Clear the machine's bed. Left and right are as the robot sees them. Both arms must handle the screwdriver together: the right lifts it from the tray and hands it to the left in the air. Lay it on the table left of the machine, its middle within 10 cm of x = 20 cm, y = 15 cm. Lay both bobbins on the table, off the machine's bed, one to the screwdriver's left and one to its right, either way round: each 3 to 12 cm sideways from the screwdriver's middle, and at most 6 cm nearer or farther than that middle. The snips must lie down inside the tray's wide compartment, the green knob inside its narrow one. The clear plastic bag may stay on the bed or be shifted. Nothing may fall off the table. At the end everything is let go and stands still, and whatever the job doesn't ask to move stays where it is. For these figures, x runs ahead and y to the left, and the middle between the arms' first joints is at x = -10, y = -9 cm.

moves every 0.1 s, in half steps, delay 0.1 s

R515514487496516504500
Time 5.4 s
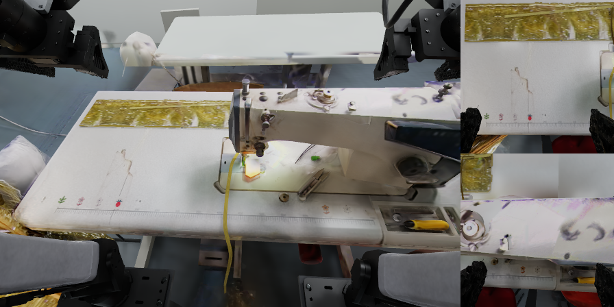C551 R568556329500588547600503495094 L433553335502587549600502492095

R527528473492530506500
R540538456490542509500
R547534446492548508500
R551526443496550508487
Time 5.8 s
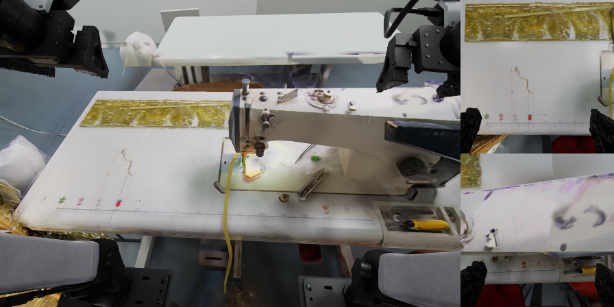C551 R572562325502591540598506482094 L433553335502587549600502492095

R549526444498550506487
R551534449498550508483
R548540452498550508489
R550542458498550508485
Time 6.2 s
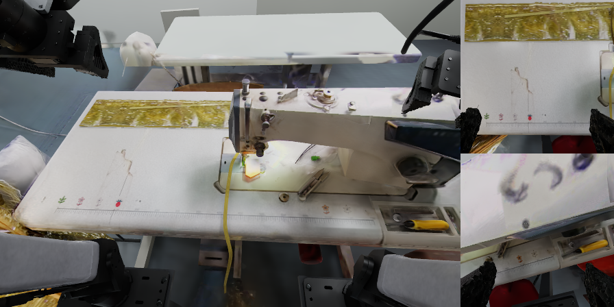C551 R580568316507594535590509458075 L433553335502587549600502492095

R550542460498550508490
R550544464500550506487
R552546465500550506491
R550548468500550506487
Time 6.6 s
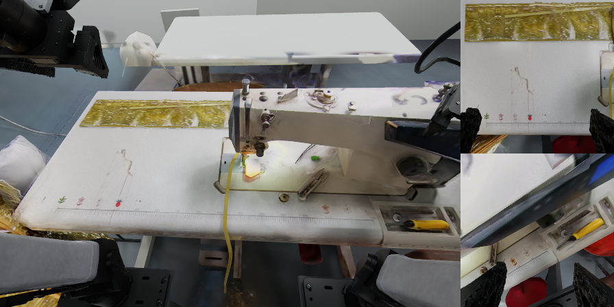C551 R588578310509596528576512436057 L433553335502587549600502492095

R552548471500550506491
R551552475498548508487
R551558475498550508491
R553564479495550510488
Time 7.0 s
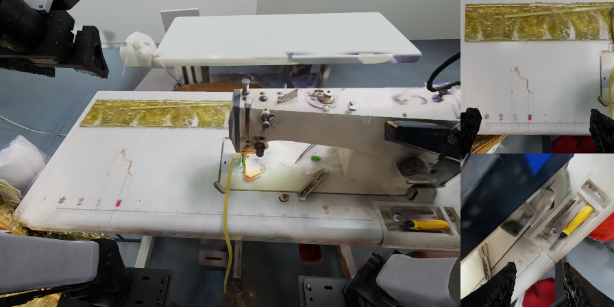C551 R595586305511597524557514419041 L433553335502587549600502492095

R551568479495550512492
R551568481495550512494
R551568481497550512500
R545570480495548512500
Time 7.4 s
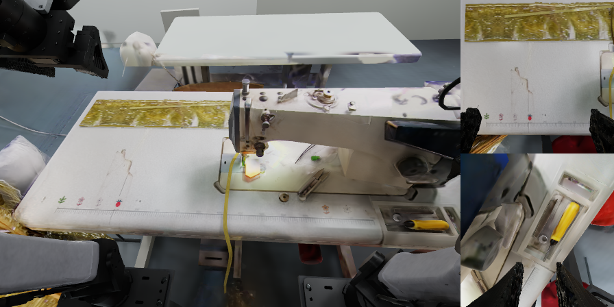C551 R603597301508598518535514407030 L433553335502587549600502492095

R541570480495544514500
R527548487497532510500
R523544489498528508500
R518538491498524508500
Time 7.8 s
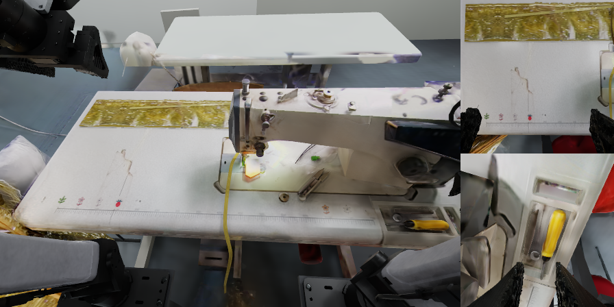C551 R608607299505599514516513402030 L433553335502587549600502492095

R519544489497524510500
R513538487497522510500
R507532490497518510500
R502526492498514508500
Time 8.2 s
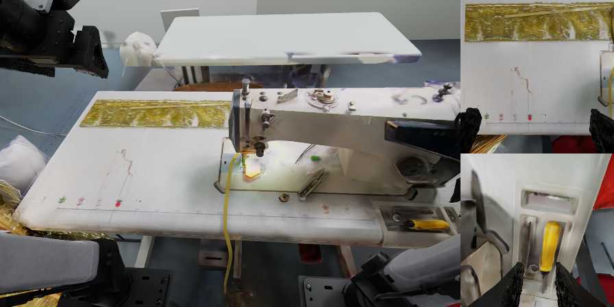C551 R612613298504599513506512401030 L433553335502587549600502492095

R498528494498512508500
R496528492498510508500
R496526492498510508500
R497526490498510508500
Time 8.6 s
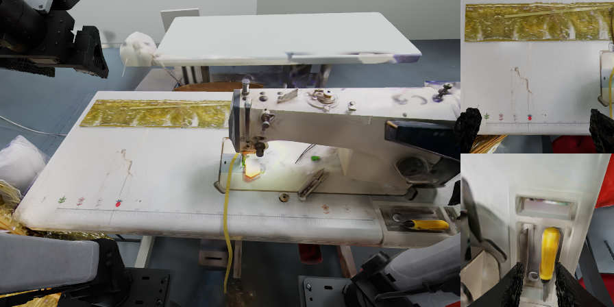C551 R613616298503599512501512401030 L433553335502587549600502492095

R496524492498510508500
R494518492498508508500
R492512494498506508500
R490508492498506508500
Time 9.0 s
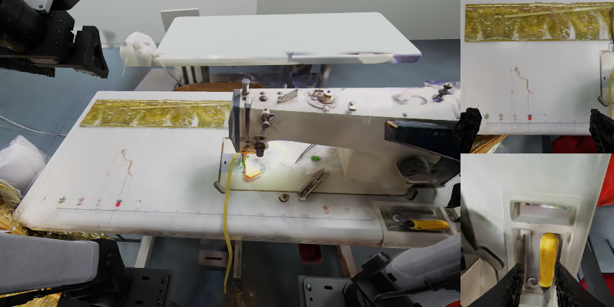C551 R614618297503599512499512401030 L433553335502587549600502492095

R490508492498504508500
R490508492498504508500
R490508493498504506500
R490506495498504506500
R492504498
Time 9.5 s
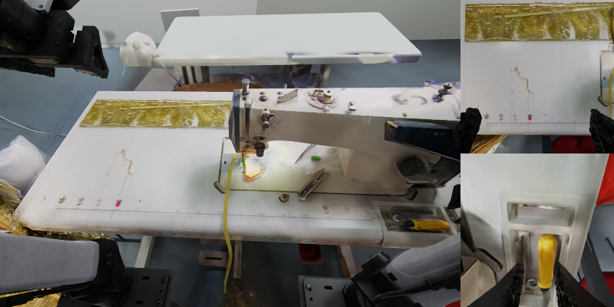C551 R614619297502599511497511401030 L433553335502587549600502492095

R492504498
R494502498
R494500498
R494500498
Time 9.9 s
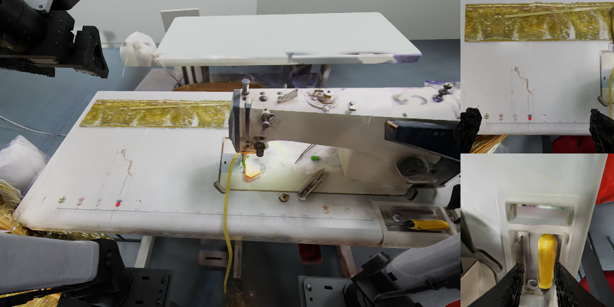C551 R614619297502599511496511401030 L433553335502587549600502492095

R494500498
R494500498
R494500498
R494500498
R496500498
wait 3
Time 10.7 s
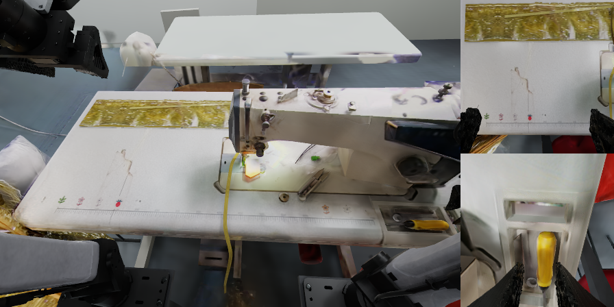C551 R613619297501599511496511401030 L433553335502587549600502492095

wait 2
R498518502502500498500
R496534504504502496500
R498532504504502494500
R507526510504502492500
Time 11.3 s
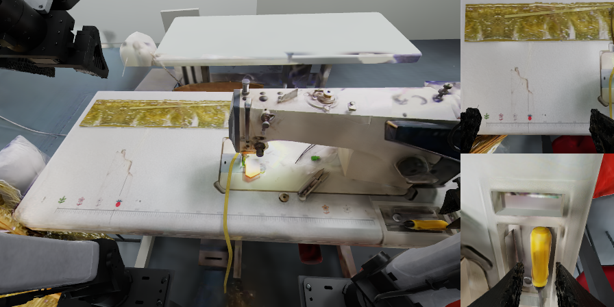C551 R610622295497600509495509401030 L433553335502587549600502492095

R517520517507502490500
R517520517505502490500
R517518517505500490500
R521512523507500490500
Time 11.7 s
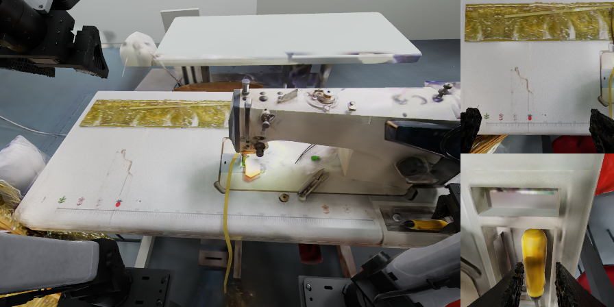C551 R609626294497600509494509401030 L433553335502587549600502492095

R523512525507498488500
R521514525507498490500
R515516521504498492500
R509518516502498494500
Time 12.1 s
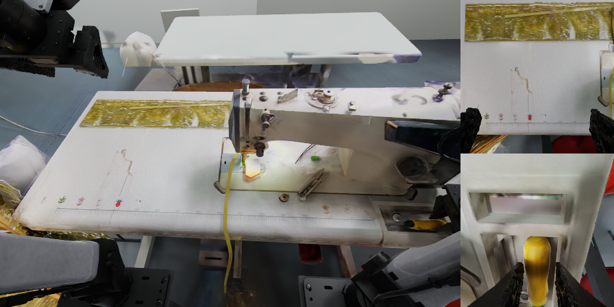C551 R610628295498600509493509401030 L433553335502587549600502492095

R509520514502498494500
R509520514502498494500
R507520514504496494500
R509520514504496494500
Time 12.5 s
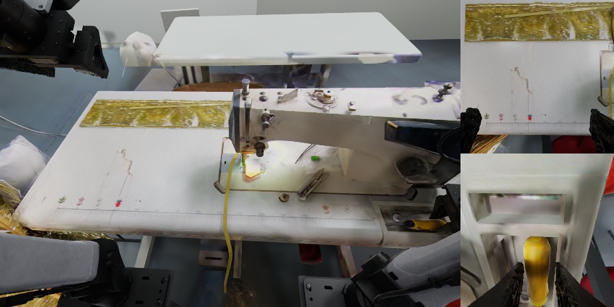C551 R610628295498600509493509401030 L433553335502587549600502492095

R507520514504496494500
R507520514504496494479
R507520516504496494479
R509518516504496494489
R507518516504496496489
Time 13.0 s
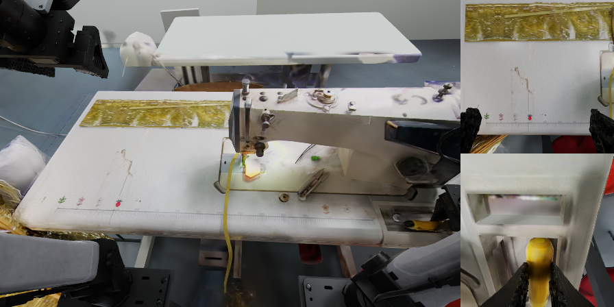C551 R610628295498600509493509401020 L433553335502587549600502492095

R507518516504496496489
R507518516504496496490
R507518516504496496490
R507518516504496496490
R507518516504496496490
R507518516504496496490
R507518516504496496490
R507518516504496496490
R507518516504496496490
R507518516504496496490
R507518516504496496490
R507518516504496496490
R507518516504496496490
R507518516504496496490
R507518516504496496490
R507518516504496496490
R496502508500496500490
R484486499498496506490
R486462503502496502490
R488438509504496500490
R465428514508492500490
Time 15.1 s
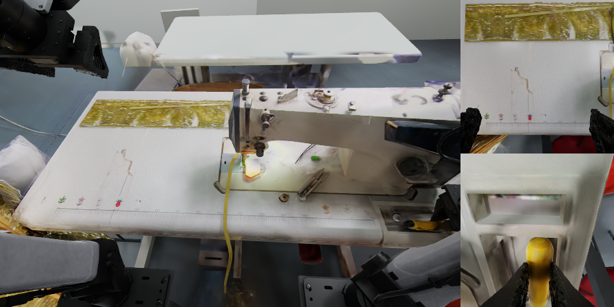C551 R609627295498600509493509401020 L433553335502587549600502492095

R447428521510490499490
R435438527512488497490
R425452524512488497490
R417468516512490501490
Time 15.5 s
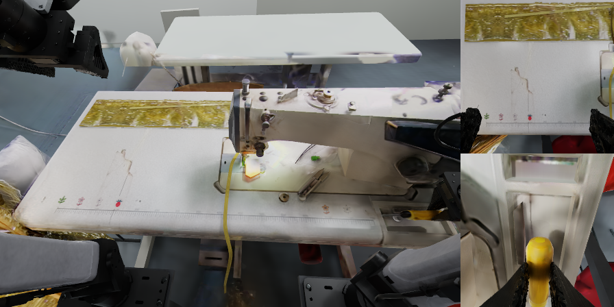C551 R602619298498599513499513401020 L433553335502587549600502492095

R415474514512492501490
R419476514514492499490
R421476518514494497490
R421478518516494497490
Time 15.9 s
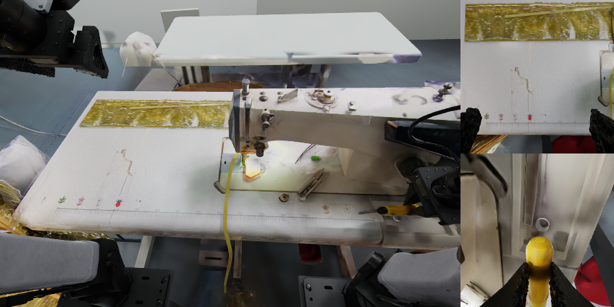C551 R589616300496598517505517402020 L433553335502587549600502492095

R423480518516496497490
R425484516516498499490
R425486516516500499490
R427486518518500499490
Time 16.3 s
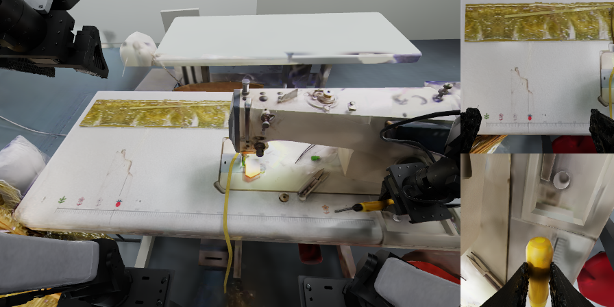C551 R575614302496597523511523403020 L433553335502587549600502492095

R429486518520502497490
R431486521522504497490
R435486525524504495490
R438486529526506495490
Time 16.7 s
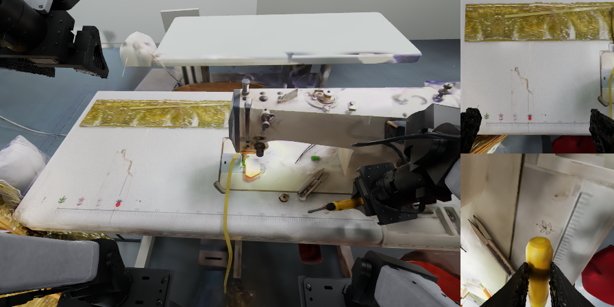C551 R561614302492596528517529406020 L433553335502587549600502492095

R442484535530506494490
R440480545534506494490
R437476551538506496490
R433474555542506500490
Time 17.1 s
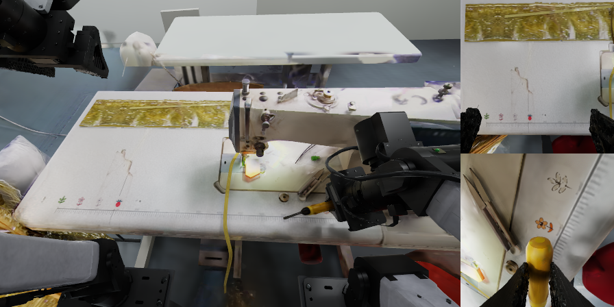C551 R548615302491594532524533409020 L433553335502587549600502492095

R431472559544508504490
R425468558546506508490
R419464560546504510490
R443464557540508510490
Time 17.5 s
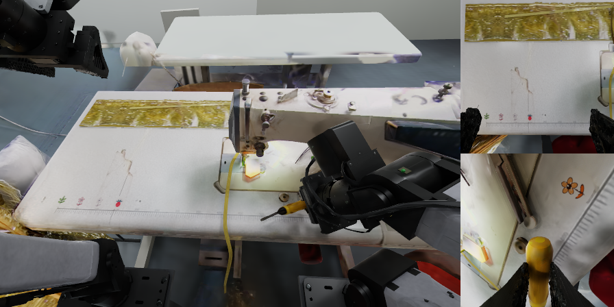C551 R535615303488590541530543415020 L433553335502587549600502492095

R439466555537506512490
R429468552539504514490
R438468545535500512490
R430466546535500516490
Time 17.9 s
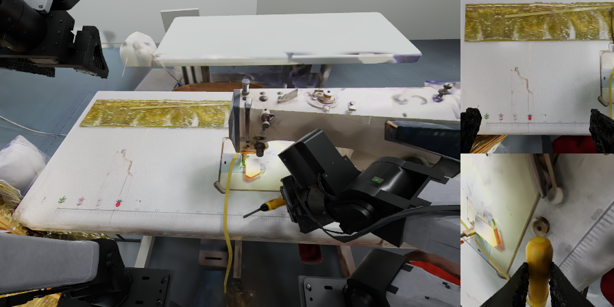C551 R526615305485587548533550420020 L433553335502587549600502492095

R423462550537500518490
R401460547541494520490
R393458547543492522490
R393454549543494526490 L510498505502508498500
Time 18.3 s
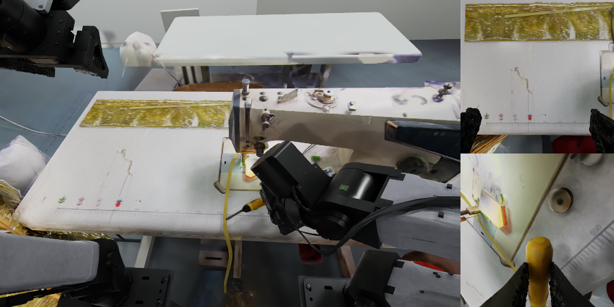C551 R516616307481583552538555426020 L433553335502587549600502492095

R391450549545494530490 L518494507506516496500
R389446548542492532490 L522514499503524490500
R387444546542490532490 L522536491499530484500
R388440544542490534490 L519558479495534478491
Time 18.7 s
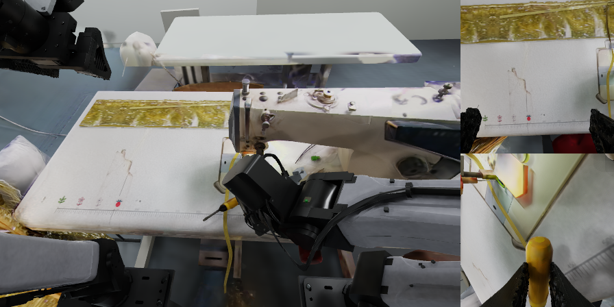C551 R503617309473577558541564435020 L435555334506588547599500487095

R384436544542486536490 L517560473499536476491
R380428544544484538490 L520556471501540476483
R378422544544482538490 L523554473501542476487
R376418542544480540490 L521554475501544474481
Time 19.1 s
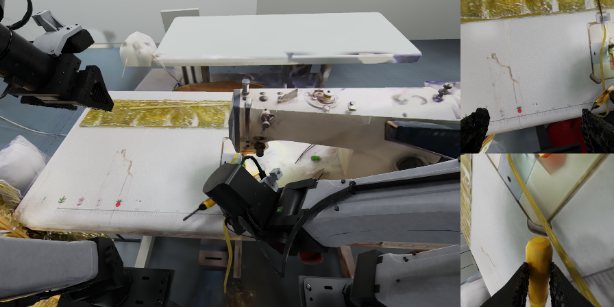C551 R491619311463569562541572444020 L434568329521591536596487476077

R374410542544478542490 L519558475499544474487
R394406539538484540490 L519536485501534480482
R390402534536480542490 L519542483497534480488
R388404532534476542490 L517550477491534478493
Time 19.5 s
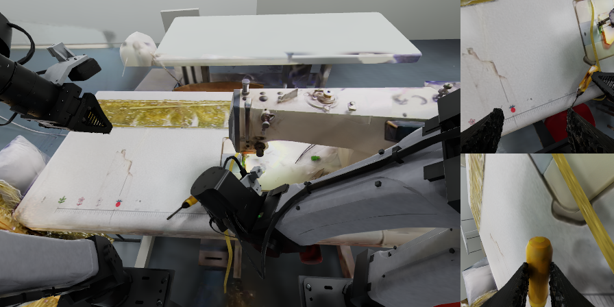C551 R480619314453561564541579454020 L435577325534589529590478462053

R384416534532474540490 L514570469483532473490
R386420536532476540490 L514574469479532471490
R406416531530482538490 L517548475487524475495
R414412536530484538490 L521536477489522477500
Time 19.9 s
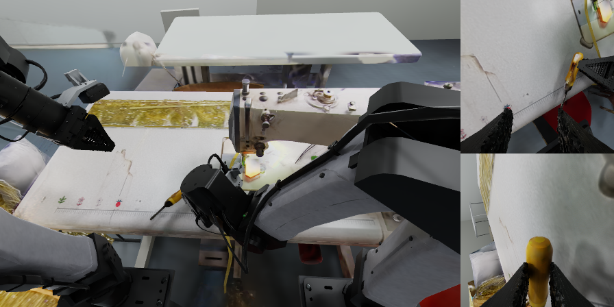C551 R470620315443555561540584463020 L434589323544588516582467453041

R420408536528484537490 L523530477491518480500
R420412536528486535490 L523534477487518477500
R428414530526488533490 L521528479489514479500
R435414527524488533490 L521520483491510482500
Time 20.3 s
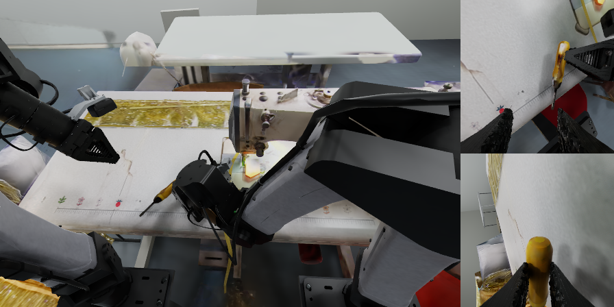C551 R463619318436549559537587468020 L435595320550586506576460448041

R441416525524490531490 L523514483495506484500
R443418525524492531490 L523514485495506486500
R445420523525492529490 L523514487495504486500
R445420523523494529490 L523512489495504486500
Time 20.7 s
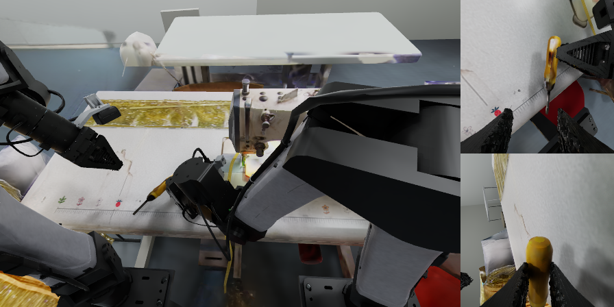C551 R459618319432546558535589471020 L436599319552585503573457447041

R447418523523494529490 L525512489493504486500
R449418525523494529490 L525512489493504486500
R457420522523496527490 L523506489495504486500
R463422520521496525490 L522502491497504488500
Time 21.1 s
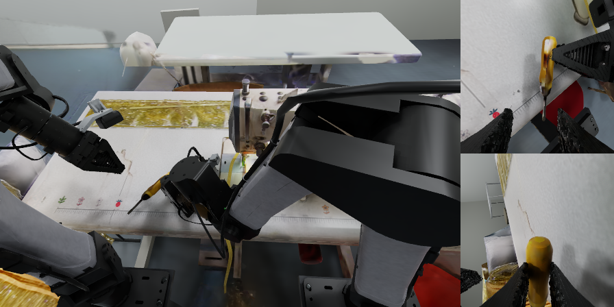C551 R456618320430544556534590473020 L436601318553585501572455447041

R465422520521498525490 L520496491497502488500
R467422520521498525490 L520496491497502488500
R467422520521498525490 L521496489495502488500
R467422520521498525490 L521496489495502488500
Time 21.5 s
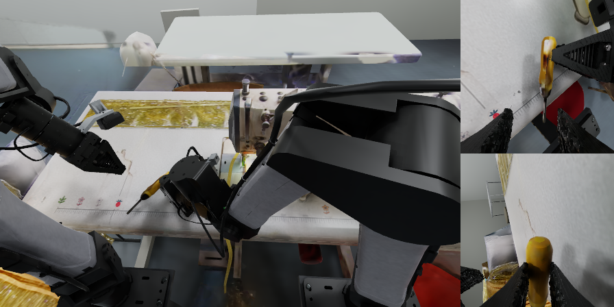C551 R455617320429543556534590474020 L436602319553585501572455446041

R471430517519500523490 L519496489495502488500
R479444511515500519490 L517494489495500490500
R488462507509500514490 L513494489494500492500
R492472504505500510490 L509494488494500496500
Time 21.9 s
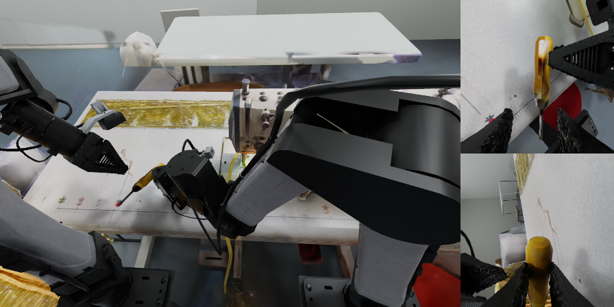C551 R452611322426534558528594480020 L438602319556583501570453446041

R494482502504500508490 L507496490
R496490502 L502498494
R498496500
hold
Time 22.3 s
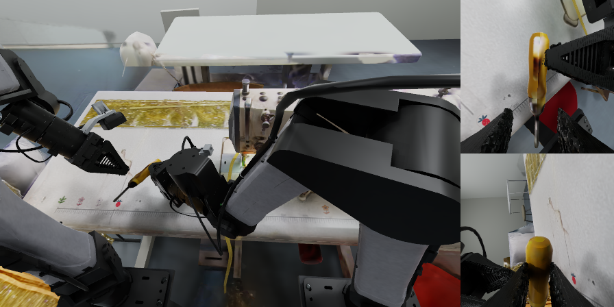C551 R451608322425530559524595482020 L439601318558582499569451447041

R500504498
R500504498
R500504498
R500504498
R502504500
R502504500
R502504500
R500504498
R500504498 L510514505
R500504498 L518524507502498502500
R502504500 L522532509
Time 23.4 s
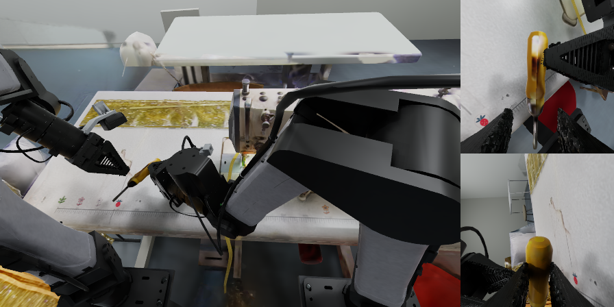C551 R451608322424529559523596482020 L440602317558581497568450447041

R502504500 L515528515508496502500
R502504500 L509522520512496503500
R502504500 L509518520512496503500
R502504500 L509518518512498503500
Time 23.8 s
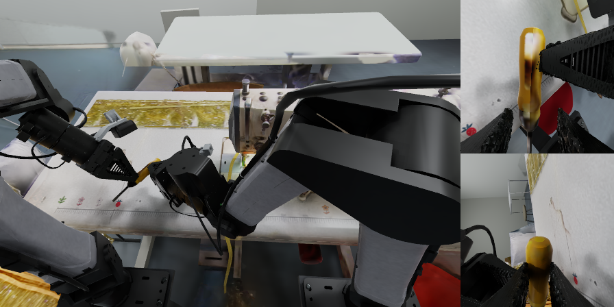C551 R451608322424529559523596482020 L443606316558581494568448448041

R502504500 L509516516512498503500
L509516516512498503500
R502504500 L509514516512498501500
R500504498 L507510516512498501500
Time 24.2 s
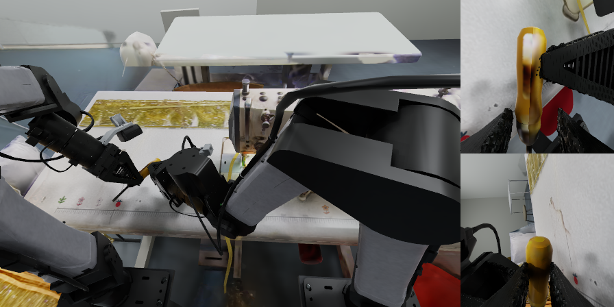C551 R451608322424529559523596482020 L445608315558581493568447448041

R500504498 L503506518512496501500
L501502518512496503500
R502504500 L501500518512498503468
L501500516512498503468
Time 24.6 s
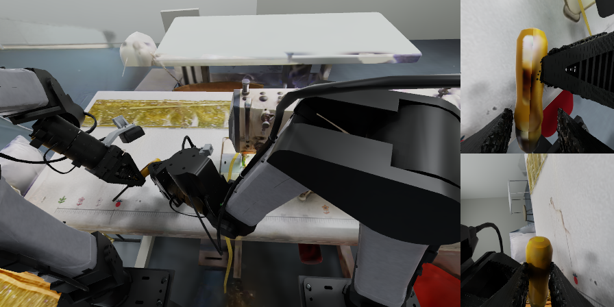C551 R451608322425529559523596482020 L445610316558581494568448449033

L503498514512498499483
L505496510510498499488
L505494510510498499488
L505494510508498496488
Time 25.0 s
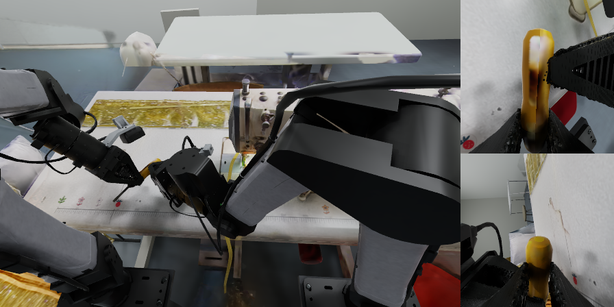C551 R451608322425530559523596482020 L445610316557582496569450448022

L505494510508500496490
L505494510506500496490
L503494510506500496490
L504494508506500496490
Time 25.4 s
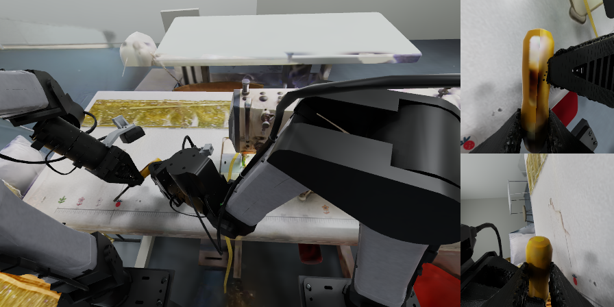C551 R451608323425529559523596482020 L445610316557582497569450448022

L504494508
L504494506
R500504498 L502496506
R500504498 L502496506
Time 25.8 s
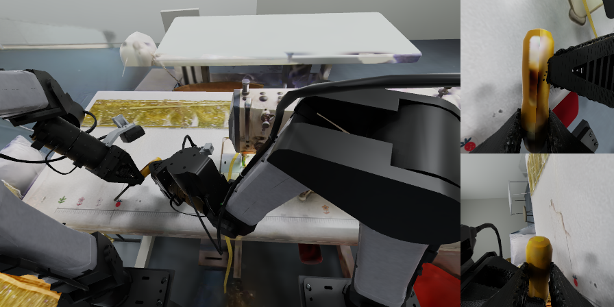C551 R452607323425529559523596483020 L445610317557582498569451447022

R500504498 L502496504
R500504498 L502496504
R500504498 L502496502
R500504498 L502496502
R500504498
R500504498
R500506498
R500504498
R498506496498498498514
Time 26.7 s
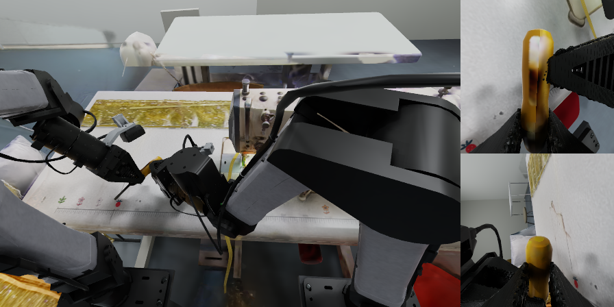C551 R452607323425529560523596483020 L445610317557582498569451446022

R498506494
R498506492498496498515
R496504492500496496505 L492504494496502506490
R498506492502496494500 L490506492494502508490
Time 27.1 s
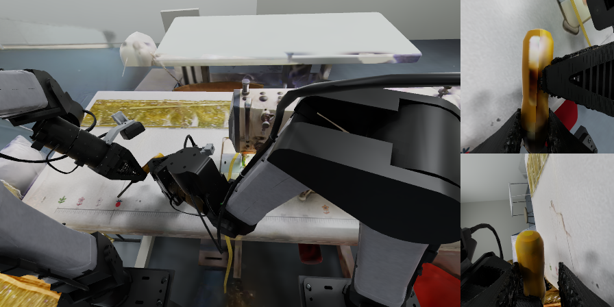C551 R452607323425529560521596480035 L447609318560580501567450446022

R498504492502496494500 L488508491494502508490
R513502483502496494500 L482512503495496512490
R527500471502498492500 L477516515497490516490
R550506455499496486500 L474522533503480522490
R569510443495496482500 L471526549508472530490
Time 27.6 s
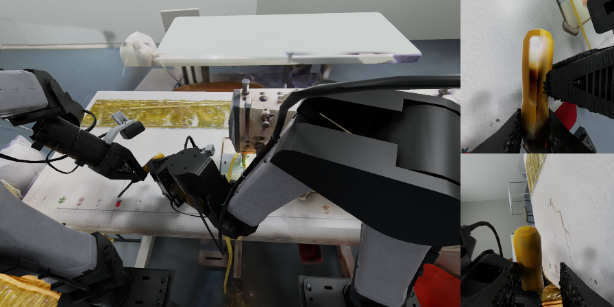C551 R453608321425531558523595479036 L447609319560580502569450447022

R579500452495498482500 L473530559514466539490
R578482460497500486500 L473538557514462543490
R553476477500500492500 L472542539506468536490
R557482477499498488500 L468546542504464538490
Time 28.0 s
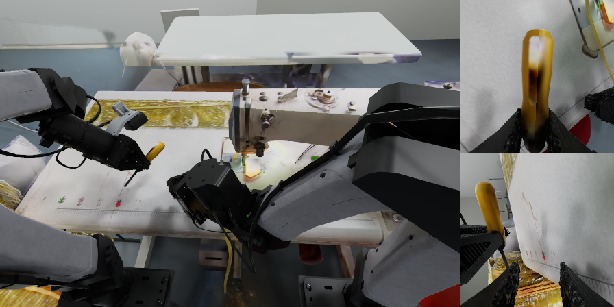C551 R465612312428544554535590473037 L447608327550585516579462452022

R567492475497498484500 L465546550506460540490
R586492472495496480500 L467548554510456547490
R592490473495494480500 L463546558514452549490
R591488485497494480500 L467546558516454547490
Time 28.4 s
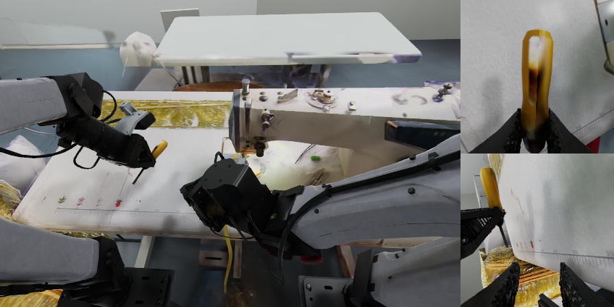C551 R474610307430552549541586469037 L448612331537590523588473461022

R589488488499494480500 L471546559516458545490
R589496486497492476500 L473550555514462541490
R591504481495488474500 L473554553514466539490
R596518471494482468500 L466560542510470533490
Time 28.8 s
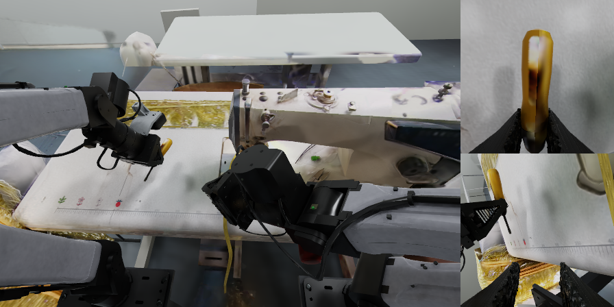C551 R487607305433559546547581465037 L450617336522593531595487470022

R596524465492476464500 L462560530507474526490
R570522468496478470500 L461544526507478522490
R565512475499478474500 L463540520507482520490
R565496483503478478500 L465540514505486520490
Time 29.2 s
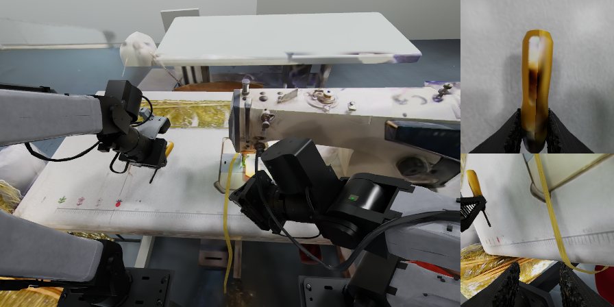C551 R500611301440572536561570462037 L450622338516593532597492475022

R576482496507478478500 L467540510503486518490
R576476496509476478500 L467534510501488518490
R576480494509474476495 L469526512503488518490
R577486492509472474495 L469524512505488518490
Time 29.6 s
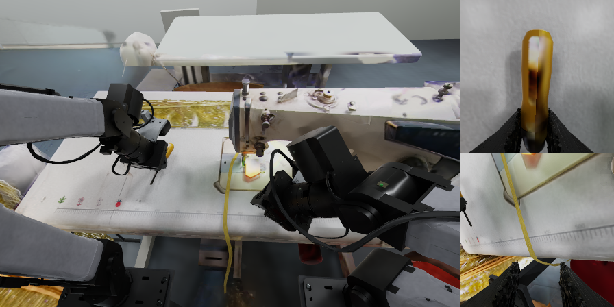C551 R512611300447579531569561462036 L449624338515594532597492476022

R579488492511472473500 L469524512505488518490
R580488496513470473500 L469524512505488518490
R580488498516470471500 L471520511503490516490
R580488500516470471500 L475510513503492514490
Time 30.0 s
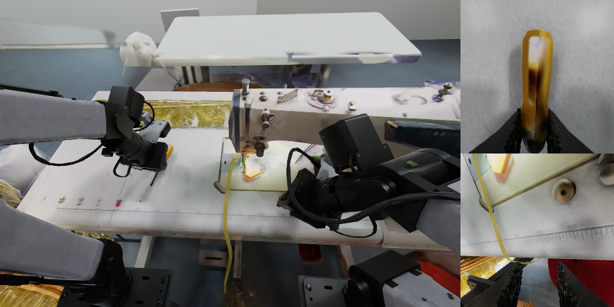C551 R526611299456585527578552464033 L448626338513594532597494478022

R580492500516468469500 L479502513505494512490
R582494500518468467500 L486500507504496508490
R584496502518468467500 L492500504
R586498502518468465500
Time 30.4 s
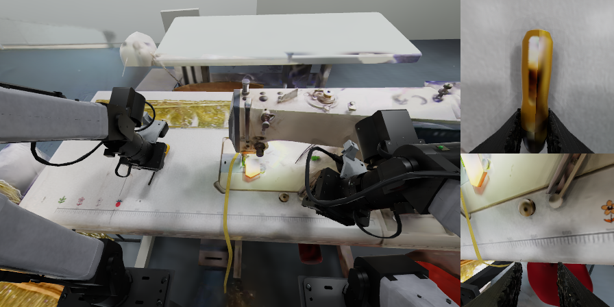C551 R538611299465589528585543471033 L446626340507594534598500481022

R590498507520470463500
R590498507522468461500 L500502496
R594498509524468459500 L502502496
R596498509524470459500 L502502496
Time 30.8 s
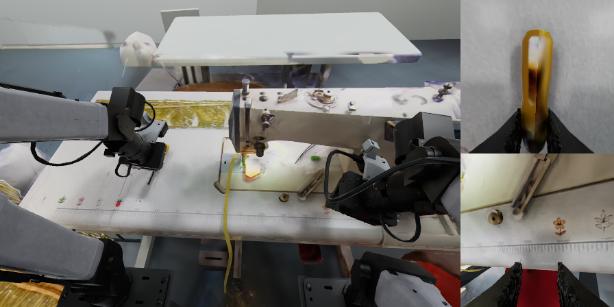C551 R551612300474591532592534478033 L445626340506594535598500481022

R596500507526470459500
R596502507528470457500 L502502496
R596504509530470459500
R596508511532470460500
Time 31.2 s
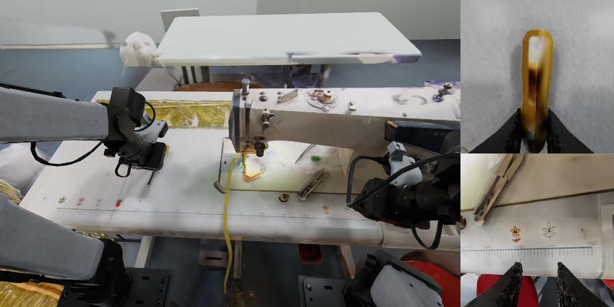C551 R565613299485591539596522484033 L445627340506594535598500481022

R594512507530476463500
R590512505530478465500
R566506509524480469500
R560506509523480471500
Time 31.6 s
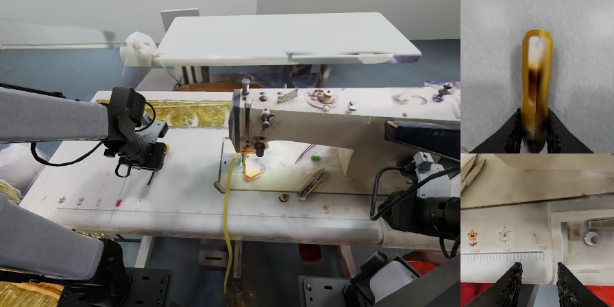C551 R578616297494588547598514487033 L446627340506594534598500481022

R554506509521482473500
R558506505521488475500
R550506507519488477500
R540506508517488479500
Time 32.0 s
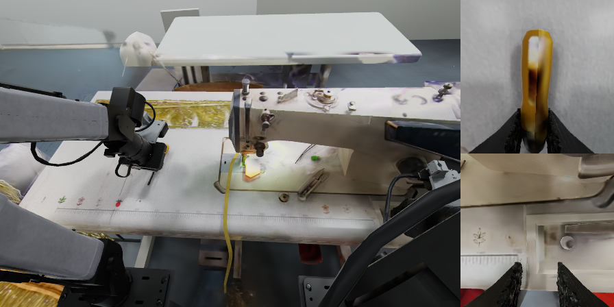C551 R585618296497585552599510490033 L446627340506594534598500481022

R534508508515488481500
R528510507515490481500
R526510505513490483500
R526508505513492483500
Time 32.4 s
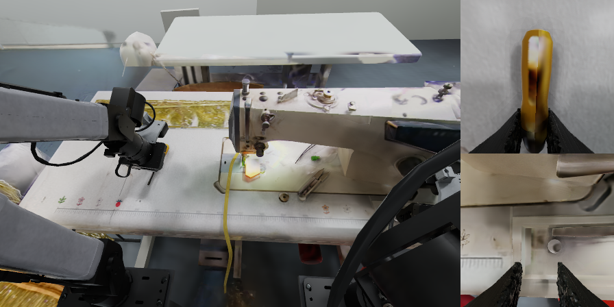C551 R589620296498583556599508492033 L446627340506594534598500481022

R528508505511492485500
R524506505511492485500
R518504505509492486500
R514500505507494486500
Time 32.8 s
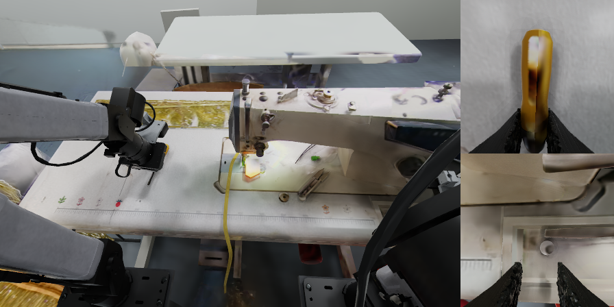C551 R591621296499581559600507493033 L446627340506594534598500481022

R510498505507494486500
R510498503505494488500
R508498502505494488500
R508498502505496490500
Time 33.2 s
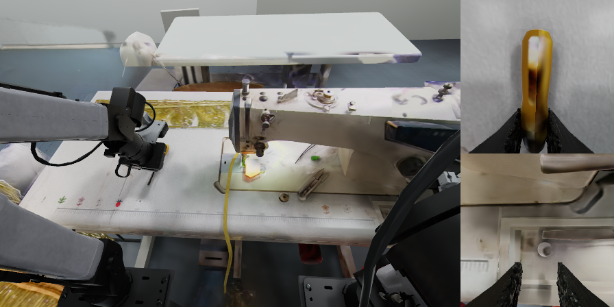C551 R591622297500580560600505494032 L446627340506594534598500481022

R506498502504498492500
R504496502502498494500
R504496502
R504496500
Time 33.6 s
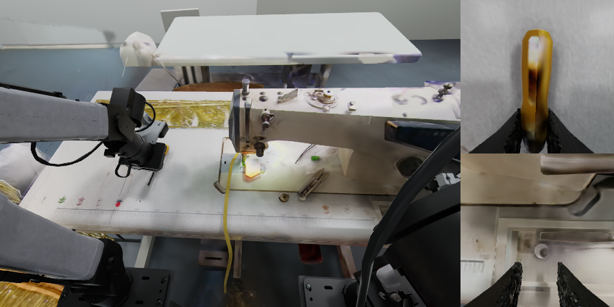C551 R592622297501579561600502496032 L446627339506594534598500481022

hold
hold
hold
R507510510500502498500 L500500500500500500518
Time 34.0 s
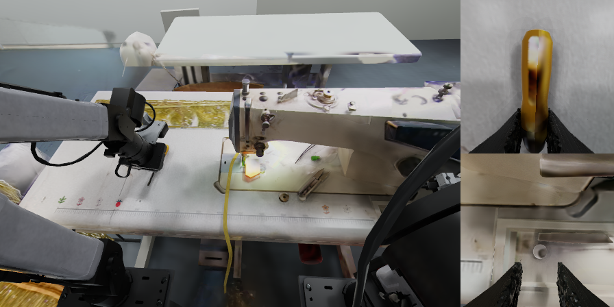C551 R592622297502579561600501496032 L446627339506594534598500481022

R513522519502504494500 L500500500500500500518
R511534525 L500500500500500500514
R503542524
R507538516498504502500 L499504490496500500500
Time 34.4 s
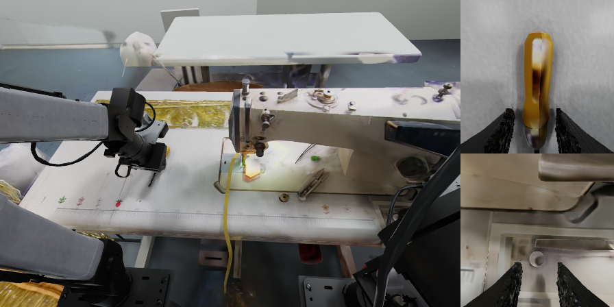C551 R593624299503578563600498497032 L446627339506594534598500481038

R509534510496504500500 L499506480490500501500
R508532502496506502500 L497486482492496500500
R498532498494506504500 L495466488496494500500
R498526496494506506500 L508444494508492500500
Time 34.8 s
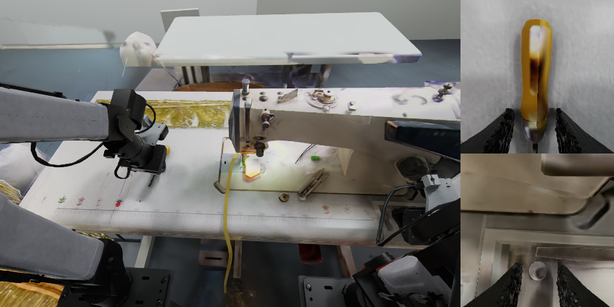C551 R593628301503577564600498497032 L446627337506595530598500481038

R500518496494504504500 L522422505520492499500
R502514496494504504500 L540424500526492499500
R500514496494504504500 L548438492524492497500
R500512496494504504500 L553462479520492499500
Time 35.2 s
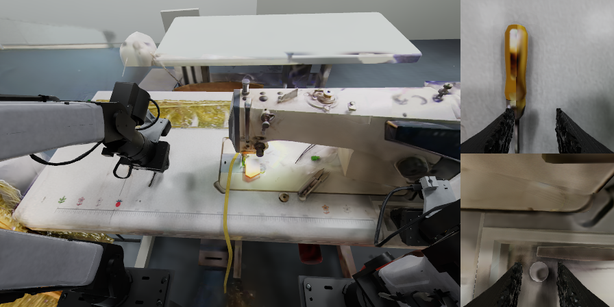C551 R593629301503577564600499497032 L451619335508593536598499480038

R498512494494504504500 L552478469516490499500
R498510496494504502500 L552484467516490499500
R500508496 L551480475520488497500
R498506496 L553480481522488497500
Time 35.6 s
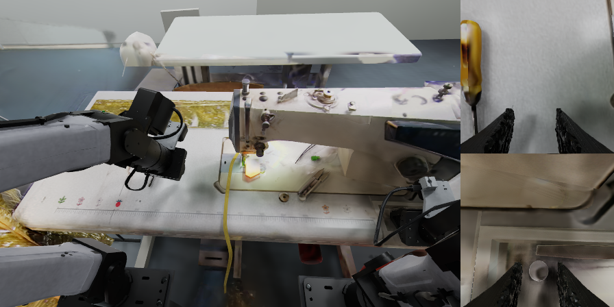C551 R593630301503578562600500496032 L463617328510591541597499477038

R498504496 L555478487524488495500
L558476493524488493500
L562474497526488491500
L568472499527488489500
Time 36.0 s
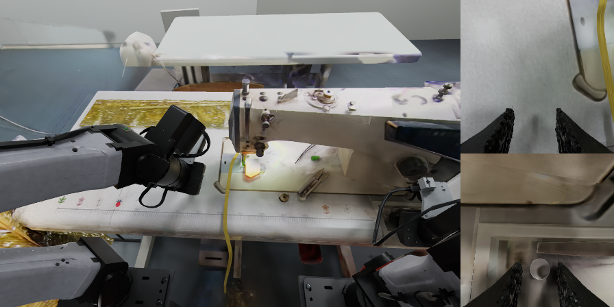C551 R592631301503579561600500495032 L474618321511589544596501474038

L570476500525488489500
L570480500522488491500
L574476502523488489500
L580468506523488487500
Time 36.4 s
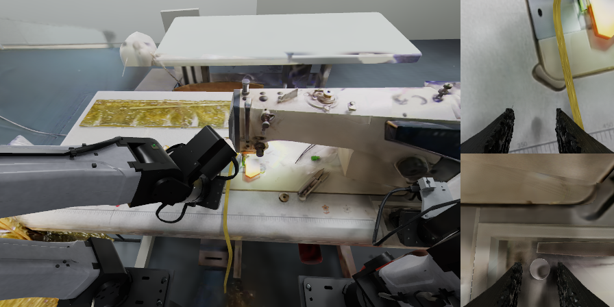C551 R592631301503579561600500495032 L484619315512588547596503471038

L590460511523488483500
L593458513521490483500
L594462509519490485500
L592464507519492485500
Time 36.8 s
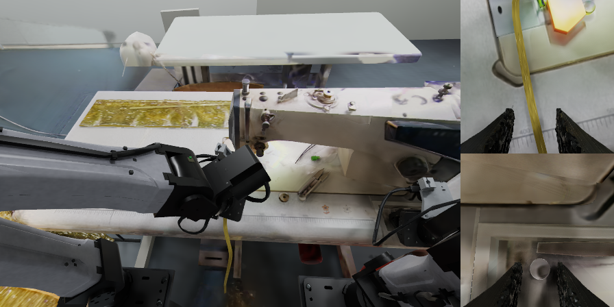C551 R592631301503579561600500495032 L495619310513586550595504469038

L592466505517492487500
L592466505515494487500
L592466507513494489500
L566470511512492491500
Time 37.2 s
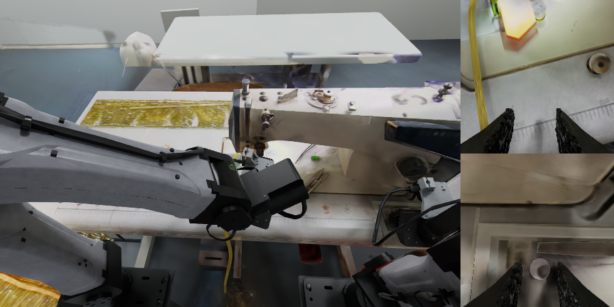C551 R592631301503579561600500495032 L509619307516584551594502467038

L555474513510492493500
L545478514510492495500
L547478512510494495500
L543478512510496495500
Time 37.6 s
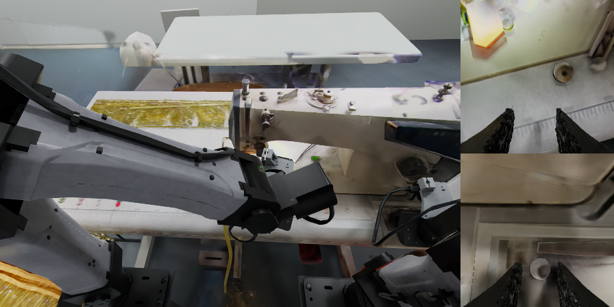C551 R592631301503579561600500495032 L518618307518584552594500467038

L535482516508494496500
L531484520508494496500
L527486519508494498500
L525486519508494498500
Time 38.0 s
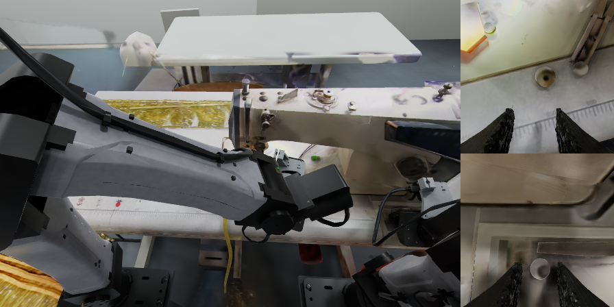C551 R592631301503579561600500495032 L523618306519583552594499467038

L525486519508496498500
L525486519508496496500
L519486517508496496500
L517484517508496496500
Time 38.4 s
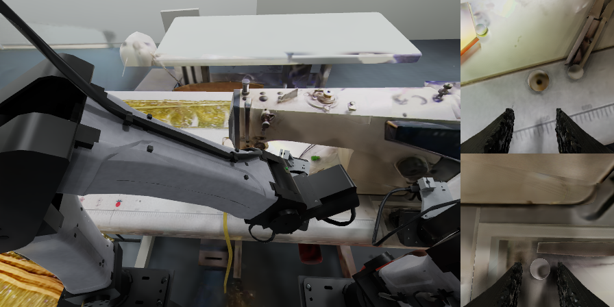C551 R592631301503579561600500495032 L525619307518584552595500467038

L515482517508496496500
L515480517508496496500
L513480517508496496500
L513480517508496496500
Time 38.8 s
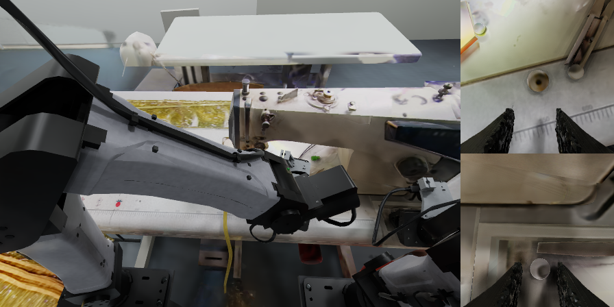C551 R592631301503579561600500495032 L525620307518584552595500467038

L509484514508496498500
L503490510506496500500
L498496506
L496498502
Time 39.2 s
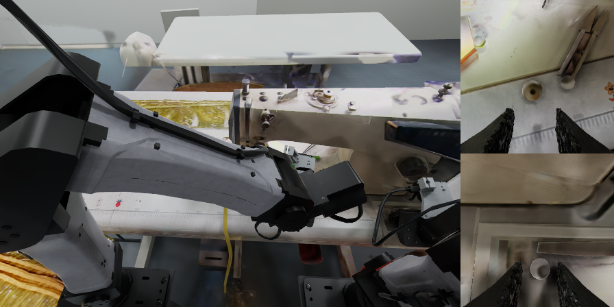C551 R592631301503579561600500495032 L527617309518582555595500469038

hold
hold
hold
hold
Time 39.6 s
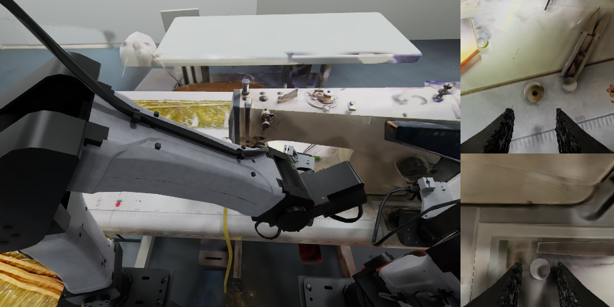C551 R592631301503579561600500495032 L527617309518581555595500469038

hold
R500500502500500502468 L507510510500502498500
R500500502500500502468 L515520523
R502500500500500500486 L513522521
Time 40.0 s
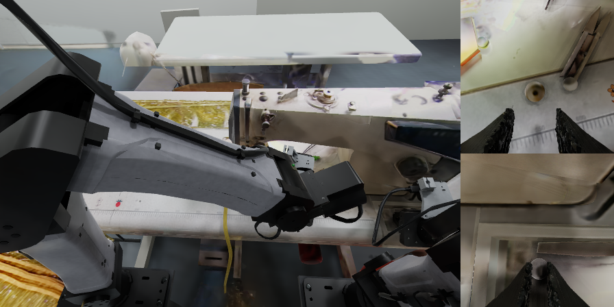C551 R592631301503579561600500495015 L527618309517582555595501469038

R502500500500500500486 L517524525
R502500500500500500486 L521518527500504492500
L523518527501502490500
L519520523500504492500
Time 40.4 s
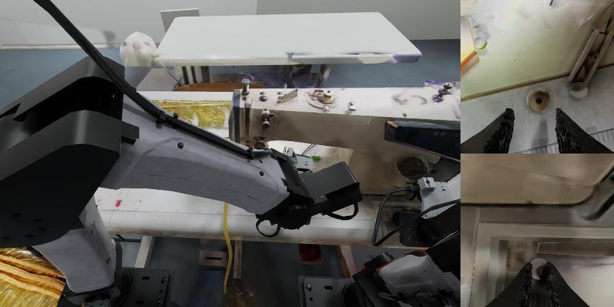C551 R592631301503579561600500495015 L527621312515582556595503470038

L517522515498504492500
L515522511498504494500
L510524507498504496500
L506528502
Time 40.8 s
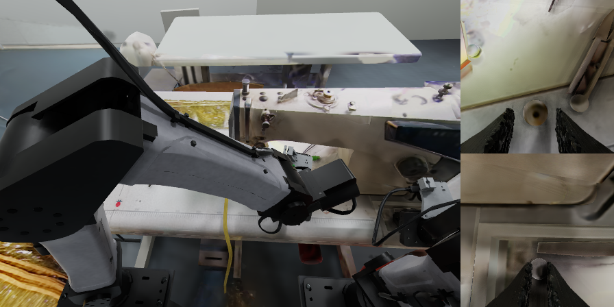C551 R592631301503579561600500495015 L528623314516581556595502470038

L504526502
L502522502
L498520500
L498518500
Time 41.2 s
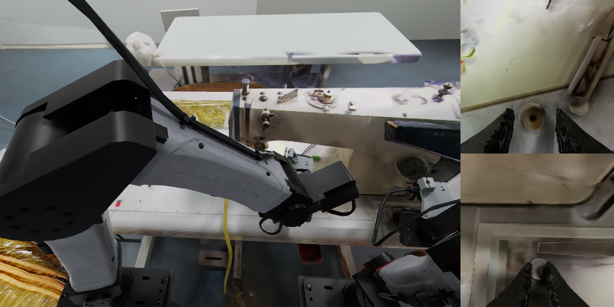C551 R592631301503579561600500495015 L529625314516581556595502470038

L498518500
L498516500
L498516500
L498514500
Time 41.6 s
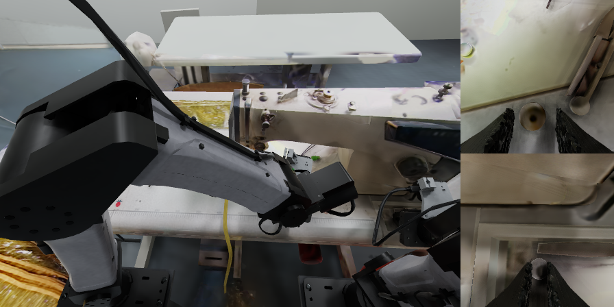C551 R592631301503579561600500495015 L528625314517581556595501470038

L502510500
L504506498
L504502498
hold
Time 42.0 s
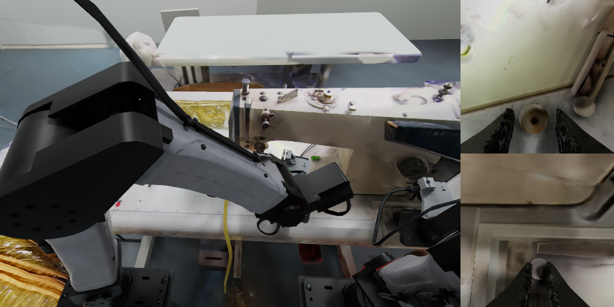C551 R592631301503579561600500495015 L529627314518581555595500469038

hold
hold
hold
L498500500498500502470
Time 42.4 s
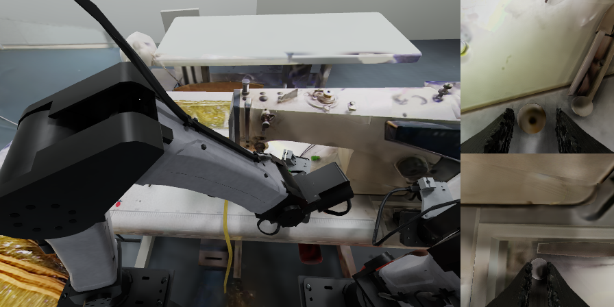C551 R592631301503579561600500495015 L529627314518581555595500468038

L498500500498500502470
L498500500500500502485
L498500500500500502487
L498500500500500502487
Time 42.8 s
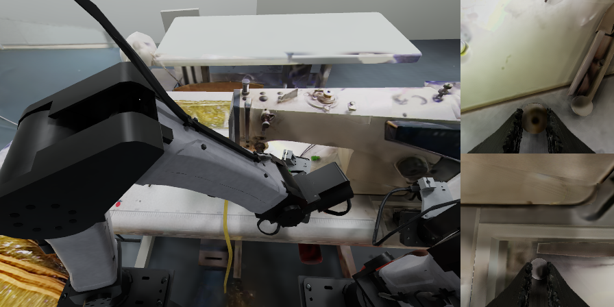C551 R592631301503579561600500495015 L529627314518581555595500468023

L498500500500500502487
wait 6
R480490493495498510490 L496476504506500502490
R463480484491498518490 L492452508512502505490
R459458484489492515490 L474438507520506507490
R457442482487486511490 L458426504528510505490
R445444483484476509490 L442422503530514502490
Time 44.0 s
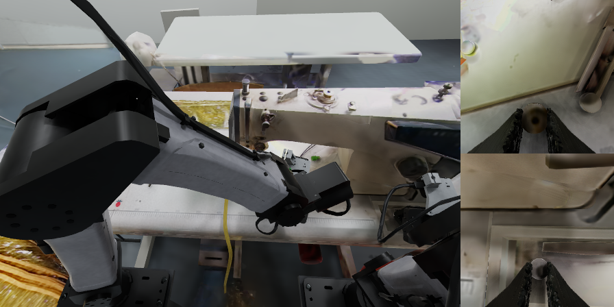C551 R591626300500580560600503496015 L526625315515581556594505467023

R427456484477466511490 L428434502530514504490
R407470483475460513490 L428448504528516501490
R403478479473460513490 L431454509526514499490
R405480479476464509490 L435456515524514495490
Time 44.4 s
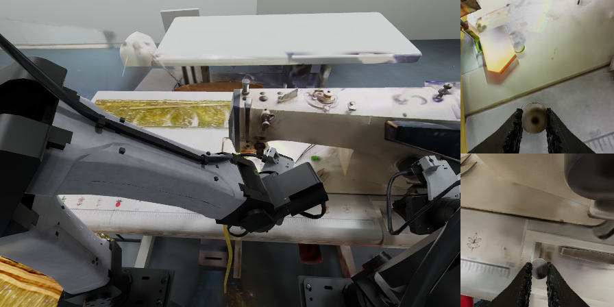C551 R584617301490584554599505512015 L513620313515577562590515460023

R407480479478468507490 L439454519522514491490
R409482481480472505490 L439458525518512491490
R413484482482476503490 L441462523516512491490
R417484484484480503490 L445468521511514489490
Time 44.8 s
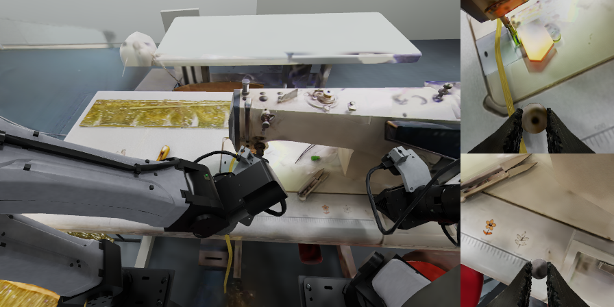C551 R571614302479587544594506533015 L500617315517574565587520455023

R421484486486486501490 L447476515507518488490
R424484490488490499490 L449478515505518486490
R426486494490492497490 L453480514503520486490
R430486498494496498490 L457480514503522486490
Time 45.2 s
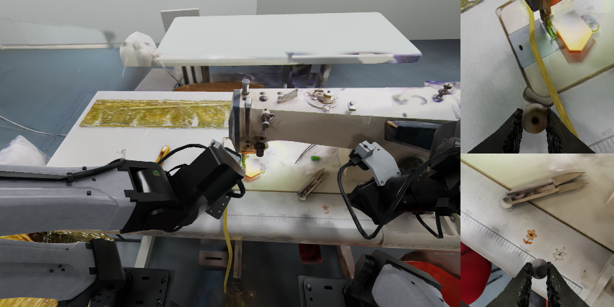C551 R557611302473589538588507548015 L487615318519574565586520453023

R434486503496498496490 L459482514501524486490
R433484509502502496490 L457486514501524486490
R435482517504502496490 L457490512501524488490
R434480529512504497490 L455492510499524490490
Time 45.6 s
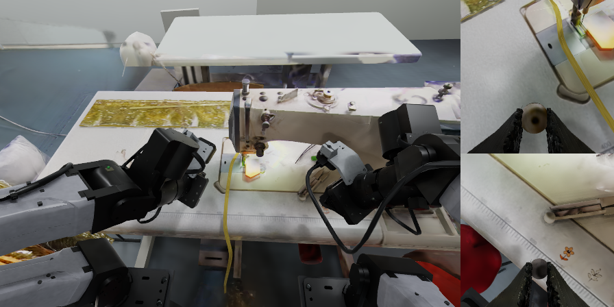C551 R543609300469590530581508558015 L475613322523573564586516451023

R434476539516506497490 L457492510499526490490
R460480538516512499490 L482492503501524490490
R456478542518512501490 L482492505503524490490
R448480543518512501490 L475490511505524490490
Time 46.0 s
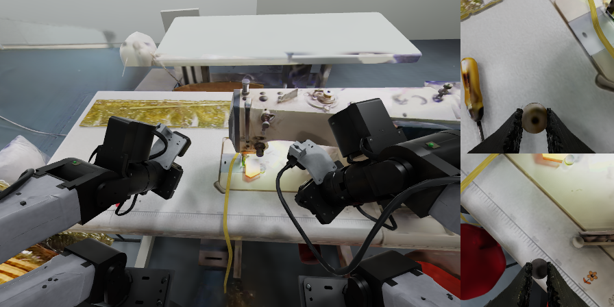C551 R531608301468590531577506563015 L464614326525575561585513449023

R424478542520504501490 L451490524503516490490
R419476548524506505490 L447490527500516492490
R419474554526512507490 L454486530500520492490
R417474556526512507490 L454478536504520492490
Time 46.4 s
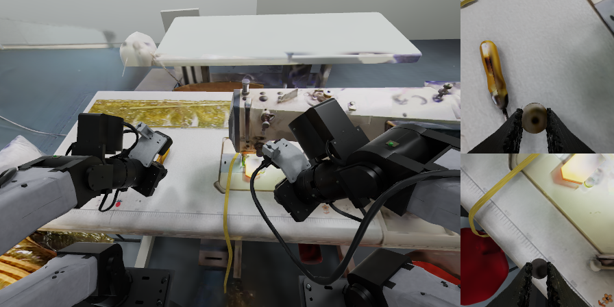C551 R520608302468590530574504568015 L452617328525579556586508450023

R415472556526514509490 L452478538506518492490
R415474556526514509490 L448482537506516494490
R417480554524516509490 L446490539504514494490
R417484552524516509490 L444494539504512496490
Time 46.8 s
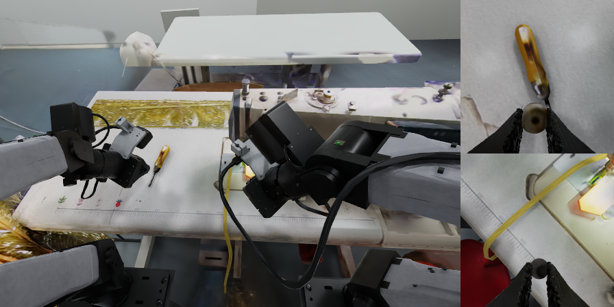C551 R507608305468588534573501568015 L440618332527582551586503449023

R442482547521516511490 L470488531508512496490
R441480549521518511490 L477496527508512496490
R435480553521520511490 L477508525508510494490
R419482560523522513490 L481518525506508494490
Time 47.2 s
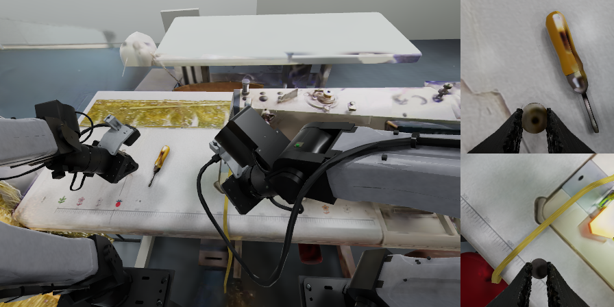C551 R498610309469587538575498566015 L431621335527584547585501448023

R415484564525526515490 L489516523512508497490
R418486568523530515490 L503504526516508497490
R420488568521532515490 L507500524516506497490
R424492568519534515490 L509496518514504497490
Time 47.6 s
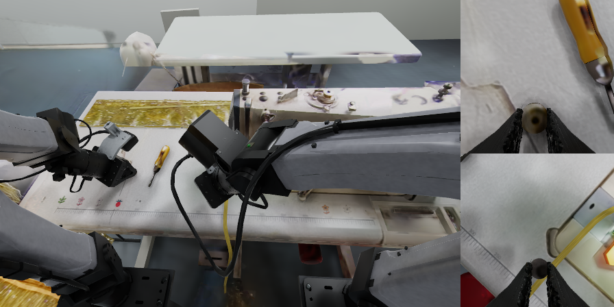C551 R486612314471585544580496560015 L429627336529585544585498447023

R429498564519534513490 L509496512512504497490
R431504565517534513490 L510496508510504497490
R433508565515534511490 L510496508510504497490
R435512567513534513490 L510496507510504497490
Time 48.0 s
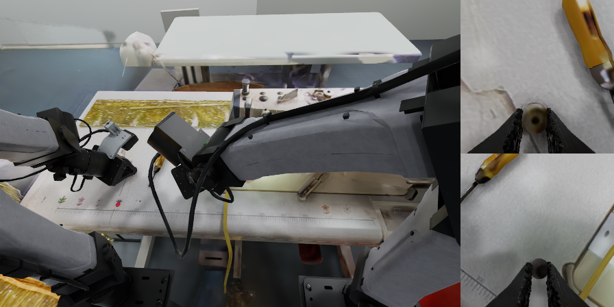C551 R475615321475583550587497550015 L429627337529584545585499447023

R439514565513532513490 L510496507510504497490
R457508550511526511490 L510496505508502496490
R468510542512524509490 L508496502506502496490
R474510541512522509490 L504496502
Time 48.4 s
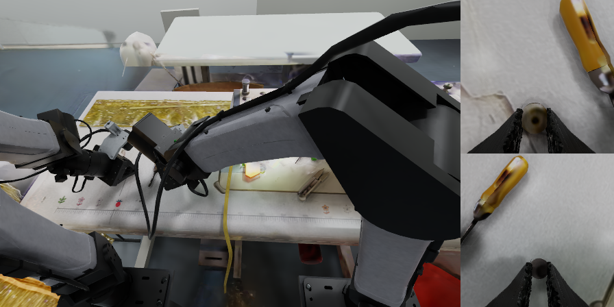C551 R466619328478582553592499540015 L429627337531582548584500446023

R474514541512520507490 L502496500
R480512535510518507490
R486512529512514505490
R491508526512512505490
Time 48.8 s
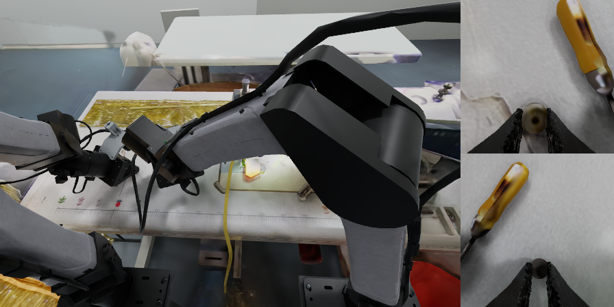C551 R463623331480582554594500535015 L430627337532582548584499445023

R493510526512510505490
R495510524512510505490
R497510522512510503490 L500496502
R501512520510508503490
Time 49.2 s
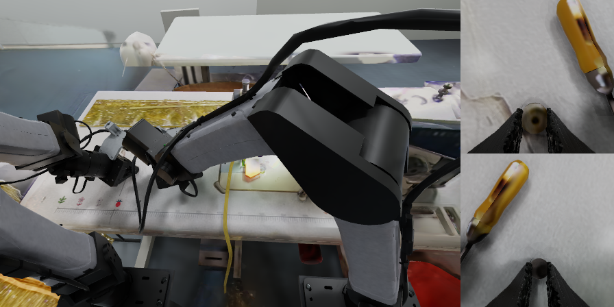C551 R462625332480582554594501533015 L430627337532582548584499445023

R503514518510508501490
R505510516510508501490
R505510514510508499490
R507508514508508498490
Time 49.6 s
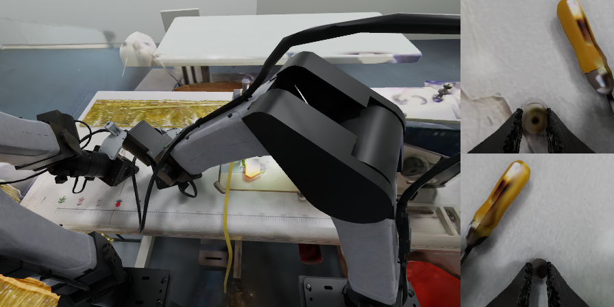C551 R461626332479581555594502533015 L430627337532582548584500445023

R507508514508508498490
R507506514508508498490
R507506514510508499490
R507506512508506500490
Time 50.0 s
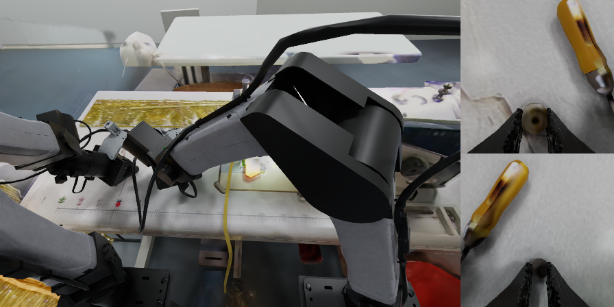C551 R461626333480581555595501532015 L430627337532582548584500445023

R506504508506504500490
R506504504
R506506500
R506506498
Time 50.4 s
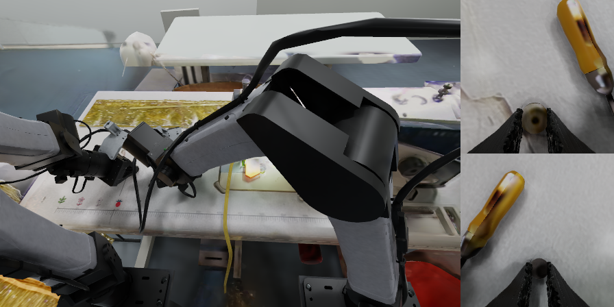C551 R461626335481579559595501530015 L430627337532582548584500445023

R504506496
R504506496
R502504498
hold
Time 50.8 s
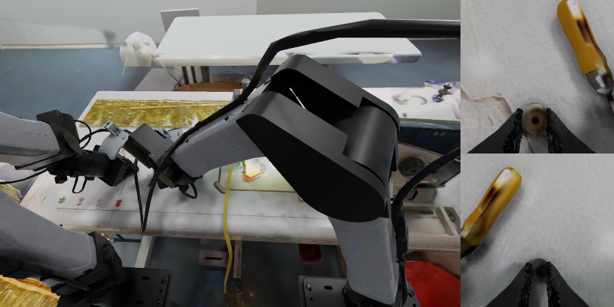C551 R462627334482579559595500530015 L430627337532582548584500445023

hold
hold
R498500498500500500518 L500500500500500500518
R498500498500500500518 L500500500498500500518
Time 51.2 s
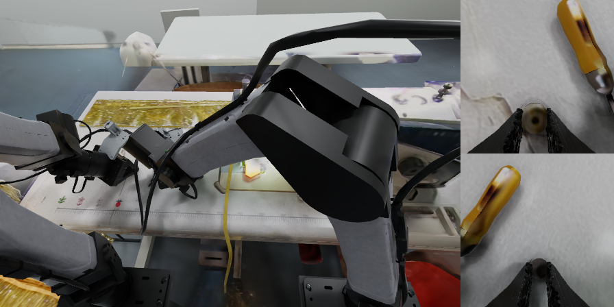C551 R462627334482579559595500530016 L430627337532582548584500445024

R498500500500500500515 L498500500500500500514
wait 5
R500496500 L505502490494500498500
L511506483490502495500
R504478496500502500500 L503492476488496497500
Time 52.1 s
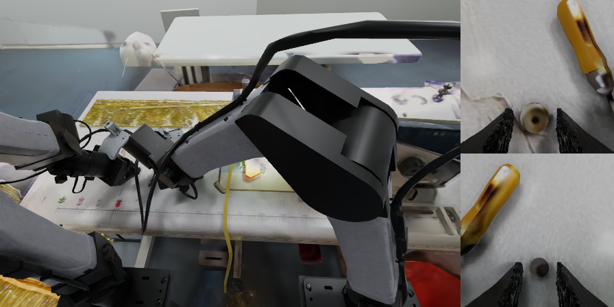C551 R462627334482579558595500530031 L430627337532582548584500445039

R510462491500504498500 L493478476486492499500
R529444481502514500500 L473458487486482505500
R545426472504524502500 L452448500484472509500
R562422461508532504500 L439448511483464511500
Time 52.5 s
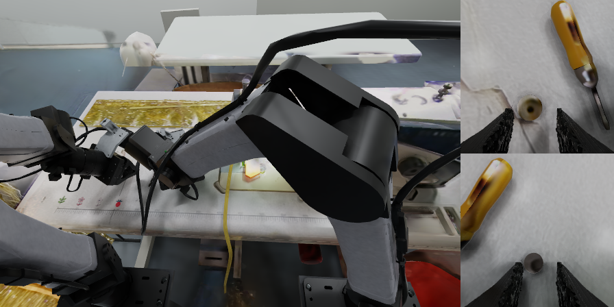C551 R464626333485580559596499526031 L429622336531583546585497448039

R578434454510536505500 L433452515483460511500
R572462464506530498500 L450472505486468509500
R578476464504530496500 L444478505490464505507
R582478464504532496500 L438480505494458504507
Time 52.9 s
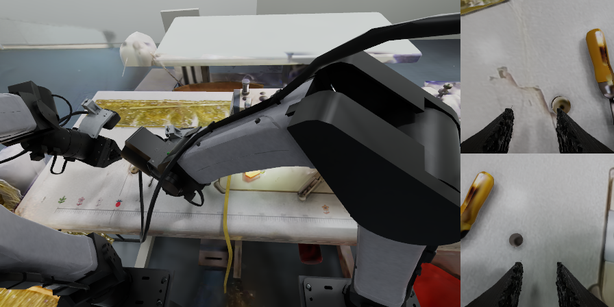C551 R471619328491577563599501512031 L421614340521585548592500461041

R592474457504534496500 L428478506500452504512
R592468455506534498500 L428480506504450504509
R596472459506534498500 L428482504508450504513
R602476461506536496500 L425480510512450507509
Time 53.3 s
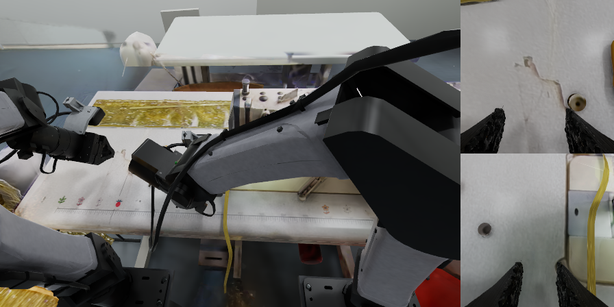C551 R481618323501576565600502497031 L414611339513586550598497480056

R608480461506540494500 L427484512514452509512
R612480462506544494500 L433488511514456509508
R592480469504536494500 L448494507510466508500
R594480469504534492505 L462498504508476506500
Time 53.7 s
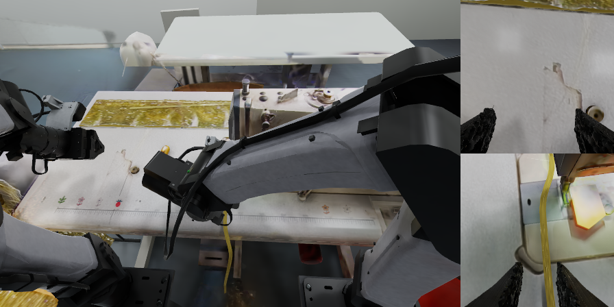C551 R493617318512574566598503479031 L406609340503583555600497500070

R598482469504534492505 L472500505506486508500
R610484466505536490500 L476502503504490508500
R614484466503536490500 L480502503504492508500
R614482470503536490500 L480502503502492508500
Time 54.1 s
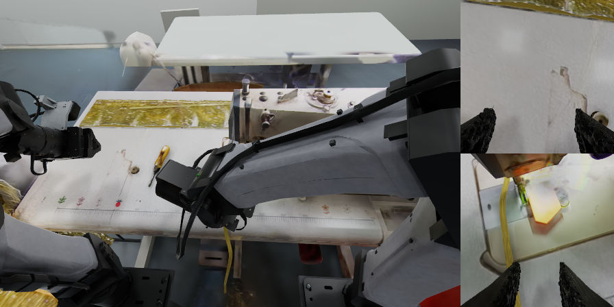C551 R503617315523574564593504463036 L404608340500582557600496505070

R616484472503536490500 L482502501502494508500
R617486478503536488500 L486500501502496506500
R617488480501536488500 L492500502
R611490484499532488500
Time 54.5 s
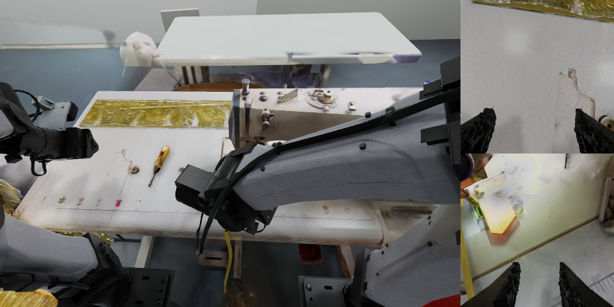C551 R515618312533573560585505447036 L402609340496582557600499508070

R599490485499526488500
R587492486499522488500
R567490485497514488500
R561492487497510488500
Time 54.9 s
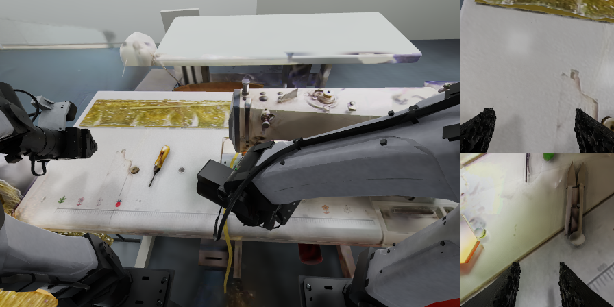C551 R526619313541573555576505436036 L402609340495582557600500508070

R555492487497508488500
R555494487497508488500
R549494490497506488500
R544494492499506490500
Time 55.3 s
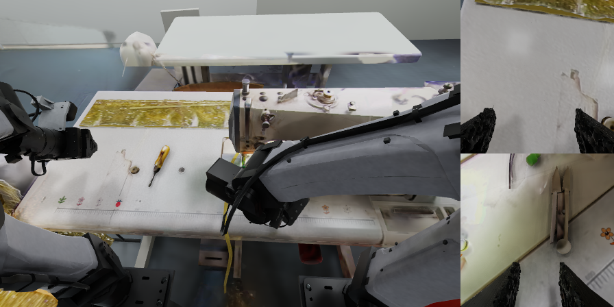C551 R530620312545573552573503432036 L402609340495582557600500508070

R542494492498504492500
R540494494498504492500
R532490496500502492500
R524488495500500492500
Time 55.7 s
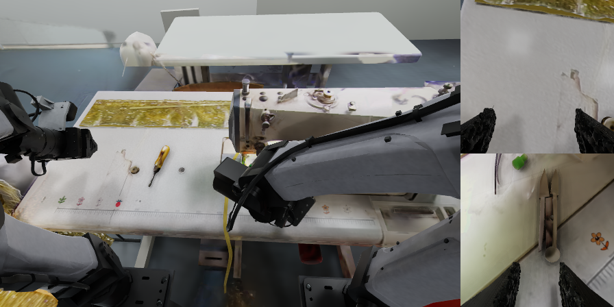C551 R534621312548572550570502429036 L402609340495582557600500508070

R520488493500498492500
R520488493498498492500
R520488493498498492500
R520488493498498492500
R520488491498498492500
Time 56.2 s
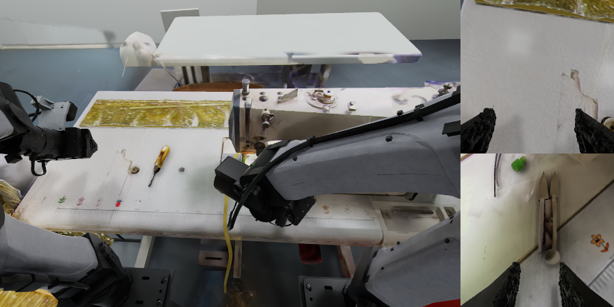C551 R534621313548572550570503429036 L402609340495582557600500508070

R518492493496498492500
R516494493494498492500
R512498493494498494500
R508500494
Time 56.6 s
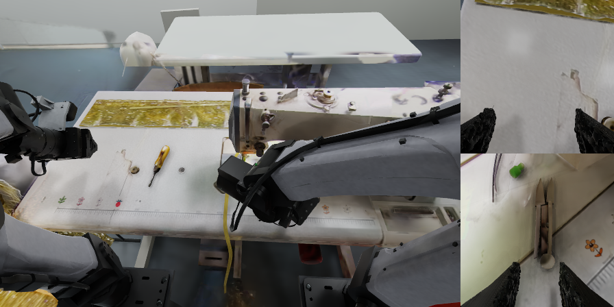C551 R536619312549571551571502429036 L402609340495582557600500508070

R504500496
hold
hold
hold
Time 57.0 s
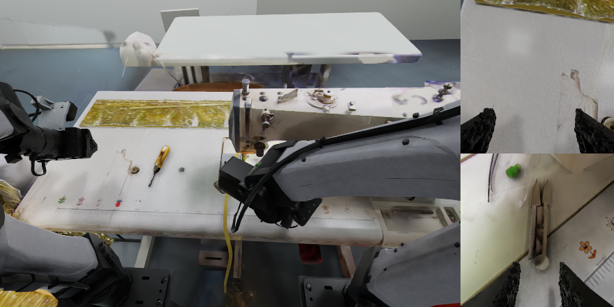C551 R537619312550571550571499430036 L402609340495582557600500508070

hold
R503510514502500502500
R507518528
R504516530504498504500
R498518534508498506500
R496520534508498506500
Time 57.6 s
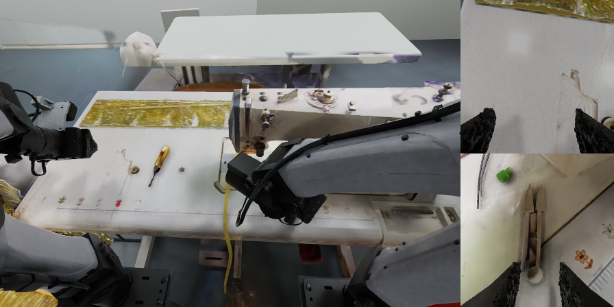C551 R540621313552571548570497429036 L402609340495582557600500508070

R498520534508500506500
R493516528508498506500
R489518523508498504500
R489520519508498504500
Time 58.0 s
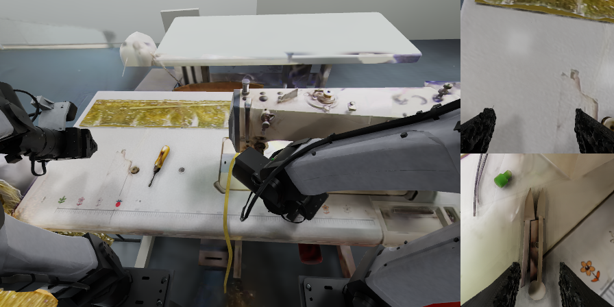C551 R542623315551571548570498428036 L402609340495582557600500508070

R493522520506500504500
R495524516
R493524514504500502500
R491522512
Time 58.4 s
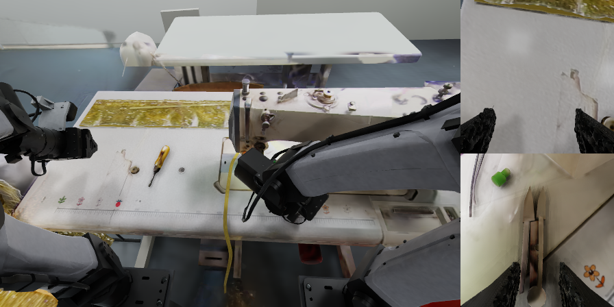C551 R543625316551571548570498428036 L402609340495582557600500508070

R489518511
R489512511
R487510511
R487510511
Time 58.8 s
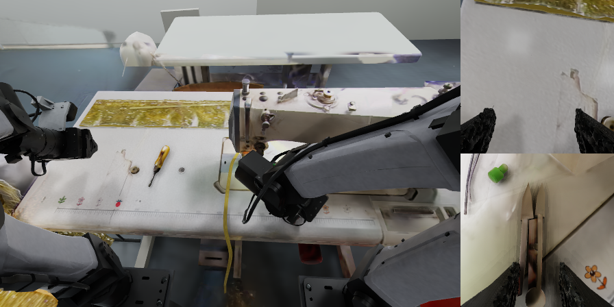C551 R543626316551571548570498428036 L402609340495582557600500508070

R489510511
R489508511
R492504508
R494502506
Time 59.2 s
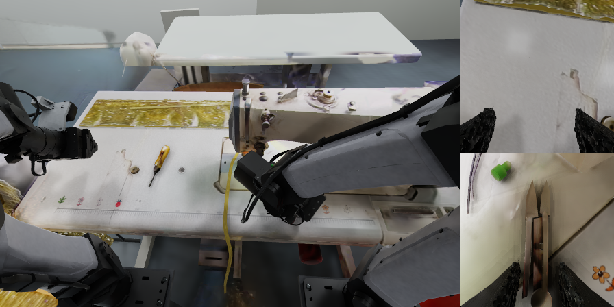C551 R542627317551571549570499428036 L402609340495582557600500508070

hold
hold
hold
hold
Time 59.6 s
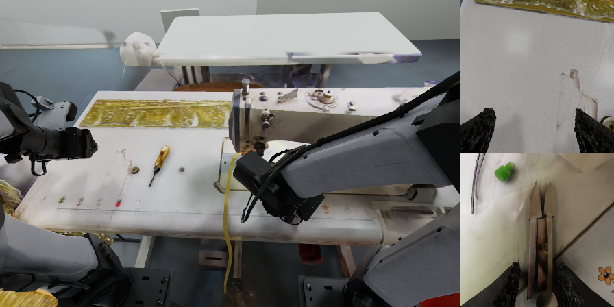C551 R542627318550571550570501428036 L402609340495582557600500508070

R500500498498500500471
R500500498498500500471
R500500498498500500486
R500500498498500500488
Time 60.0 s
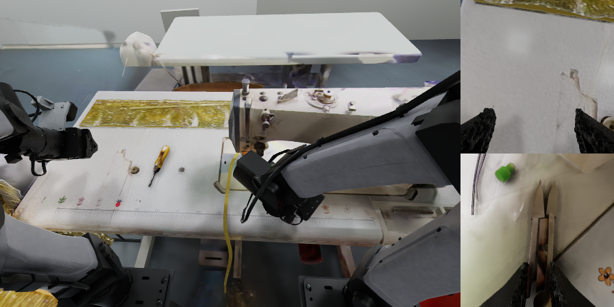C551 R542627318551570550570501428020 L402609340495582557600500508070

R500500498498500500488
R500500498498500500488
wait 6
R511484479492508498490
R524466459488516497490
R525454445490524501490
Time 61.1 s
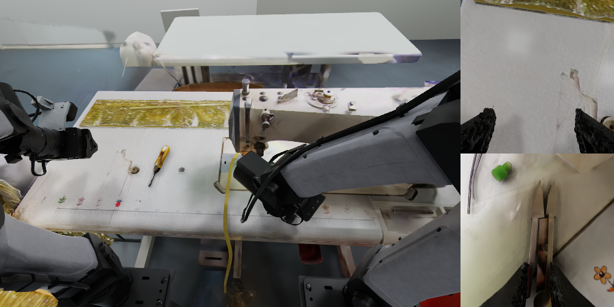C551 R543627316552571547569498428020 L402609340495582557600500508070

R517446441496530508490
R519450439499534510490
R527458439499536510490
R543464444501536510490
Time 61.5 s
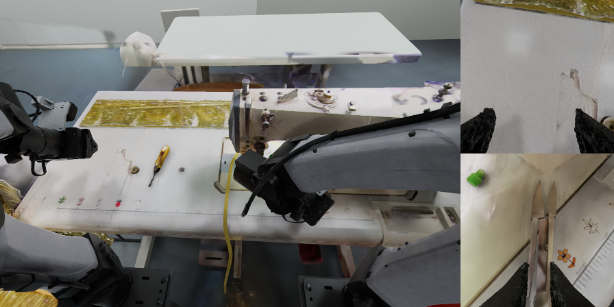C551 R545621309555574538559497420020 L402609340495582557600500508070

R550468453505534510490
R562472465510532508490
R576480470512532503490
R585488476512530499490
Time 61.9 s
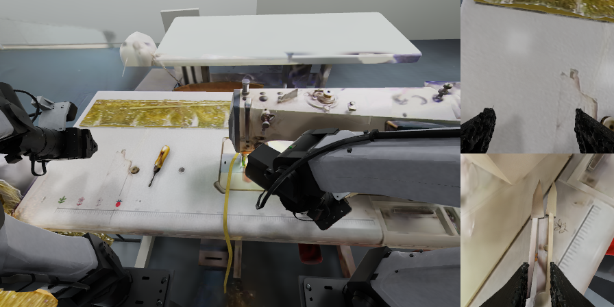C551 R551616304556576532546504411020 L402609340495582557600500508070

R585490484514526497490
R586488496520524493490
R584488508522518491490
R581488516527518489490
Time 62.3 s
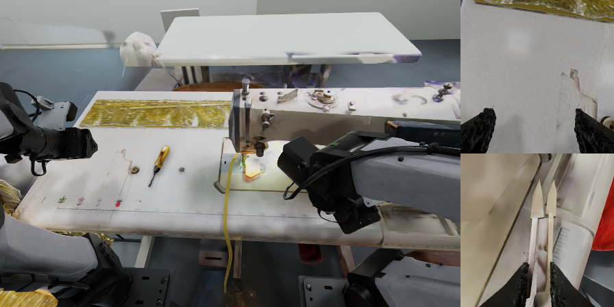C551 R564615301560576525528509405020 L402609340495582557600500508070

R579488522531518490490
R581492518533520488490
R579494514531520486490
R557492517525512487490
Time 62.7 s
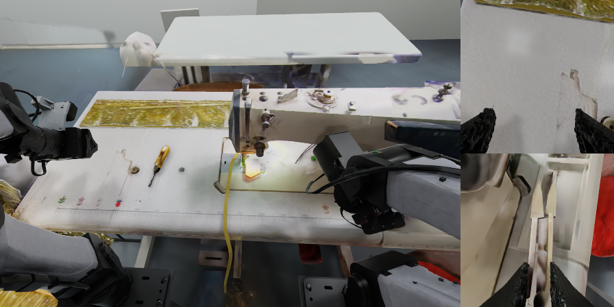C551 R577615300566572522514518403020 L402609340495582557600500508070

R549492519525512487490
R545492516525512485490
R550496511525516485490
R541492512523512487490
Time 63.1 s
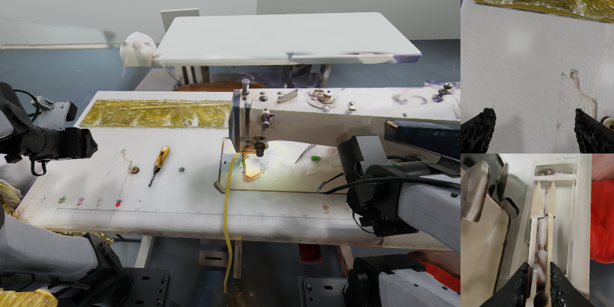C551 R585617298570569520506522403020 L402609340495582557600500508070

R533494516521508487490
R525494515521506489490
R521498511517504489490
R522498509517506489490
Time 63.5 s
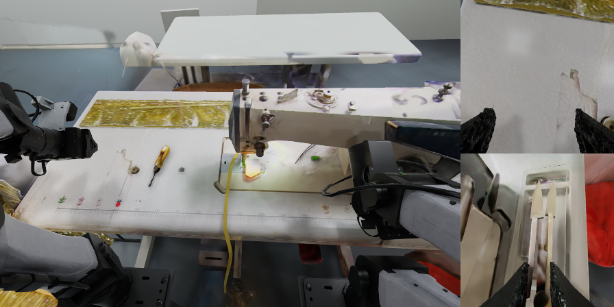C551 R589619297572567518501525403020 L402609340495582557600500508070

R522496509517506489490
R522496509517506489490
R522496509515506489490
R517492511514504491490
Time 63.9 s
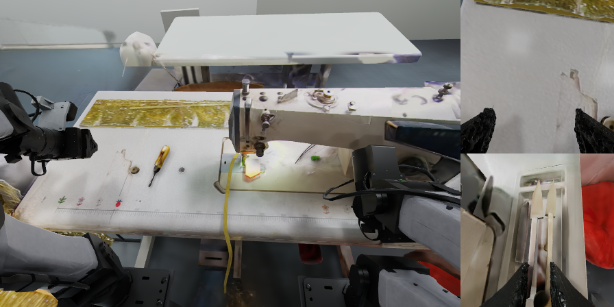C551 R590621296573566518499526404020 L402609340495582557600500508070

R515490513512504491490
R513488515512502491490
R511488513510502491490
R511488513512502491490
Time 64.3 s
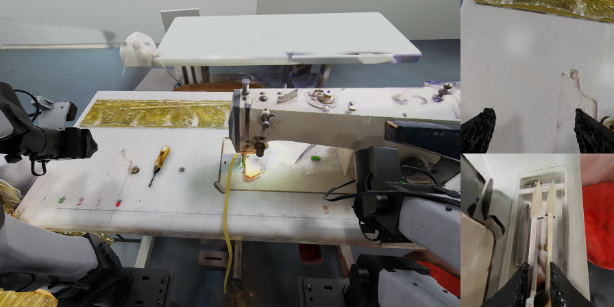C551 R591621296574565518499528404020 L402609340495582557600500508070

R511488511510502491490
R510490508508502492490
R508492508506502494490
R504494506506502496490
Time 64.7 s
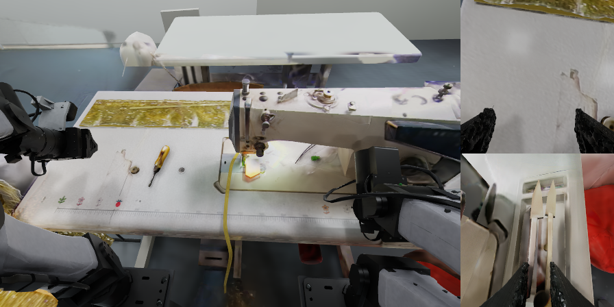C551 R592620297576563519499530405020 L402609340495582557600500508070

R502498504
hold
hold
hold
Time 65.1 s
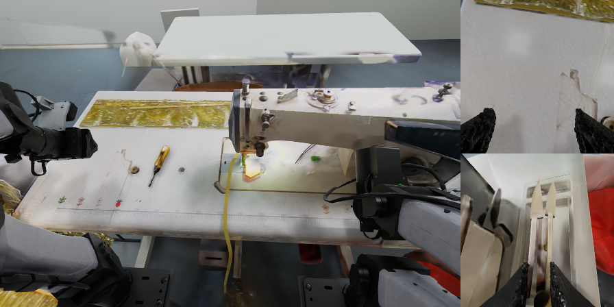C551 R593619298577561520499533405020 L402609340495582557600500508070

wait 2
R498512498488500503490
R500522496478502505490
R500526498470502504490
R500516506476502505490
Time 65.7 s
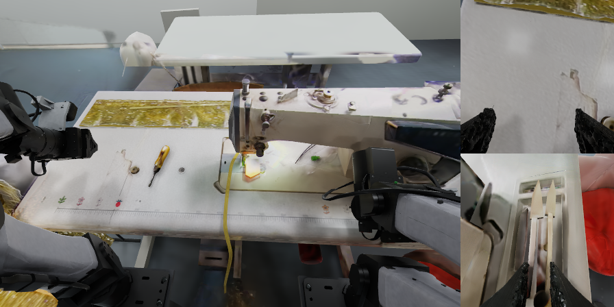C551 R592623296576563514499523403020 L402609340495582557600500508070

R501502516488500503490
R499498518494500502490
R497504514492498502490
R497502514494498502490
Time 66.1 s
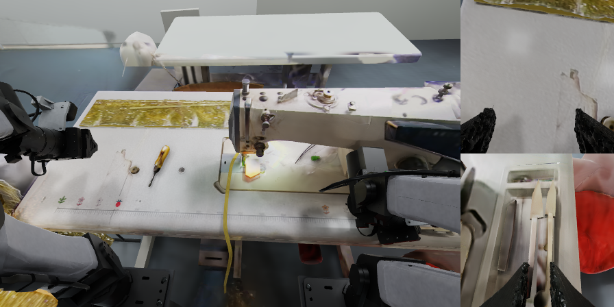C551 R592626295576565506498511401020 L402609340495582557600500508070

R495500516494498502490
R493504514492496504490
R493504514494496504490
R493500512
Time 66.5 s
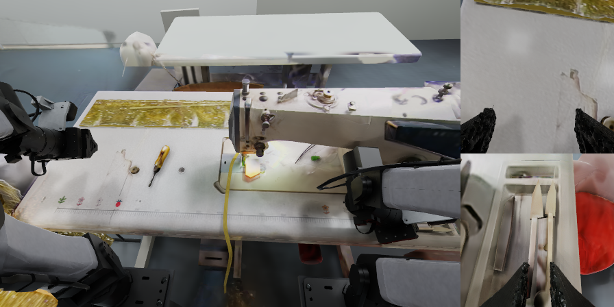C551 R592627295576565503499506400020 L402609340495582557600500508070

R493500512
R493500512
R493500512
R493500512
R493500512
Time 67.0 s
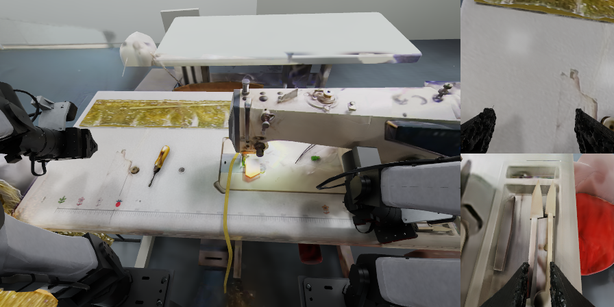C551 R592627296576565503499505400020 L402609340495582557600500508070

R496498508
R498498504
hold
hold
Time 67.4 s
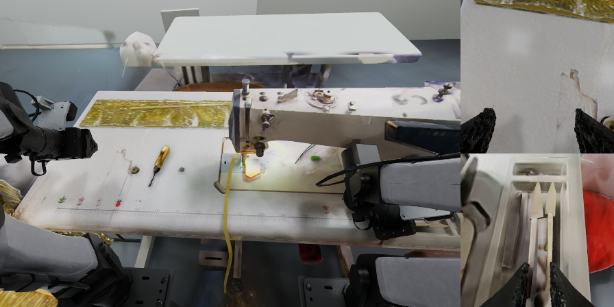C551 R592627298575566504500507400020 L402609340495582557600500508070

R500500496
R500500494
R500500494
R500500496
hold
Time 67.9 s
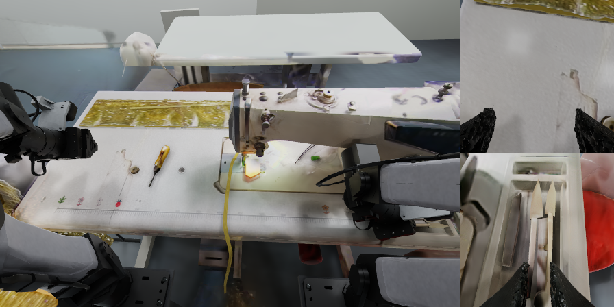C551 R592627297575566504500506400020 L402609340495582557600500508070

hold
hold
hold
R499500486492502500514
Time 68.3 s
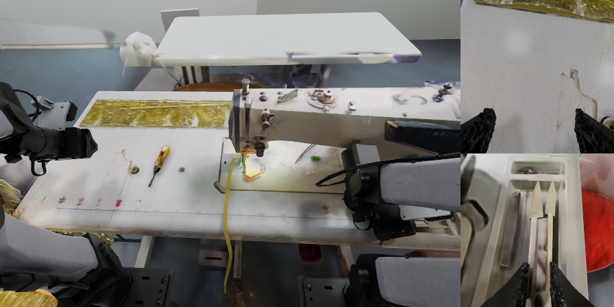C551 R592627297575566504500506400020 L402609340495582557600500508070

R499502472486504501507
R497482476486502499500
R497464482488498499500
R492446496492492496500
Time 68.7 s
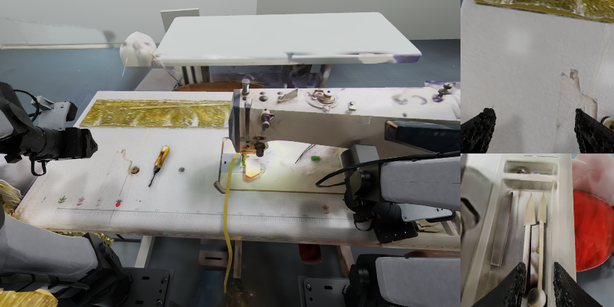C551 R591626295574567500500500400027 L402609340495582557600500508070

R490438501494486492500
R478454497485474487500
R472468493477468483500
R468482490471462479500
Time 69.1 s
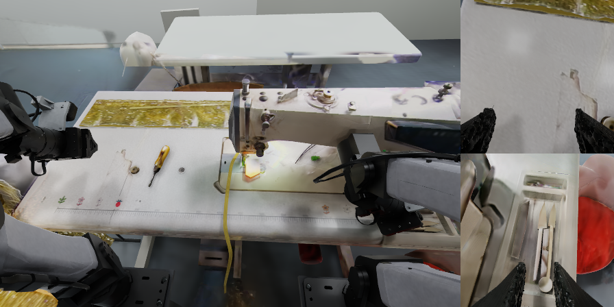C551 R588619298575565507510500400027 L402609340495582557600500508070

R470486492471462477500
R472490495471462477500
R474494495471462475500
R478496497471460473500
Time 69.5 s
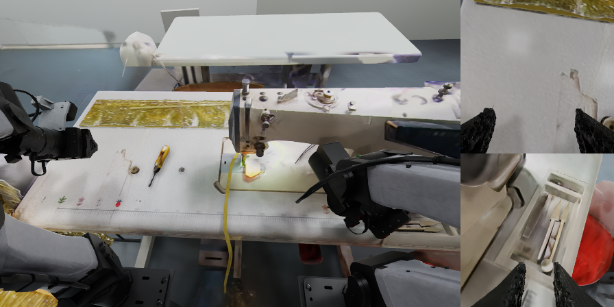C551 R581617299577561518533485407027 L402609340495582557600500508070

R480496497471460473500
R484498497471460471500
R488502495468458468500
R492504498466458466500
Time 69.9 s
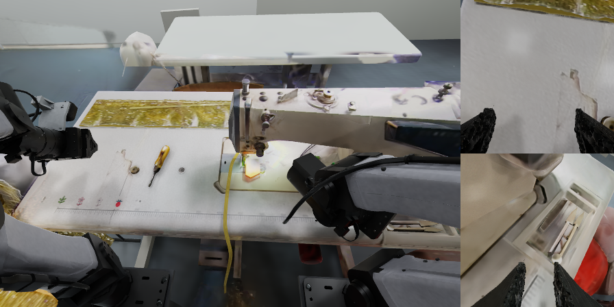C551 R574617301577556529551473418027 L402609340495582557600500508070

R494504498466456466500
R492504504466456464500
R490504509468454466500
R489504515470454466500
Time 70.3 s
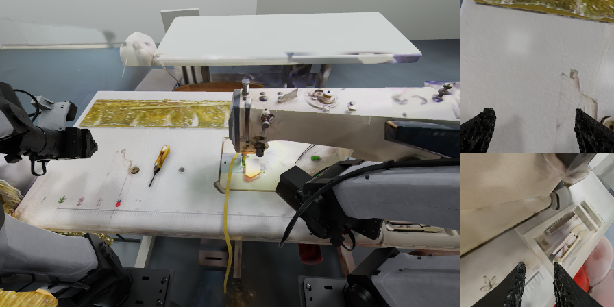C551 R571617302577552538562454437027 L402609340495582557600500508070

R489504519472454469500
R487504525474452469500
R482504531476452469500
R480500535478450469500
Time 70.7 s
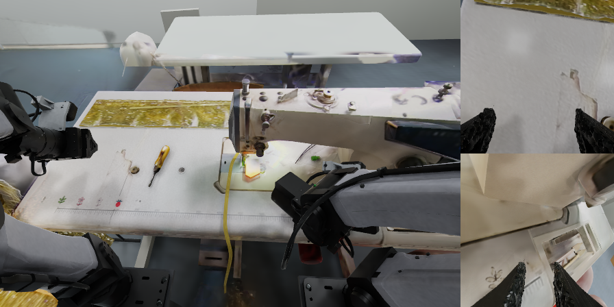C551 R569618304574548547567437461027 L402609340495582557600500508070

R478500541478450469500
R478498543479452471500
R475496549481452471500
R473494551483454471500
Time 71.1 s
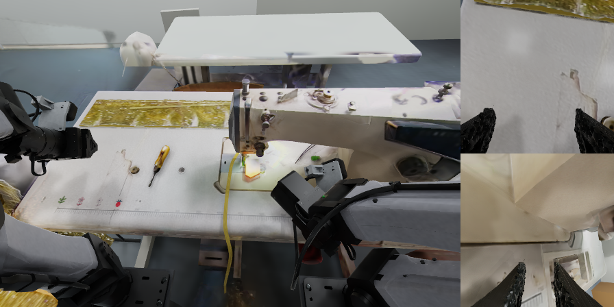C551 R565619309566547558565425487027 L402609340495582557600500508070

R473494553483458473500
R469494557483458473495
R467496558483458475495
R467504556481460477500
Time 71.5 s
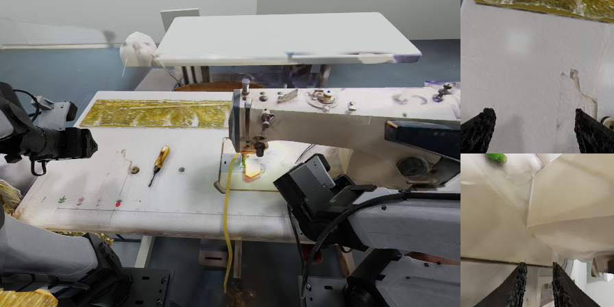C551 R562618316560545566554416508024 L402609340495582557600500508070

R469508557481464477500
R469508557483466481500
R467504556489470485500
R465496554494474492500
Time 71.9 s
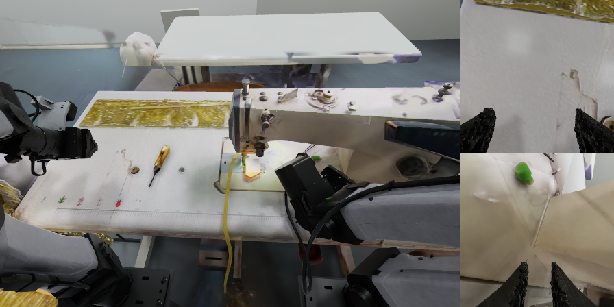C551 R560620322556546569538412528022 L402609340495582557600500508070

R465490552500476496500
R472486545506482500500
R478488541506486502500
R482490539506488500500
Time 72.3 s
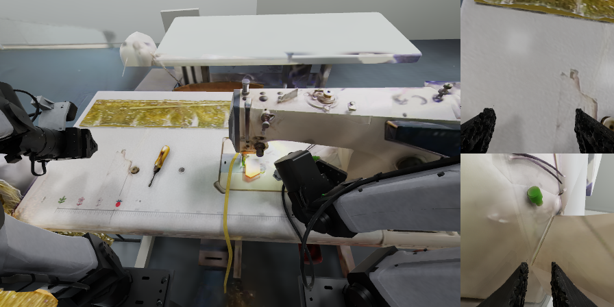C551 R557620326552547571529412537022 L402609340495582557600500508070

R484490539504488500500
R484490541506486500500
R484490541506486500500
R482490535508488502500
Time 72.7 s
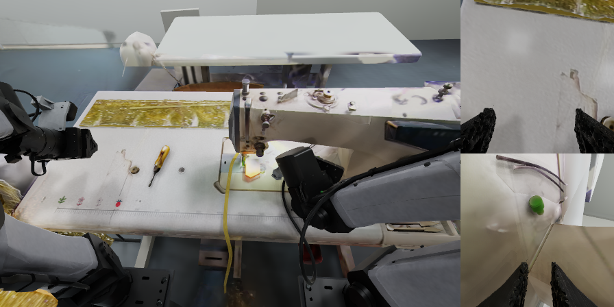C551 R557621328551548572524412542022 L402609340495582557600500508070

R482488531510492507500
R485484527512494509500
R487486523512496509500
R487488521512496509500
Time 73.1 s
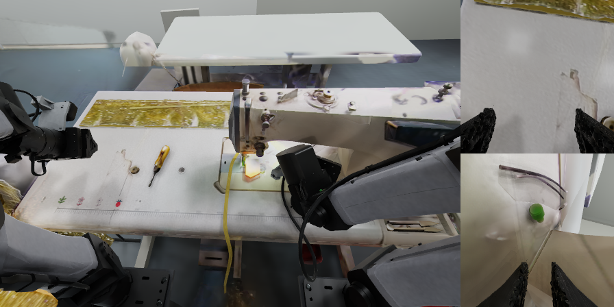C551 R556621330549548572521413544022 L402609340495582557600500508070

R487488521512498509500
R489488517512498509500
R491490516510498507500
R495490510508500506500
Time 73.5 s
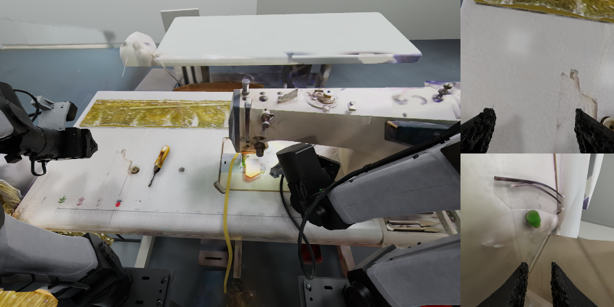C551 R555621332548547574522412542022 L402609340495582557600500508070

R498494506
hold
hold
hold
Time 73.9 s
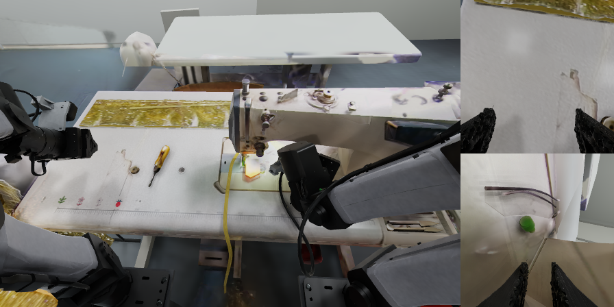C551 R555620333547546575523411540022 L402609340495582557600500508070

R497486524508492500500
R494474546516484501500
R493476552518478497500
R494484548514476495500
R492492538512476493500
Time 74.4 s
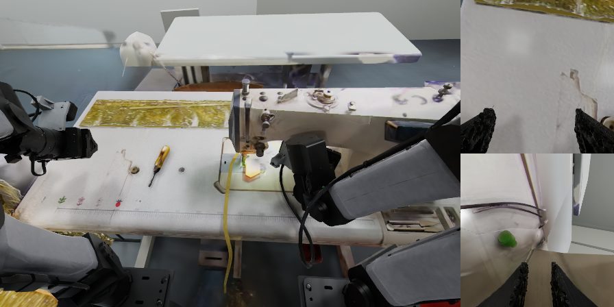C551 R555618339543542580522409536022 L402609340495582557600500508070

R492492534514476493500
R490494532514476493500
R489496527512476493500
R489496525510476493500
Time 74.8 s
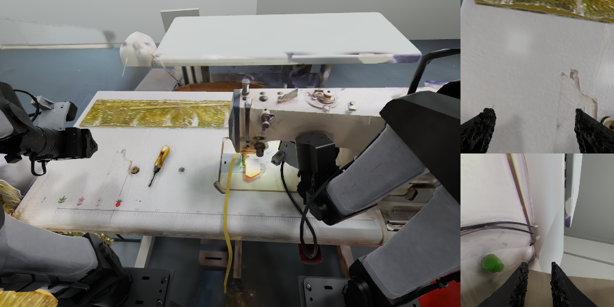C551 R555618345537537585516407533022 L402609340495582557600500508070

R487496523510476495500
R487498523510478495500
R485500523508478494500
R485498523508480494500
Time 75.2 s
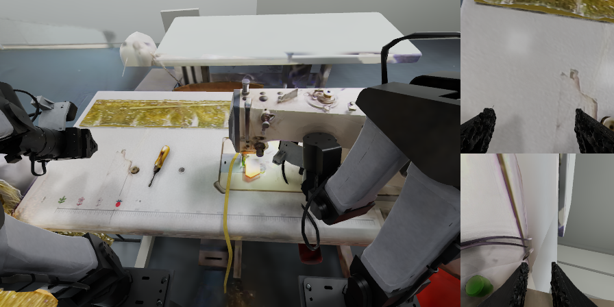C551 R555619349531533589511406531022 L402609340495582557600500508070

R485494525510480497500
R487492527512482497500
R487492525512484497500
R487498519510486499500
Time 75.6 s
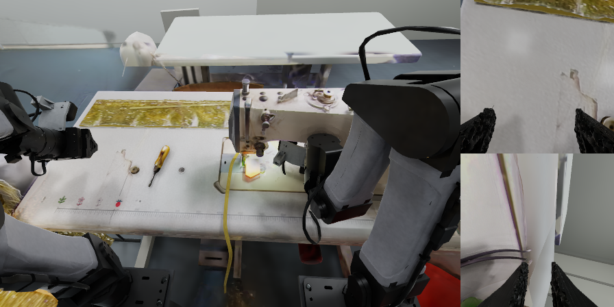C551 R555620352525530592508405529022 L402609340495582557600500508070

R487500515508488498500
R492508510504492498500
R494510504500494498500
R494512500498494498500
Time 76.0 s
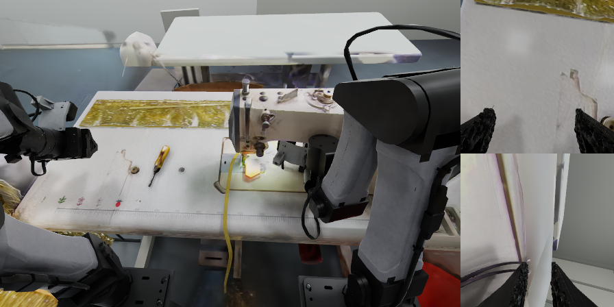C551 R554621355522528593506404528022 L402609340495582557600500508070

R496510500
R496514498496496498500
R496518496492496498500
R498520494492496498500
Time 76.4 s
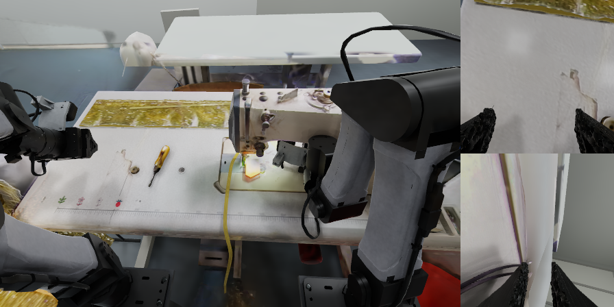C551 R554622355521528594505404527022 L402609340495582557600500508070

R498522494490498497500
R498522494490498497500
R498522494490498497500
R498522494490498497500
R498522494490498497500
R498522494490498497500
R498522494492498498500
R498522494492498498500
R500520494492498498500
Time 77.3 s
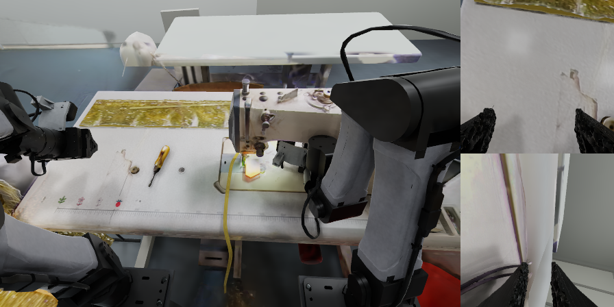C551 R554622355521528594505404528022 L402609340495582557600500508070

R500518494492498498500
R500518494492500498500
R502516494492500500500
R502516494492500500500
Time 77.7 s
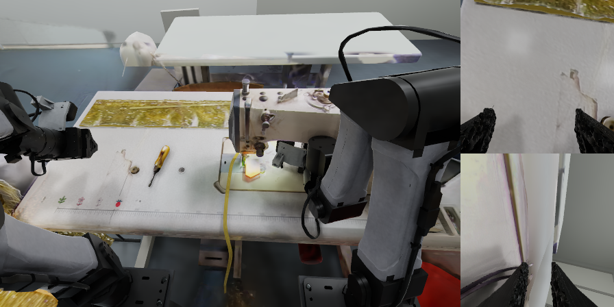C551 R553622355520528594505404528022 L402609340495582557600500508070

R502516494492500500500
R502514494494500500500
R502514494494502500500
R504514494494502500500
R504512494
R504512494
R502510494
R502510494
R502510496
R502510496
R502510496
R500510496
R500510496
R500510496
R502508496
R502508496
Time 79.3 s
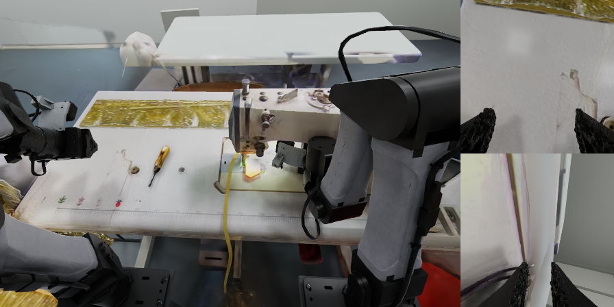C551 R553623355520529594505404528022 L402609340495582557600500508070

R500510496
R500508496
R509518484490506497500
R515528475484512497500
R518530465480516497500
R518532459478518499500
R516532455478518499500
R510524456482516499500
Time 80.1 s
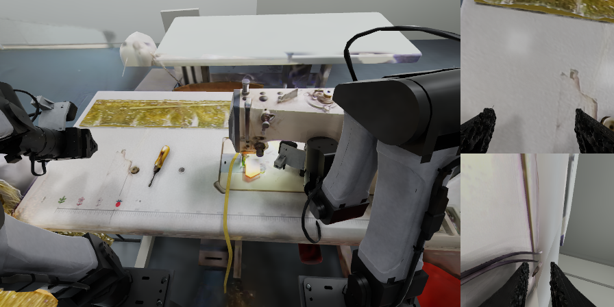C551 R556624352527534590507406533021 L402609340495582557600500508070

R508520454484514499500
R509518450484514499500
R509514450486514499500
R509512448486514499500
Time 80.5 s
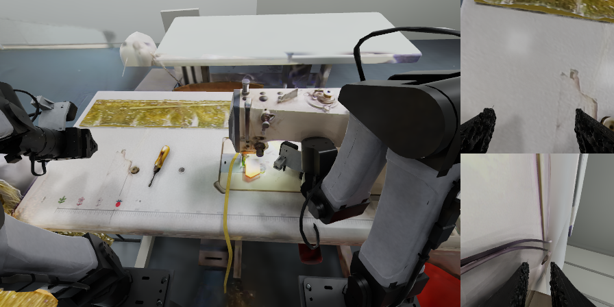C551 R557625348534539586511408537021 L402609340495582557600500508070

R507510448488512499500
R505508450488512499500
R504508452490510499500
R504508456490508499500
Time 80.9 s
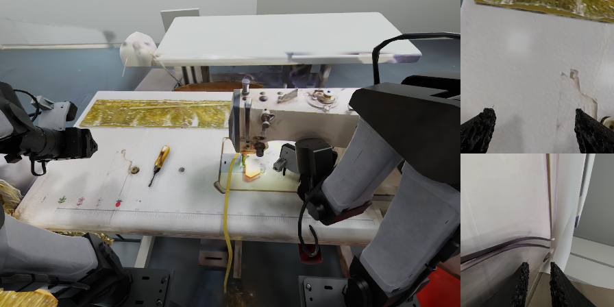C551 R558625343540543581514410540021 L402609340495582557600500508070

R506508460492508500500
R500500466496506502500
R494492470
R493492476
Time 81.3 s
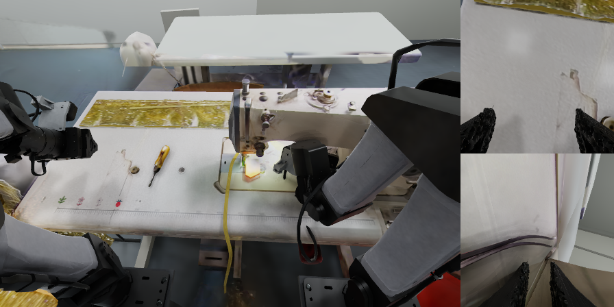C551 R558625340544545577517411542021 L402609340495582557600500508070

R493494482
R495496490504496504500
R492494494506496504500
R492494494506496504500
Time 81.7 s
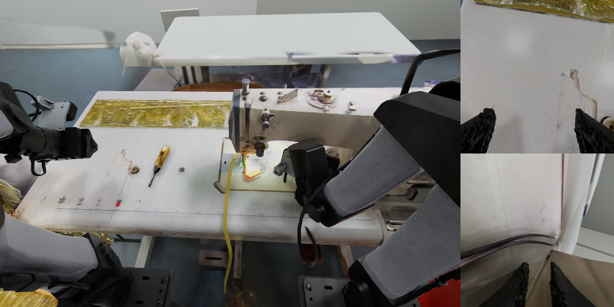C551 R558625337546547576517412544021 L402609340495582557600500508070

R492494494504494502500
R492494494504494502500
R492494498504494502500
R492492502506496502500
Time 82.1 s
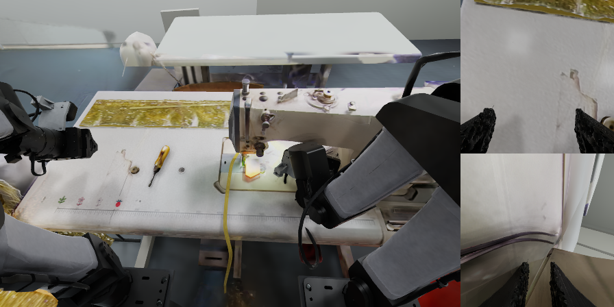C551 R558625336546547576517412544021 L402609340495582557600500508070

R492494504504496502500
R492494504506496502500
R494494504504496502500
R494494504504496502500
R494494506504496502500
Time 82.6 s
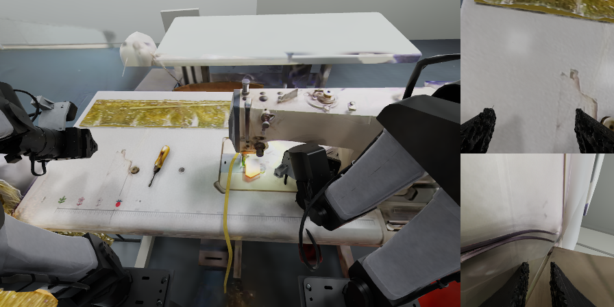C551 R558625336546547576517412544021 L402609340495582557600500508070

R494494506504496502500
R494492504504498502500
R496490504504502504500
R500490500502506504500
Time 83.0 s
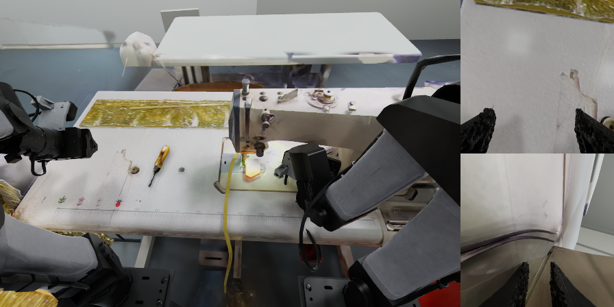C551 R559625336546546576517412544021 L402609340495582557600500508070

R504492496500510504500
R504482496504516508500
R502474498507522510500
R503470488511528515500
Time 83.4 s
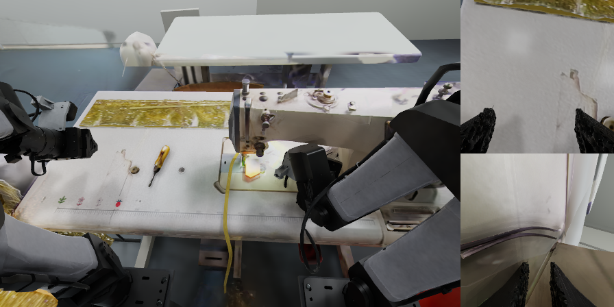C551 R558625334546549574520413545021 L402609340495582557600500508070

R505466482519536517500
R502464466525538521500
R498460456533540526500
R496458456539538530500
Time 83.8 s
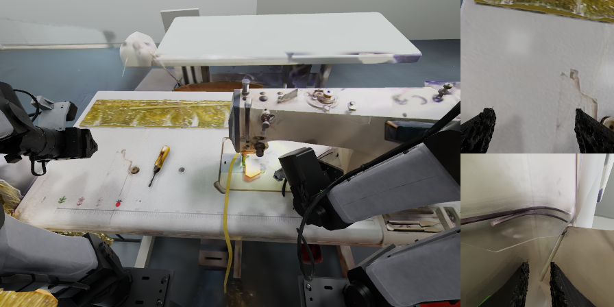C551 R558626327550553568530415544021 L402609340495582557600500508070

R498454460544540534500
R499452472552544539507
R497450484556544541507
R492450494558544545506
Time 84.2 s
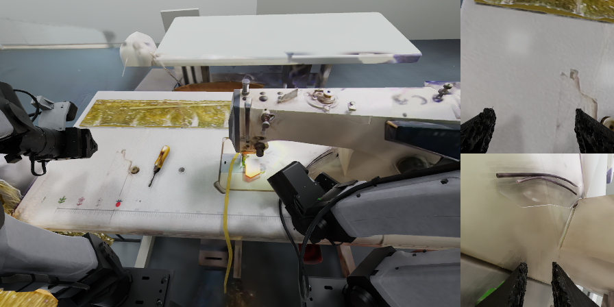C551 R556625317552555566546417533025 L402609340495582557600500508070

R488450503560544547500
R481448513560542549500
R477450521559542551500
R473450527561540551500
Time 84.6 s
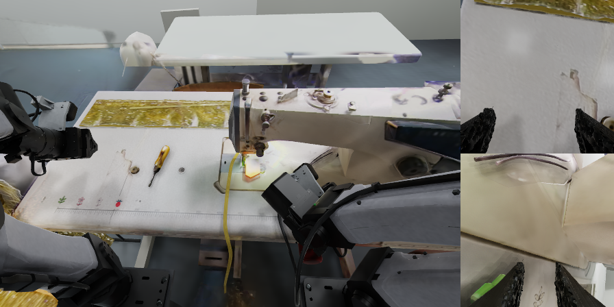C551 R556625312554555564563423513029 L402609340495582557600500508070

R468450530561540551500
R468452534561540551506
R468454536559540551506
R466456536559538551500
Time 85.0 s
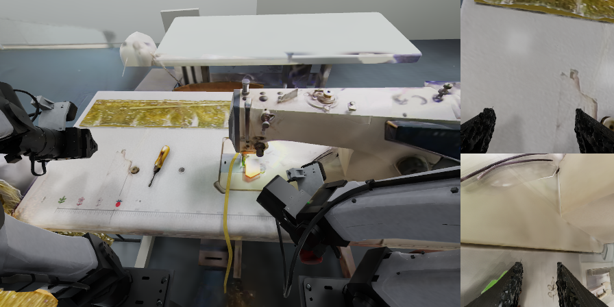C551 R555624311554555563576436490033 L402609340495582557600500508070

R464458538558538549500
R462462540558538549500
R462464540557538551500
R462466540557538551500
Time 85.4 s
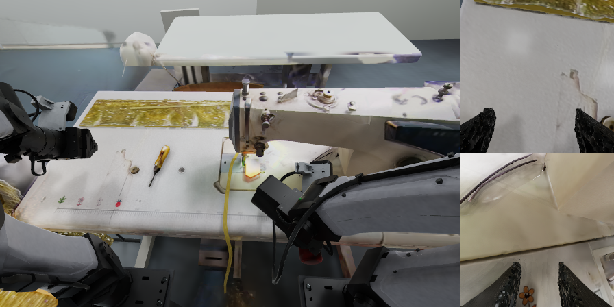C551 R553624311555556562582453468034 L402609340495582557600500508070

R462466540555540551500
R460468540554538549500
R460470538552538547500
R458470536546532540500
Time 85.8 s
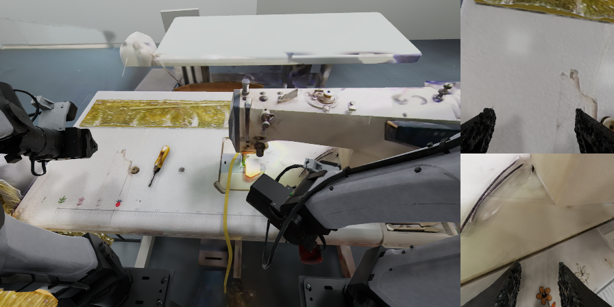C551 R551624312557556560581474448034 L402609340495582557600500508070

R458470536542526534500
R462470536535516526500
R468470536531510520500
R472470535525506513500
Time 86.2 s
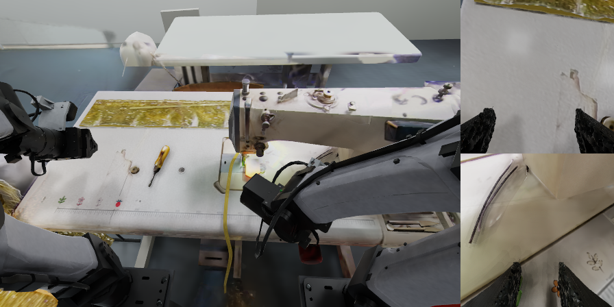C551 R549624312557557559577488437034 L402609340495582557600500508070

R472470535523504511500
R472470535523504511500
R472468537524502509500
R476472533520502507500
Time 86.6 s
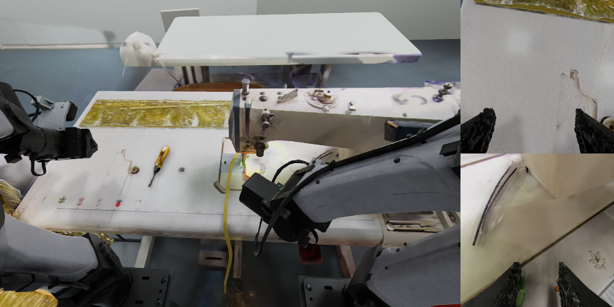C551 R548623313556557560576493435034 L402609340495582557600500508070

R485478523516500503500
R491486516512500503500
R495492510508500502500
R496496508506500502500
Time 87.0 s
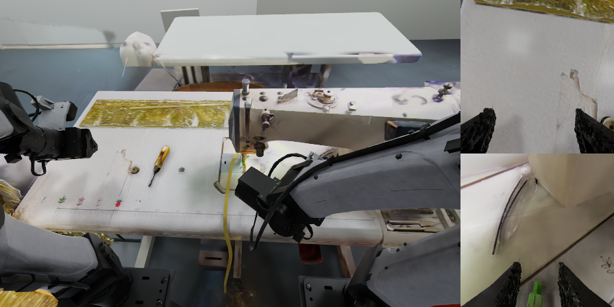C551 R546621316556554563576497435034 L402609340495582557600500508070

R496498506
R498498504
hold
hold
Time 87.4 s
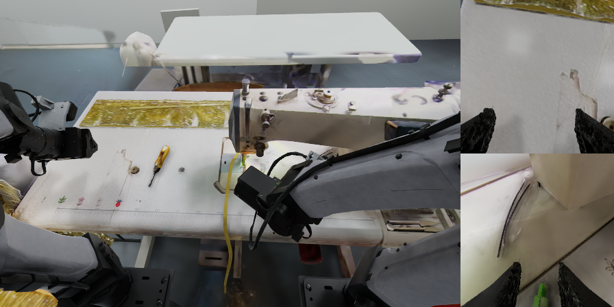C551 R546620317555553564576500435034 L402609340495582557600500508070

hold
R499510486486506509500
R495520472473512519500
R488522465463518528500
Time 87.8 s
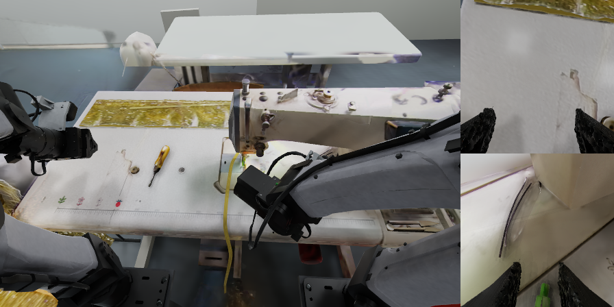C551 R545620317555555563575501434034 L402609340495582557600500508070

R488524459456522534500
R490520465462522534500
R491518472468522532500
R497520474475516523500
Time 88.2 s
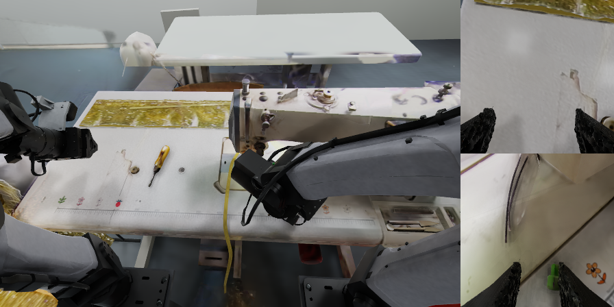C551 R541622316550570551569504427034 L402609340495582557600500508070

R501522476479510515500
R505524476484506507500
R509526476486504503500
R511528477486502501500
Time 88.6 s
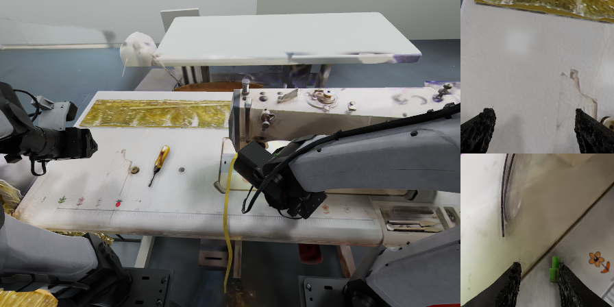C551 R541623316547576545565505424034 L402609340495582557600500508070

R513530475486502499500
R513528475486502499500
R511526477486502499500
R509522478488502499500
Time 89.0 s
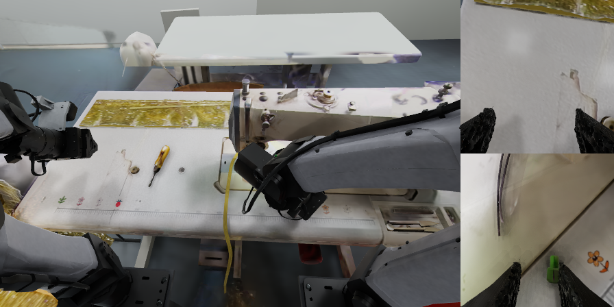C551 R541624315547576544565504424034 L402609340495582557600500508070

R509522478488502499500
R509520480490502501465
R509520480490502501465
R509518482490502501486
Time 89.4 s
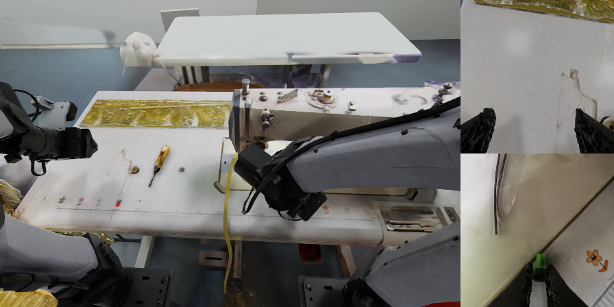C551 R541625315547577543565503424012 L402609340495582557600500508070

R509516482492502502491
R509516482492502502491
R507516482492502502491
R507516482490502501491
R507516482490502501491
R507516482490502501491
R507516482490502501491
R507516482492502502491
R507514482492502500491
R507514482492502500491
R507514482490502499491
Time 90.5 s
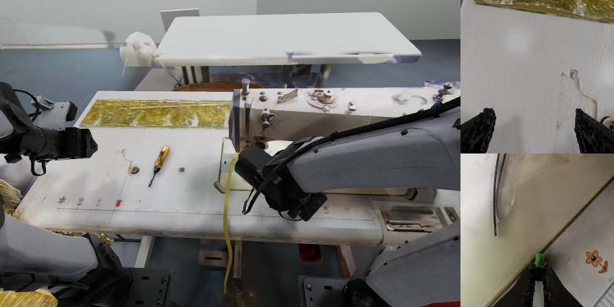C551 R541625315547577544564504424010 L402609340495582557600500508070

R507516482490500501491
R507516482490500501491
R507514482490500499491
R507514482490500499491
R507514482490500499491
R507514482490500499491
R507514482490500499491
R502508492494500500491
R498500502500500500491
R500500500498500500518
R498502498498500500518
R496506500496500500515
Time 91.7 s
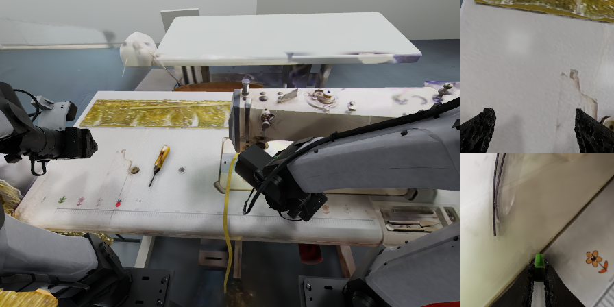C551 R542626314547577543564503423019 L402609340495582557600500508070

R495502510498500498500
R495502512500500496500
R495498514
R495498512
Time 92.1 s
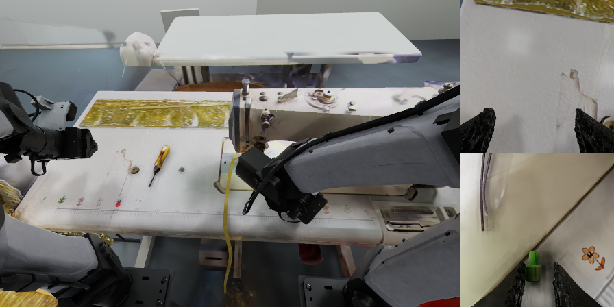C551 R542628313548578540564500423026 L402609340495582557600500508070

R493498512
R493498510
R493498510
R493498510
R493498510
R493498510
R493498510
R493498510
R493498510
R493498510
R493498510
R493498510
R493496510502500500474
R493496510502500500474
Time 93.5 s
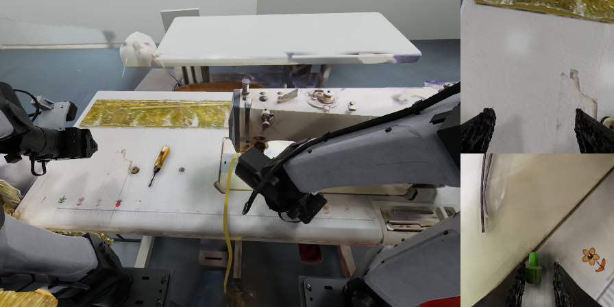C551 R542628314548578540564500423019 L402609340495582557600500508070

R496496508500500498489
R496496506500500498489
R496496506500500500489
R494496504
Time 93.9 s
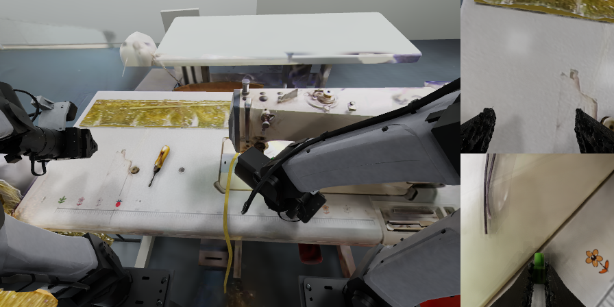C551 R542628314549577541564500423012 L402609340495582557600500508070

R494496504
R496496504
R496496504
R496496504
R496496504
R496496504
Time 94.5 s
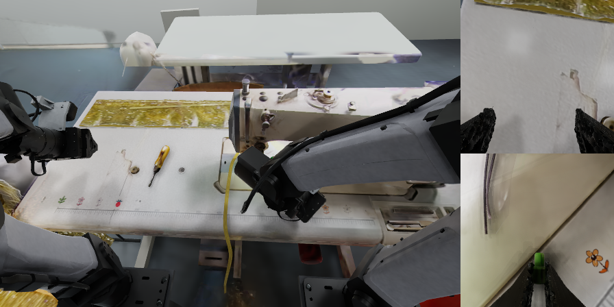C551 R542628314549577540563500423012 L402609340495582557600500508070

R498496504
R500496504
R500496502
R502496502
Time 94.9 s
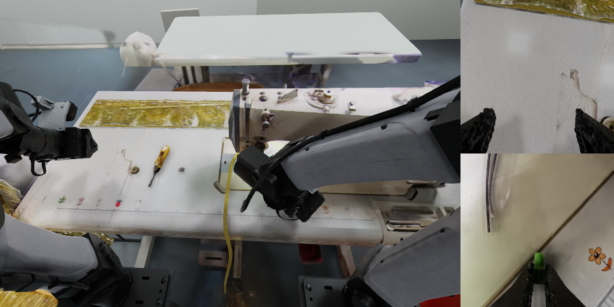C551 R541628314548578540563501423012 L402609340495582557600500508070

R502496502
R502496502
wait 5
R507480490494498496490
R513464479486496495490
R530454469484496499490
R544454460482498505490
R558466453478498507490
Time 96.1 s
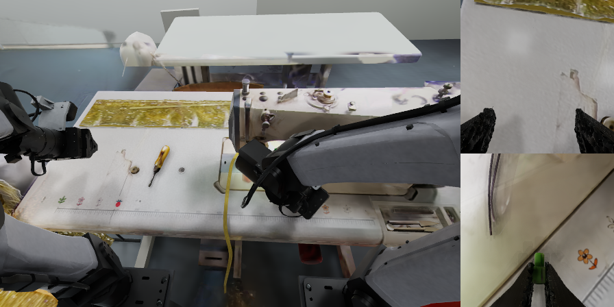C551 R543622314548579539563499423012 L402609340495582557600500508070

R567480447474494507490
R571494444472488505490
R569502443472482505490
R565504451476476505490
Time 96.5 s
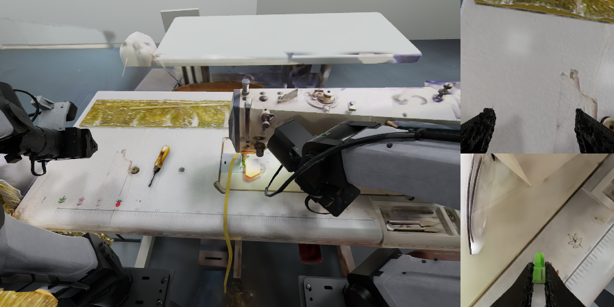C551 R553616310544583533561499421012 L402609340495582557600500508070

R562504459478472505490
R560506469482470503490
R557506475484466503490
R553508483488462503490
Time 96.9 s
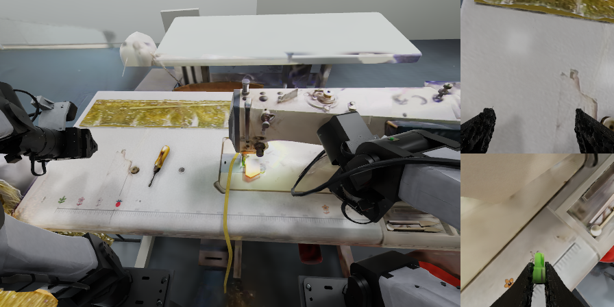C551 R566613305541586530564496423012 L402609340495582557600500508070

R548506494494458504490
R546504504500454502490
R543502518506450500490
R547496530512446497490
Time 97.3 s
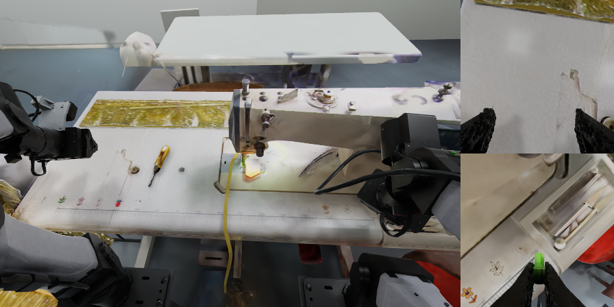C551 R578613299538588527569492429012 L402609340495582557600500508070

R550492539516444493490
R556490543521440489490
R562488545525438485490
R568488544527436483490
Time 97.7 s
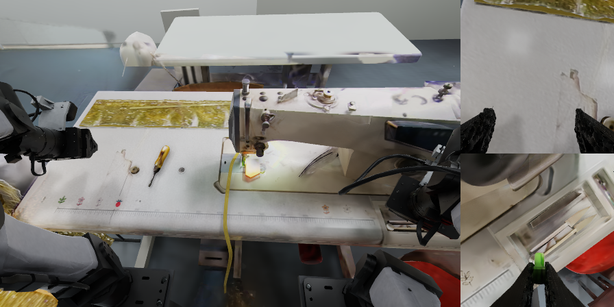C551 R588613297534588533578492438012 L402609340495582557600500508070

R572490542527434481490
R572492542527432481490
R574488544531430480490
R580482544535432480490
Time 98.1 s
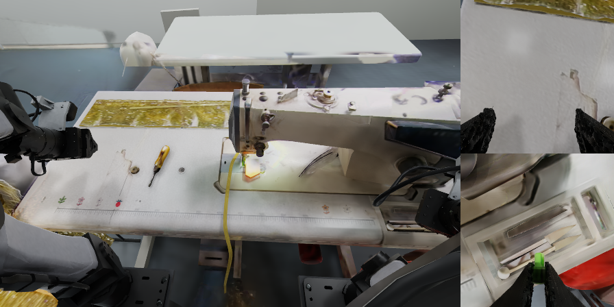C551 R598617294525588540588497453012 L402609340495582557600500508070

R588476543537434478490
R594478539539438478490
R590486535537444480490
R564486533533456480490
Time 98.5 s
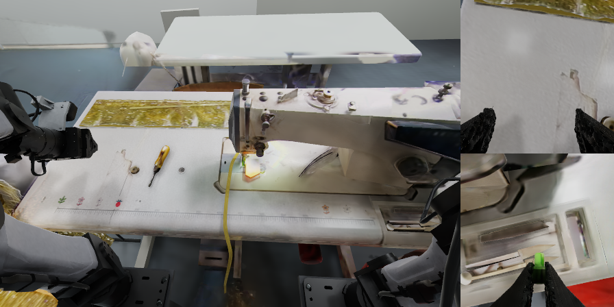C551 R611620294511585552596503473012 L402609340495582557600500508070

R550490533529464481490
R541494530527470483490
R545500526525474487490
R539500522525480489490
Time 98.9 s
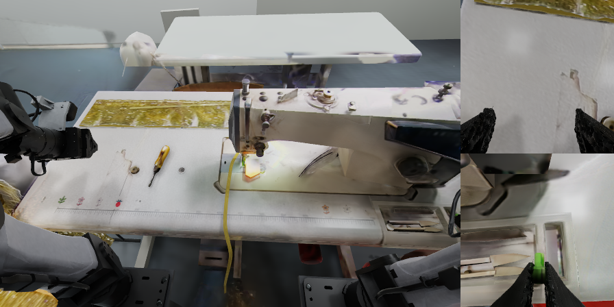C551 R618623295505581558599503487012 L402609340495582557600500508070

R529498523523484489490
R519498523521488489490
R515500525519490489490
R515500523519492489490
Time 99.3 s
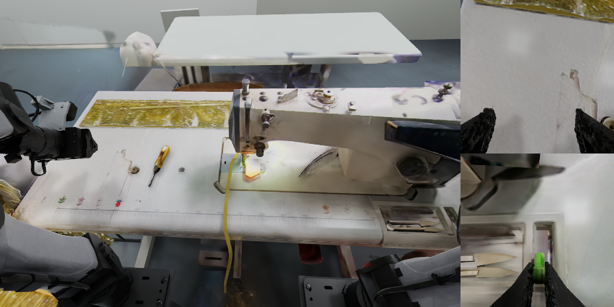C551 R621625295502580561600503492012 L402609340495582557600500508070

R511502523518494493490
R505504520518494495490
R501504520516496497490
R501500520516496495490
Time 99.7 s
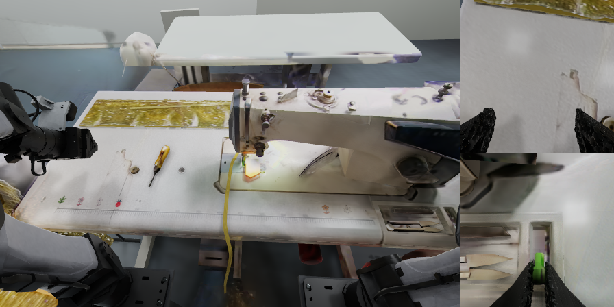C551 R621627295502579561600502493012 L402609340495582557600500508070

R501498520516496495490
R499498520516496497490
R495498520516496499490
R495498520516496499490
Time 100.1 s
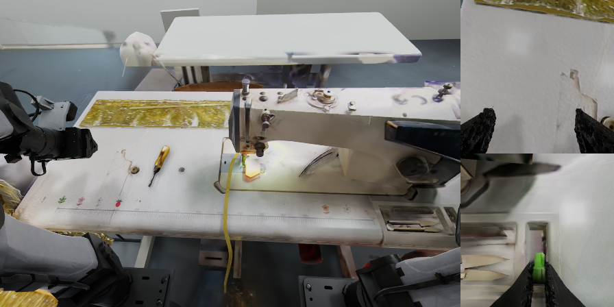C551 R622627295503579561600501493012 L402609340495582557600500508070

R495498520516496499490
R495498518514496499490
R495498514512496499490
R497496510508498498490
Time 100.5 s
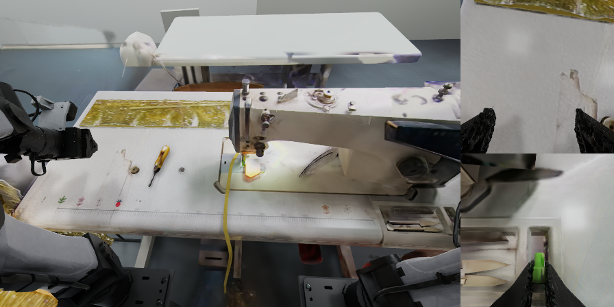C551 R622627296503576564600501494012 L402609340495582557600500508070

R500496506
hold
hold
hold
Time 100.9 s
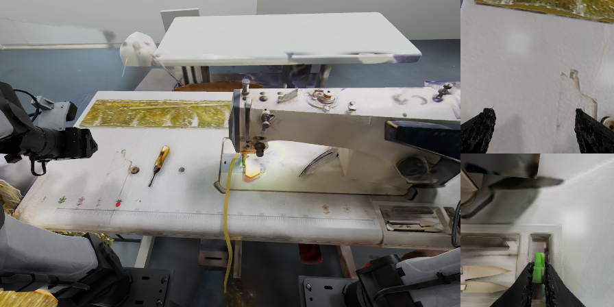C551 R622627297503574567600501495012 L402609340495582557600500508070

hold
R490502497498498504514
R482502497498498508509
R480488493498498508507
R477474487497498510500
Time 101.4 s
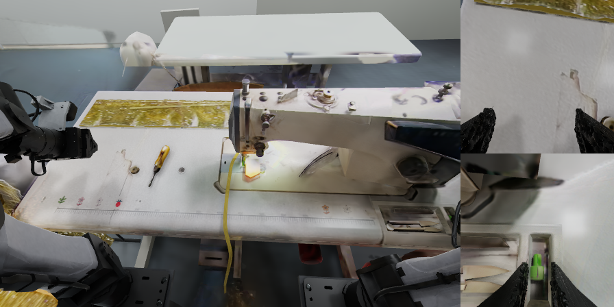C551 R622627297503574567600500496021 L402609340495582557600500508070

R481450483497498510500
R491428480500500504500
R511412483500500494500
R517412483501502490500
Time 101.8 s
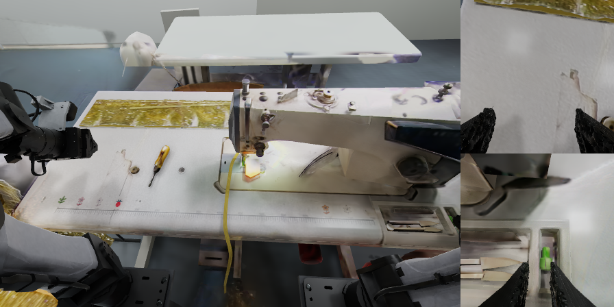C551 R620623295500575567600504496021 L402609340495582557600500508070

R507436488
R498458494
R492474498
R494476498
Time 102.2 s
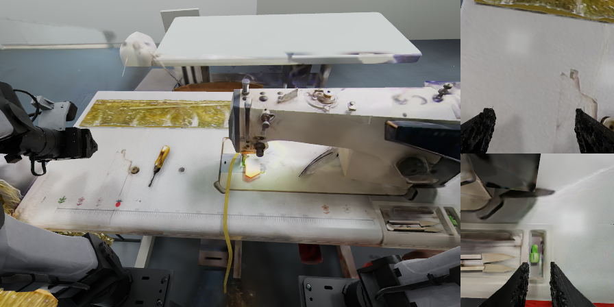C551 R622616294503574567600500495021 L402609340495582557600500508070

R498476498
R498476498
R502478498
R502484498
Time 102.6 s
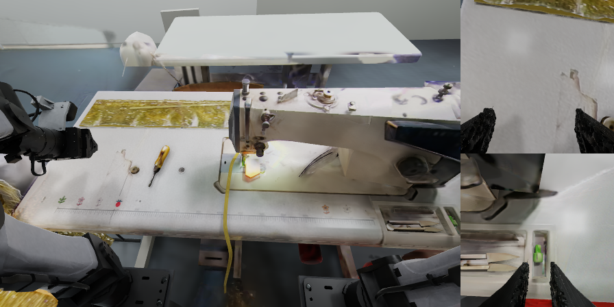C551 R622615294502574567600501495021 L402609340495582557600500508070

R500494498
hold
hold
hold
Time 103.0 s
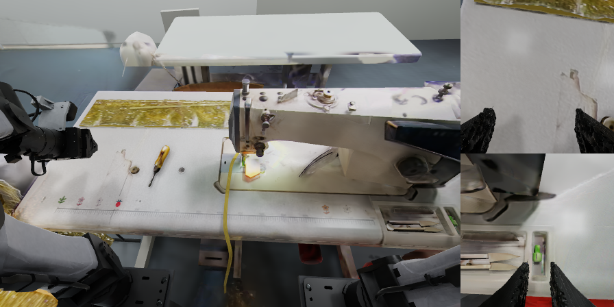C551 R622613293503574567600501495021 L402609340495582557600500508070

hold
hold
hold
hold
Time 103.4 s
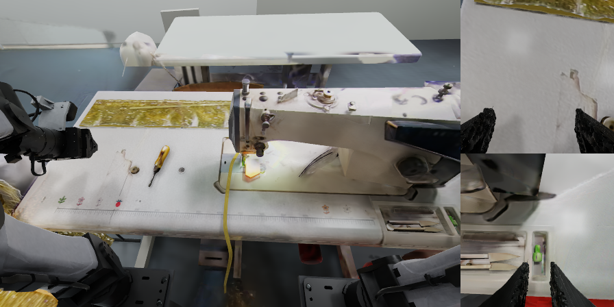C551 R622613293503574567600501495021 L402609340495582557600500508070

hold
hold
hold
hold
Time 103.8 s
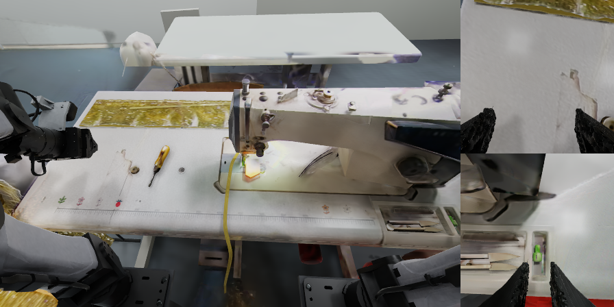C551 R622613293503574567600501495021 L402609340495582557600500508070

hold
hold
hold
hold
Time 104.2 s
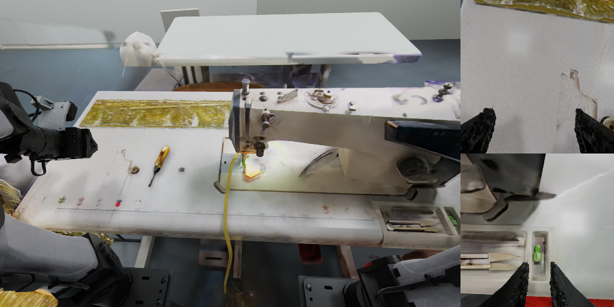C551 R622613293503574567600501495021 L402609340495582557600500508070

done
